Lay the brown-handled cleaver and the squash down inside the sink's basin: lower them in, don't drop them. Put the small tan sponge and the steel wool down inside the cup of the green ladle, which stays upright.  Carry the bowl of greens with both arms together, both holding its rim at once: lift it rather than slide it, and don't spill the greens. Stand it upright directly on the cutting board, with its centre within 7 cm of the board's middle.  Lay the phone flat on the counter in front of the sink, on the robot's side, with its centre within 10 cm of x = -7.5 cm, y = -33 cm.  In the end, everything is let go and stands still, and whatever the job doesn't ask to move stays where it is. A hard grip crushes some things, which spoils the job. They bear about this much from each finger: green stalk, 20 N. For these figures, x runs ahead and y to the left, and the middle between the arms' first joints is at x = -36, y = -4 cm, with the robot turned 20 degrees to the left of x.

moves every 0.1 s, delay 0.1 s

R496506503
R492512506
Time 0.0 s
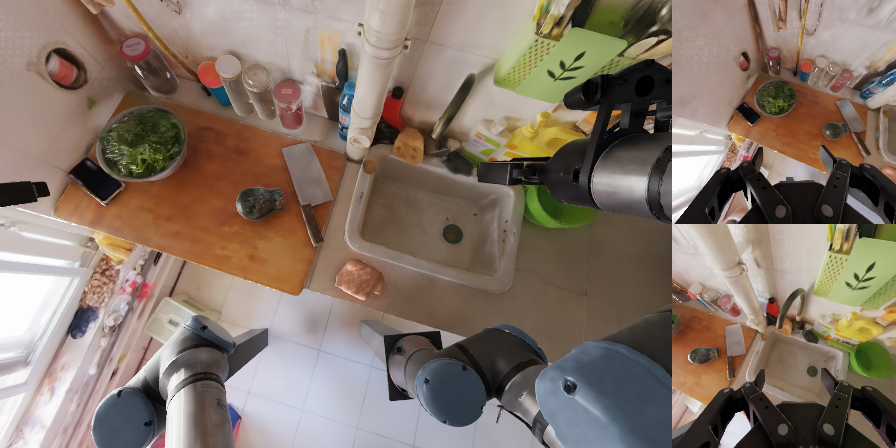C575 R569597300496588547600501507087 L387598287497587548600499509087

R483526512500501500500
R476538518501502500500
R466554526501505500473
R459567532502507499473
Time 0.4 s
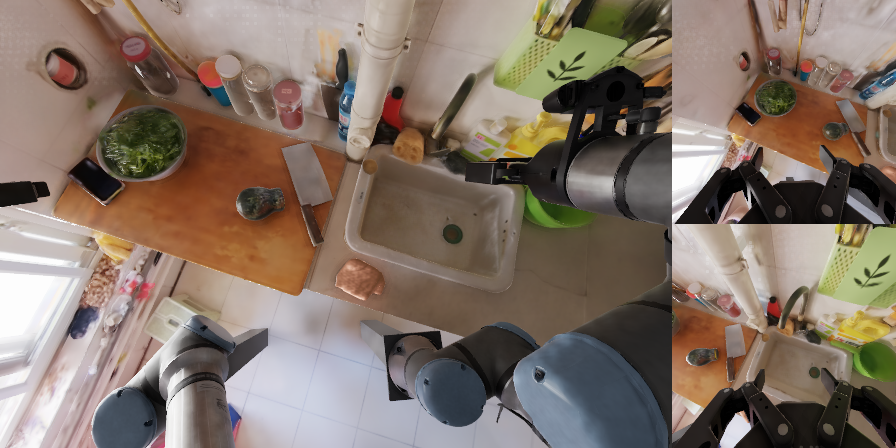C575 R565604303496588548600501506087 L387598287497587548600499509087

R454577537503510499473
R450584540503511499490
R449588542504513499487
R448590542504514499500
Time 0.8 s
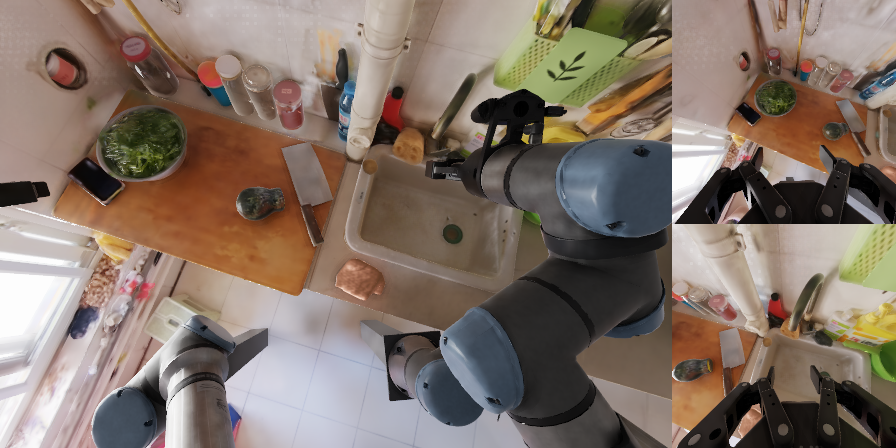C575 R554622312501587550600500498060 L387598287497587548600499509087

R448591543504514499500
R448591543504514499500
R449591543504514499500
R451591543504514499500
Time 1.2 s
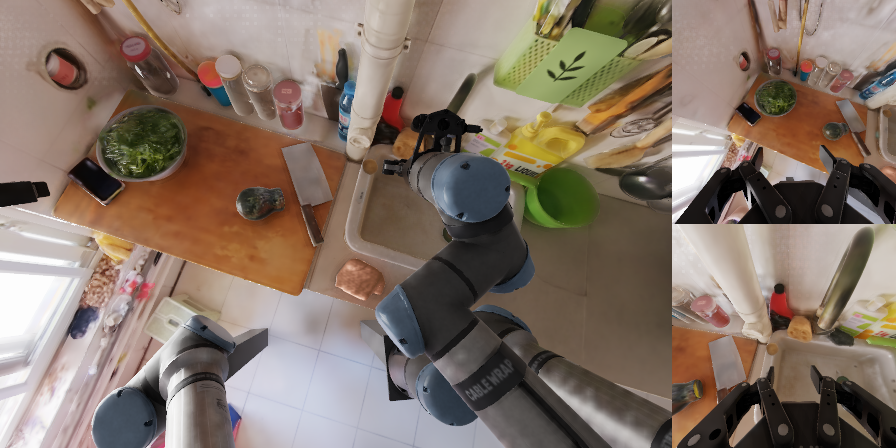C575 R541644323508585552599500486060 L387598287497587548600499509087

R458587541504513499500
R464582539503511499500
R475572535503508500500
R483563532502506500500
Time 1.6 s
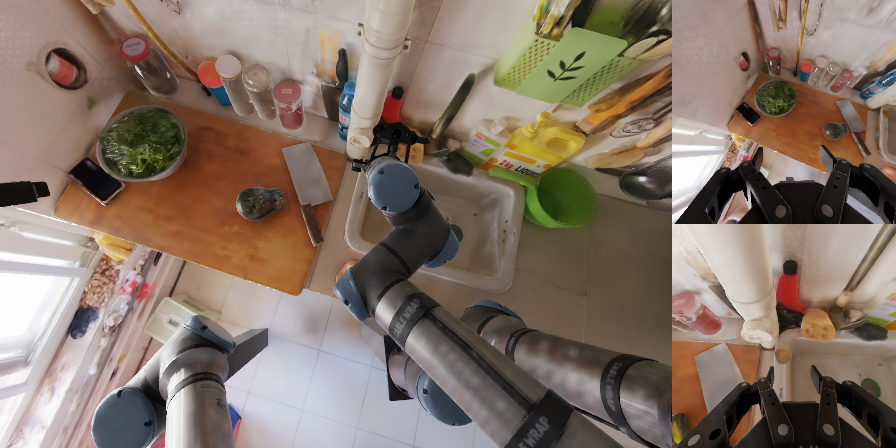C575 R531664333514584553597500476060 L387598287497587548600499509087

R490549526501504500500
R496538521
R499524515
R500514509
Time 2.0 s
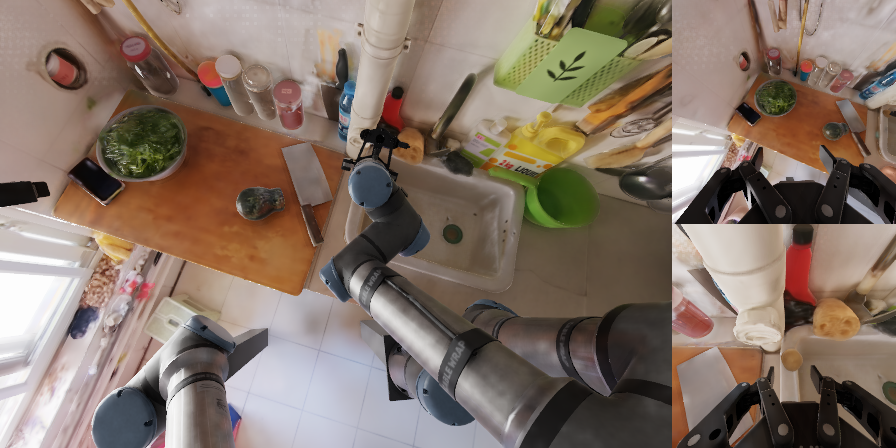C575 R529676339515583554596500473060 L387598287497587548600499509087

R500508505
R500504503
R500502502
hold
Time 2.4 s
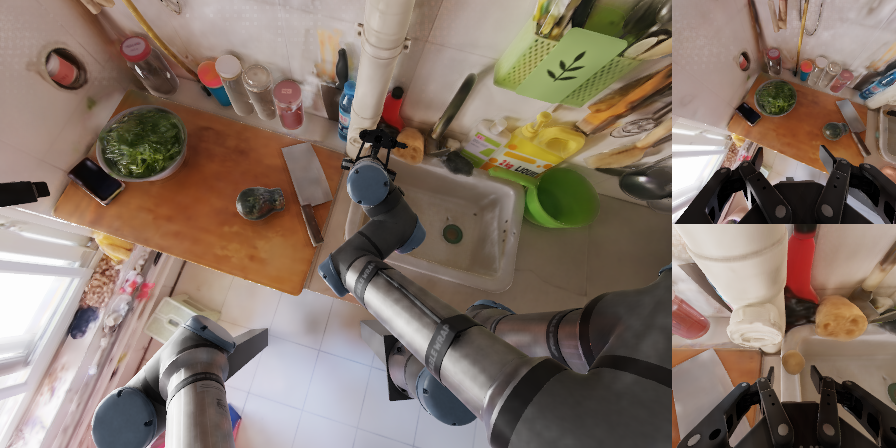C575 R529678340516583554596500472060 L387598287497587548600499509087

hold
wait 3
R502506505
R504513510
R506522514
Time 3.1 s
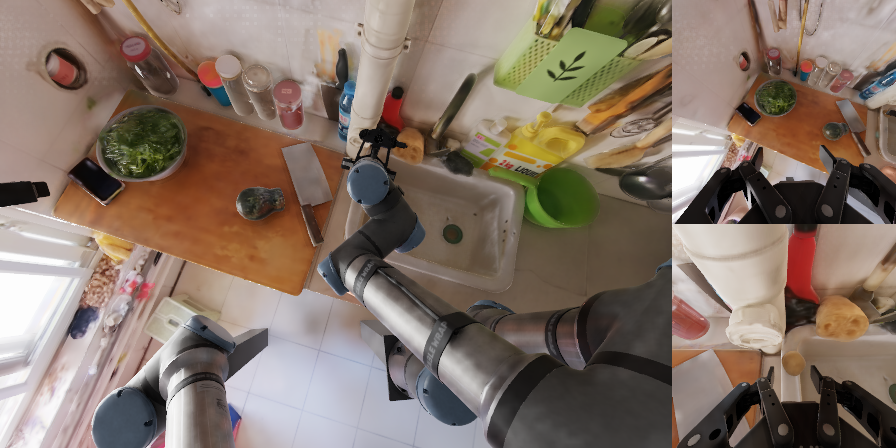C575 R530678341515583554596500472060 L387598287497587548600499509087

R507529518
R506528517
R505525516
R499517512
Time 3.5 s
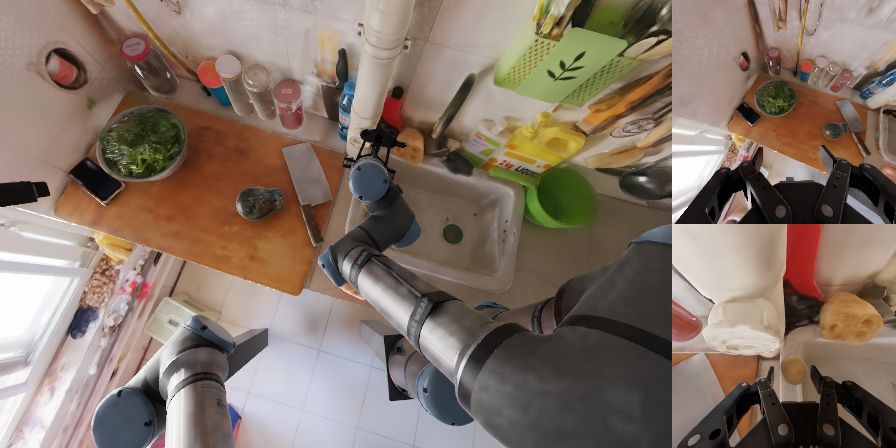C575 R531685345515583554596500472060 L387598287497587548600499509087

R495510509
R492504506
R491499504
R493498503
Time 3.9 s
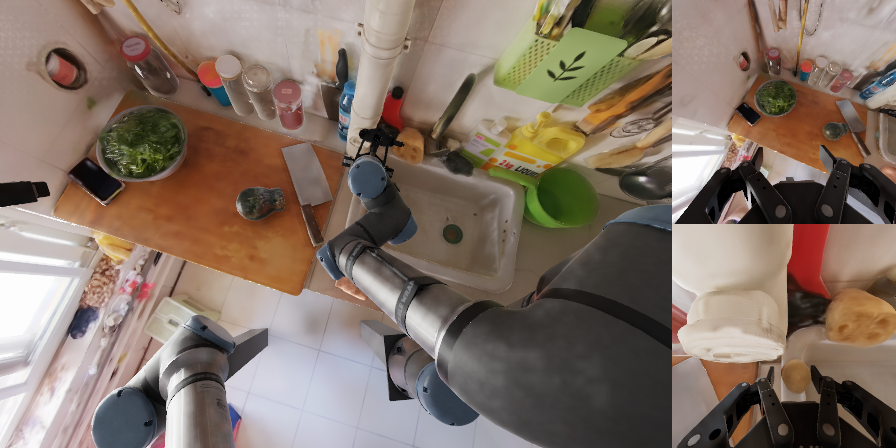C575 R530687347515583554596500472060 L387598287497587548600499509087

R495498501
R502500498
R507501496
R508501496
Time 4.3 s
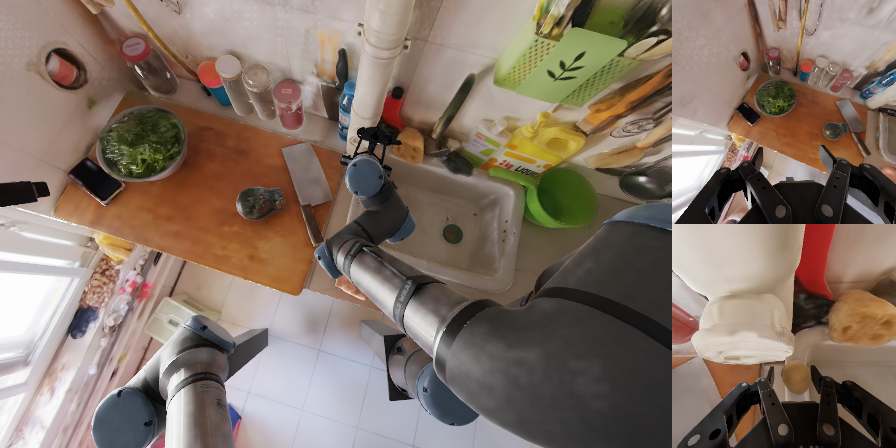C575 R529687348515583553596500472060 L387598287497587548600499509087

R507501496
R505500497
R503500498
hold
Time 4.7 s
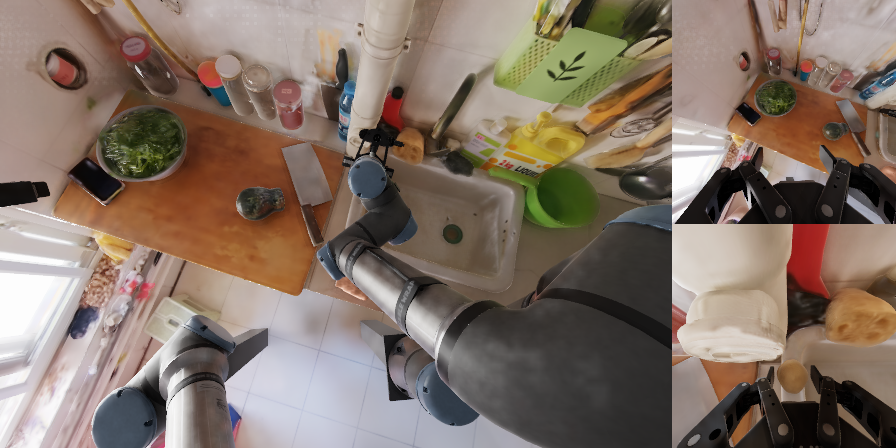C575 R531687347515583553596500472060 L387598287497587548600499509087

hold
hold
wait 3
R500500500500500500474
R500500500500500500474
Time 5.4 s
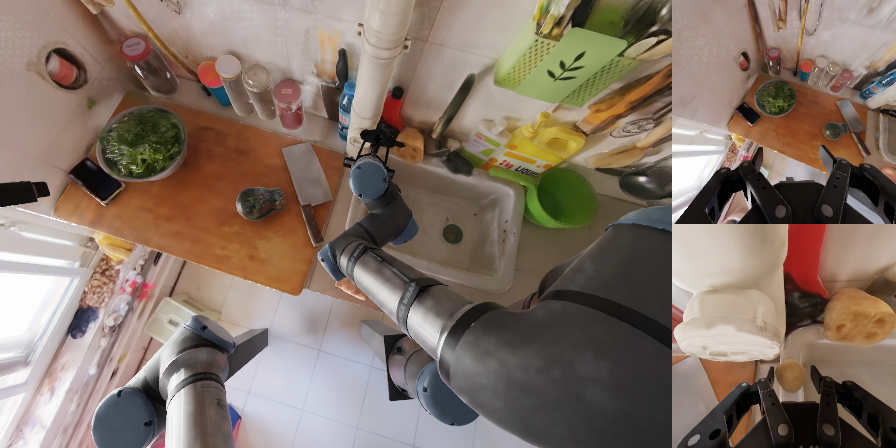C575 R531687347515583554596500472060 L387598287497587548600499509087

R500500500500500500474
hold
R500500500500500500487
R500500500500500500493
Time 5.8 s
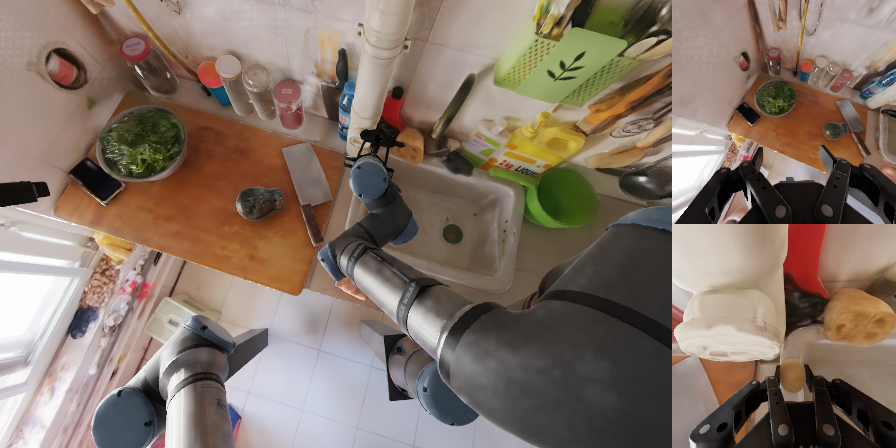C575 R531687347515583554596500472041 L387598287497587548600499509087

R500500500500500500493
R500500500500500500493
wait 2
R499492496
R498484493
R501469480500502501490
R504456470501504502490
R519450457502514506490
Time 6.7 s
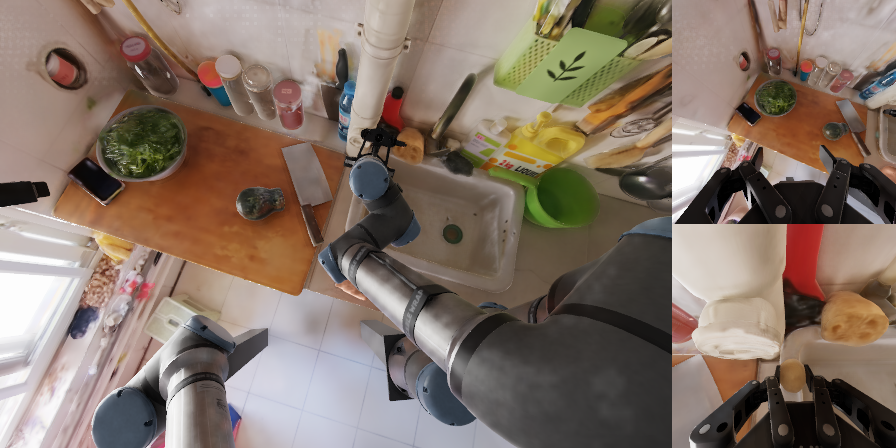C575 R531682344515583553596500472041 L387598287497587548600499509087

R533447447502522509490
R555455440504536515490
R572463436505547519490
R587475436506557524490
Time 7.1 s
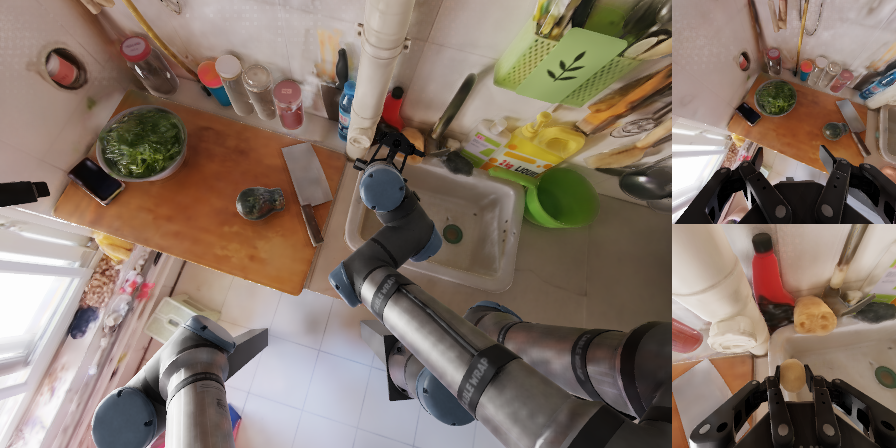C575 R540670331519583552587510452041 L387598287497587548600499509087

R598484438506563526490
R606491443507567528490
R610495448507570529490
R613496455507571530490
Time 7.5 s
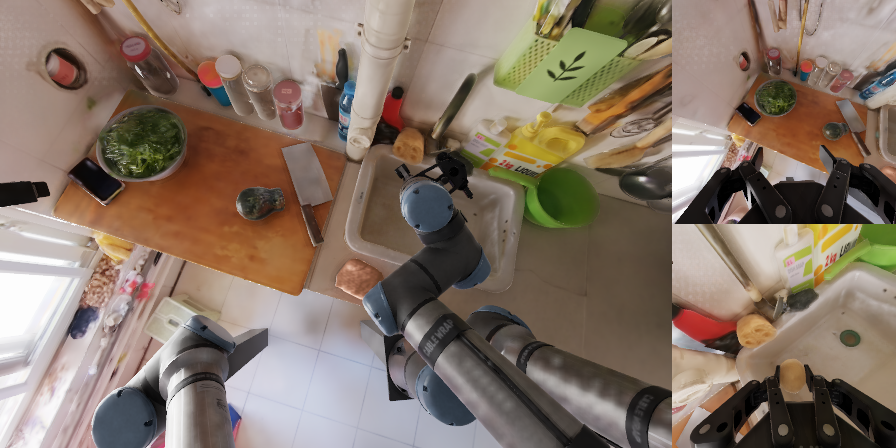C575 R564666317526586544547529417041 L387598287497587548600499509087

R615496461507571530490
R617496469507570530490
R619495476507570529490
R620493484507568529490
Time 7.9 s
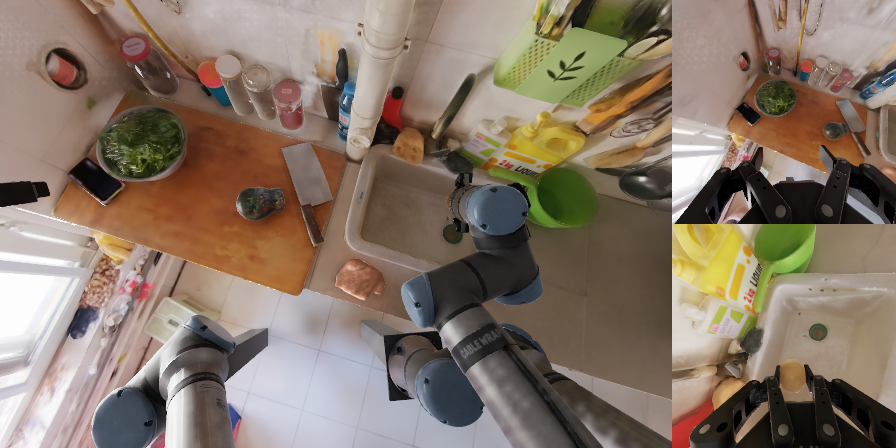C575 R592665308527590533485538409041 L387598287497587548600499509087

R621492490507567528490
R621491497507566527490
R622490502507565527490
R621492508506563526490
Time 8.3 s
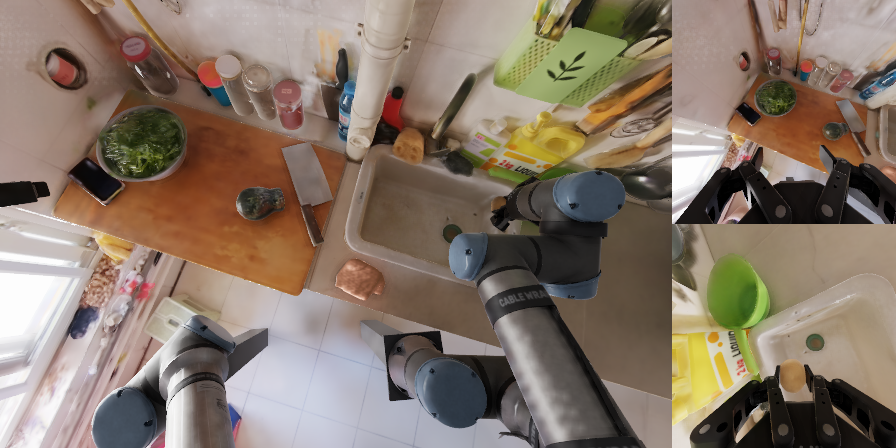C575 R620663306521594525431533435041 L387598287497587548600499509087

R621494512506562526490
R614500516506558524490
R607505518506553523490
R590514520505544519490
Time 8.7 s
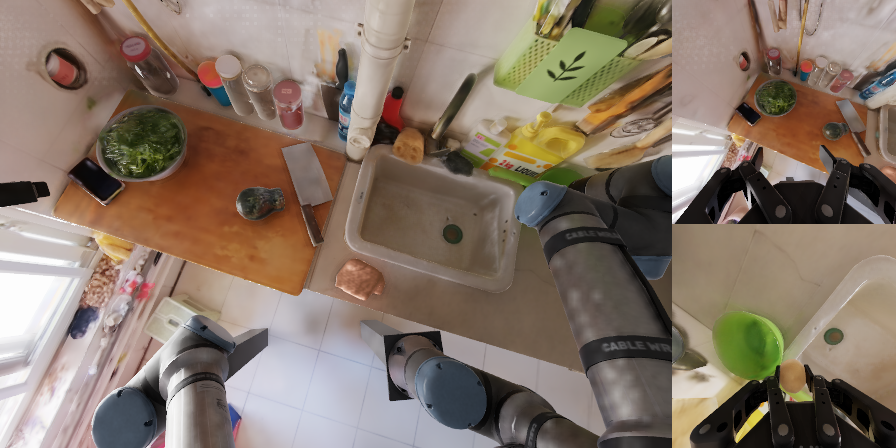C575 R648662310513597521404517479041 L387598287497587548600499509087

R575521521504535515490
R553523519502524510490
R536524516501516507490
R521518511500509504490
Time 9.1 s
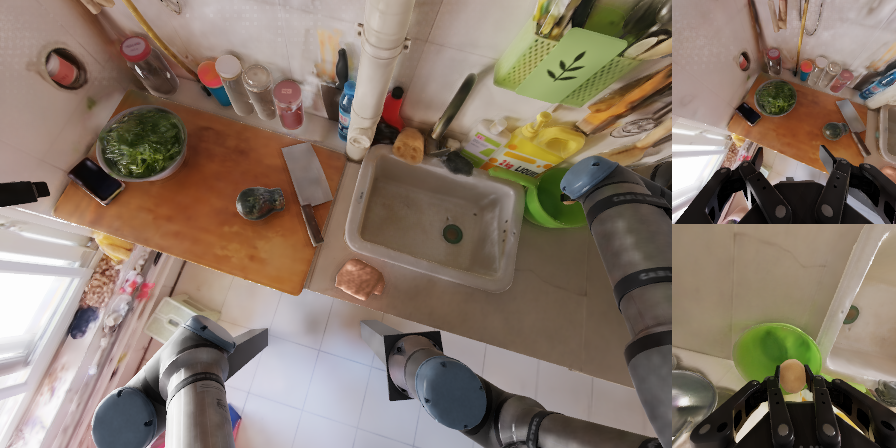C575 R665666314507597522400506507041 L387598287497587548600499509087

R512512508500505502490
R506507504
R503504503
R501502502
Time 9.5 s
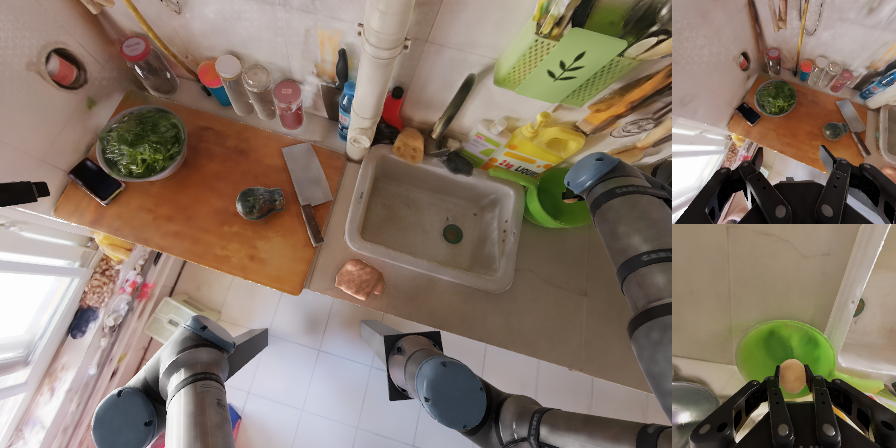C575 R667669316506598521401504511041 L387598287497587548600499509087

hold
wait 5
R500507501
R501515502
R501529504
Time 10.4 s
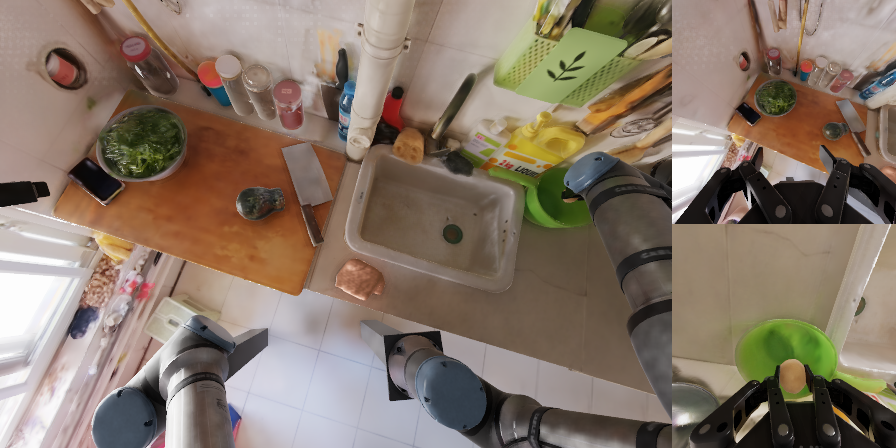C575 R668670317506597522401504511041 L387598287497587548600499509087

R502543506
R502550507
R502554508
R501549507
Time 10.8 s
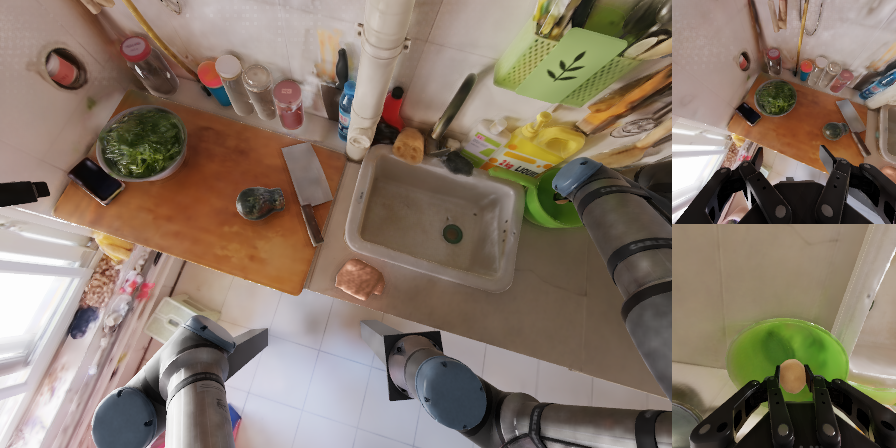C575 R668679318506597522401504511041 L387598287497587548600499509087

R501542506
R501533504
R500526503
R500518502
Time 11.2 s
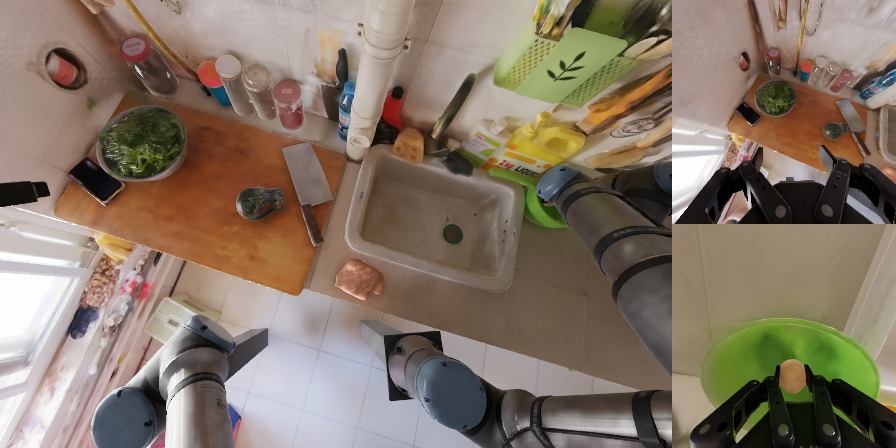C575 R669689320506597522401504511041 L387598287497587548600499509087

R500512501
R500507500
R500504499
R499502499
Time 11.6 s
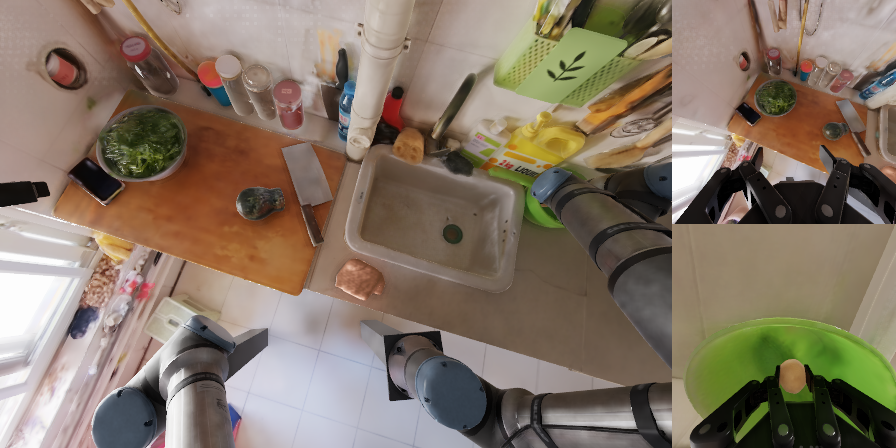C575 R669691320506597522401504511041 L387598287497587548600499509087

R499501499
hold
hold
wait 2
R500499500500500500514
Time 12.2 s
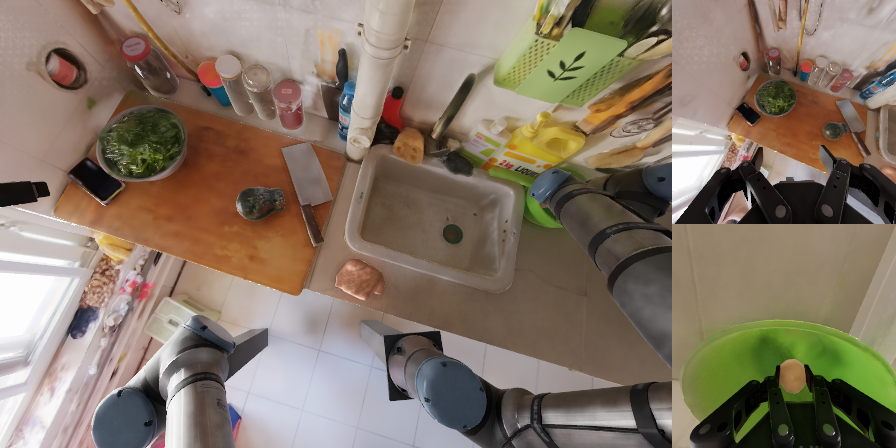C575 R669692320506598521401504511041 L387598287497587548600499509087

R500499500500500500510
R500499500500500500510
R501499500500500500510
R500491499
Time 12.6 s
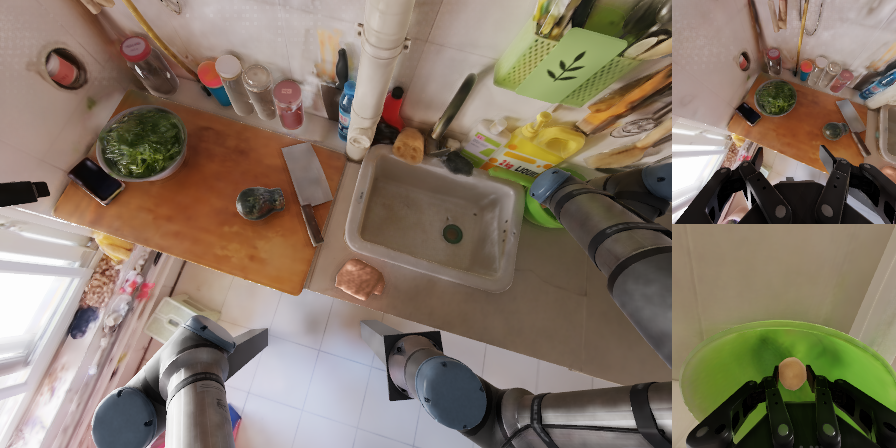C575 R668692320506598521401504511052 L387598287497587548600499509087

R500483498
R499466495
R499452492
R497439490
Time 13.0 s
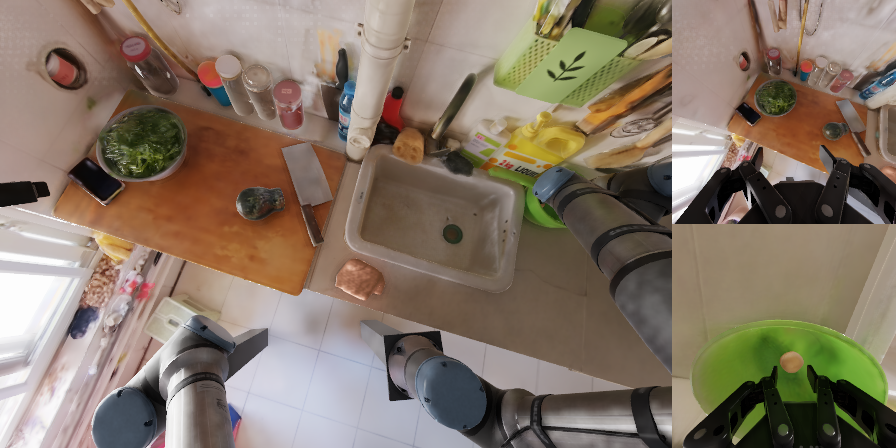C575 R668687319506598521401504511050 L387598287497587548600499509087

R497431488
R483429483501497499500
R469429478501493499500
R445445472501488498500
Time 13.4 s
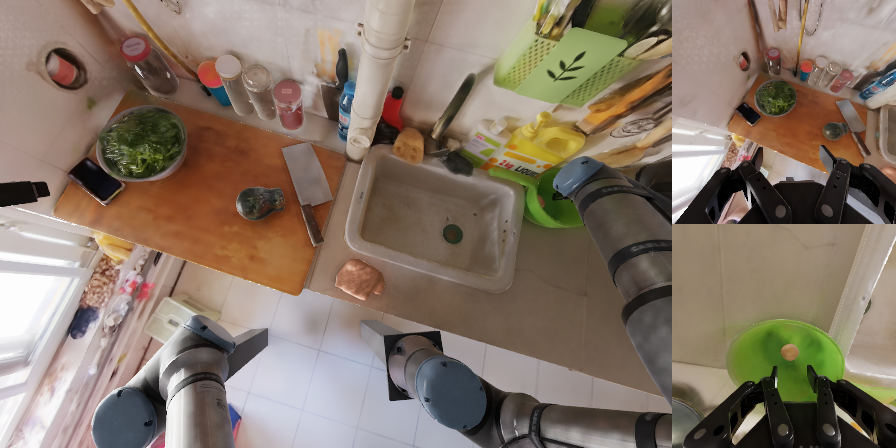C575 R666670316506597521401504510050 L387598287497587548600499509087

R424461468501483497500
R409481467501479496531
R399496466501476495531
R393506475502473494531
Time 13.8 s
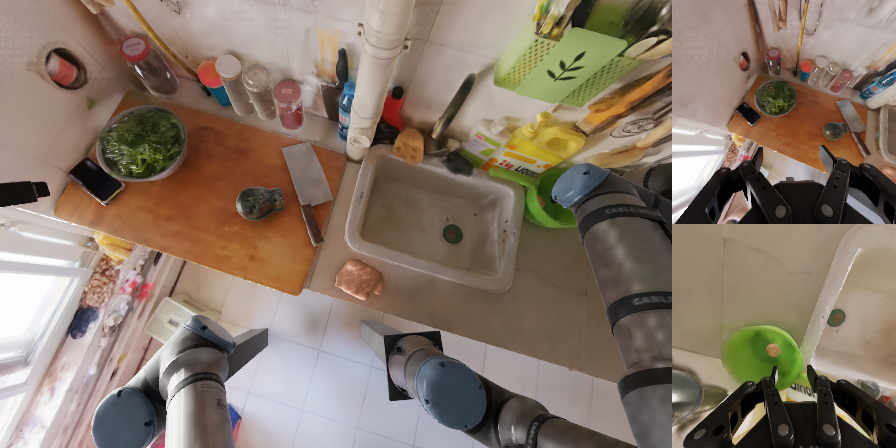C575 R647661309505597523400507496050 L387598287497587548600499509087

R389511484502470494531
R393511507502467493518
R397509528502464493500
R412505553502464493500
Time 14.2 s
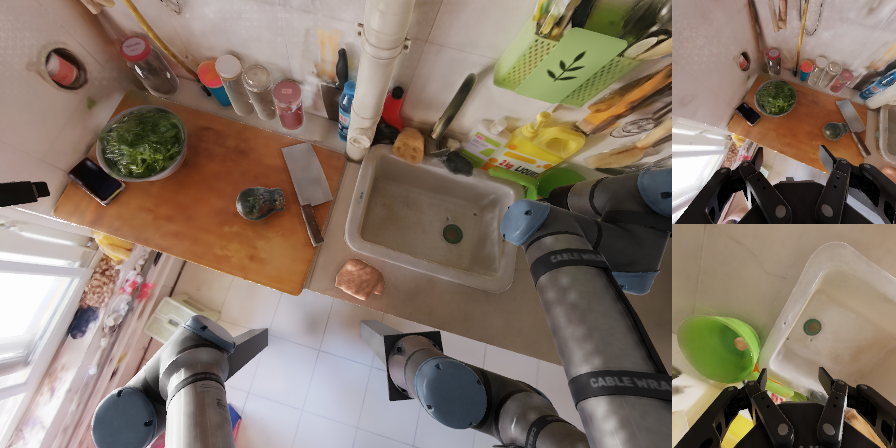C575 R621664307504597526405512471082 L387598287497587548600499509087

R425501573502465493500
R440504582502468494500
R451507586502471494500
R463516575501477496500
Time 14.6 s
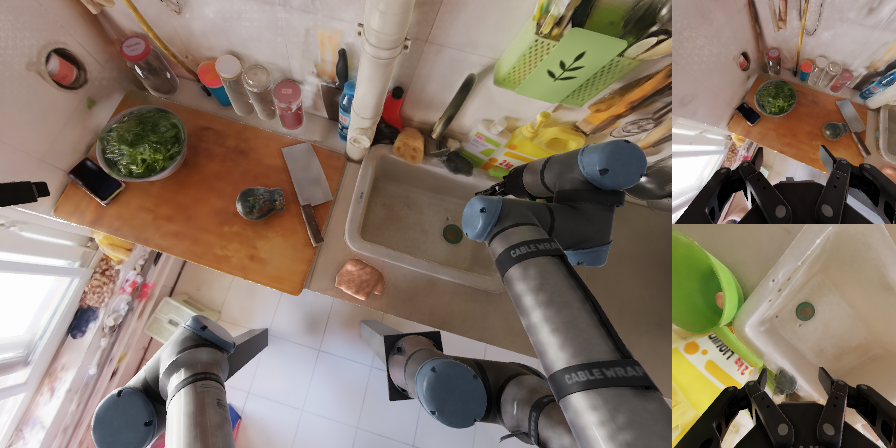C575 R604664324502596528418518446082 L387598287497587548600499509087

R472523564501482497500
R482526546501488498500
R488526533500493499500
R493519520500496499500
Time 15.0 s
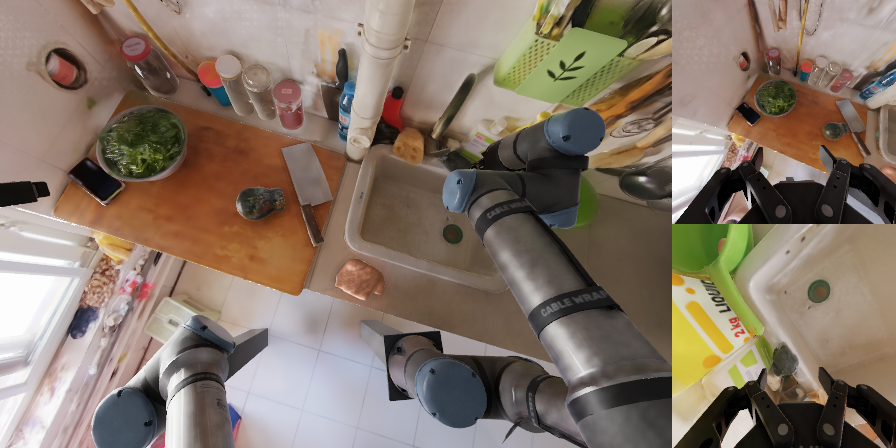C575 R598669338501596529427520435082 L387598287497587548600499509087

R496513512
R498507506
R499504503
R500502502
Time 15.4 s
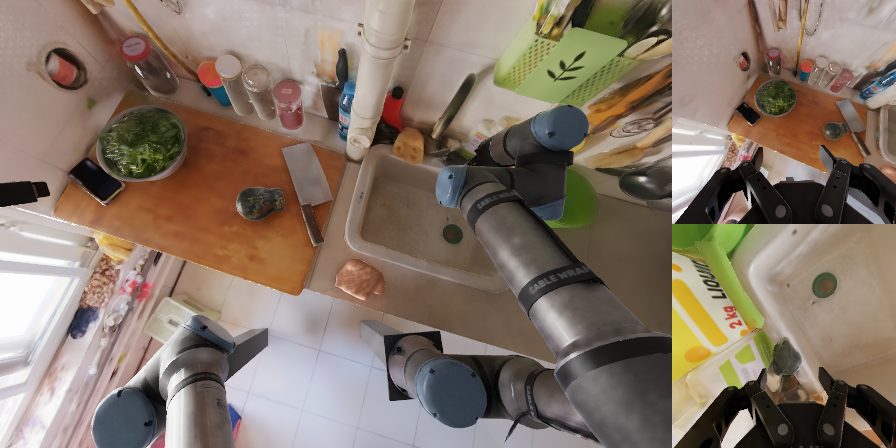C575 R597672341501596529428520434082 L387598287497587548600499509087

R500501502
hold
hold
hold
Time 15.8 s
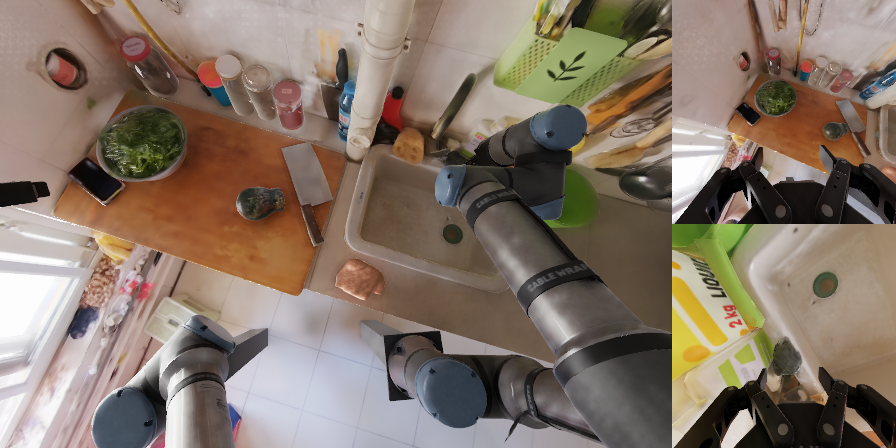C575 R597672341501596529428520434082 L387598287497587548600499509087

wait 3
R501509501
R503517503
R503529507
R503538509
R503537509
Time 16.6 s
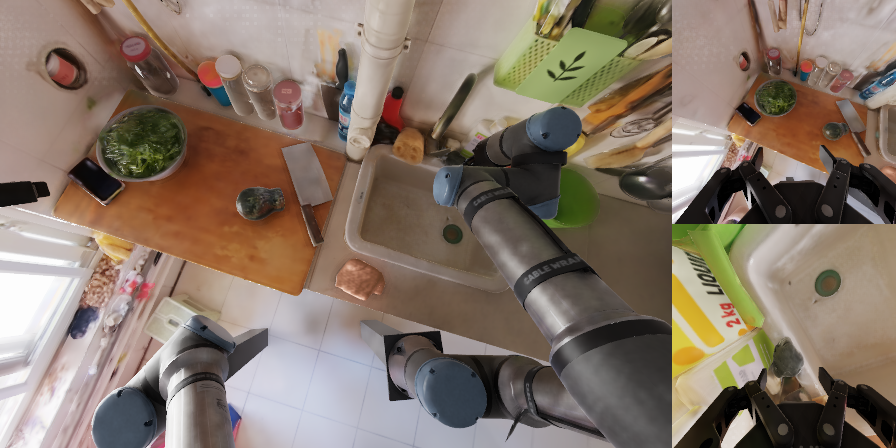C575 R598677343501596529428521433082 L387598287497587548600499509087

R502534508
R501524505
R501515502
R501508501
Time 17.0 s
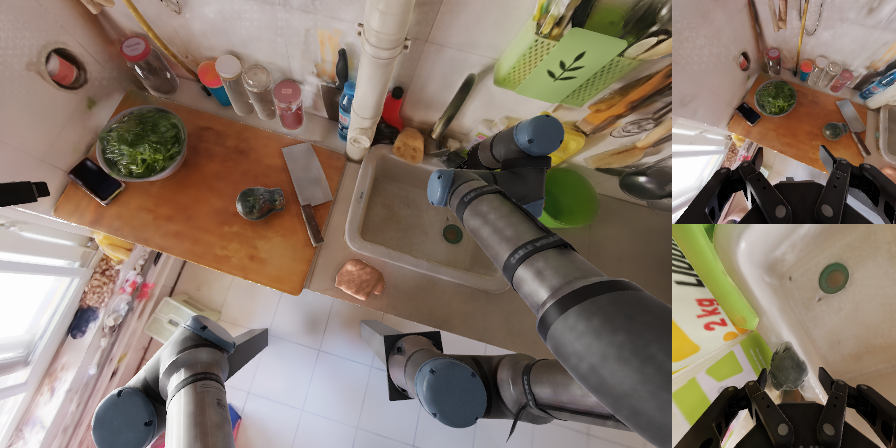C575 R598684345501596529428520433082 L387598287497587548600499509087

R501504500
R501503500
R501502500
hold
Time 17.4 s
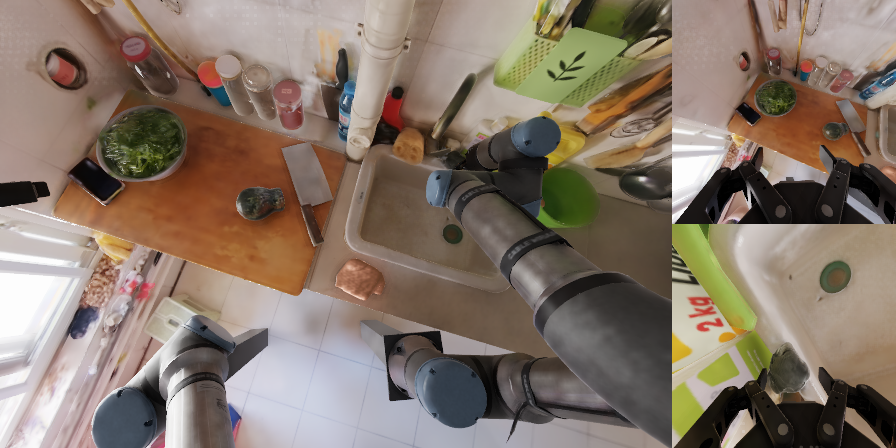C575 R598685345501596529428520433082 L387598287497587548600499509087

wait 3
R501501500500500500462
R501502500500500500462
R501502500500500500462
hold
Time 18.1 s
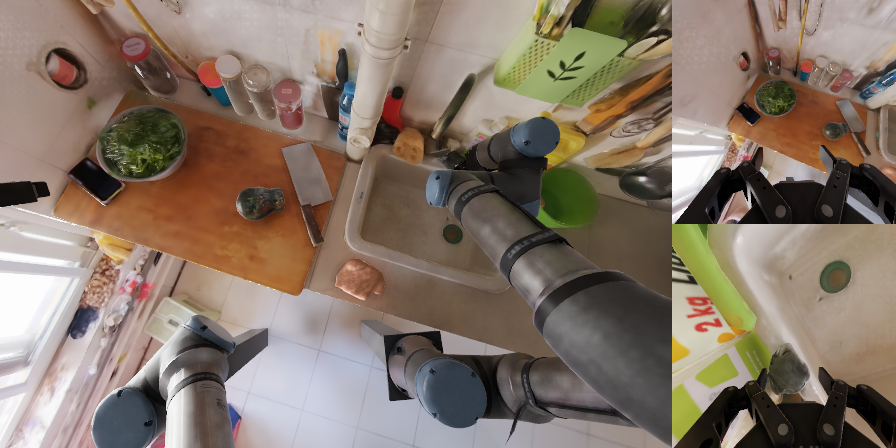C575 R598685345501596529428521433068 L387598287497587548600499509087

R501501500500500500476
R501501499500500500490
R500500499500500500460
R500500498500500500460
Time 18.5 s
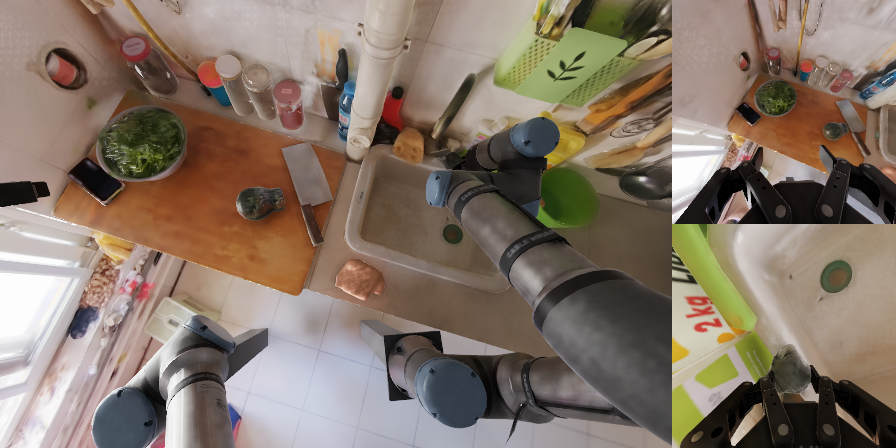C575 R598685345501596529428521433055 L387598287497587548600499509087

R499493494500500500460
R498486491
R497471482500501501490
R496458474500502501490
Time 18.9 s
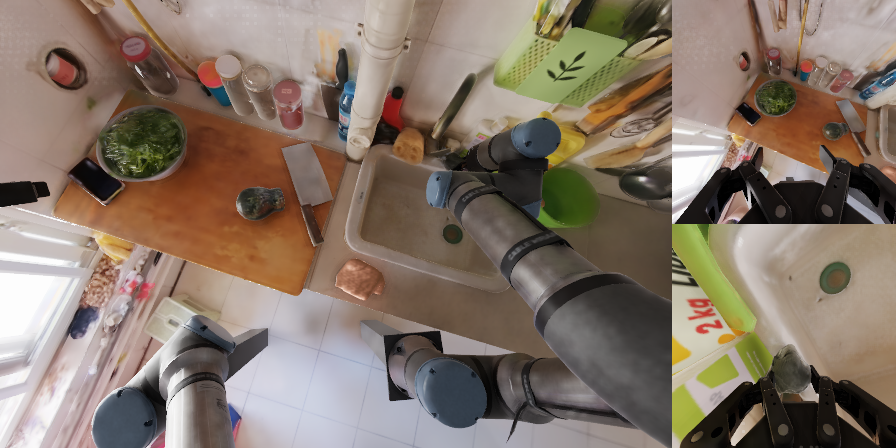C575 R598684344501596529428521433055 L387598287497587548600499509087

R502446463500507502490
R509438454500511503490
R528442445499520506490
R546448439498529509490
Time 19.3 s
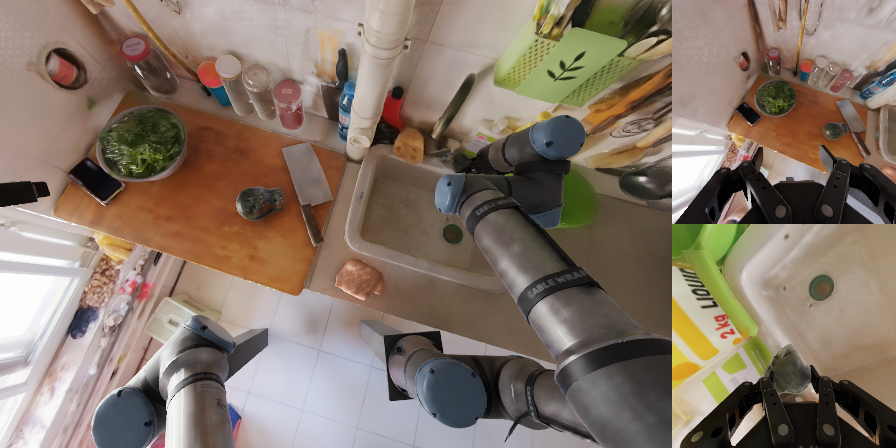C575 R599671335501596529424519438055 L387598287497587548600499509087

R566462439497538511490
R581474441497545513490
R593484450496549515490
R601488459497552515490
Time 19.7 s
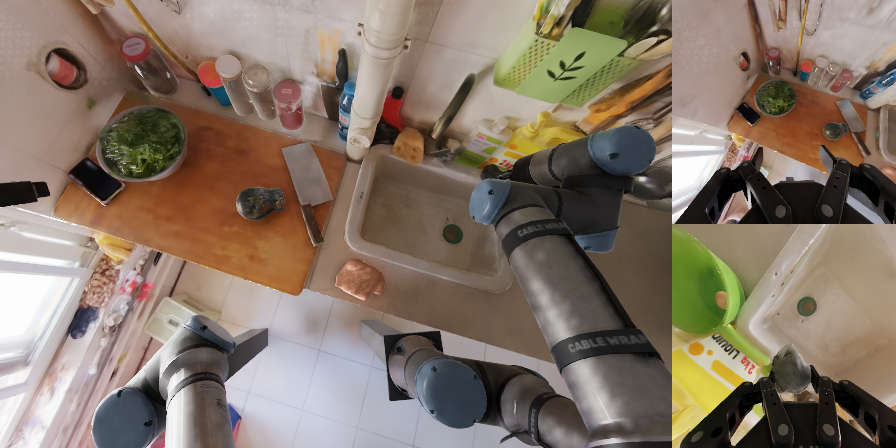C575 R615662321500597526407510465055 L387598287497587548600499509087

R606492471497552516490
R608494480497552516490
R603499490497548514490
R597503496497545513490
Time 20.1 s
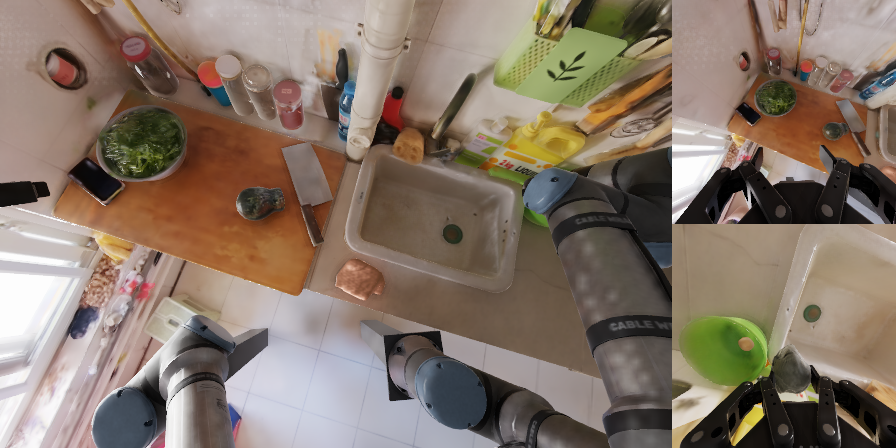C575 R641661314499597524400497508055 L387598287497587548600499509087

R581510503497536511490
R567516508498530509490
R548519510498520506490
R532520511499513504490
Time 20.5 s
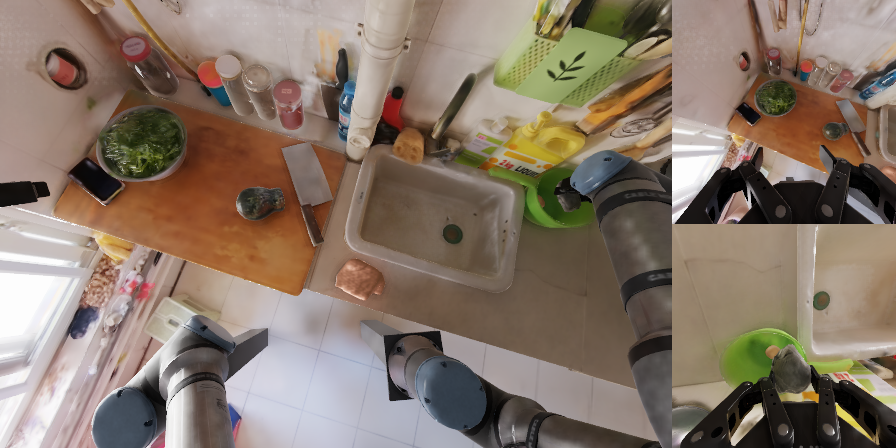C575 R660663315497597522408489536055 L387598287497587548600499509087

R519515508499507502490
R510509506500504501490
R505505504
R502502502
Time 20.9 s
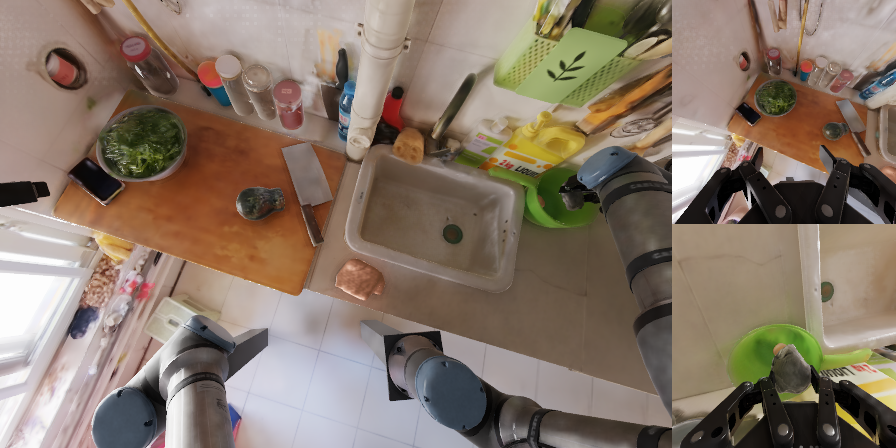C575 R664667316497598522410487542055 L387598287497587548600499509087

hold
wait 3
R500507502
R501515503
R501530505
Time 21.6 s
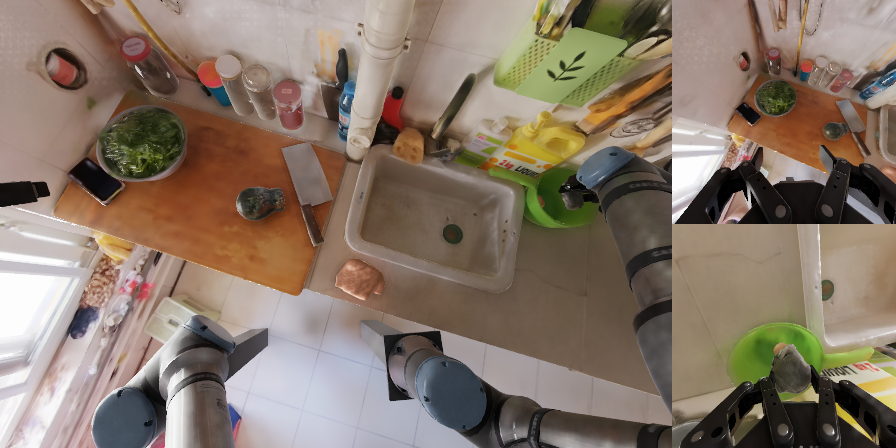C575 R665668317497597522410487543055 L387598287497587548600499509087

R501543507
R501551508
R501556509
R501551508
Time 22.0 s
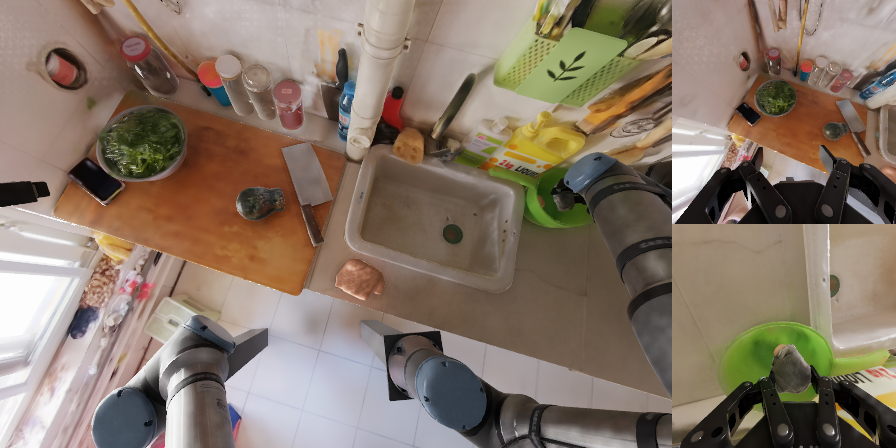C575 R665678319497597522410487543055 L387598287497587548600499509087

R501545507
R500535505
R500528504
R500519502
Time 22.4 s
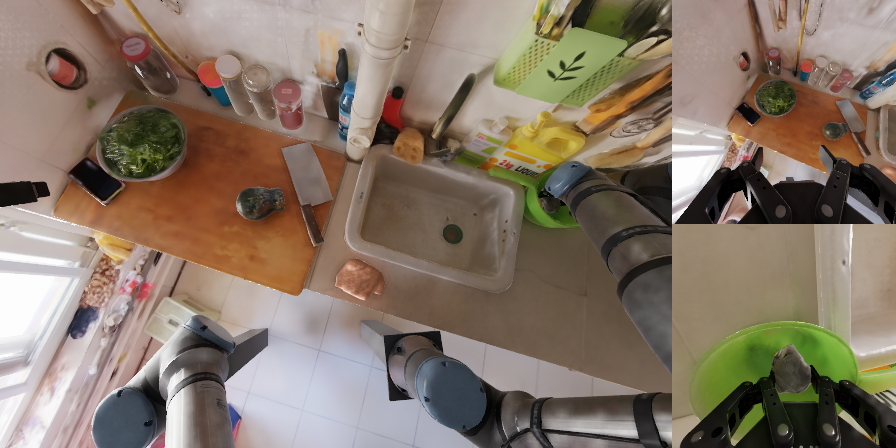C575 R666688321497597522410487543055 L387598287497587548600499509087

R499512501
R499507500
R499504500
R499502500
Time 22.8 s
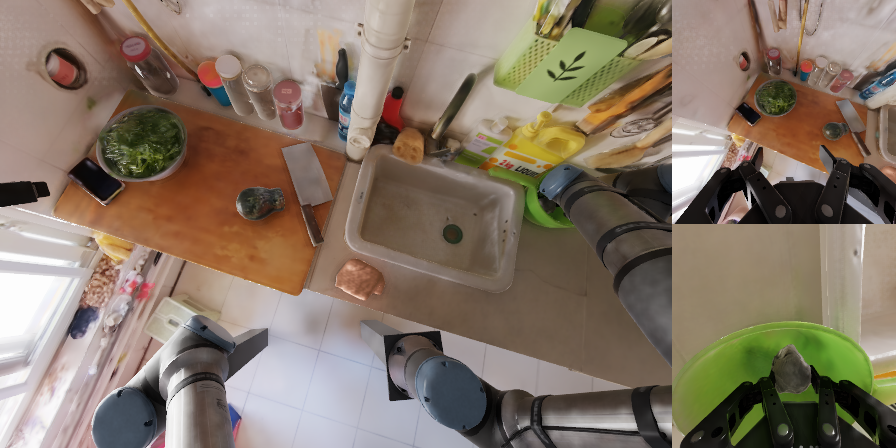C575 R666690321497597523410487543055 L387598287497587548600499509087

R499502500
hold
hold
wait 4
R500499500500500500514
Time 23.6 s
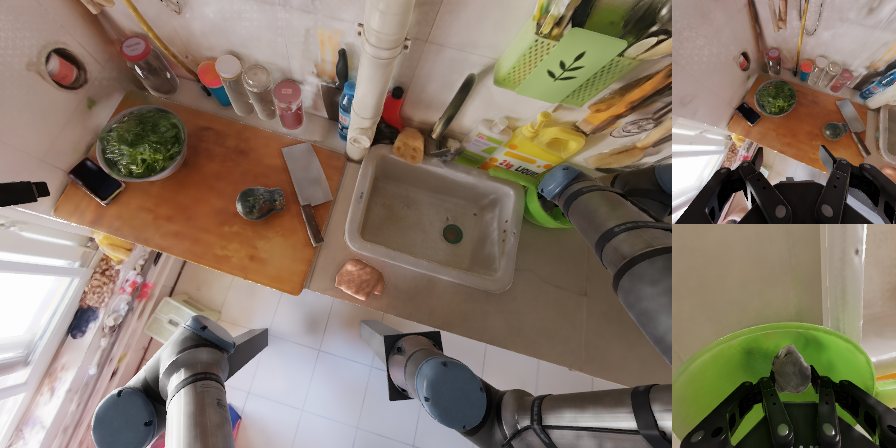C575 R666691321497597522410487542055 L387598287497587548600499509087

R500499500500500500510
R500499500500500500510
R500499500500500500510
R500490498500500500509
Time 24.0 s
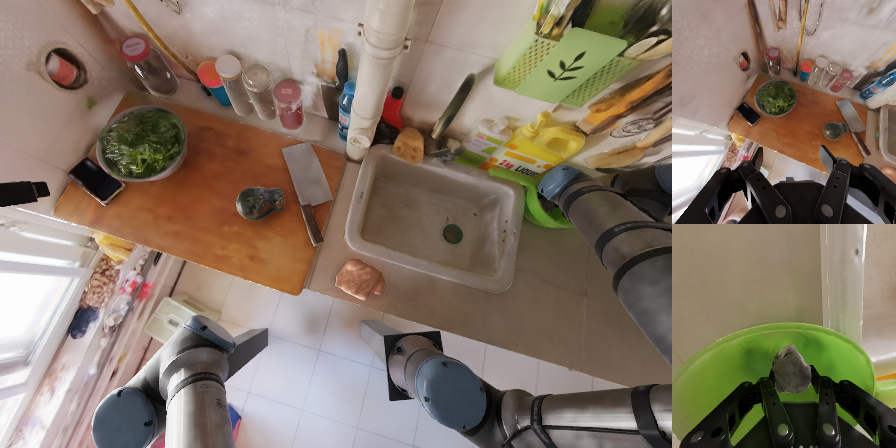C575 R665691321497597522410487542066 L387598287497587548600499509087

R499481497
R499462494
R498447492
R494435489501498500500
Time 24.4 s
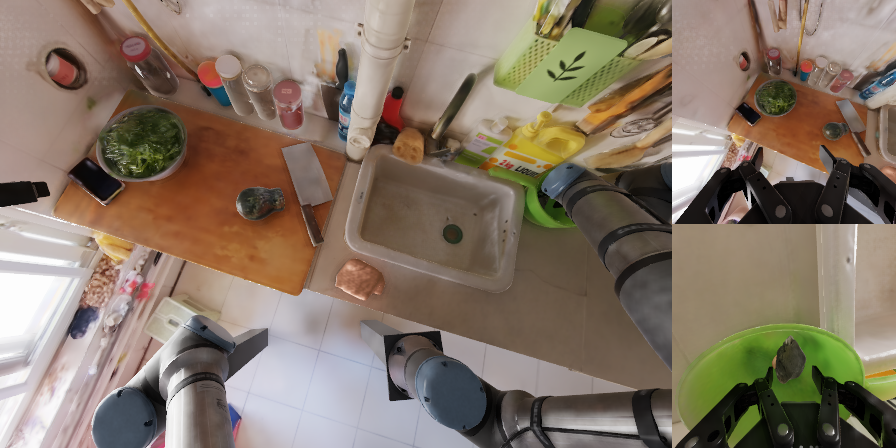C575 R665686320496598522410487542064 L387598287497587548600499509087

R490427486501496500500
R467437482502481498500
R445448478502468497500
R419466476503452495500
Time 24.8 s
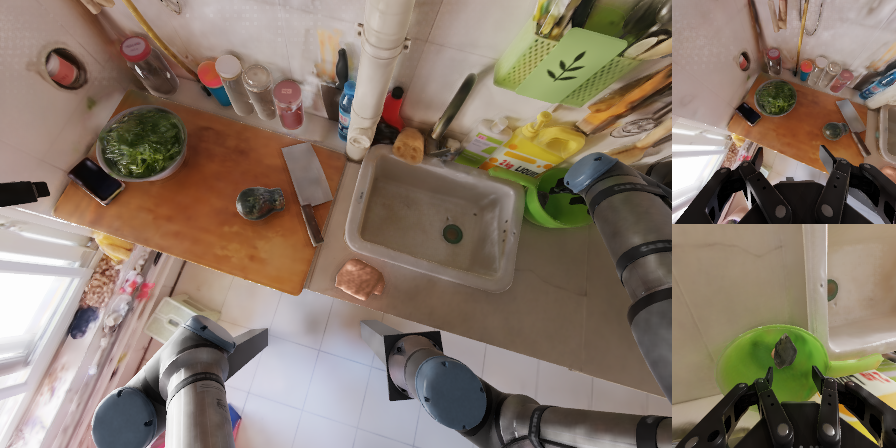C575 R661669316495597522407488535064 L387598287497587548600499509087

R400481473504441494500
R389493472505433493483
R383501472505429493483
R380506473505427492483
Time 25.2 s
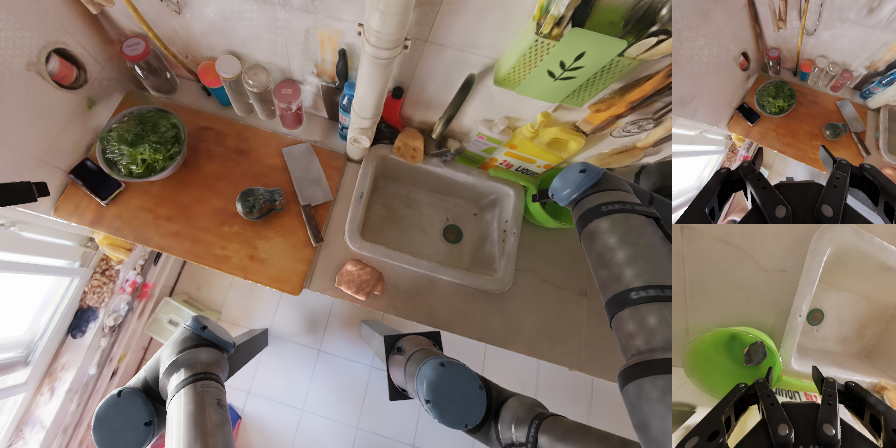C575 R637665310489597521401492485064 L387598287497587548600499509087

R379509474505426492490
R378510476505425492495
R378510478505424492500
R377510481505424493500
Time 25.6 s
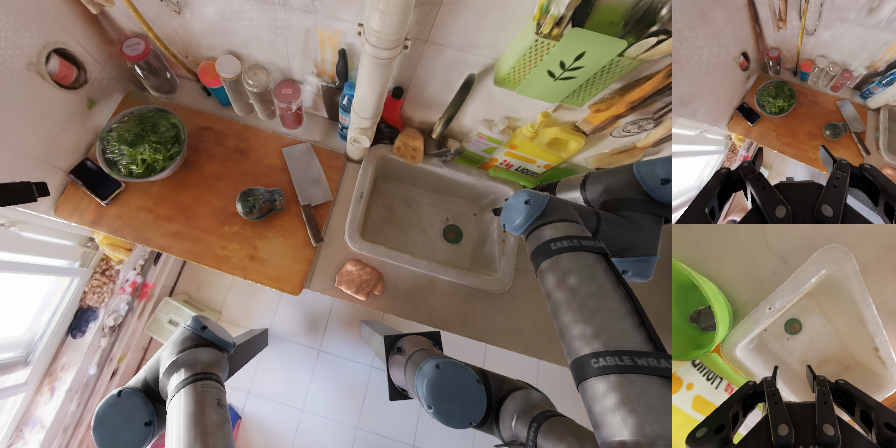C575 R607667305484597517428500430047 L387598287497587548600499509087

R377509483505424493500
R377509487505423492500
R377508489505423492500
R377507493505423492500
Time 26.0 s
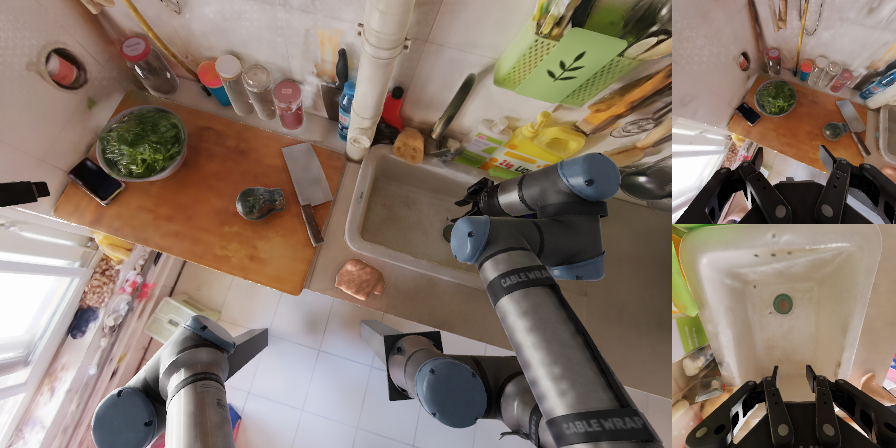C575 R577669302482598509484507401047 L387598287497587548600499509087

R377507496505422492500
R377506500505422492500
R377506502505422492500
R376505507505422492500
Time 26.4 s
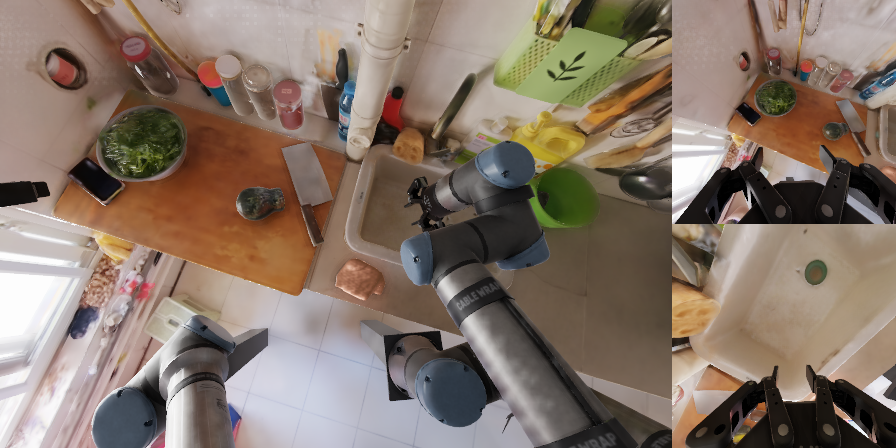C575 R548671302485599502548509413047 L387598287497587548600499509087

R376504510505422492500
R377506513505423492500
R377507515505423492500
R384512515505427493500
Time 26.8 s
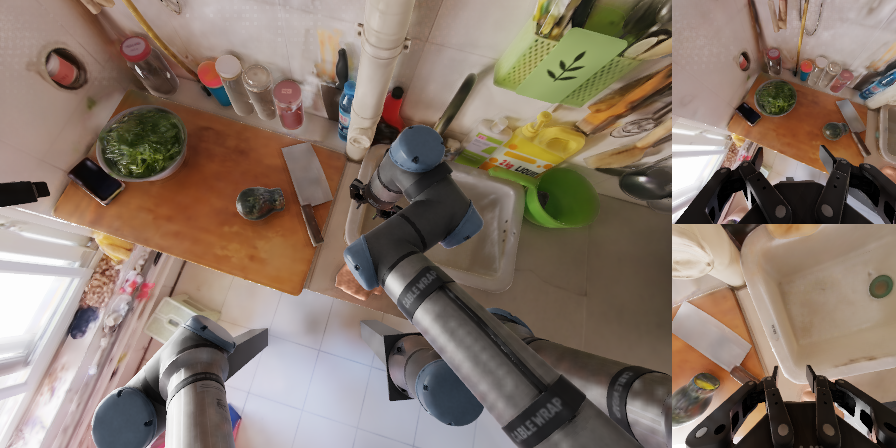C575 R519672305492600498591507460047 L387598287497587548600499509087

R391517514504432493500
R408524512504443494500
R424529510503452495500
R446530507502467497500
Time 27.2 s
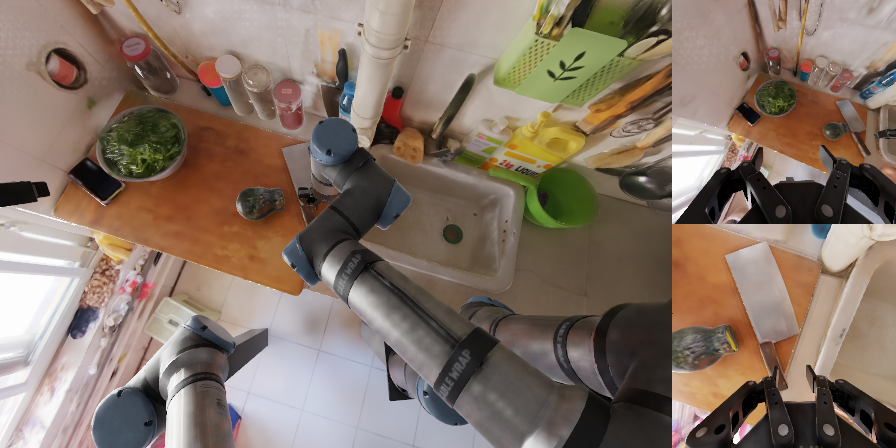C575 R494676308498600499599502513047 L387598287497587548600499509087

R464529505501478498500
R479521503501487499500
R488514502501493499500
R494508501500497500500
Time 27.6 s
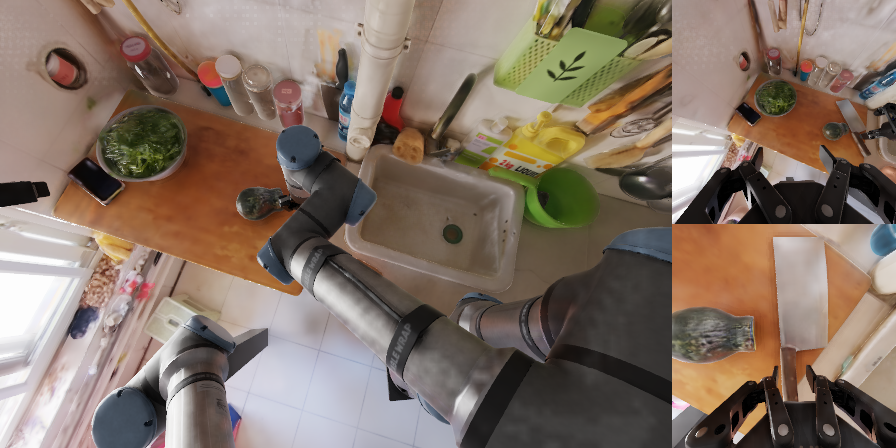C575 R486682309500600500595500531047 L387598287497587548600499509087

R497504501
R498502501
hold
hold
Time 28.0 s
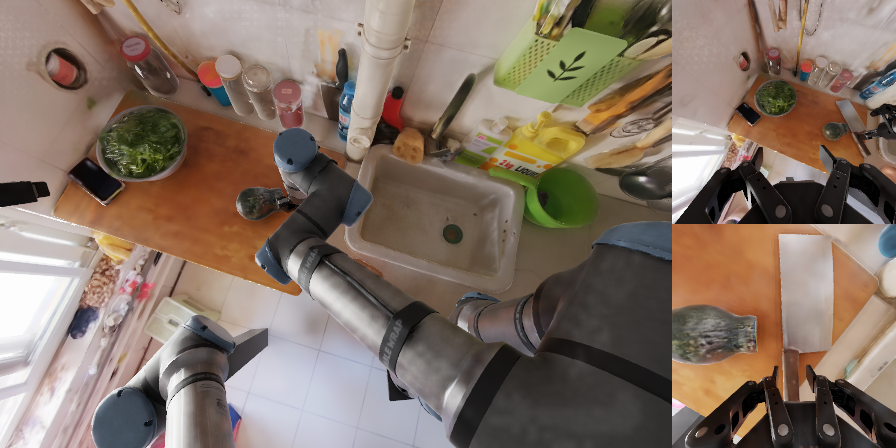C575 R485683310500600500595500532047 L387598287497587548600499509087

hold
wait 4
R500507500
R500514500
R500524500
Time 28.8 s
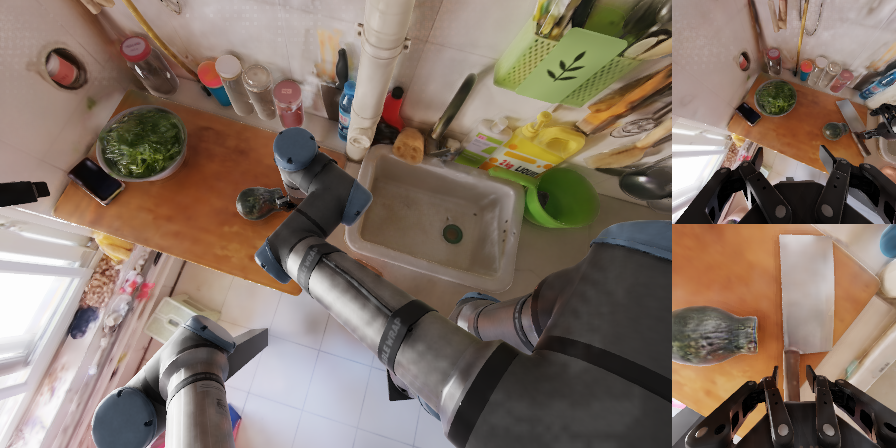C575 R485684310500600500595501532047 L387598287497587548600499509087

R501533499
R501532499
R501529499
R501520499
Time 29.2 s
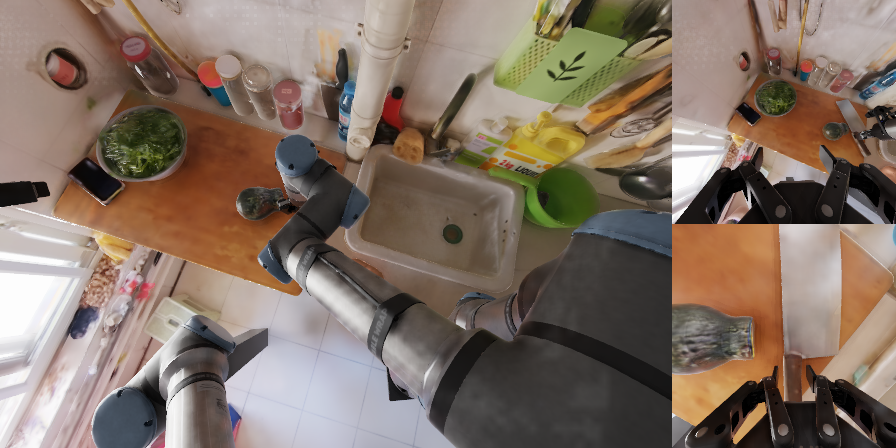C575 R485691310500600500595501532047 L387598287497587548600499509087

R501513499
R501507499
R501504499
R501502499
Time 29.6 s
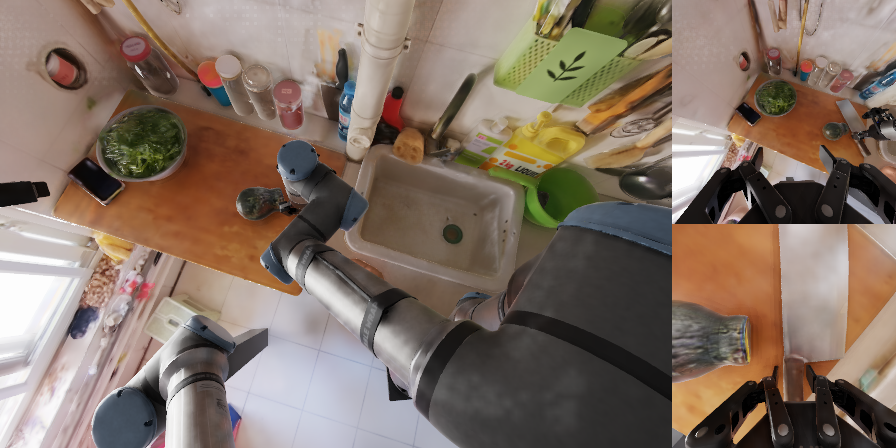C575 R485694310500600500595501532047 L387598287497587548600499509087

R500502499
R500501500
hold
hold
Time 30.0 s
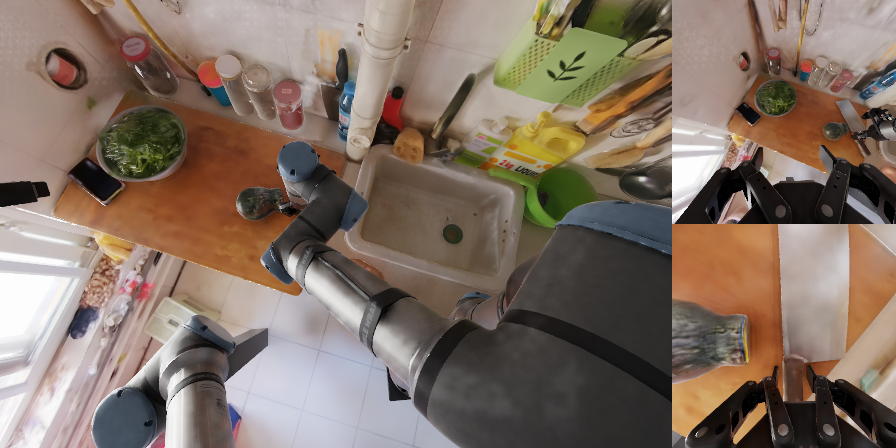C575 R485694310500600500595500532047 L387598287497587548600499509087

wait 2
R500500500501499500460
R500501500501499500460
R500501500500499500460
hold
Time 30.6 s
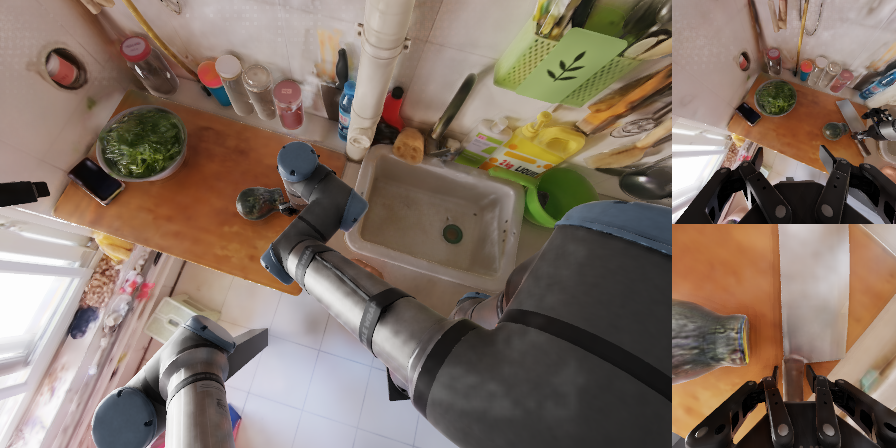C575 R485695310500600500595500532034 L387598287497587548600499509087

R500501499500500500466
R500501500500500500466
R500501500500500500466
hold
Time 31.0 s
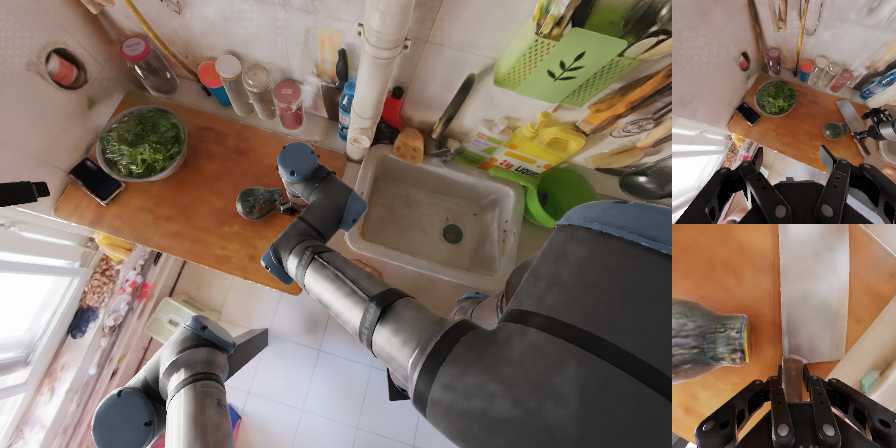C575 R485695310500600500595500532034 L387598287497587548600499509087

R500492499
R500483499
R509467490500497500490
R516451482500495500490
R534448463500489500490
R550449445500484500490
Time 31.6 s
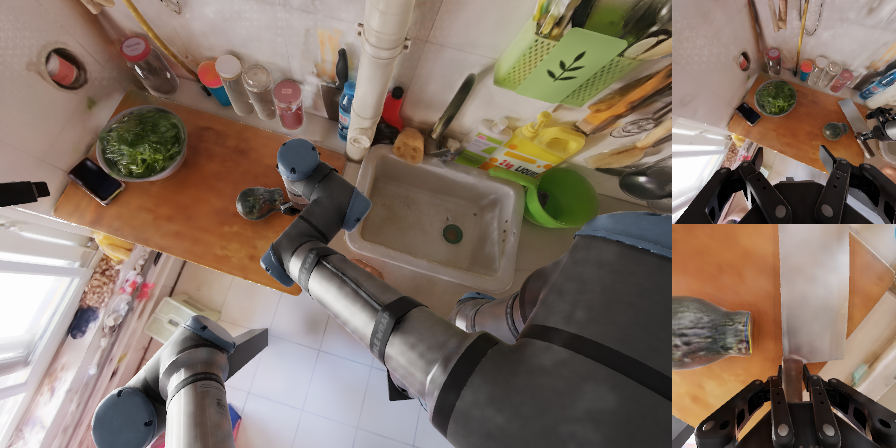C575 R487687307500600500594500535034 L387598287497587548600499509087

R564458431500480500490
R574467421500476500490
R586475423500474500490
R595480428500472500490
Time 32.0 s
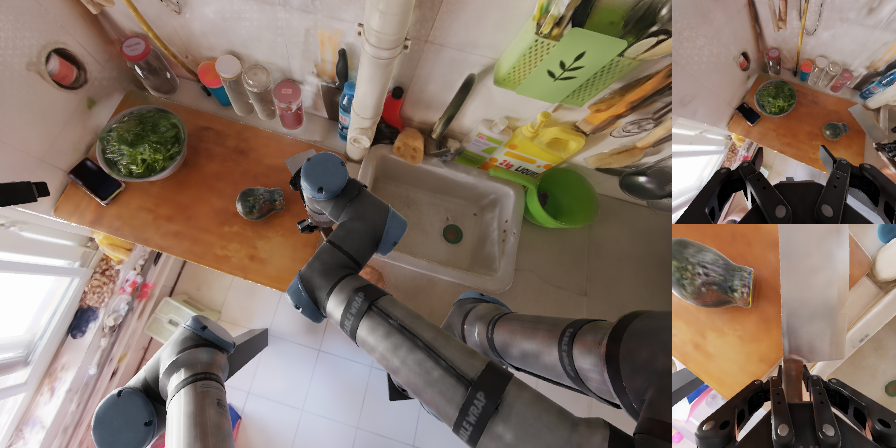C575 R503676290500600500586500550034 L387598287497587548600499509087

R605484445500471500490
R612486461500470500490
R617488484500470500490
R619490501500471500490
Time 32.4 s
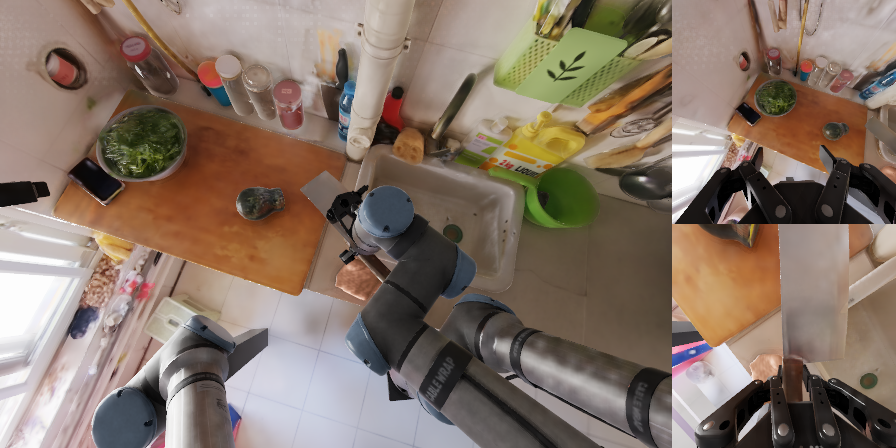C575 R528672278500600500571500570034 L387598287497587548600499509087

R618491519500472501490
R617492533500474501490
R614496545500476501490
R611499554501477501490
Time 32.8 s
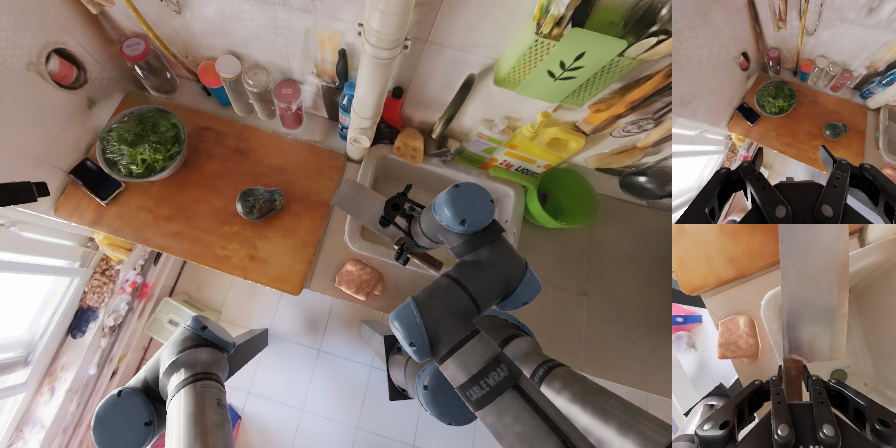C575 R556671283500600499553500585034 L387598287497587548600499509087

R605515557501479500490
R599531557501480500490
R584549550501483500490
R571563542500486500490
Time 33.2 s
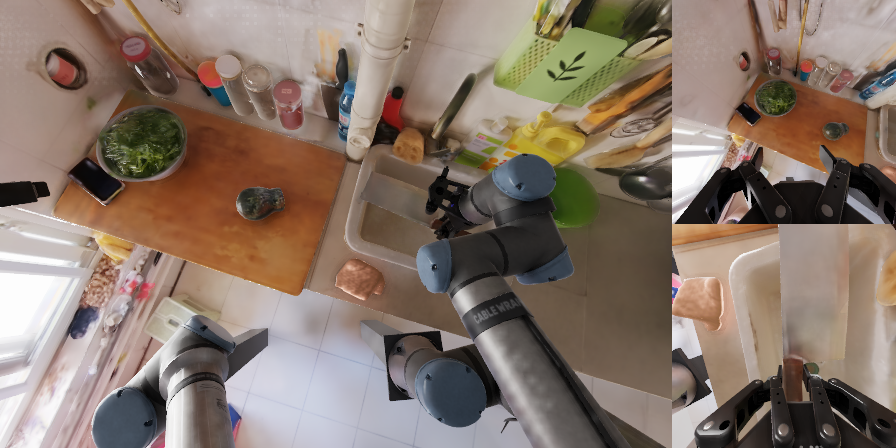C575 R580675297500600500538500593034 L387598287497587548600499509087

R554574532500490500490
R541580524500492500490
R529585517500495500490
R522588511500496500490
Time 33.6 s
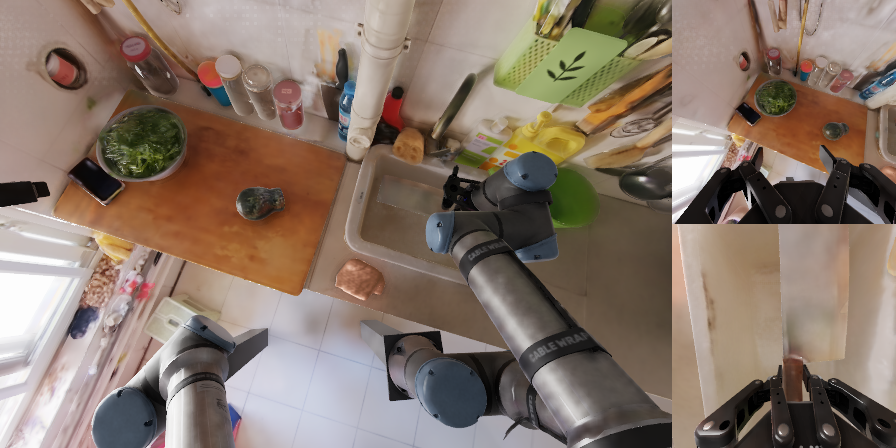C575 R593693305500600500530500595034 L387598287497587548600499509087

R515584507
R510579504
R506566501
R503554500
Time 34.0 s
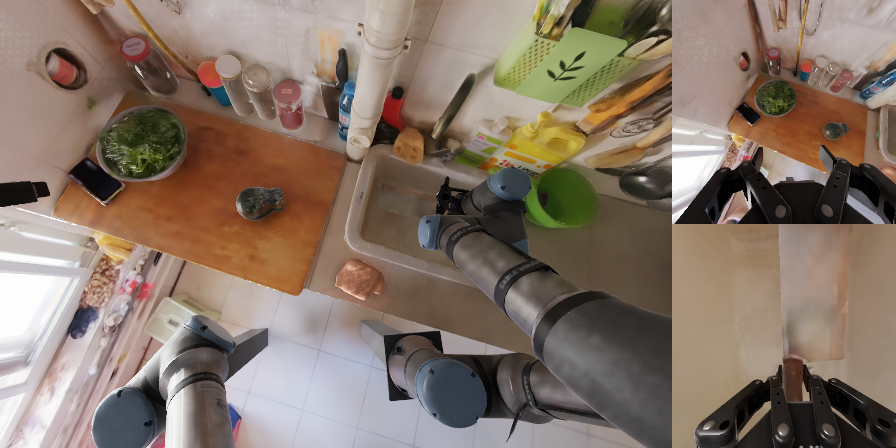C575 R596712306500600500528500596034 L387598287497587548600499509087

R502541499
R501531500
R501520500
R501512500
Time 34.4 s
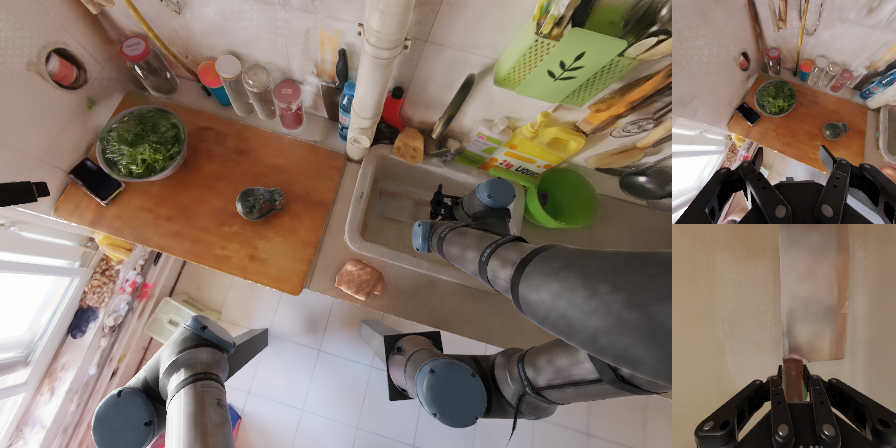C575 R596722306500600500527500596034 L387598287497587548600499509087

R501506500
R501503500
hold
hold
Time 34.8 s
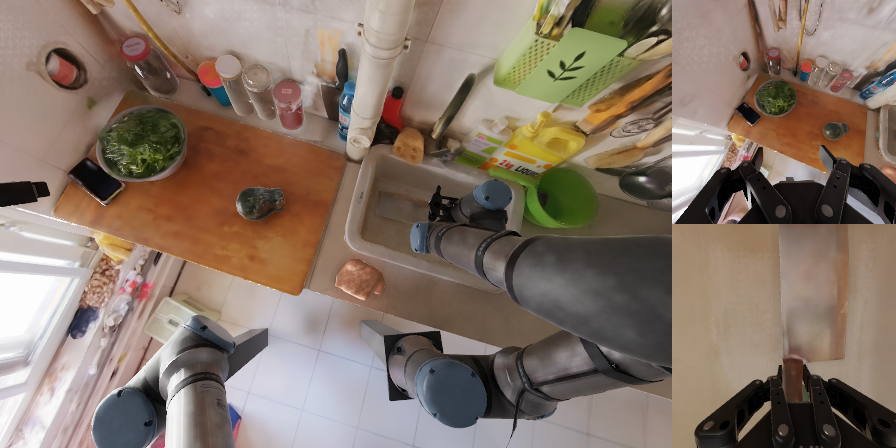C575 R596724307500600500528500596034 L387598287497587548600499509087

hold
hold
hold
R500499498500500500521
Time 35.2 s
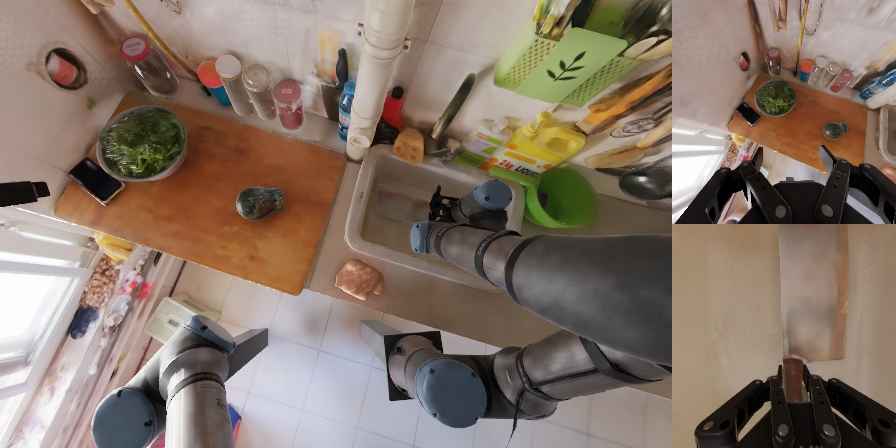C575 R596724307500600500528500596034 L387598287497587548600499509087

R500498498500500500521
R500498498500500500521
R500498498500500500521
R500490499500500500519
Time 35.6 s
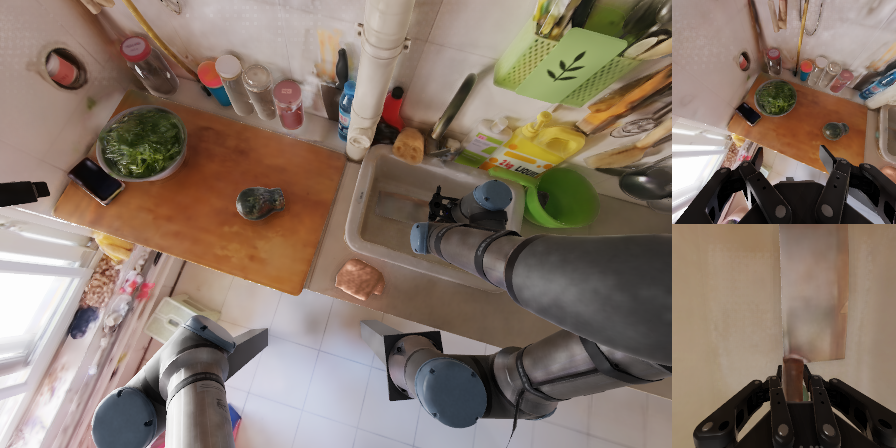C575 R596724306500600500528500596053 L387598287497587548600499509087

R500481500
R496462501
R493447501
R477435502500497501500
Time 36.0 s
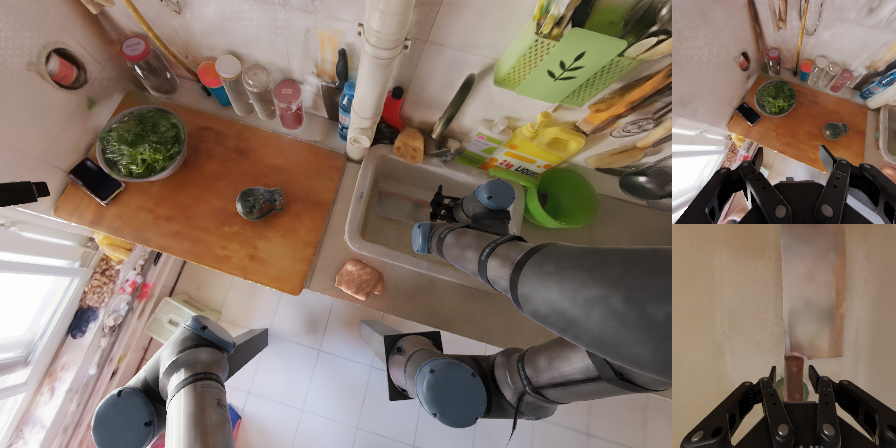C575 R596719306500600500528500596055 L387598287497587548600499509087

R461428503500495502500
R438431504500492503500
R420435505500490504500
R404443505500488504532
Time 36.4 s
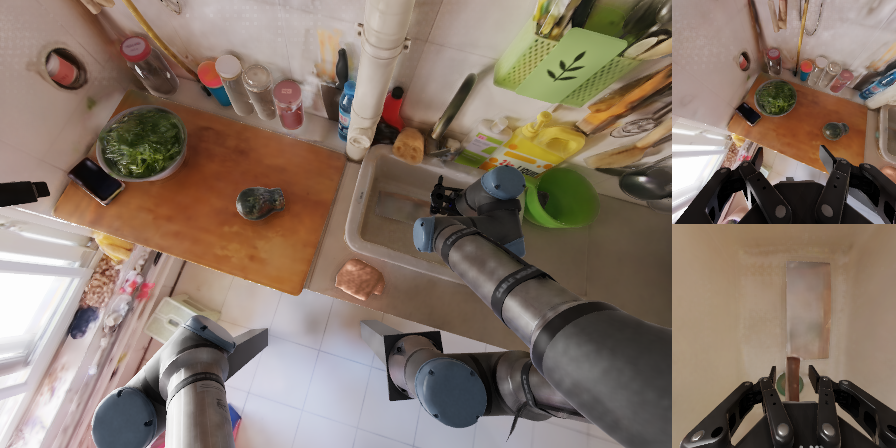C575 R586703307498600500523500597055 L387598287497587548600499509087

R395450506500487505532
R389456506500486505532
R386460506500486505532
R384462506500486505519
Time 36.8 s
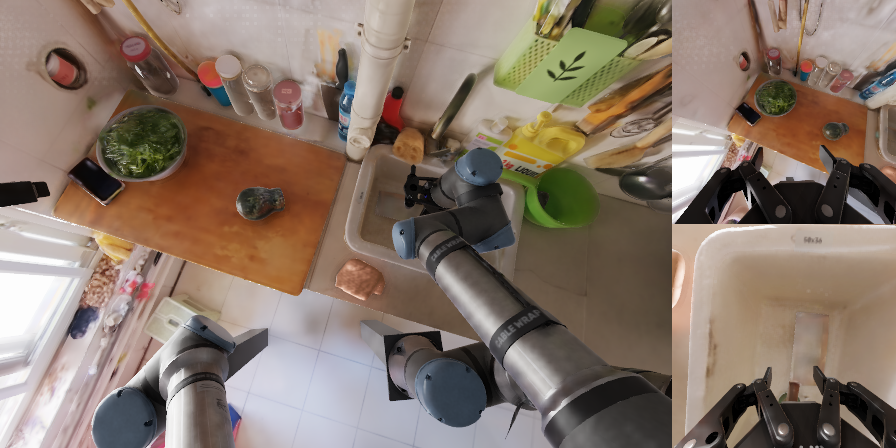C575 R561691309494600500512501599084 L387598287497587548600499509087

R383463506500486505500
R383463506500486505500
R383463506500486505500
R383463506500485505500
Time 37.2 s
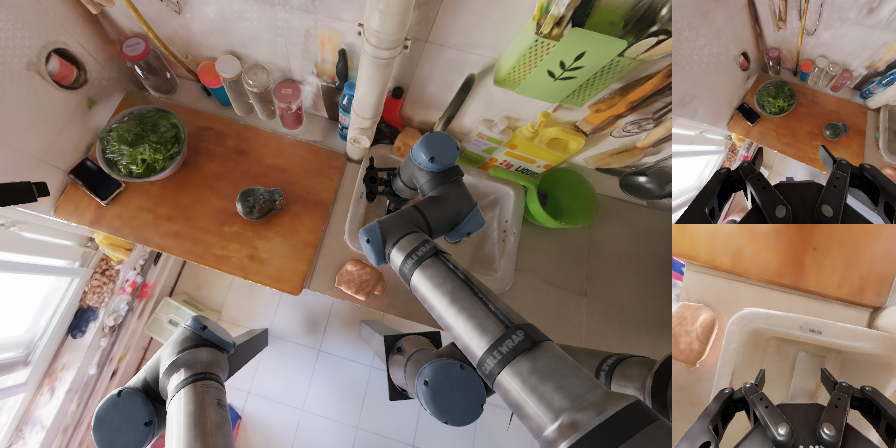C575 R533683311491600499501501600087 L387598287497587548600499509087

R383464505499485505500
R383464506499485505500
R383464506499486506500
R383466506499486506500
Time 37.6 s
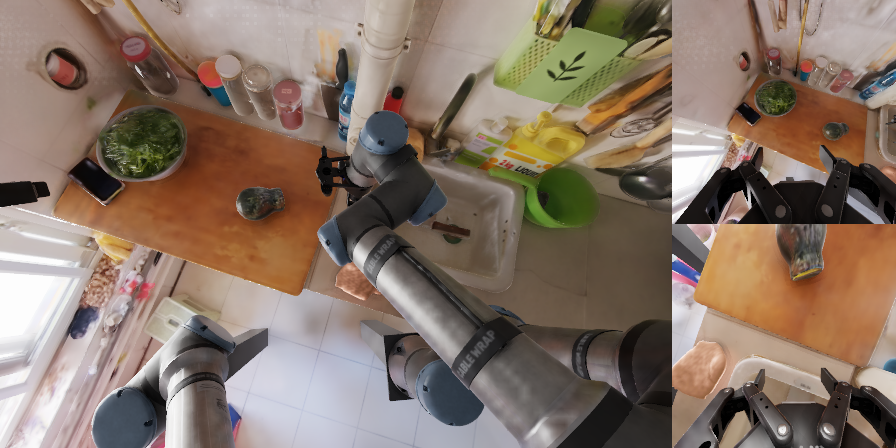C575 R506674313487599497488501599087 L387598287497587548600499509087

R383467506500486506500
R389477506500486505500
R395485506500487505500
R413502504500489504500
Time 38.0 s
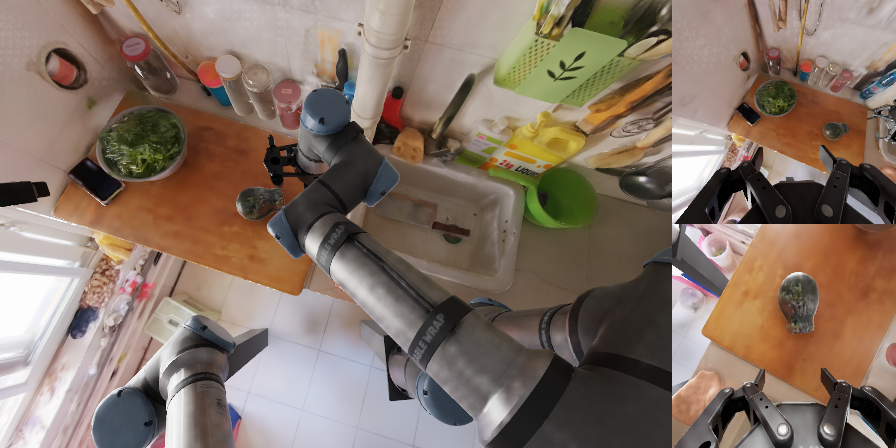C575 R479668316482598495477500597087 L387598287497587548600499509087

R429515503500491503500
R451522502500494502500
R469524501500496501500
R482518500
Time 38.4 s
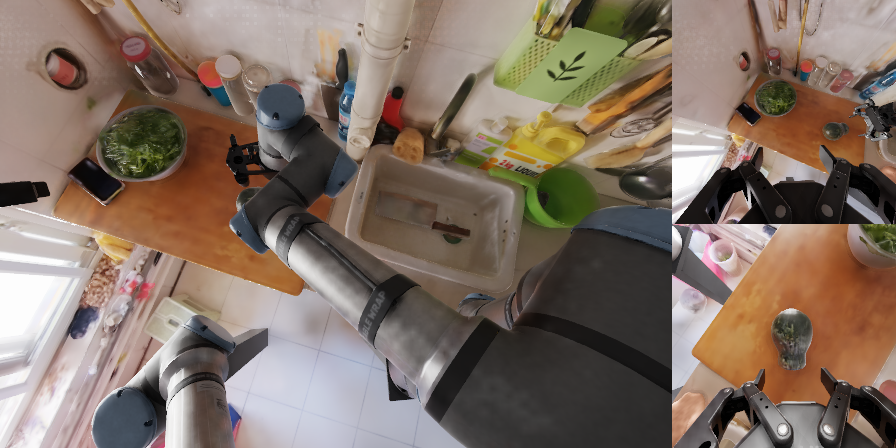C575 R463671317480598494470500596087 L387598287497587548600499509087

R490512499
R495506499
R497502499
R498500499
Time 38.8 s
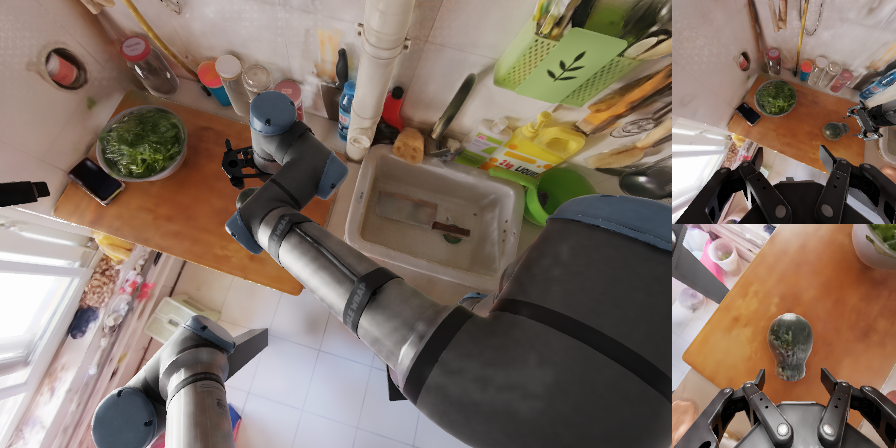C575 R461675317480598494470500595087 L387598287497587548600499509087

hold
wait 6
R501507499
R501514498500502500500
R502527498
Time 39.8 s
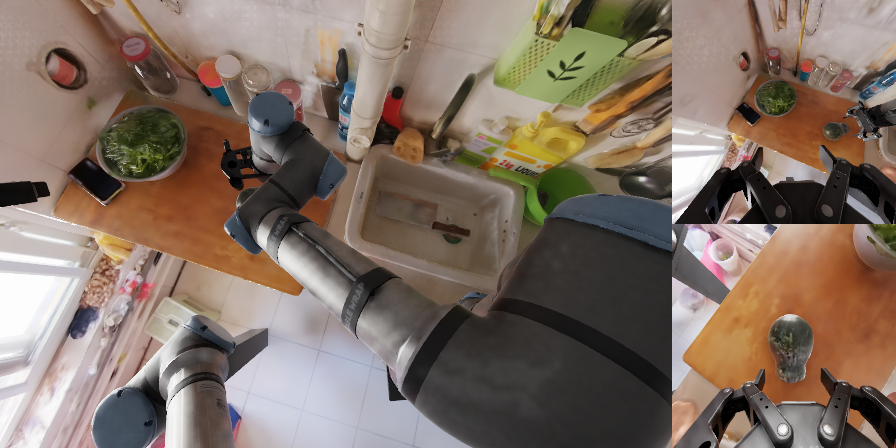C575 R460675317480598494469500595087 L387598287497587548600499509087

R503538497
R502544498
R502545499
R502539499
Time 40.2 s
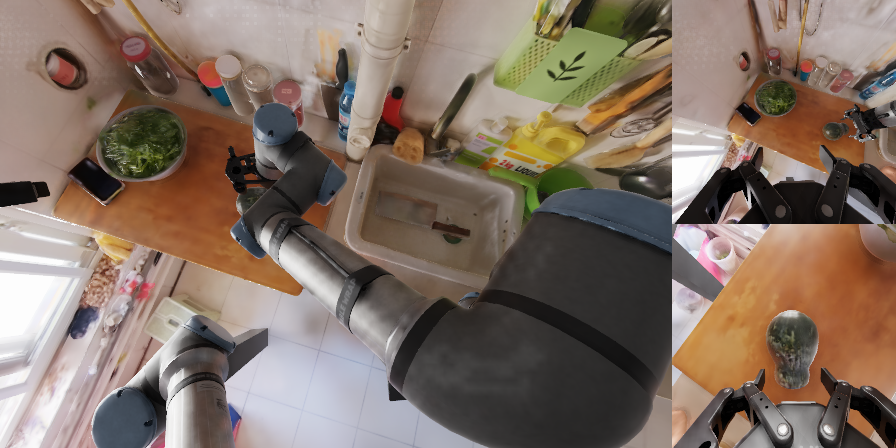C575 R461683316480598494471500596087 L387598287497587548600499509087

R502533499
R501523499
R501515499
R501509500
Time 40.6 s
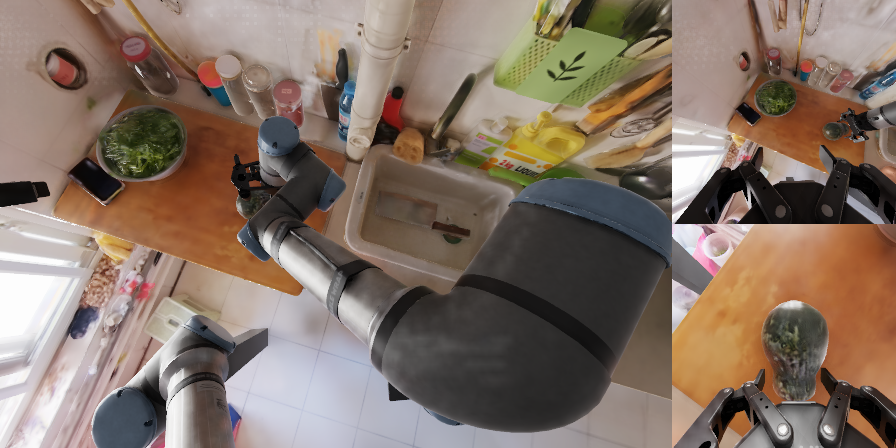C575 R461690316480598494471500596087 L387598287497587548600499509087

R501506500
R501504500
R501503500
hold
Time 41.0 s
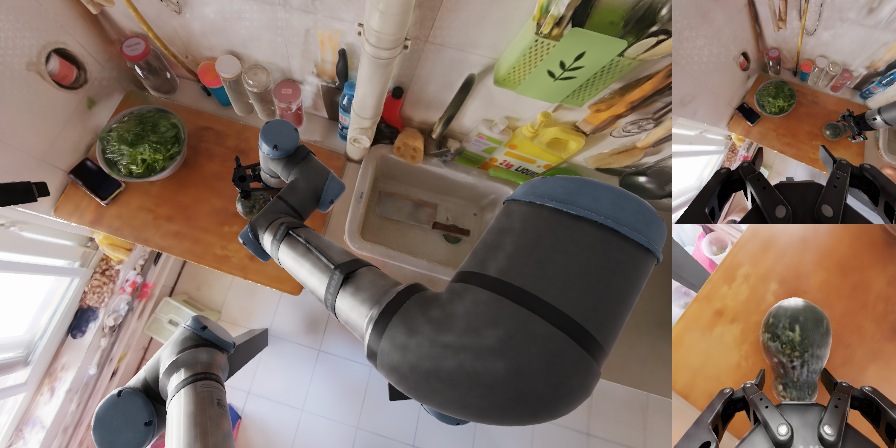C575 R461691316480598494471500596087 L387598287497587548600499509087

hold
hold
hold
hold
R500500500500501500460
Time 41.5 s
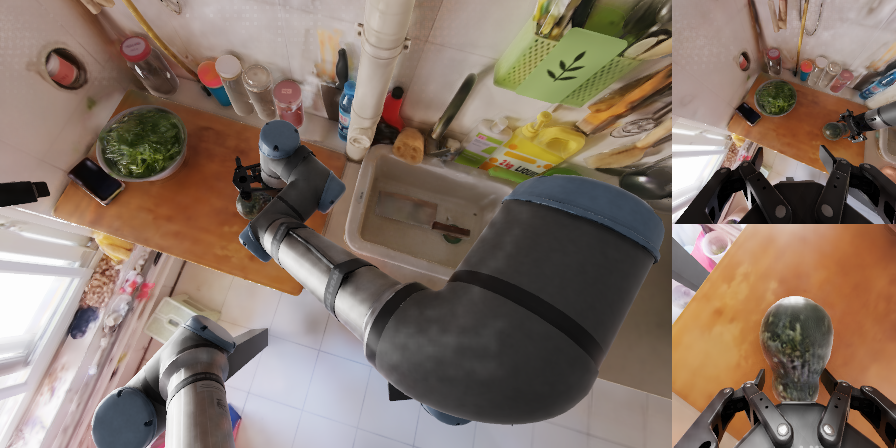C575 R461692316480598494471500596087 L387598287497587548600499509087

R500501500500501500460
R500501500500501500460
hold
R500501500500500500460
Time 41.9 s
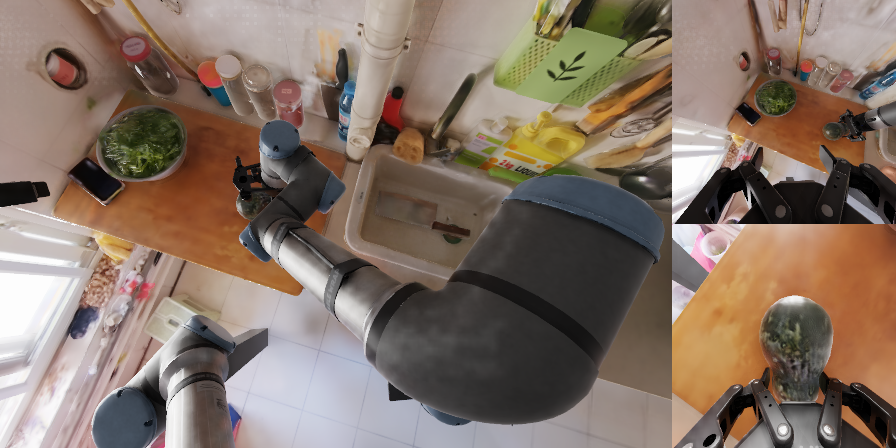C575 R461692316480598494472500596068 L387598287497587548600499509087

R500501500500500500460
R500501500500500500460
R500501500500500500460
R499492499
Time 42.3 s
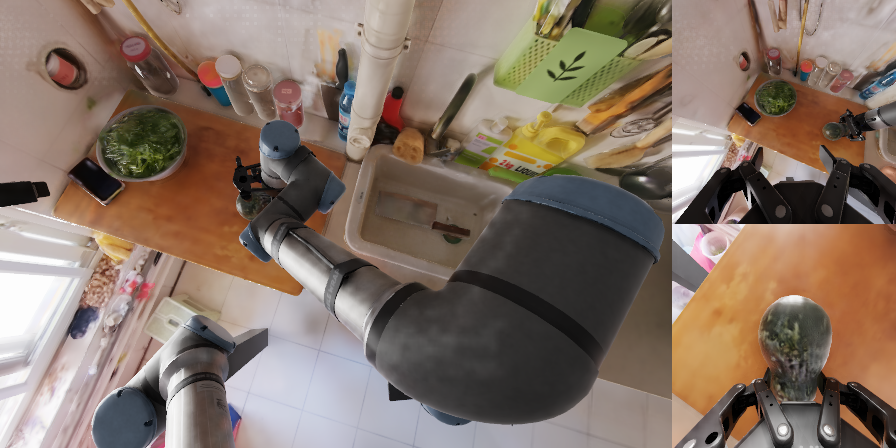C575 R461692316480598494472500596068 L387598287497587548600499509087

R498484499
R496466498
R493447498
R495429497500501501490
R499416496
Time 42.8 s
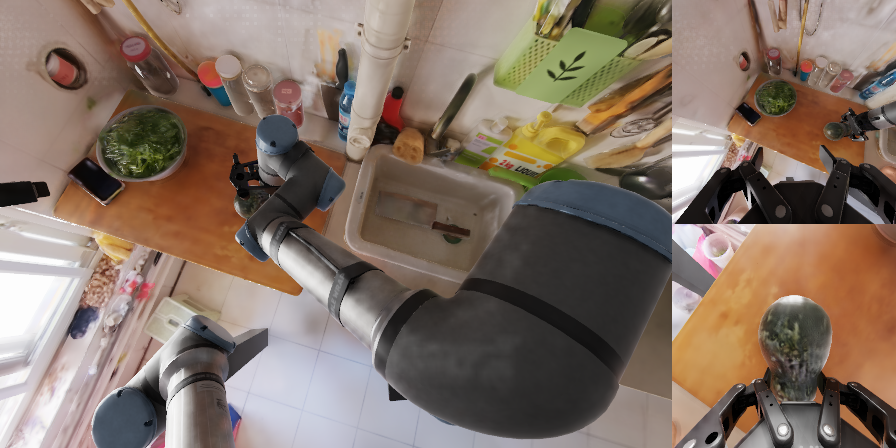C575 R460684315481598494472501596068 L387598287497587548600499509087

R516413493500505501490
R533413491500508501490
R559433489500512501490
R581453489501515501490
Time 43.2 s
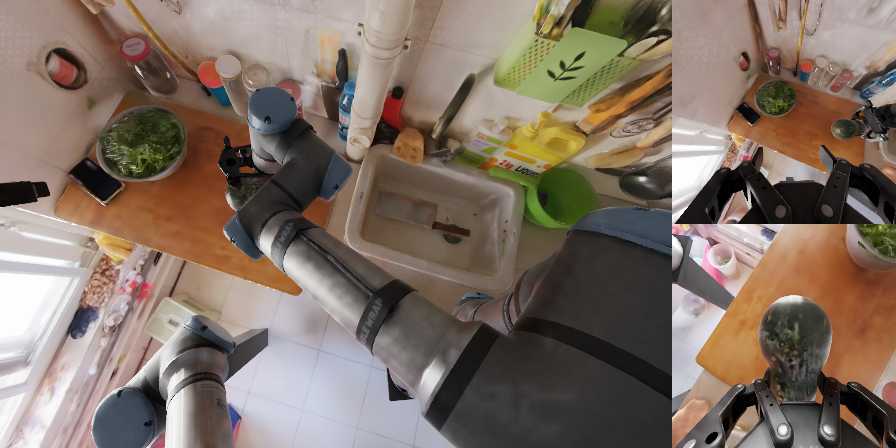C575 R465664314480598495476501597068 L387598287497587548600499509087

R598474488501517500490
R608489488501518500490
R613494488500519500490
R615494488500519500490
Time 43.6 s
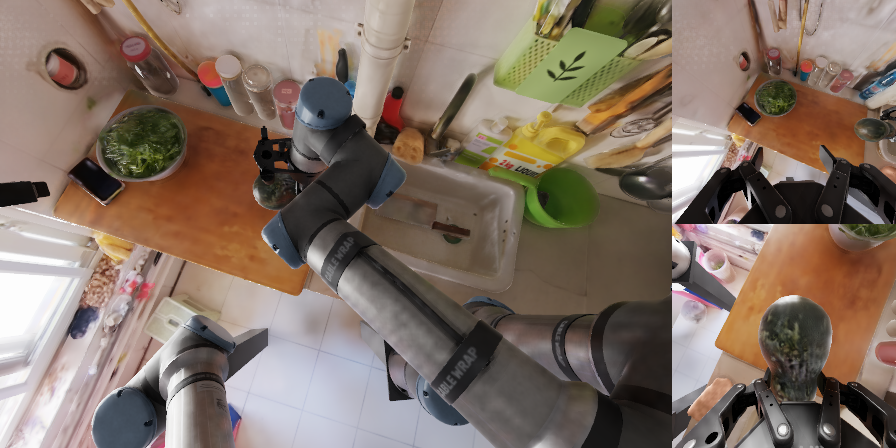C575 R489658311480598498490500600068 L387598287497587548600499509087

R616489488500519501490
R616484487500519501490
R615482487500519501490
R614481486500519500490
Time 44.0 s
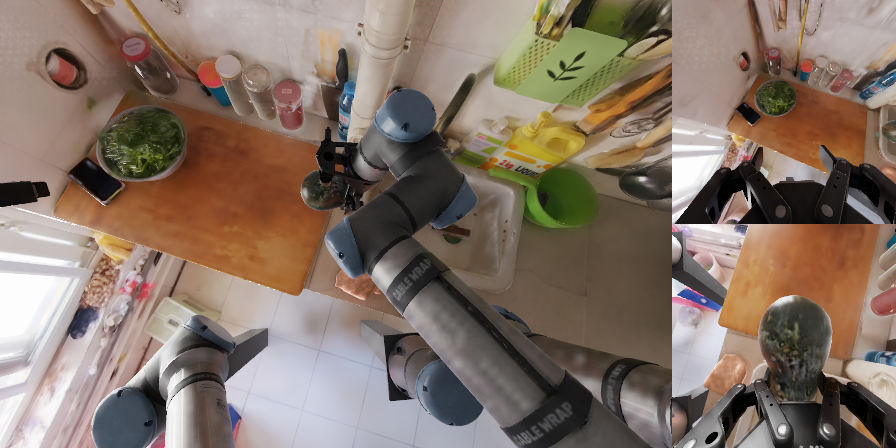C575 R517656308479598501507500600068 L387598287497587548600499509087

R607501487500517500490
R600521487500516500490
R582546489501513500490
R566564491501510500490
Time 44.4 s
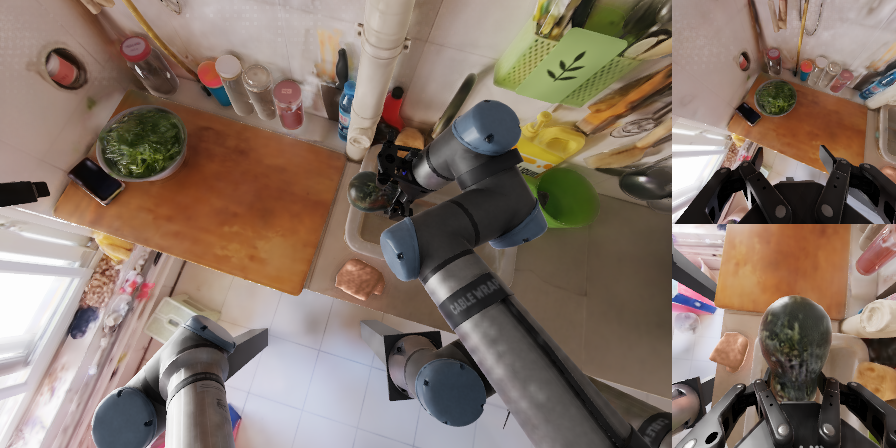C575 R542657305480598504521501598068 L387598287497587548600499509087

R549578493501507501490
R536587494500505500490
R525589495500503501490
R518589496
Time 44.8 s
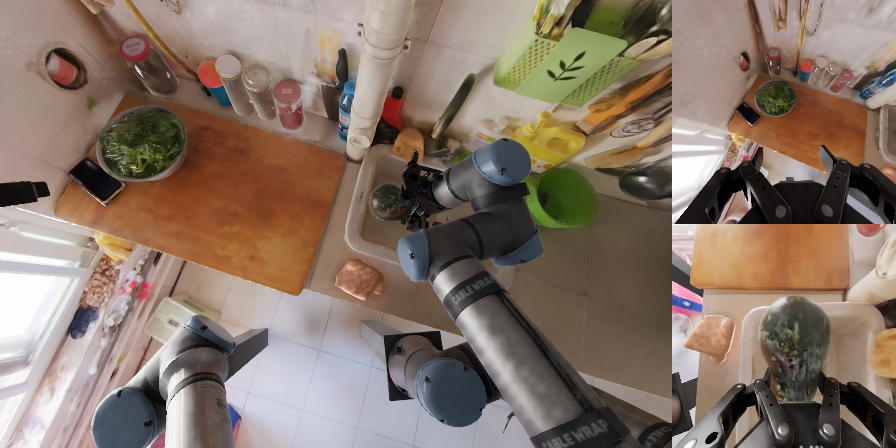C575 R553676304480598505527500596068 L387598287497587548600499509087

R512581497
R509572497
R506557498
R504544498
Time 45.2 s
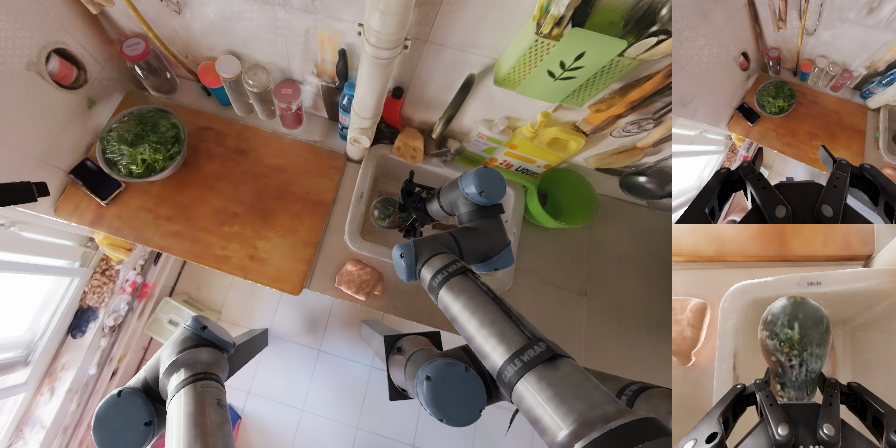C575 R556695303480598505528500596068 L387598287497587548600499509087

R510530497
R517520495
R528515492
R536512490
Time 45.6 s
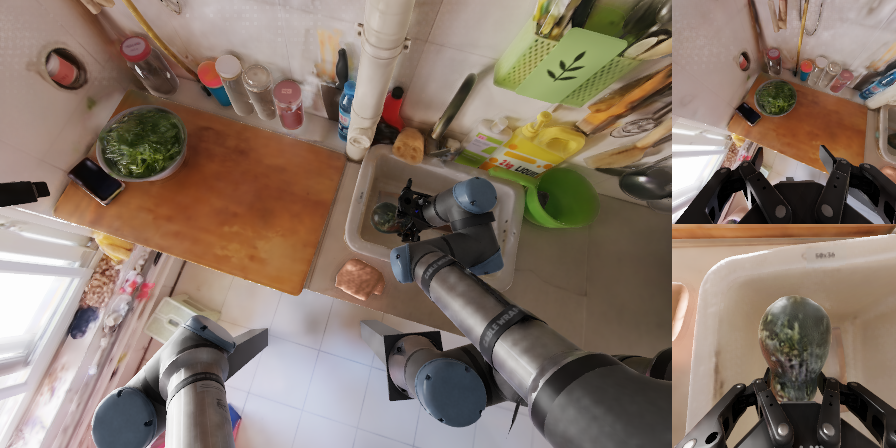C575 R559703302480598505528500596068 L387598287497587548600499509087

R542512489
R546512488
R547514487
R547516487
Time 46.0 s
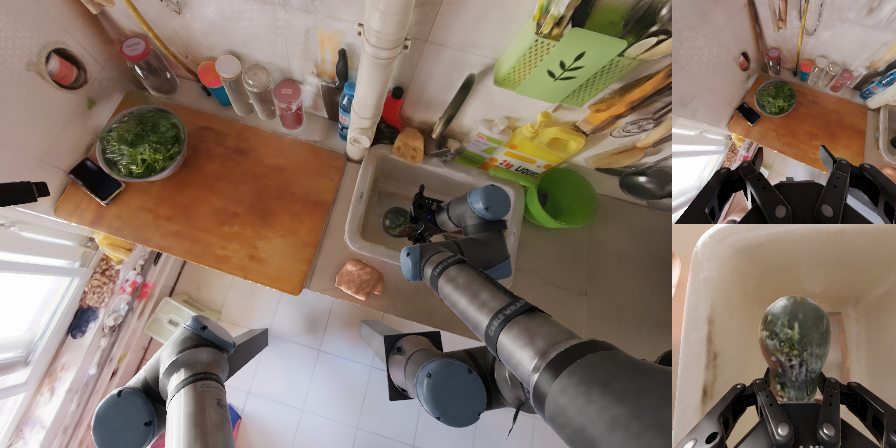C575 R569706299480598505528500596068 L387598287497587548600499509087

R547519487
R546521487
R543523488
R540525489
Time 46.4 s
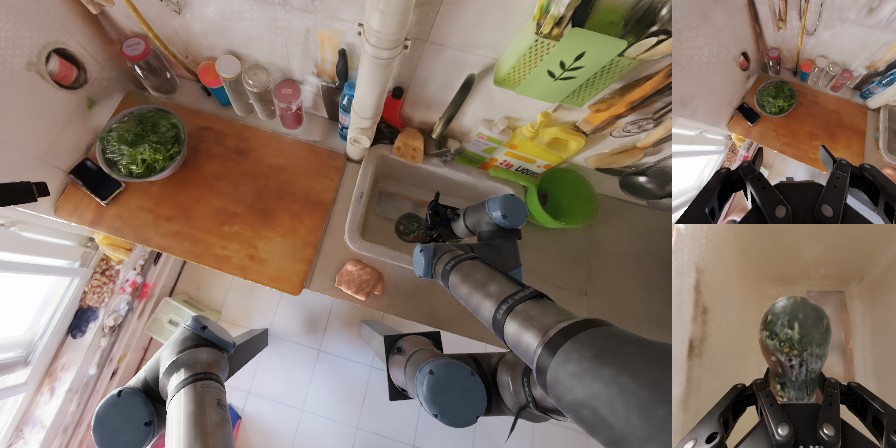C575 R581710296480598505528500596068 L387598287497587548600499509087

R533523491
R527520492
R519514495
R512509498
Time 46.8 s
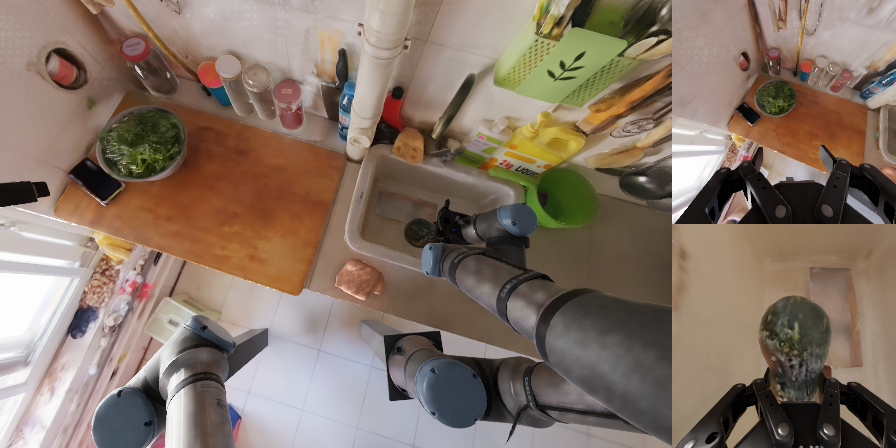C575 R588716293480598505528501596068 L387598287497587548600499509087

R506504500
R503502501
hold
hold
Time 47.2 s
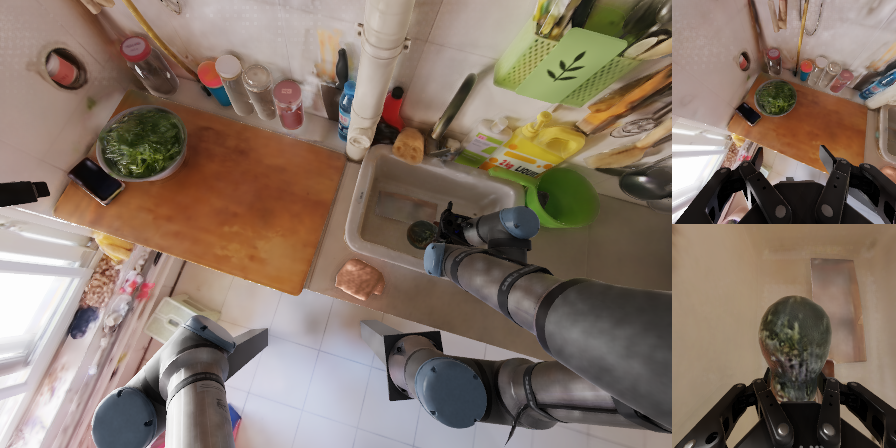C575 R590717293480598505528501596068 L387598287497587548600499509087

hold
hold
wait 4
R500499500500500499514
R500499500500500499514
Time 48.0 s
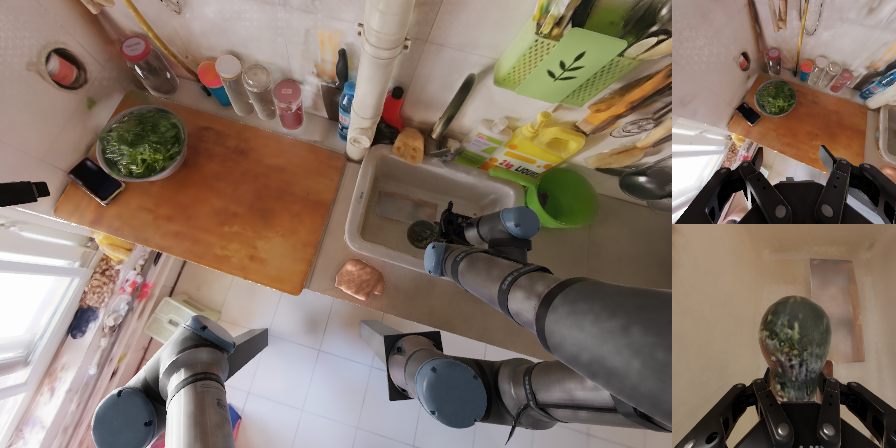C575 R590717293480598506527500596068 L387598287497587548600499509087

R500499500500500499514
R500499499500500500514
R500491499500500500513
R500484499
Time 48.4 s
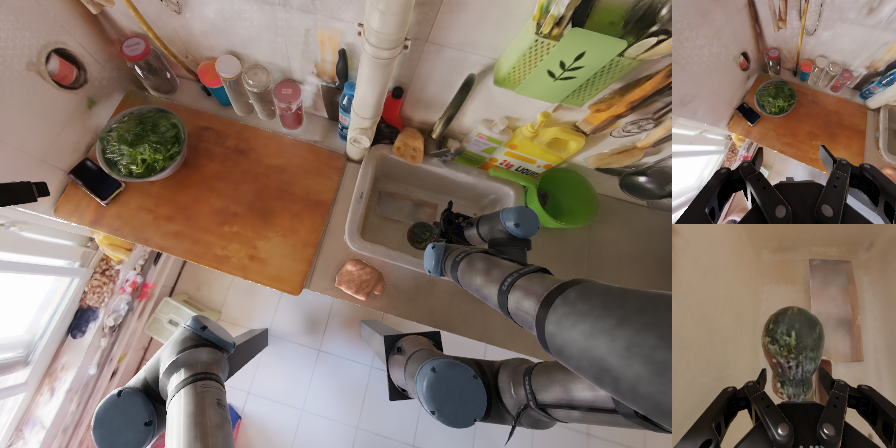C575 R590717294480598506527500596082 L387598287497587548600499509087

R500466499
R500451499
R493435502500501500500
R487423504
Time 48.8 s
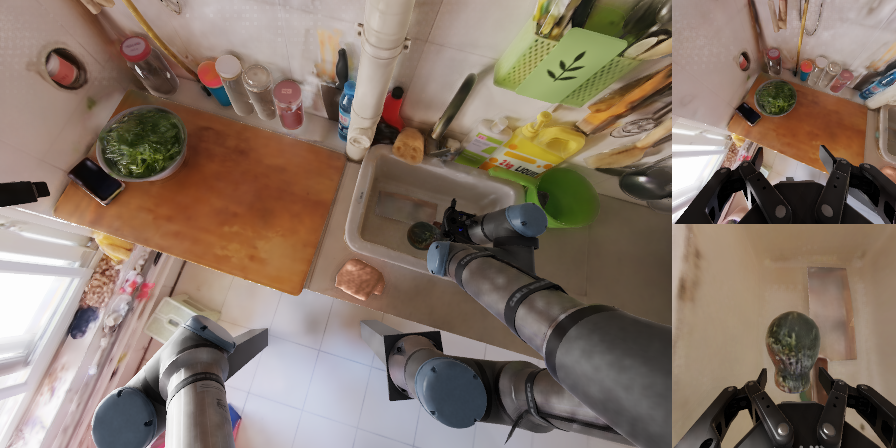C575 R590708293480598506527500596082 L387598287497587548600499509087

R470422509499503501500
R456423513499505502500
R436433519498507503460
R419443524498508503460
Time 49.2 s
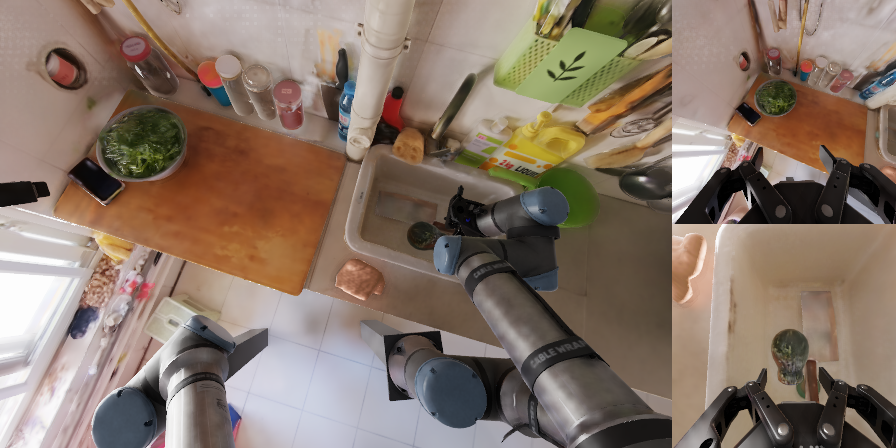C575 R582690296480598506530501595082 L387598287497587548600499509087

R406457529497510504460
R396468531497510504490
R391478533497511504460
R388485534496511504474
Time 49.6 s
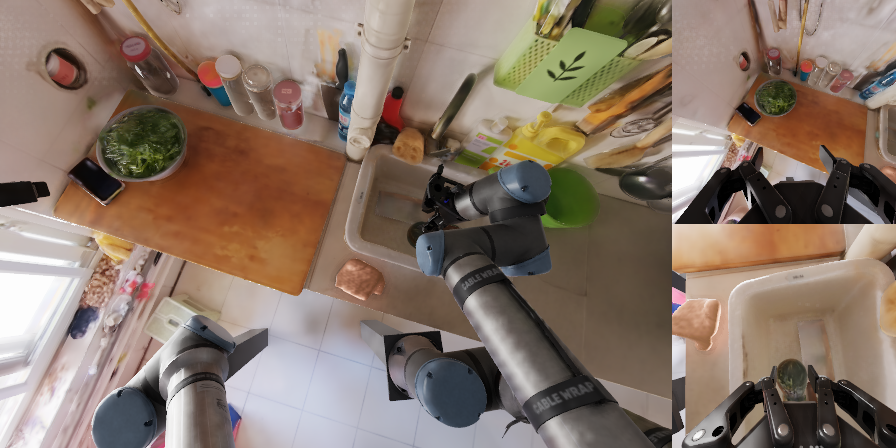C575 R560680303477597505538504593042 L387598287497587548600499509087

R386489535496512504484
R385491536496512504484
R385491537496512504494 L495505505
R385490538497512504500 L490511509
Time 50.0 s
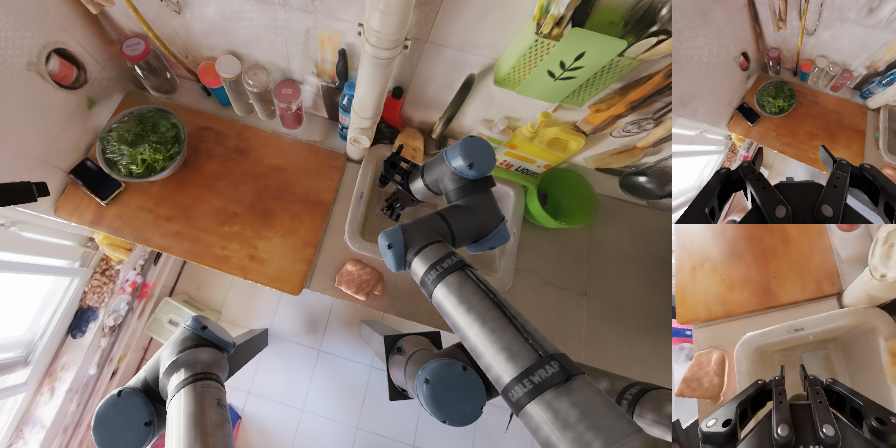C575 R533677312475597505547508588026 L387598287496587548600499509087

R386489539497511504500 L479523520499497498500
R387488539497511504500 L470535528497496496500
R387486540496511504500 L459550540495492492460
R388485541496512504500 L450562549493488489460
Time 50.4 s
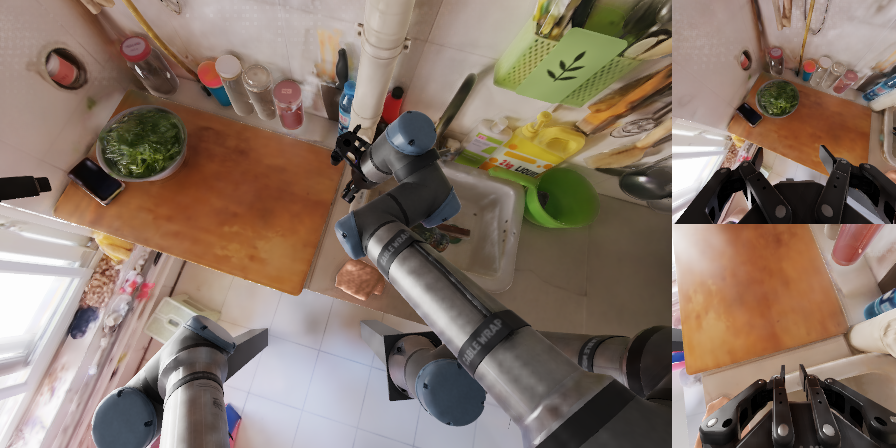C575 R506674322472596505554512583026 L381604292497588547599497512087

R389483542496512504500 L444571555491485486460
R389482543496512504500 L441577559490483485490
R390480544496512504500 L439581561490482484460
R391478545496512504500 L438581563490481484465
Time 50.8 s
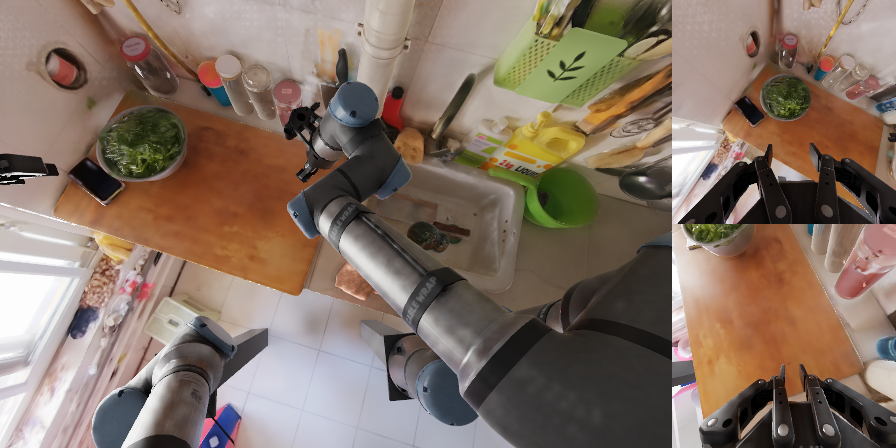C575 R479669332469595505562516577026 L368621306502591540596487524047

R392477546497512504500 L438582563489481483478
R393475546497512504500 L438583563489481483479
R394474547497511504500 L443580560490482484488
R394473547496511504500 L449578556491484485500
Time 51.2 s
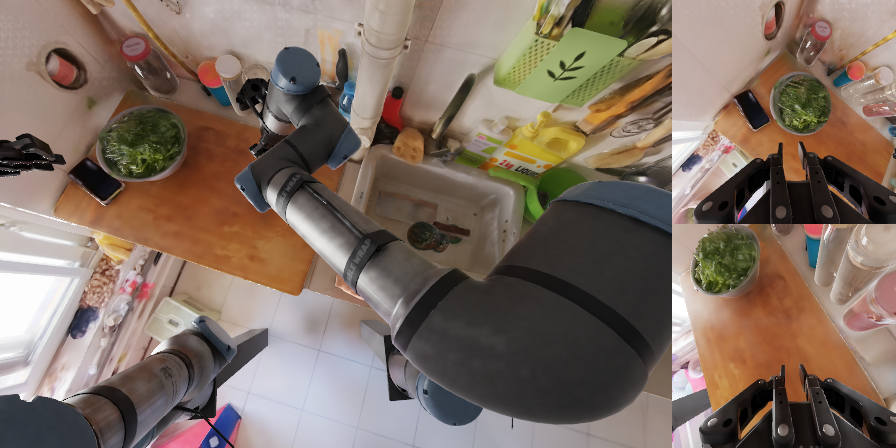C575 R454663343466594506569520570026 L353640321509594533588477541026

R394474548496511504500 L460571547493487488500
R394475548496511504500 L470565540494490491500
R397481547496511503500 L481552530496493494500
R400487545497511503500 L490542522497496496500
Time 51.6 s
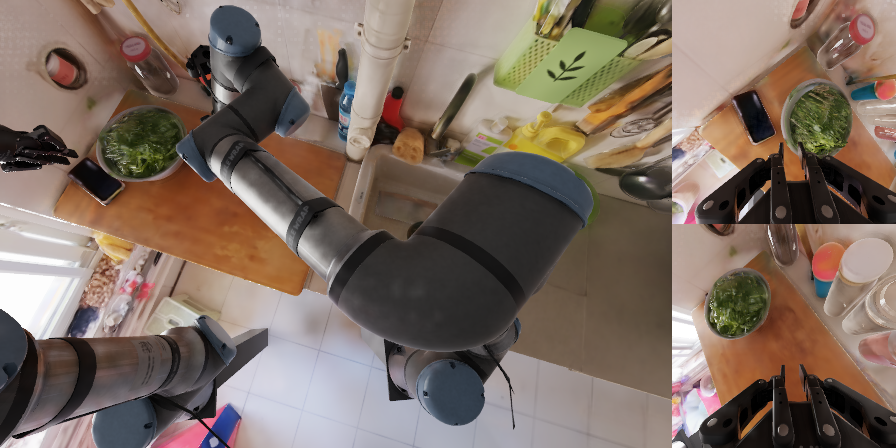C575 R428656355464593506574525563026 L343656332515595529581472551026

R409498540497510503500 L495528514498498498500
R416508536497508503500 L498517508
R430519529498506502500 L499509504
R441528524498505501500 L499505502
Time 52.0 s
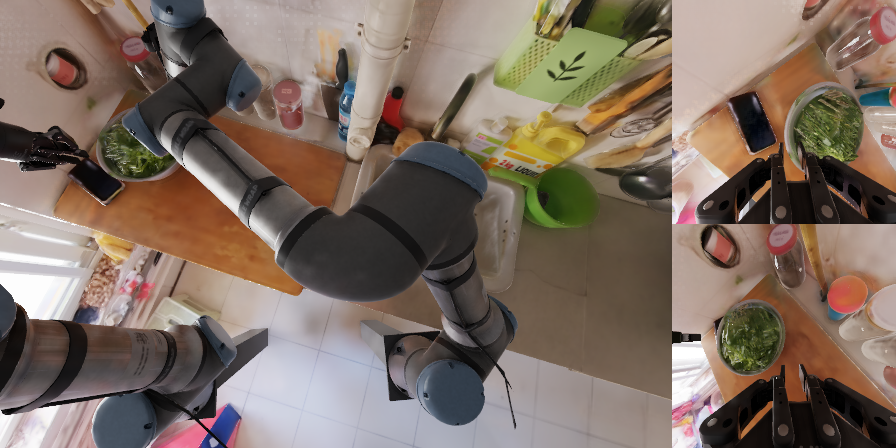C575 R407655365462592507578528556026 L342663335516595527580471553026

R457530516499503501500 L500502501
R469529511
R481522507
R489516504
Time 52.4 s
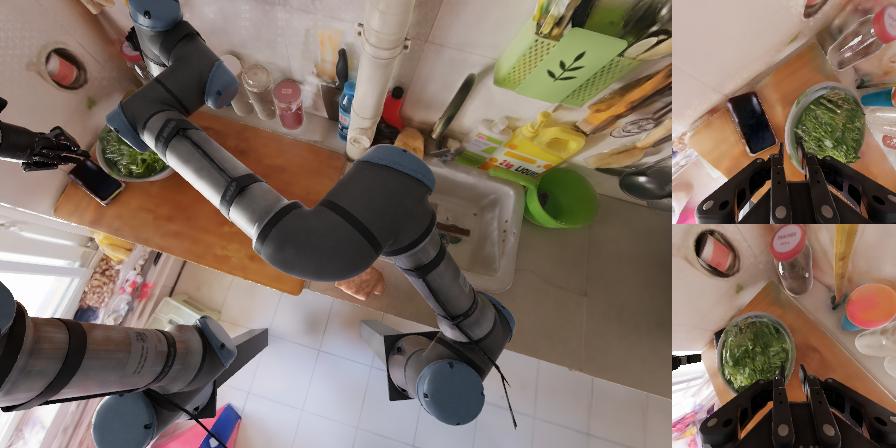C575 R396661369461592507579529554026 L342664335516595527580471553026

R494510503
R497507502
R499505501
R499504501
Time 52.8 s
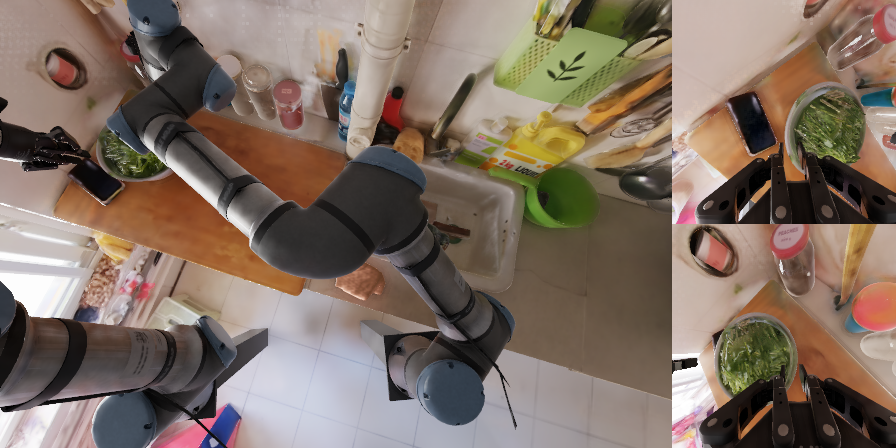C575 R395663369461592507579529554026 L342664335516595527580471553026

R500503501
hold
hold
hold
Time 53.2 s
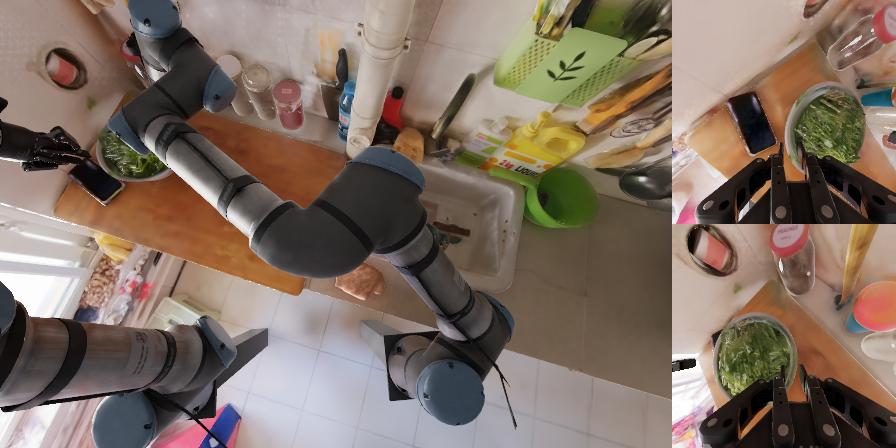C575 R395664369461592507579529554026 L342664335516595527580471553026

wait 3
R500506500 L503507501
R499514500 L506514502
R496522501 L509524504
R493530501 L511532507
R492530501 L509532507
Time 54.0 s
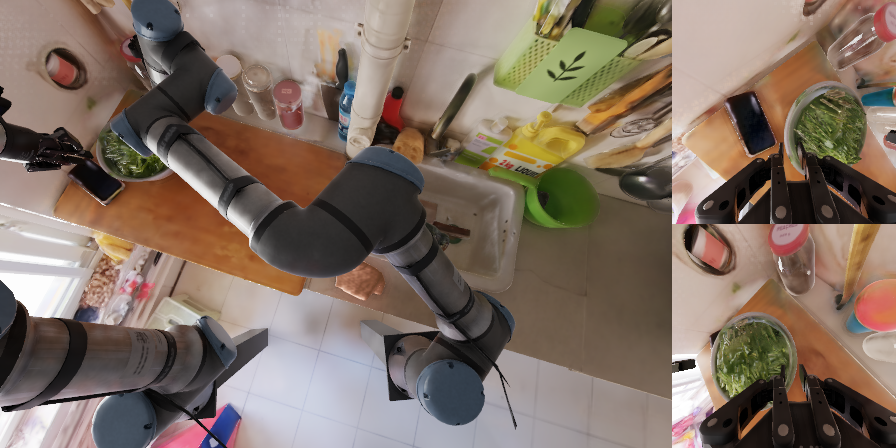C575 R394667370461592507579529554026 L344666336516595528580471553026

R492527501 L507529507
R492521500 L505524505
R493517500 L504519504
R495511500 L503514503
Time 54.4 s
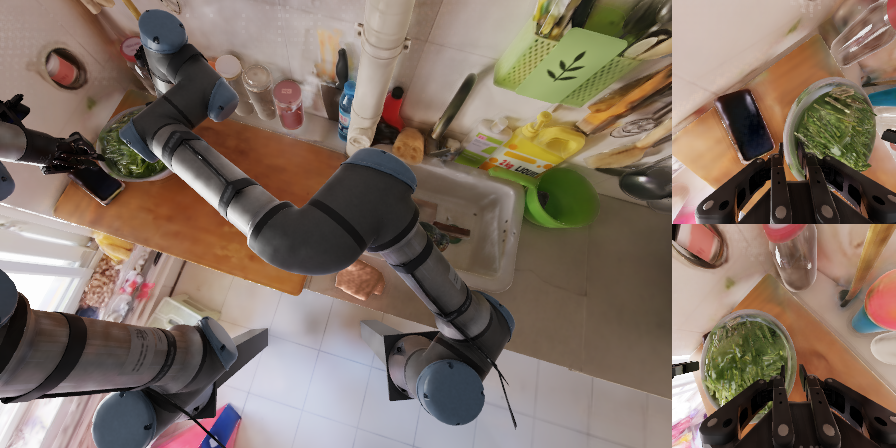C575 R393673370461592507579529554026 L345672337516595528580471553026

R496507499 L502509502
R497504499 L502506501
R498502499 L501505500
L501504500
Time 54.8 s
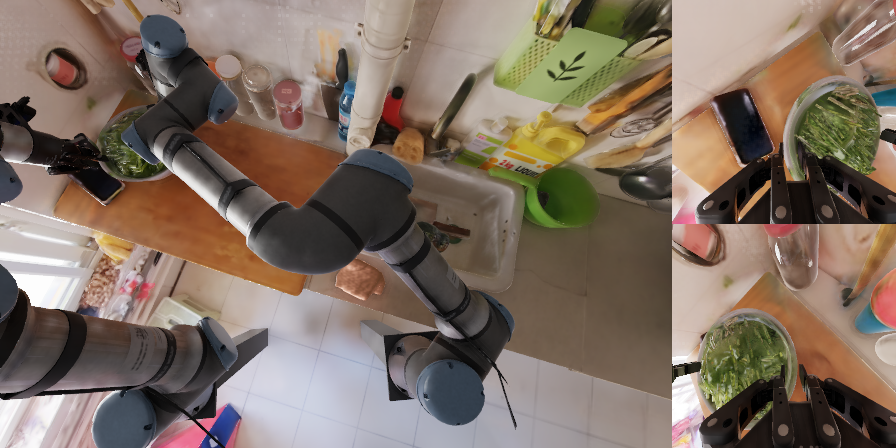C575 R392675370461592507579529554026 L345674338516595528580471553026

L501503500
L501503500
L501502500
hold
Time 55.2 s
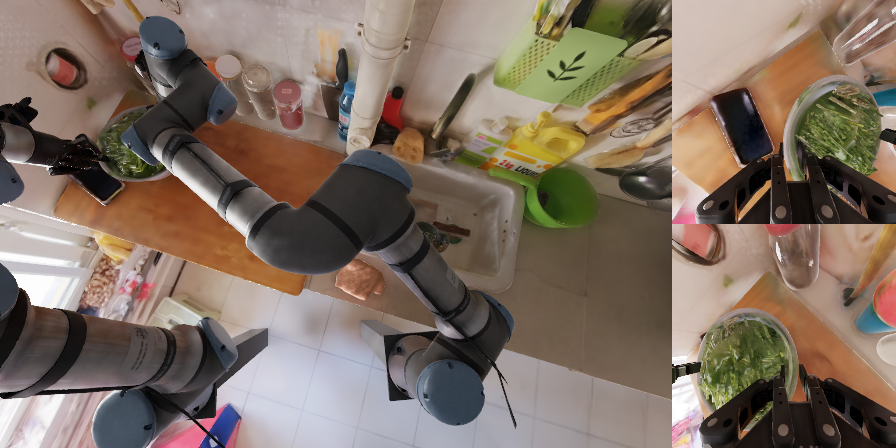C575 R392675370461592507579529554026 L346675338516595527580471553026

hold
hold
hold
R500500500500500500474 L500500500500500500474
R500500500500500500474 L500500500500500500474
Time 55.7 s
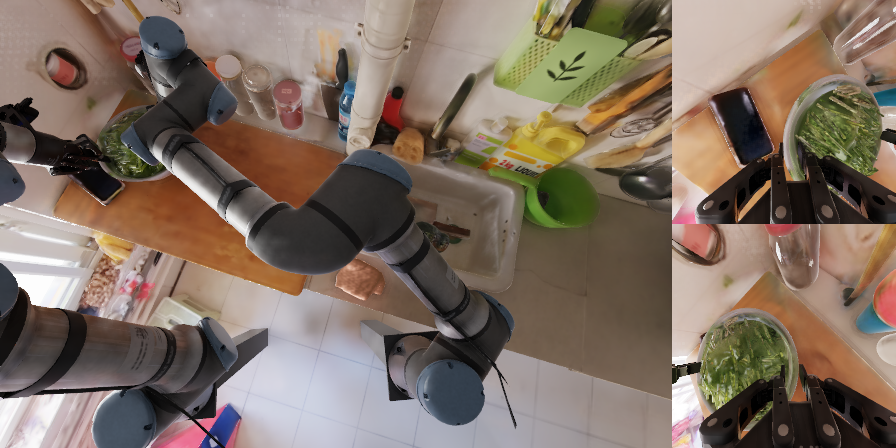C575 R392675370461592507579529554026 L346675338516595527580471553026

R500500500500500500474 L500500500500500500474
hold
R500500500500500500487 L500499500500500500485
R500500500500500500490 L500500499500500500490
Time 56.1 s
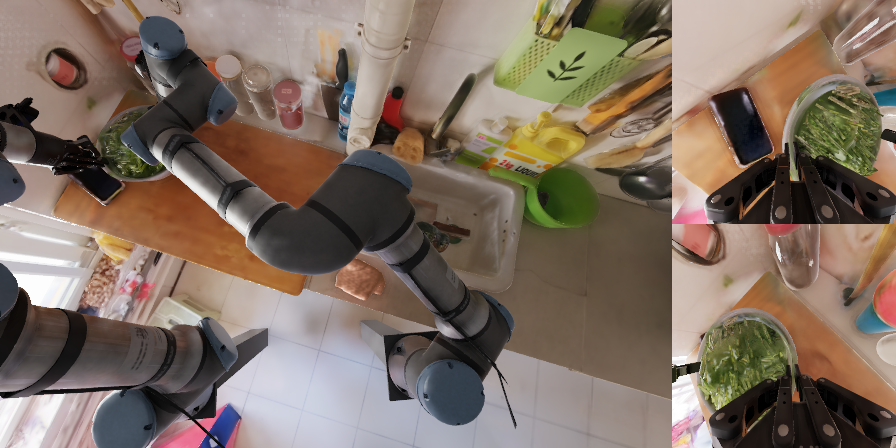C575 R392675370461592507579529554009 L346675338516595527580471553010

R500500500500500500491 L500500499500500500490
R500500500500500500491 L500500499500500500490
R500494500 L500493499
R500487500 L500487500
R504478498 L503478498
R506469497 L506468497
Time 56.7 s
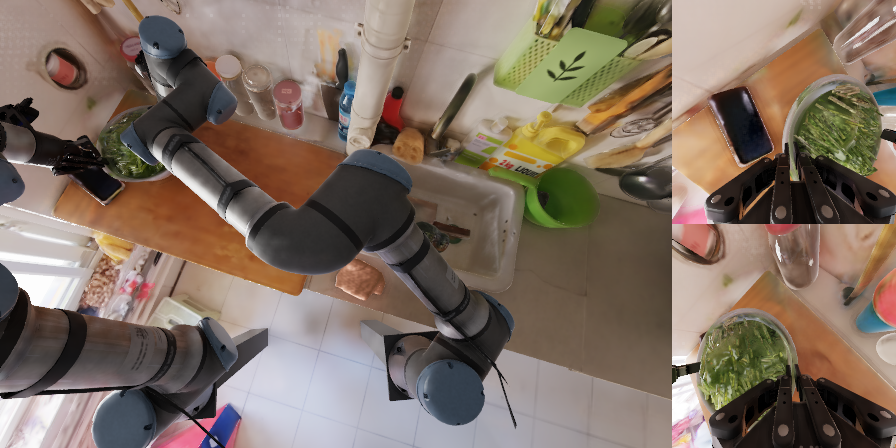C575 R392674370462592507579529554009 L346674338517595527579471553010

R518468491 L517469491
R528472485 L527472485
R542480478 L541481478
R552488473 L551488473
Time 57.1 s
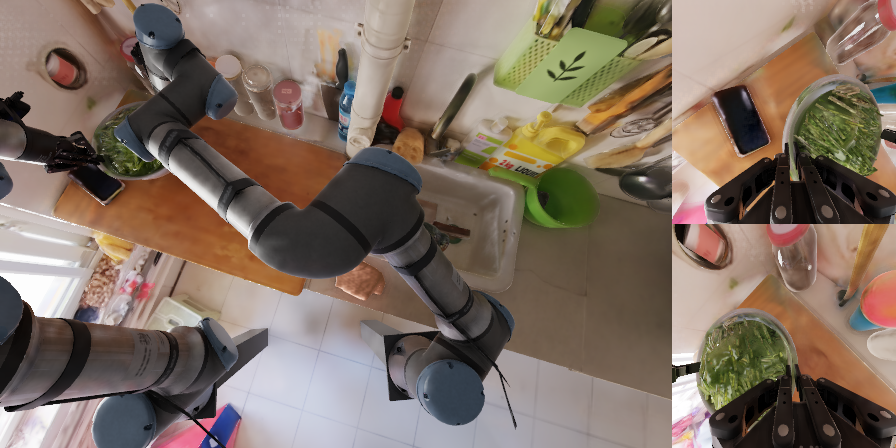C575 R396667367462592507579529554009 L350667335517595527579471553010

R558493469 L557493469
R562496467 L561496467
R562498467 L561498467
R561499467 L560499467
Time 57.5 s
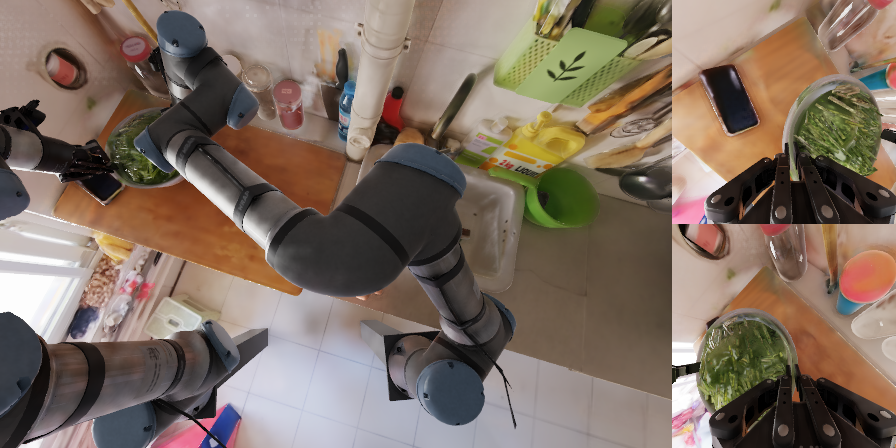C575 R410666359462592507579529554009 L364666328517595527579471553010

R555503471 L554503471
R549506474 L548506474
R539512480 L537512480
R530517484 L529517484
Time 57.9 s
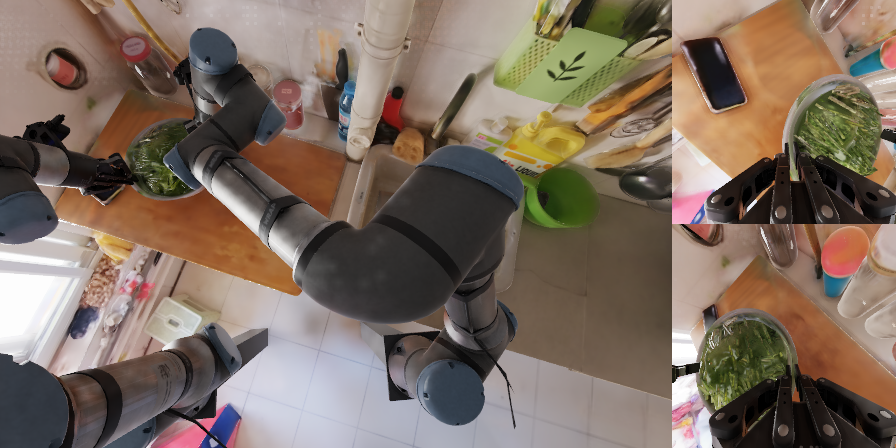C575 R423667352462592507579529554009 L377667320517595527579471553010

R520520490 L519520490
R513522494 L512522494
R507519497 L506519497
R504516499 L503516499
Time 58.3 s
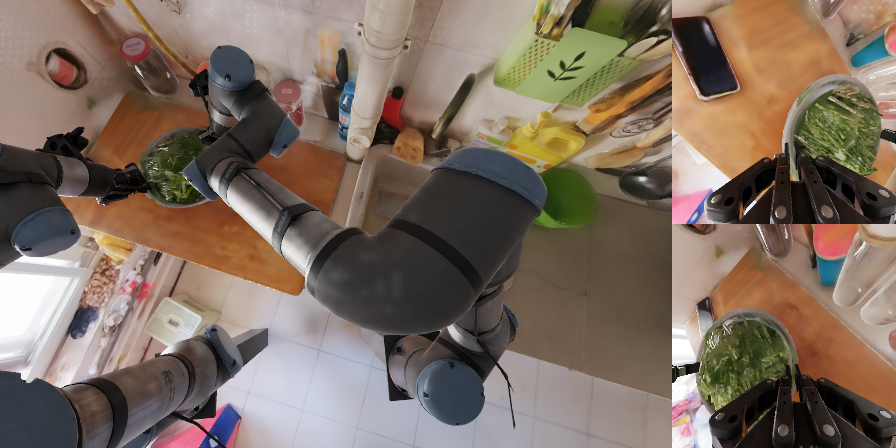C575 R427672350461592507579529554009 L381672318516595527579471553010

R502512500 L501511500
R502508500 L501507500
R501505501 L500504500
R501503501
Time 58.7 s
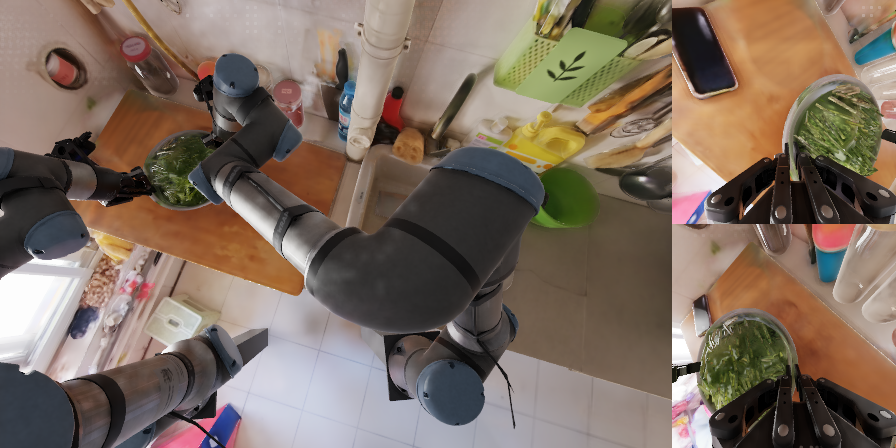C575 R428675350461592507579529554009 L382675318516595527579471553010

R501502501
hold
hold
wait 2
R501500501500500500514 L500499500501500500514
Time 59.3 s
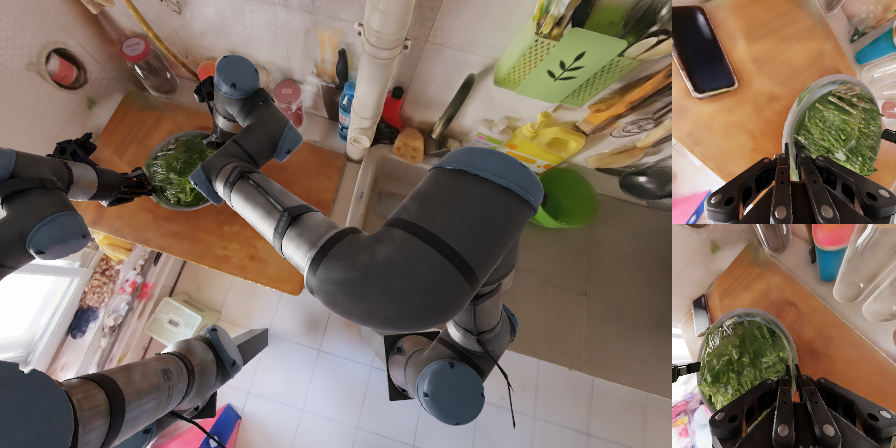C575 R428675350461592507579529554009 L382675318516595527579471553010

R501500501500500500513 L500499500501500500512
R501500501500500500513 L500499500501500500512
R501500500500500500513 L500499500500500500512
R504491500500500500507 L498490499500500500506
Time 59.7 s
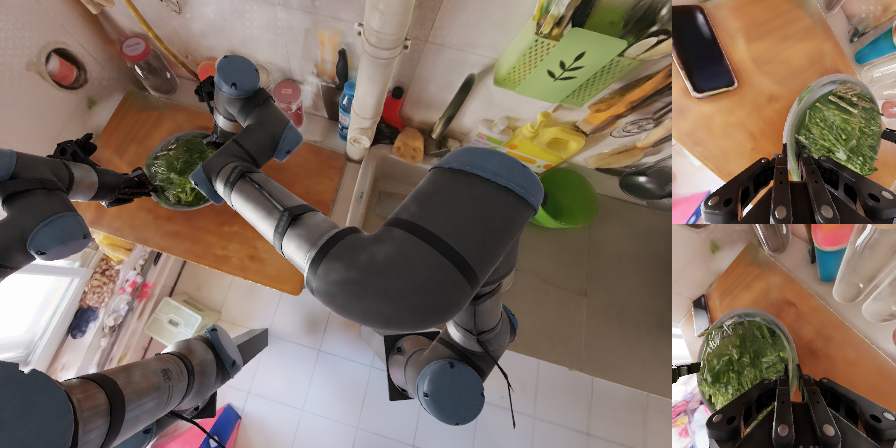C575 R428675350461592507579529554023 L382675318517595527579471553023

R507483499 L497483497
R519469496500502499500 L490470493499499501500
R529458493500503499500 L484460491499498501500
R552459486499508497500 L464480497494492503500
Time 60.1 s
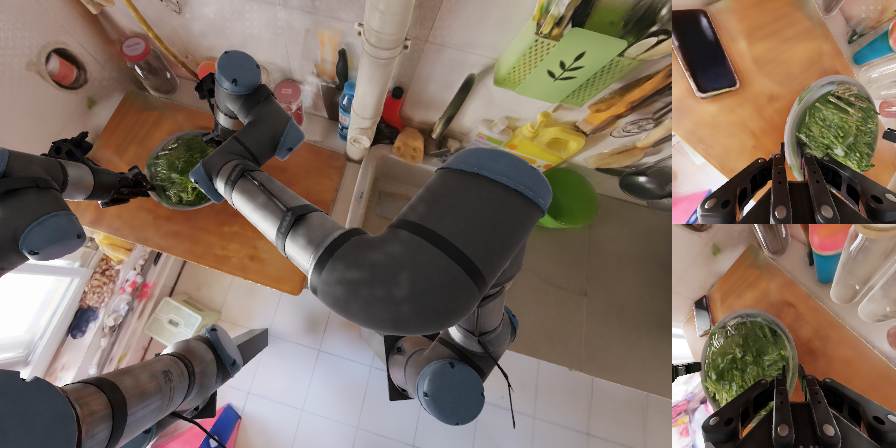C575 R430670349462592507579529553022 L381671317516595527579471554022

R571464480499512495500 L446502505489487504500
R591471474499517494500 L427523515485483506500
R604477470499520492500 L414537521483481506500
R613482467498523492500 L405539526482481507540
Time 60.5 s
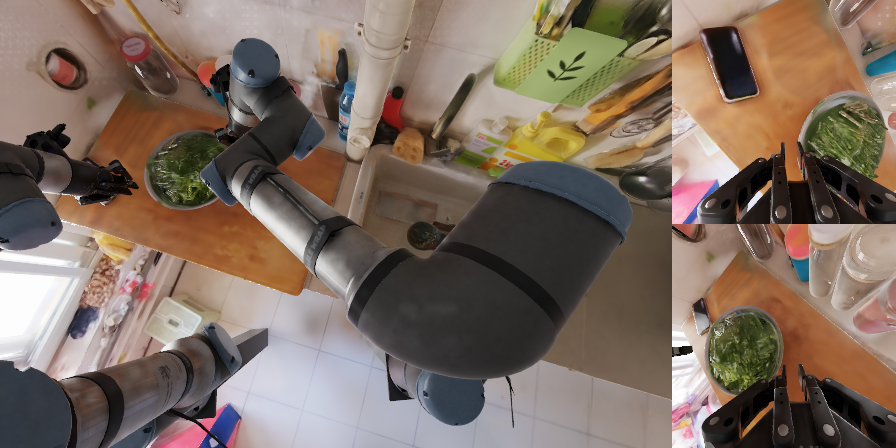C575 R448662345466594510586526544022 L367671318510597520574479564022

R617485466498524491500 L400538528483481506540
R619486465498524491500 L405539527484483506540
R620487464498524491500 L411540525486485505540
R621487464499523491500 L429543520489488504540
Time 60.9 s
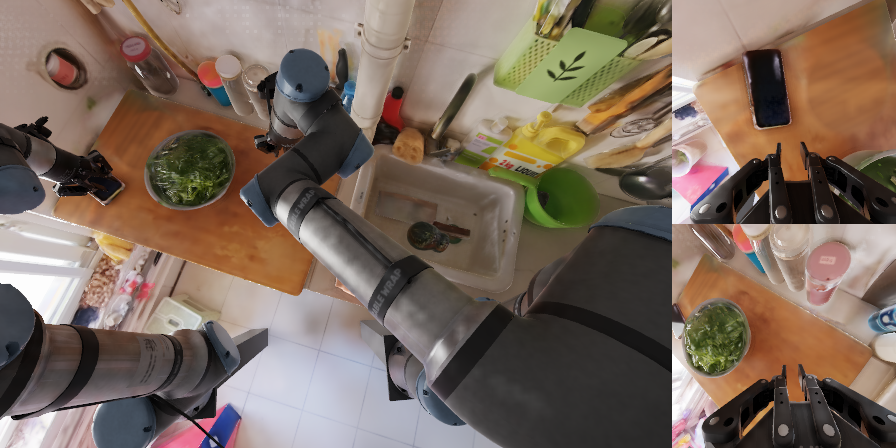C575 R476658337476596515594520526022 L345680325503600507564493576048

R621487464499522492500 L445545515492491503539
R621488464499521492500 L464540510495494502526
R621488463499520493500 L478535506497496501525
R621488463499518493500 L487524503498498501517
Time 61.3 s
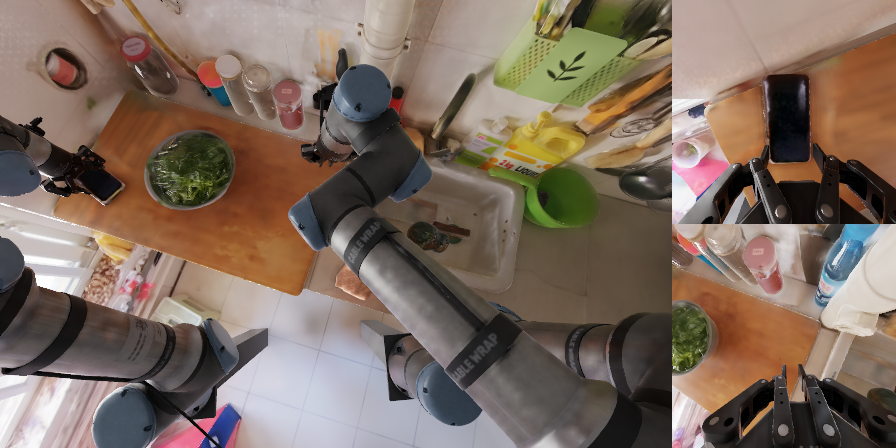C575 R505655329485597517599514508022 L332690328501600501559499581083

R621488463499517493500 L493515502
R621487463499516494500 L496509501
R620487463499515494500 L498504501
R620487463499514495500 L498502501
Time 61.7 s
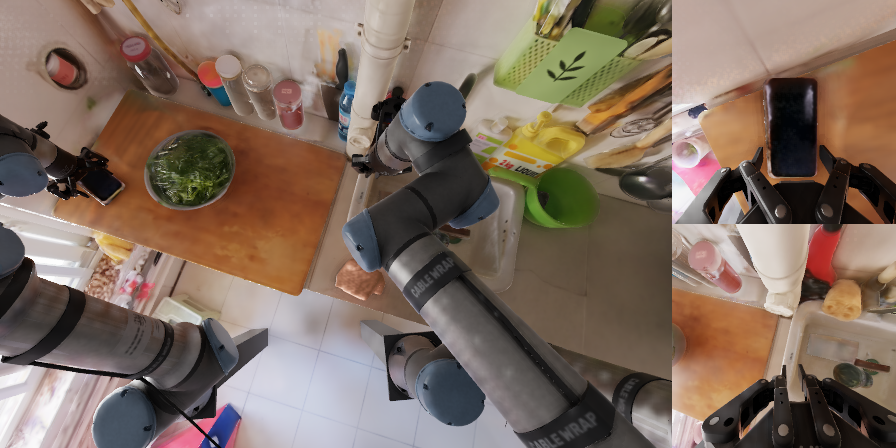C575 R534652320493598518599508494022 L331694329500600500558500581087

R620487463499513495500
R620487463499512496500
R620487462499511496500
R619488463499510496500
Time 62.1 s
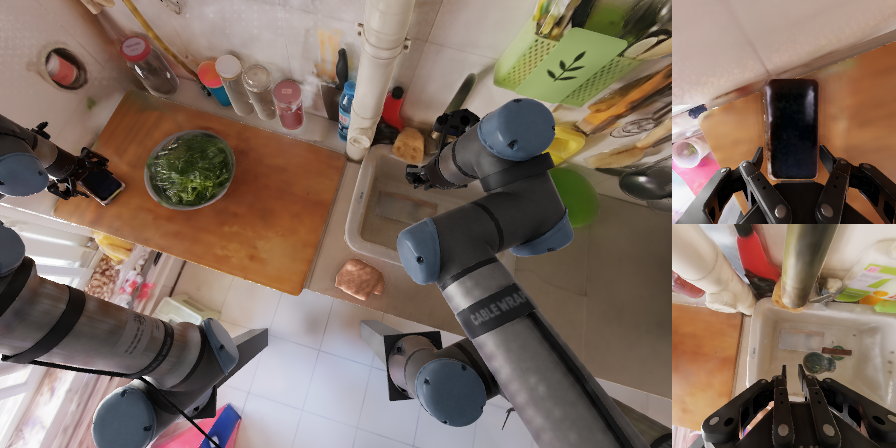C575 R563648312499598518598504483022 L331694329500600500558500581087

R618489464499509497500
R610491468499508497500
R603492471499507498500
R590494478500505498500
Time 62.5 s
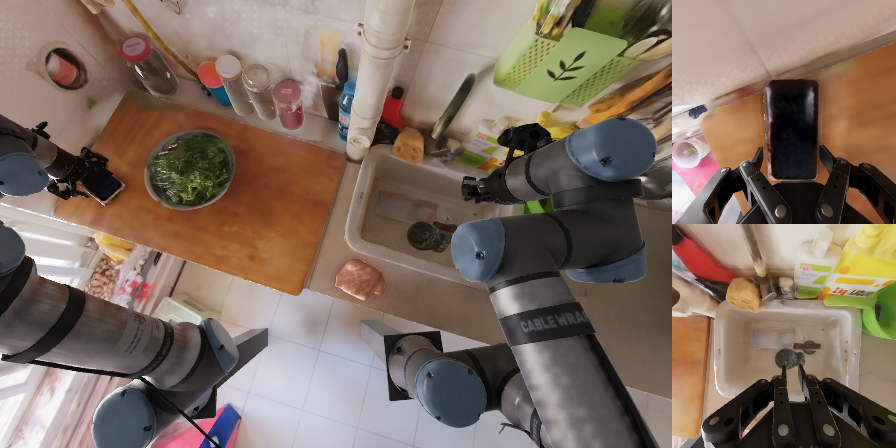C575 R590646304503598517597501476022 L330694329500600500558500581087

R579496482500504498500
R562499488
R548500493
R532500496
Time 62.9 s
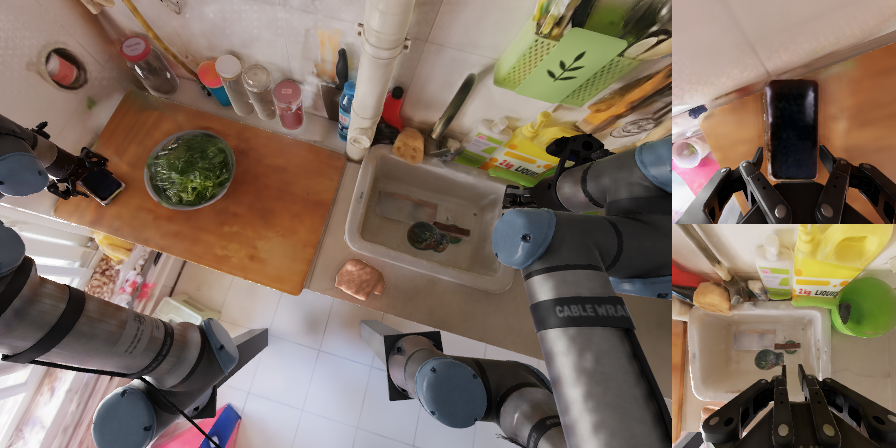C575 R609645299505598517596500473022 L330694329500600500558500581087

R519500498
R510500499
R504500500
hold
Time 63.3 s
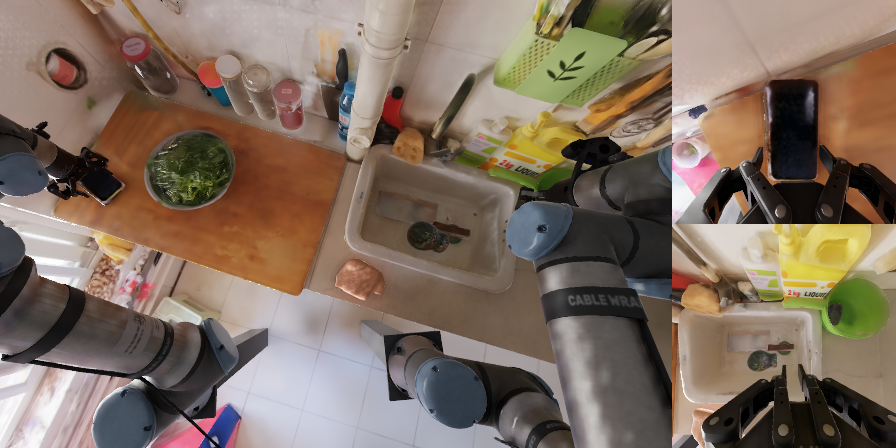C575 R613645299505598517596500473022 L330694329500600500558500581087

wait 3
L500501500
L500502500
L500503500
L500504501
L500504501
L501505501
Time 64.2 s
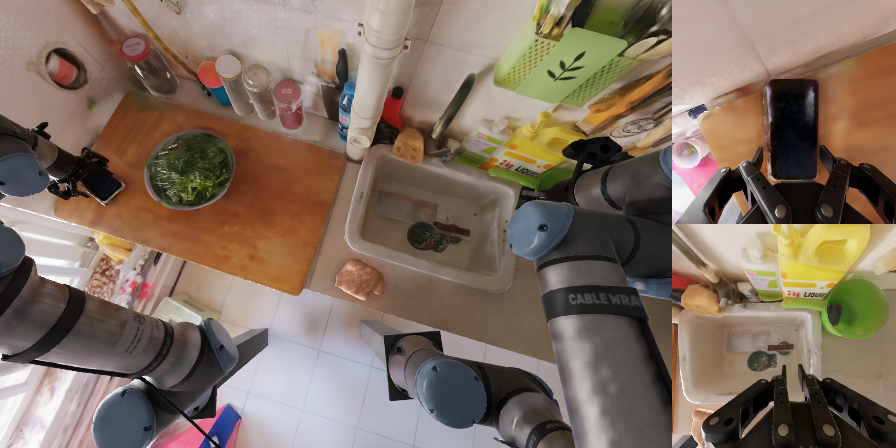C575 R613645299505598517596500473022 L331694329500600500558500581087

L501506500
L501506500
L500506500
L500507500
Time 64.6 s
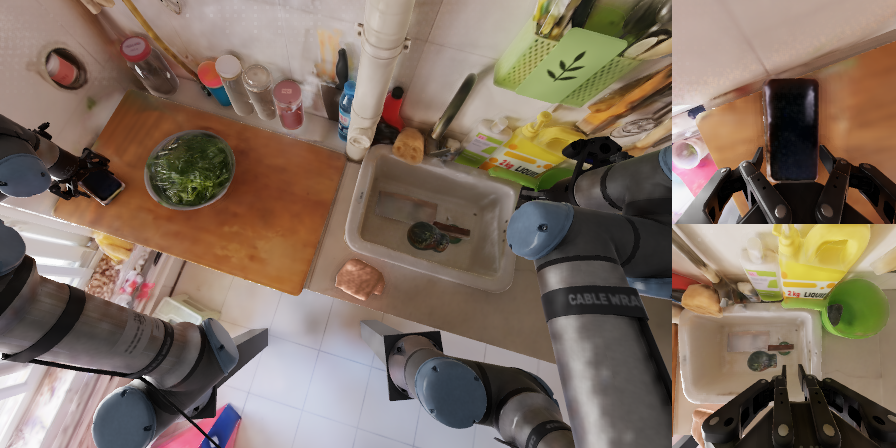C575 R613645299505598517596500473022 L331695329500600500558500581087

L500507500
L500507500
L500505500
L500504500
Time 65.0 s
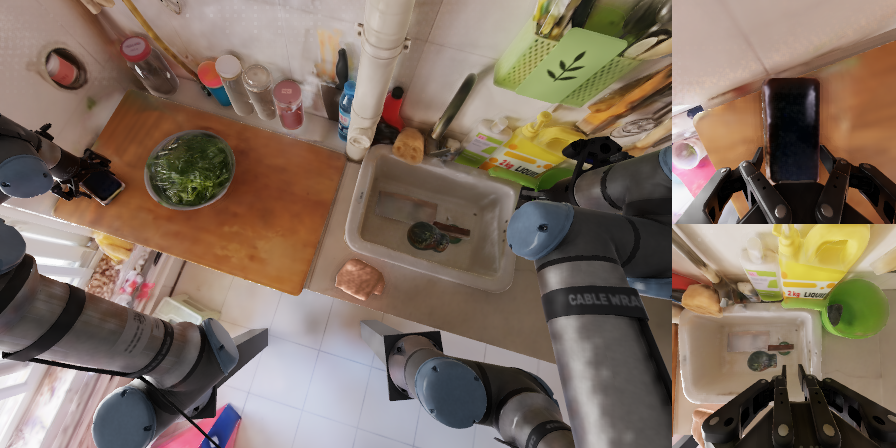C575 R613645299505598517596500473022 L331696329500600500558500581087

L500503500
L500503500
L500502500
hold
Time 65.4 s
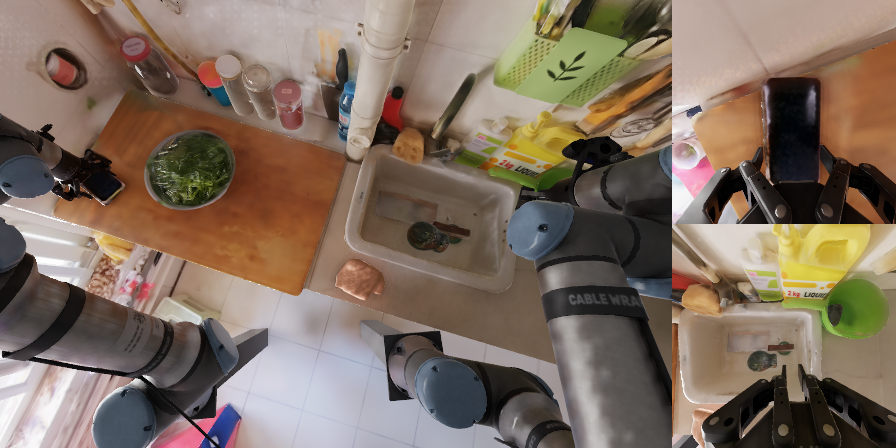C575 R613645299505598517596500473022 L331697329500600500558500581087

hold
hold
hold
hold
L500499500500499500460
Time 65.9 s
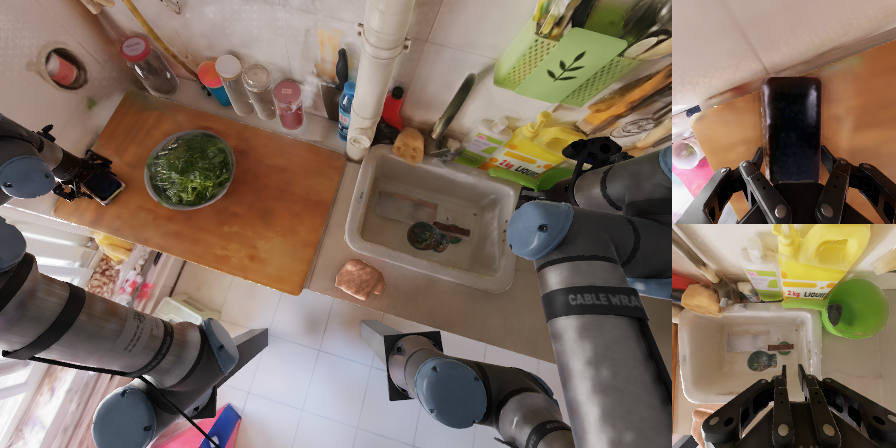C575 R613645299505598517596500473022 L331697329500600500558500581087

L500499500500499500460
L500499500500500500460
L500498500
L500496500500500500460
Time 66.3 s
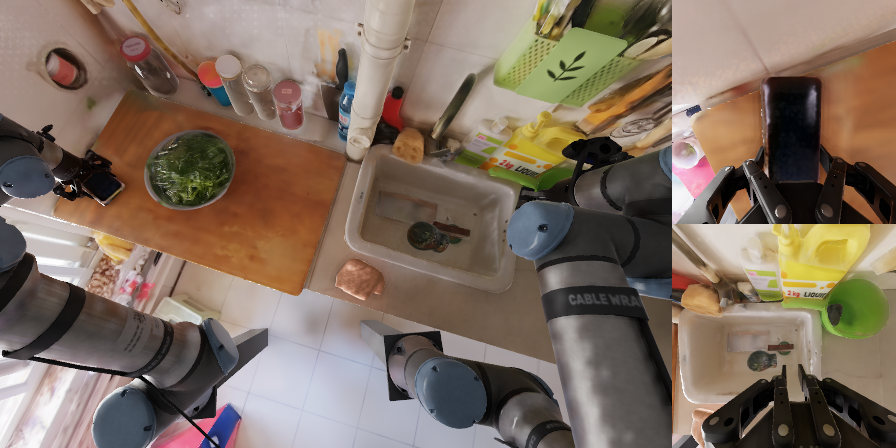C575 R613645299505598517596500473022 L331697329500600500557500582082

L500495500500500500460
L501486500501500500460
L502478501
L512463498
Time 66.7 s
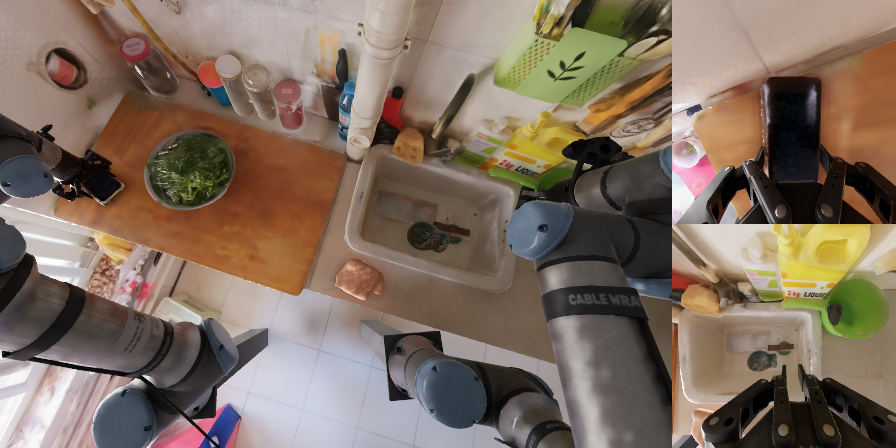C575 R613645299505598517596500473022 L331696329500600499558500582082

L521450495
L535438493
L546430491
L557428490
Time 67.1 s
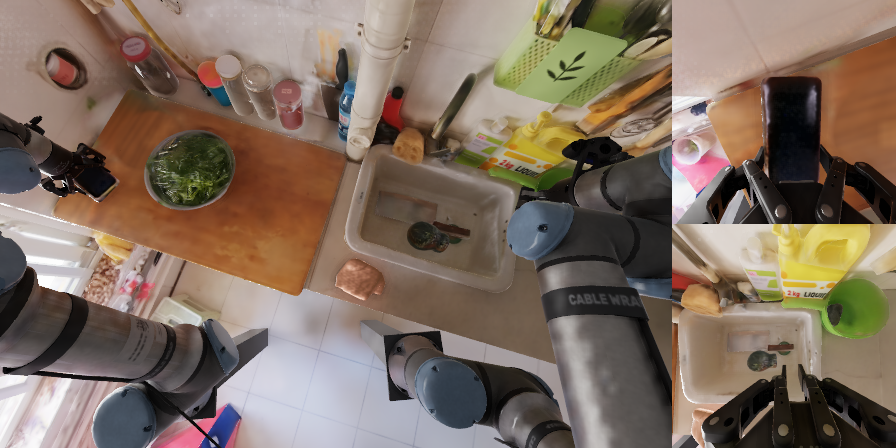C575 R613645299505598517596500473022 L337684328500600500558500582082

L565428489
L574432490500499500490
L580436490
L591443491
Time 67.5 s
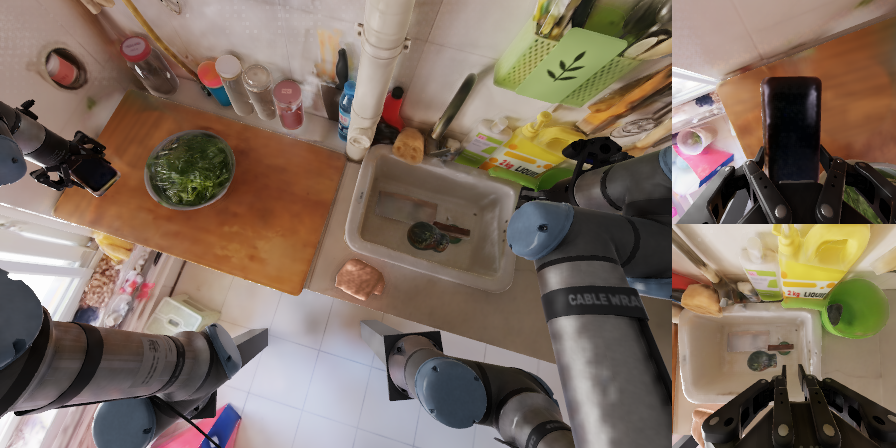C575 R613645299505598517596500473022 L353667325500600500557500582082

L600448492500498500490
L608458494
L614466495
L617477496500498500490
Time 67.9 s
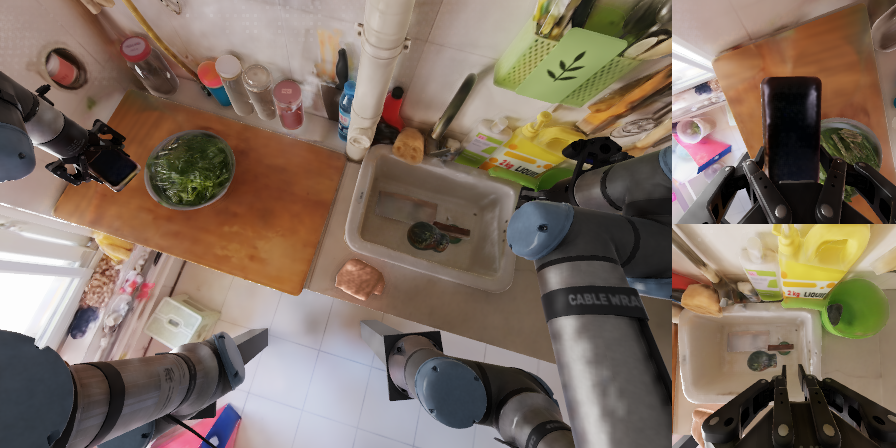C575 R613645299505598517596500473022 L377655324500600500556500583082

L620485497
L621492496500497500490
L621497494500497500490
L621501490500497500490
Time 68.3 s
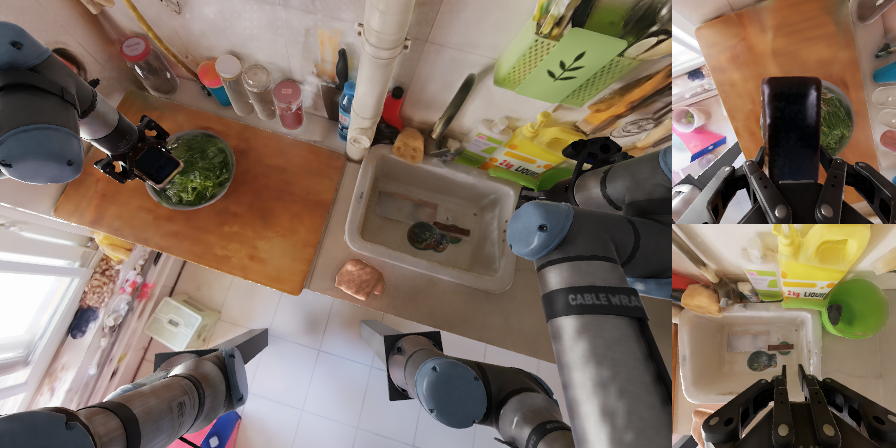C575 R613645299505598517596500473022 L406651323500600500555500584082

L621503487500497500490
L621506482500496500490
L620508479500496500490
L619511474500496500490
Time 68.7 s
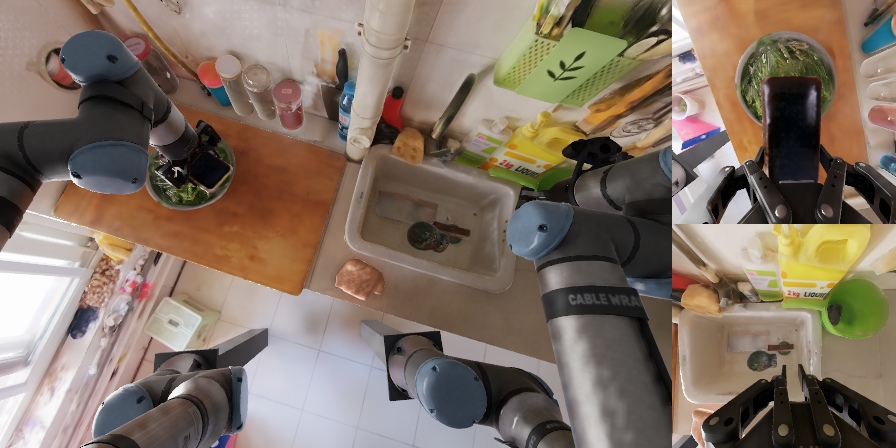C575 R613645299505598517596500473022 L435652320500600500552500585082

L618514470500496500490
L616516465500495500490
L615518462500495500490
L613521457500495500490
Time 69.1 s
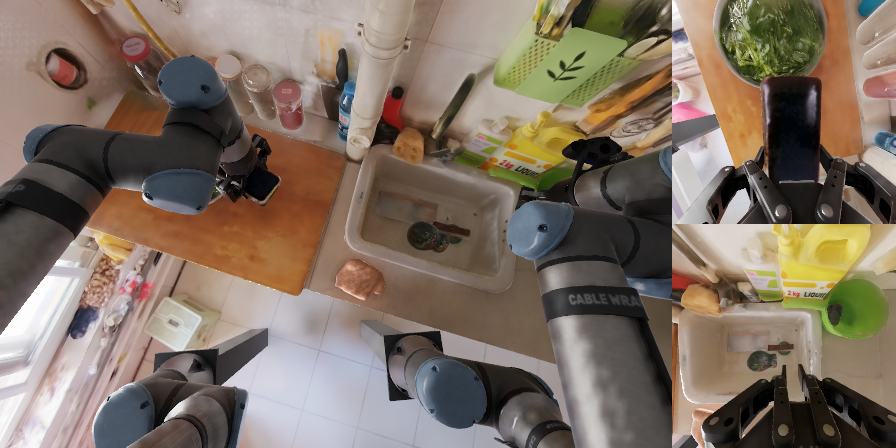C575 R613645299505598517596500473022 L463655313500600500549500587082

L611522454500495500490
L609524450500495500490
L607525447500495500490
L605527443500494500490
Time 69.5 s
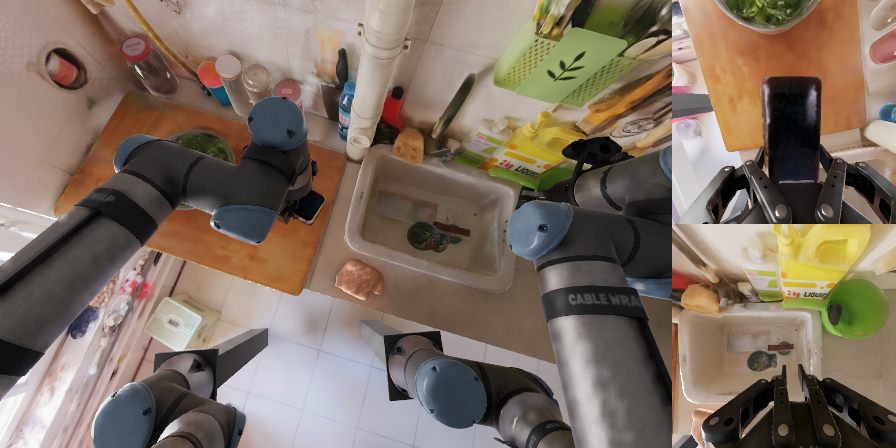C575 R613645299505598517596500473022 L489660302500600500545500589082

L603528440500494500490
L600530436500494500490
L598531434500494500490
L596533432501494500490
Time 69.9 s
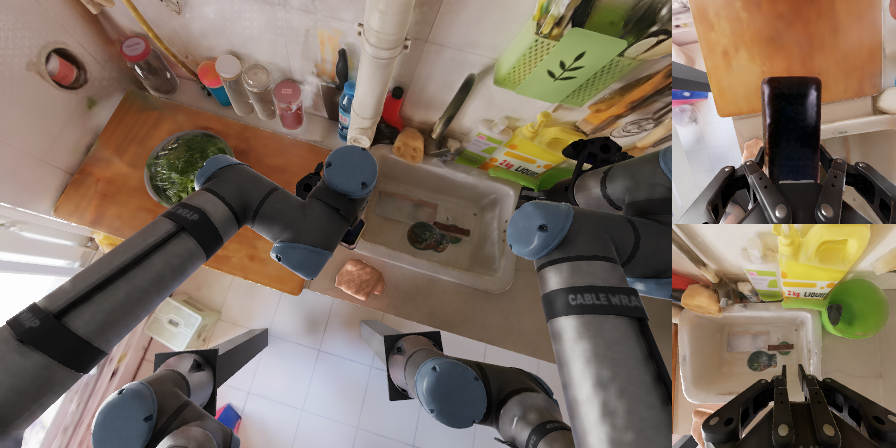C575 R613645299505598517596500473022 L514667287500600499541501591082

L595534430501494500490
L594535429501493500490
L593536429500493500490
L592539430500493500490
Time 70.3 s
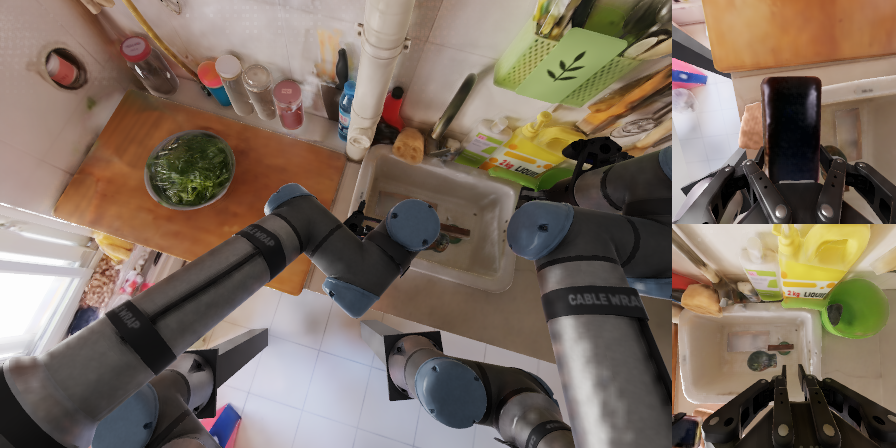C575 R613645299505598517596500473022 L537675270500600500536500593082

L591541431500494500490
L584543436500494500490
L578544440500495500490
L565545450500496500490
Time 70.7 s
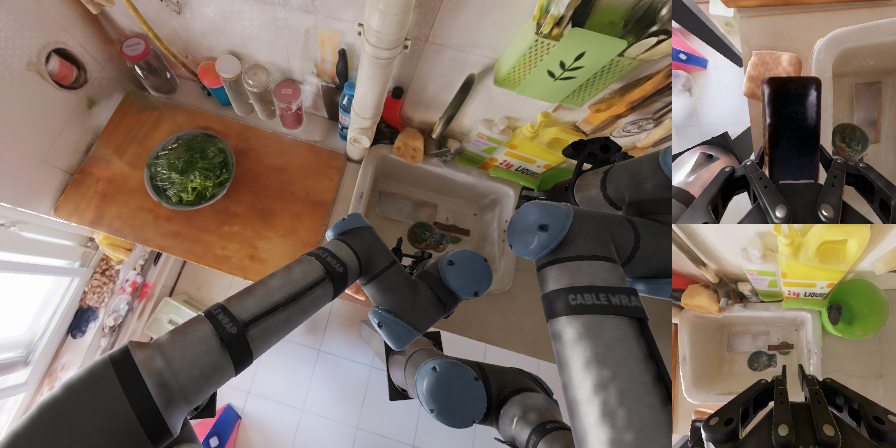C575 R613645299505598517596500473022 L558685254500600500531500595082

L555546458500496500490
L539543470
L526539480
L515532489
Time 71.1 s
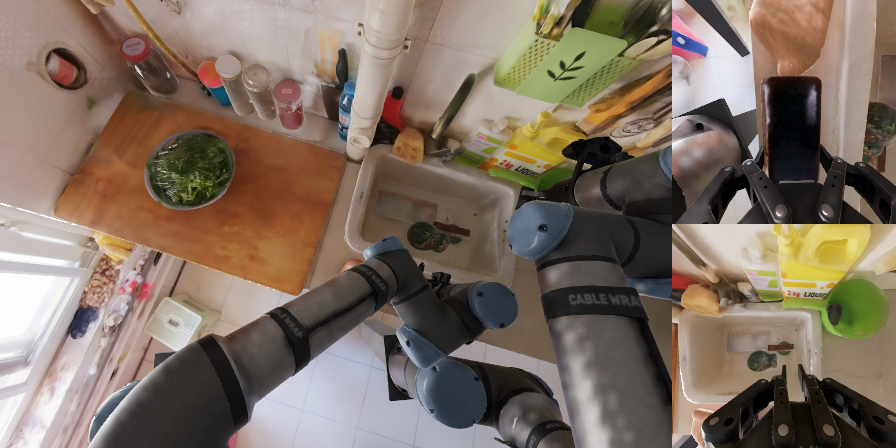C575 R613645299505598517596500473022 L570695245500600500528500596082

L508526494
L504518498
L502511499
L501507500
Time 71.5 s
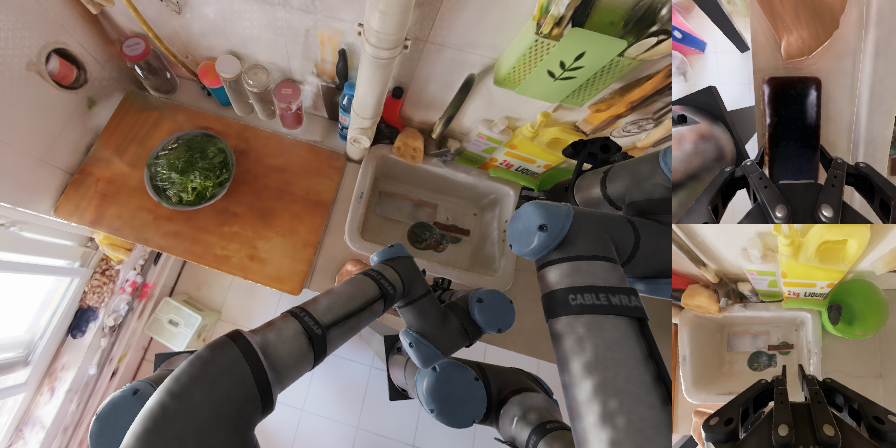C575 R613645299505598517596500473022 L572701243500600500527500596082

L500504500
L500503500
hold
hold
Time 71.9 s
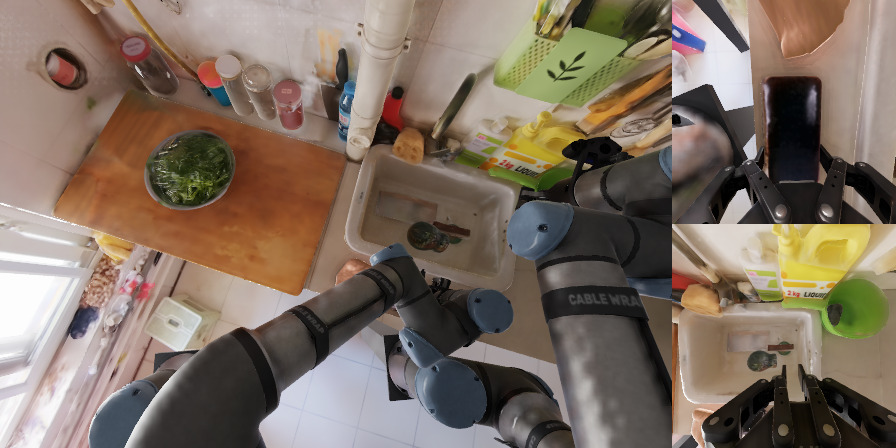C575 R613645299505598517596500473022 L572702243500600500527500596082

hold
hold
hold
L500498500500500500514
L500498500500500500506
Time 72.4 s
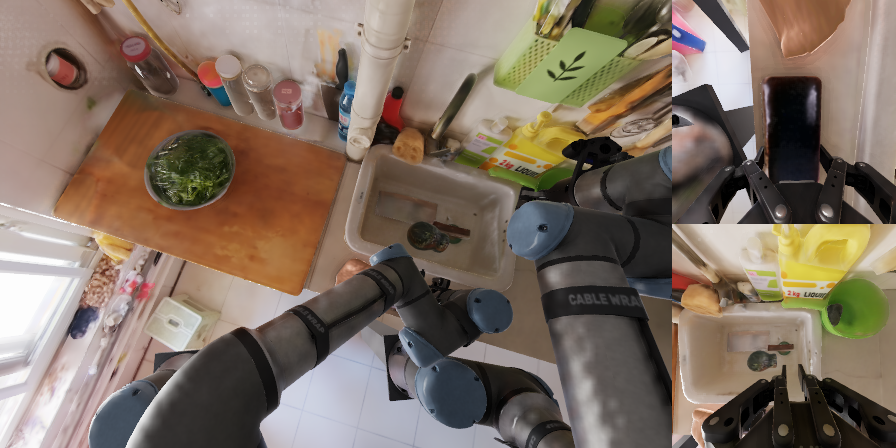C575 R613645299505598517596500473022 L572702243500600500527500596082

L500498500500500500506
L500498500500500500506
L500489500500500500505
L501481500
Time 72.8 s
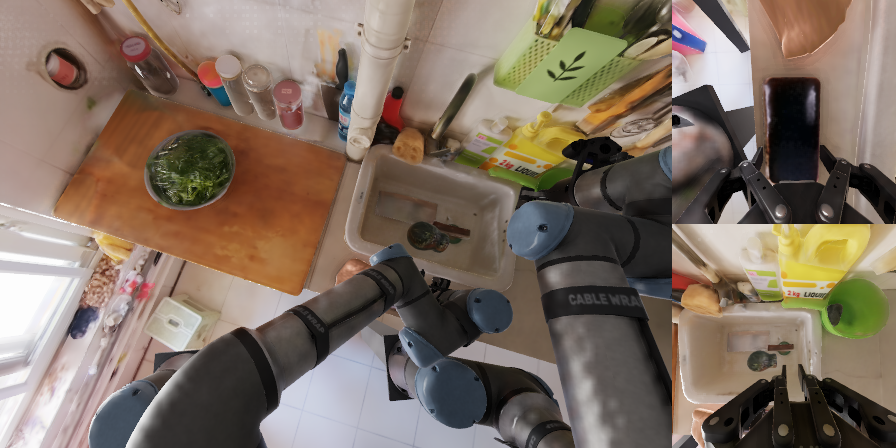C575 R613645299505598517596500473022 L571702243499600500527501596087

L497465502
L494451504
L477441511
L461435518
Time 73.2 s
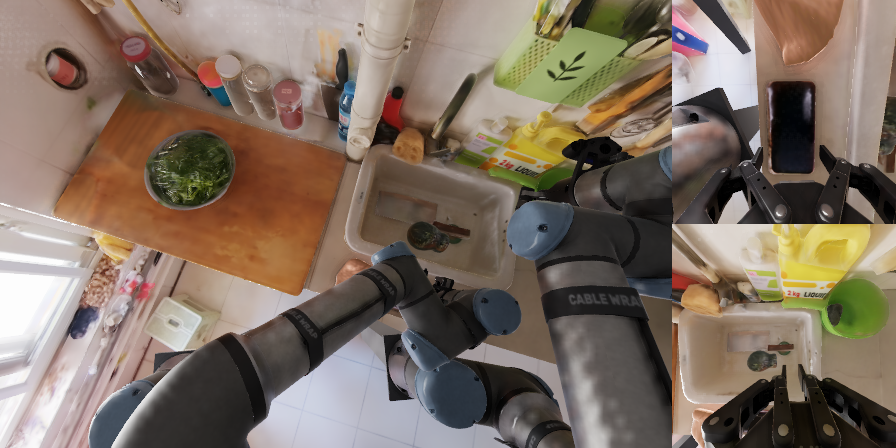C575 R613645299505598517596500473022 L570693244499600500527501596087

L447436524
L438439526
L440447525
L445454523
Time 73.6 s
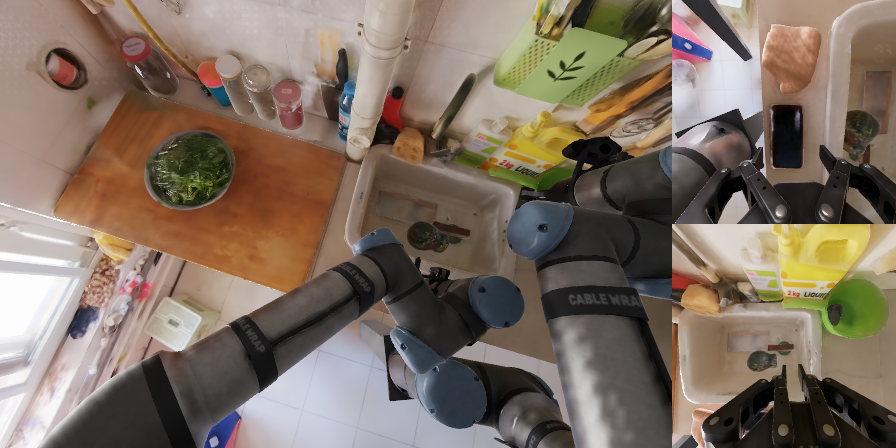C575 R613645299505598517596500473022 L558678249500600500527500596087

L456465519
L465473515
L477483510
L486490506
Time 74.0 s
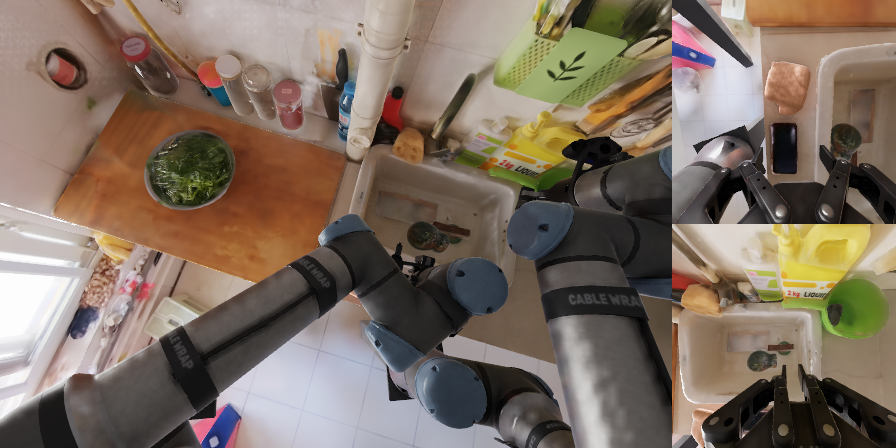C575 R613645299505598517596500473022 L548669254500600500527500596087

L492495503
L496498502
L498500501
hold
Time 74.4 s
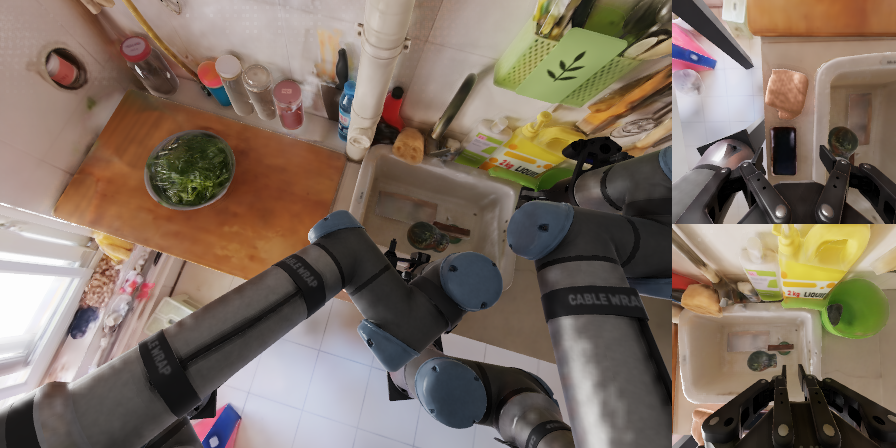C575 R613645299505598517596500473022 L546668254500600500527501596087

hold
hold
hold
hold
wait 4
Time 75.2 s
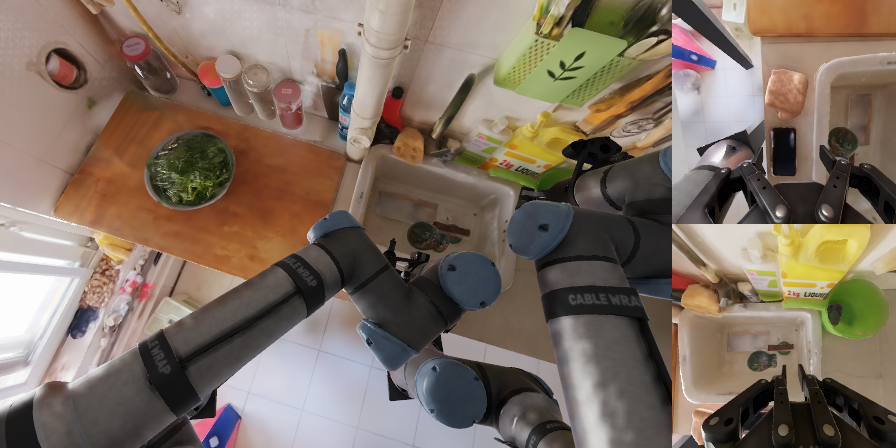C575 R613645299505598517596500473022 L546668255499600500527501596087

hold
hold
hold
hold
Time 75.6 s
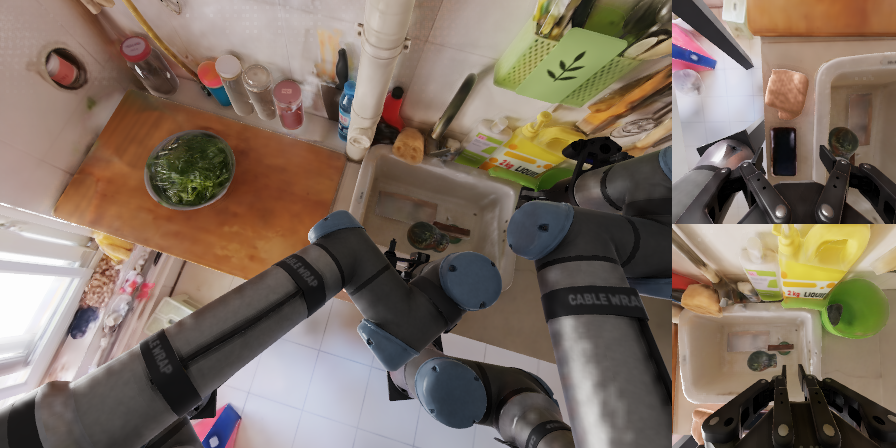C575 R613645299505598517596500473022 L546668254499600500527501596087

hold
hold
hold
hold
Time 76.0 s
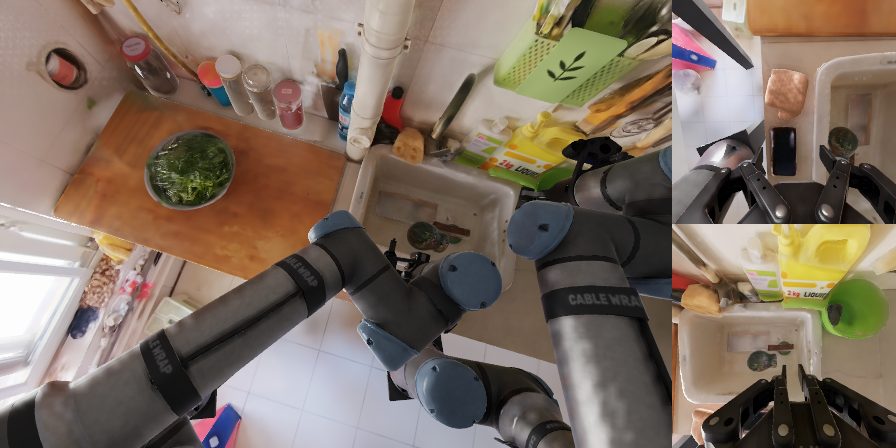C575 R613645299505598517596500473022 L546668254499600500527501596087

hold
hold
hold
hold
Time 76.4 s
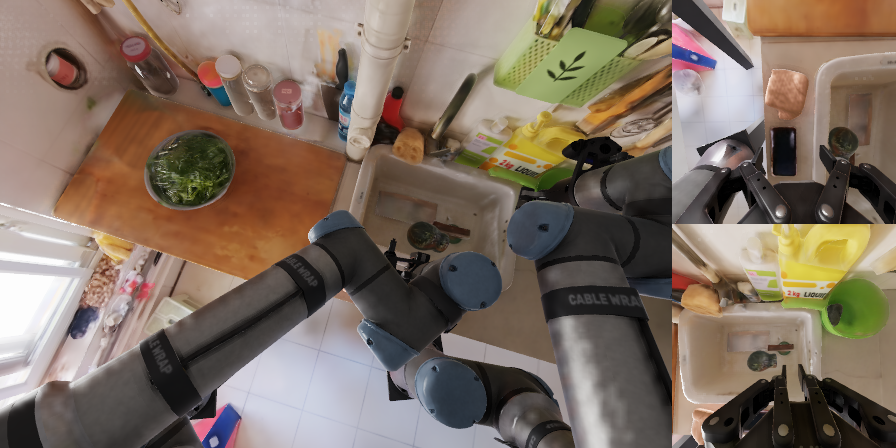C575 R613645299505598517596500473022 L546668254499600500527501596087

done
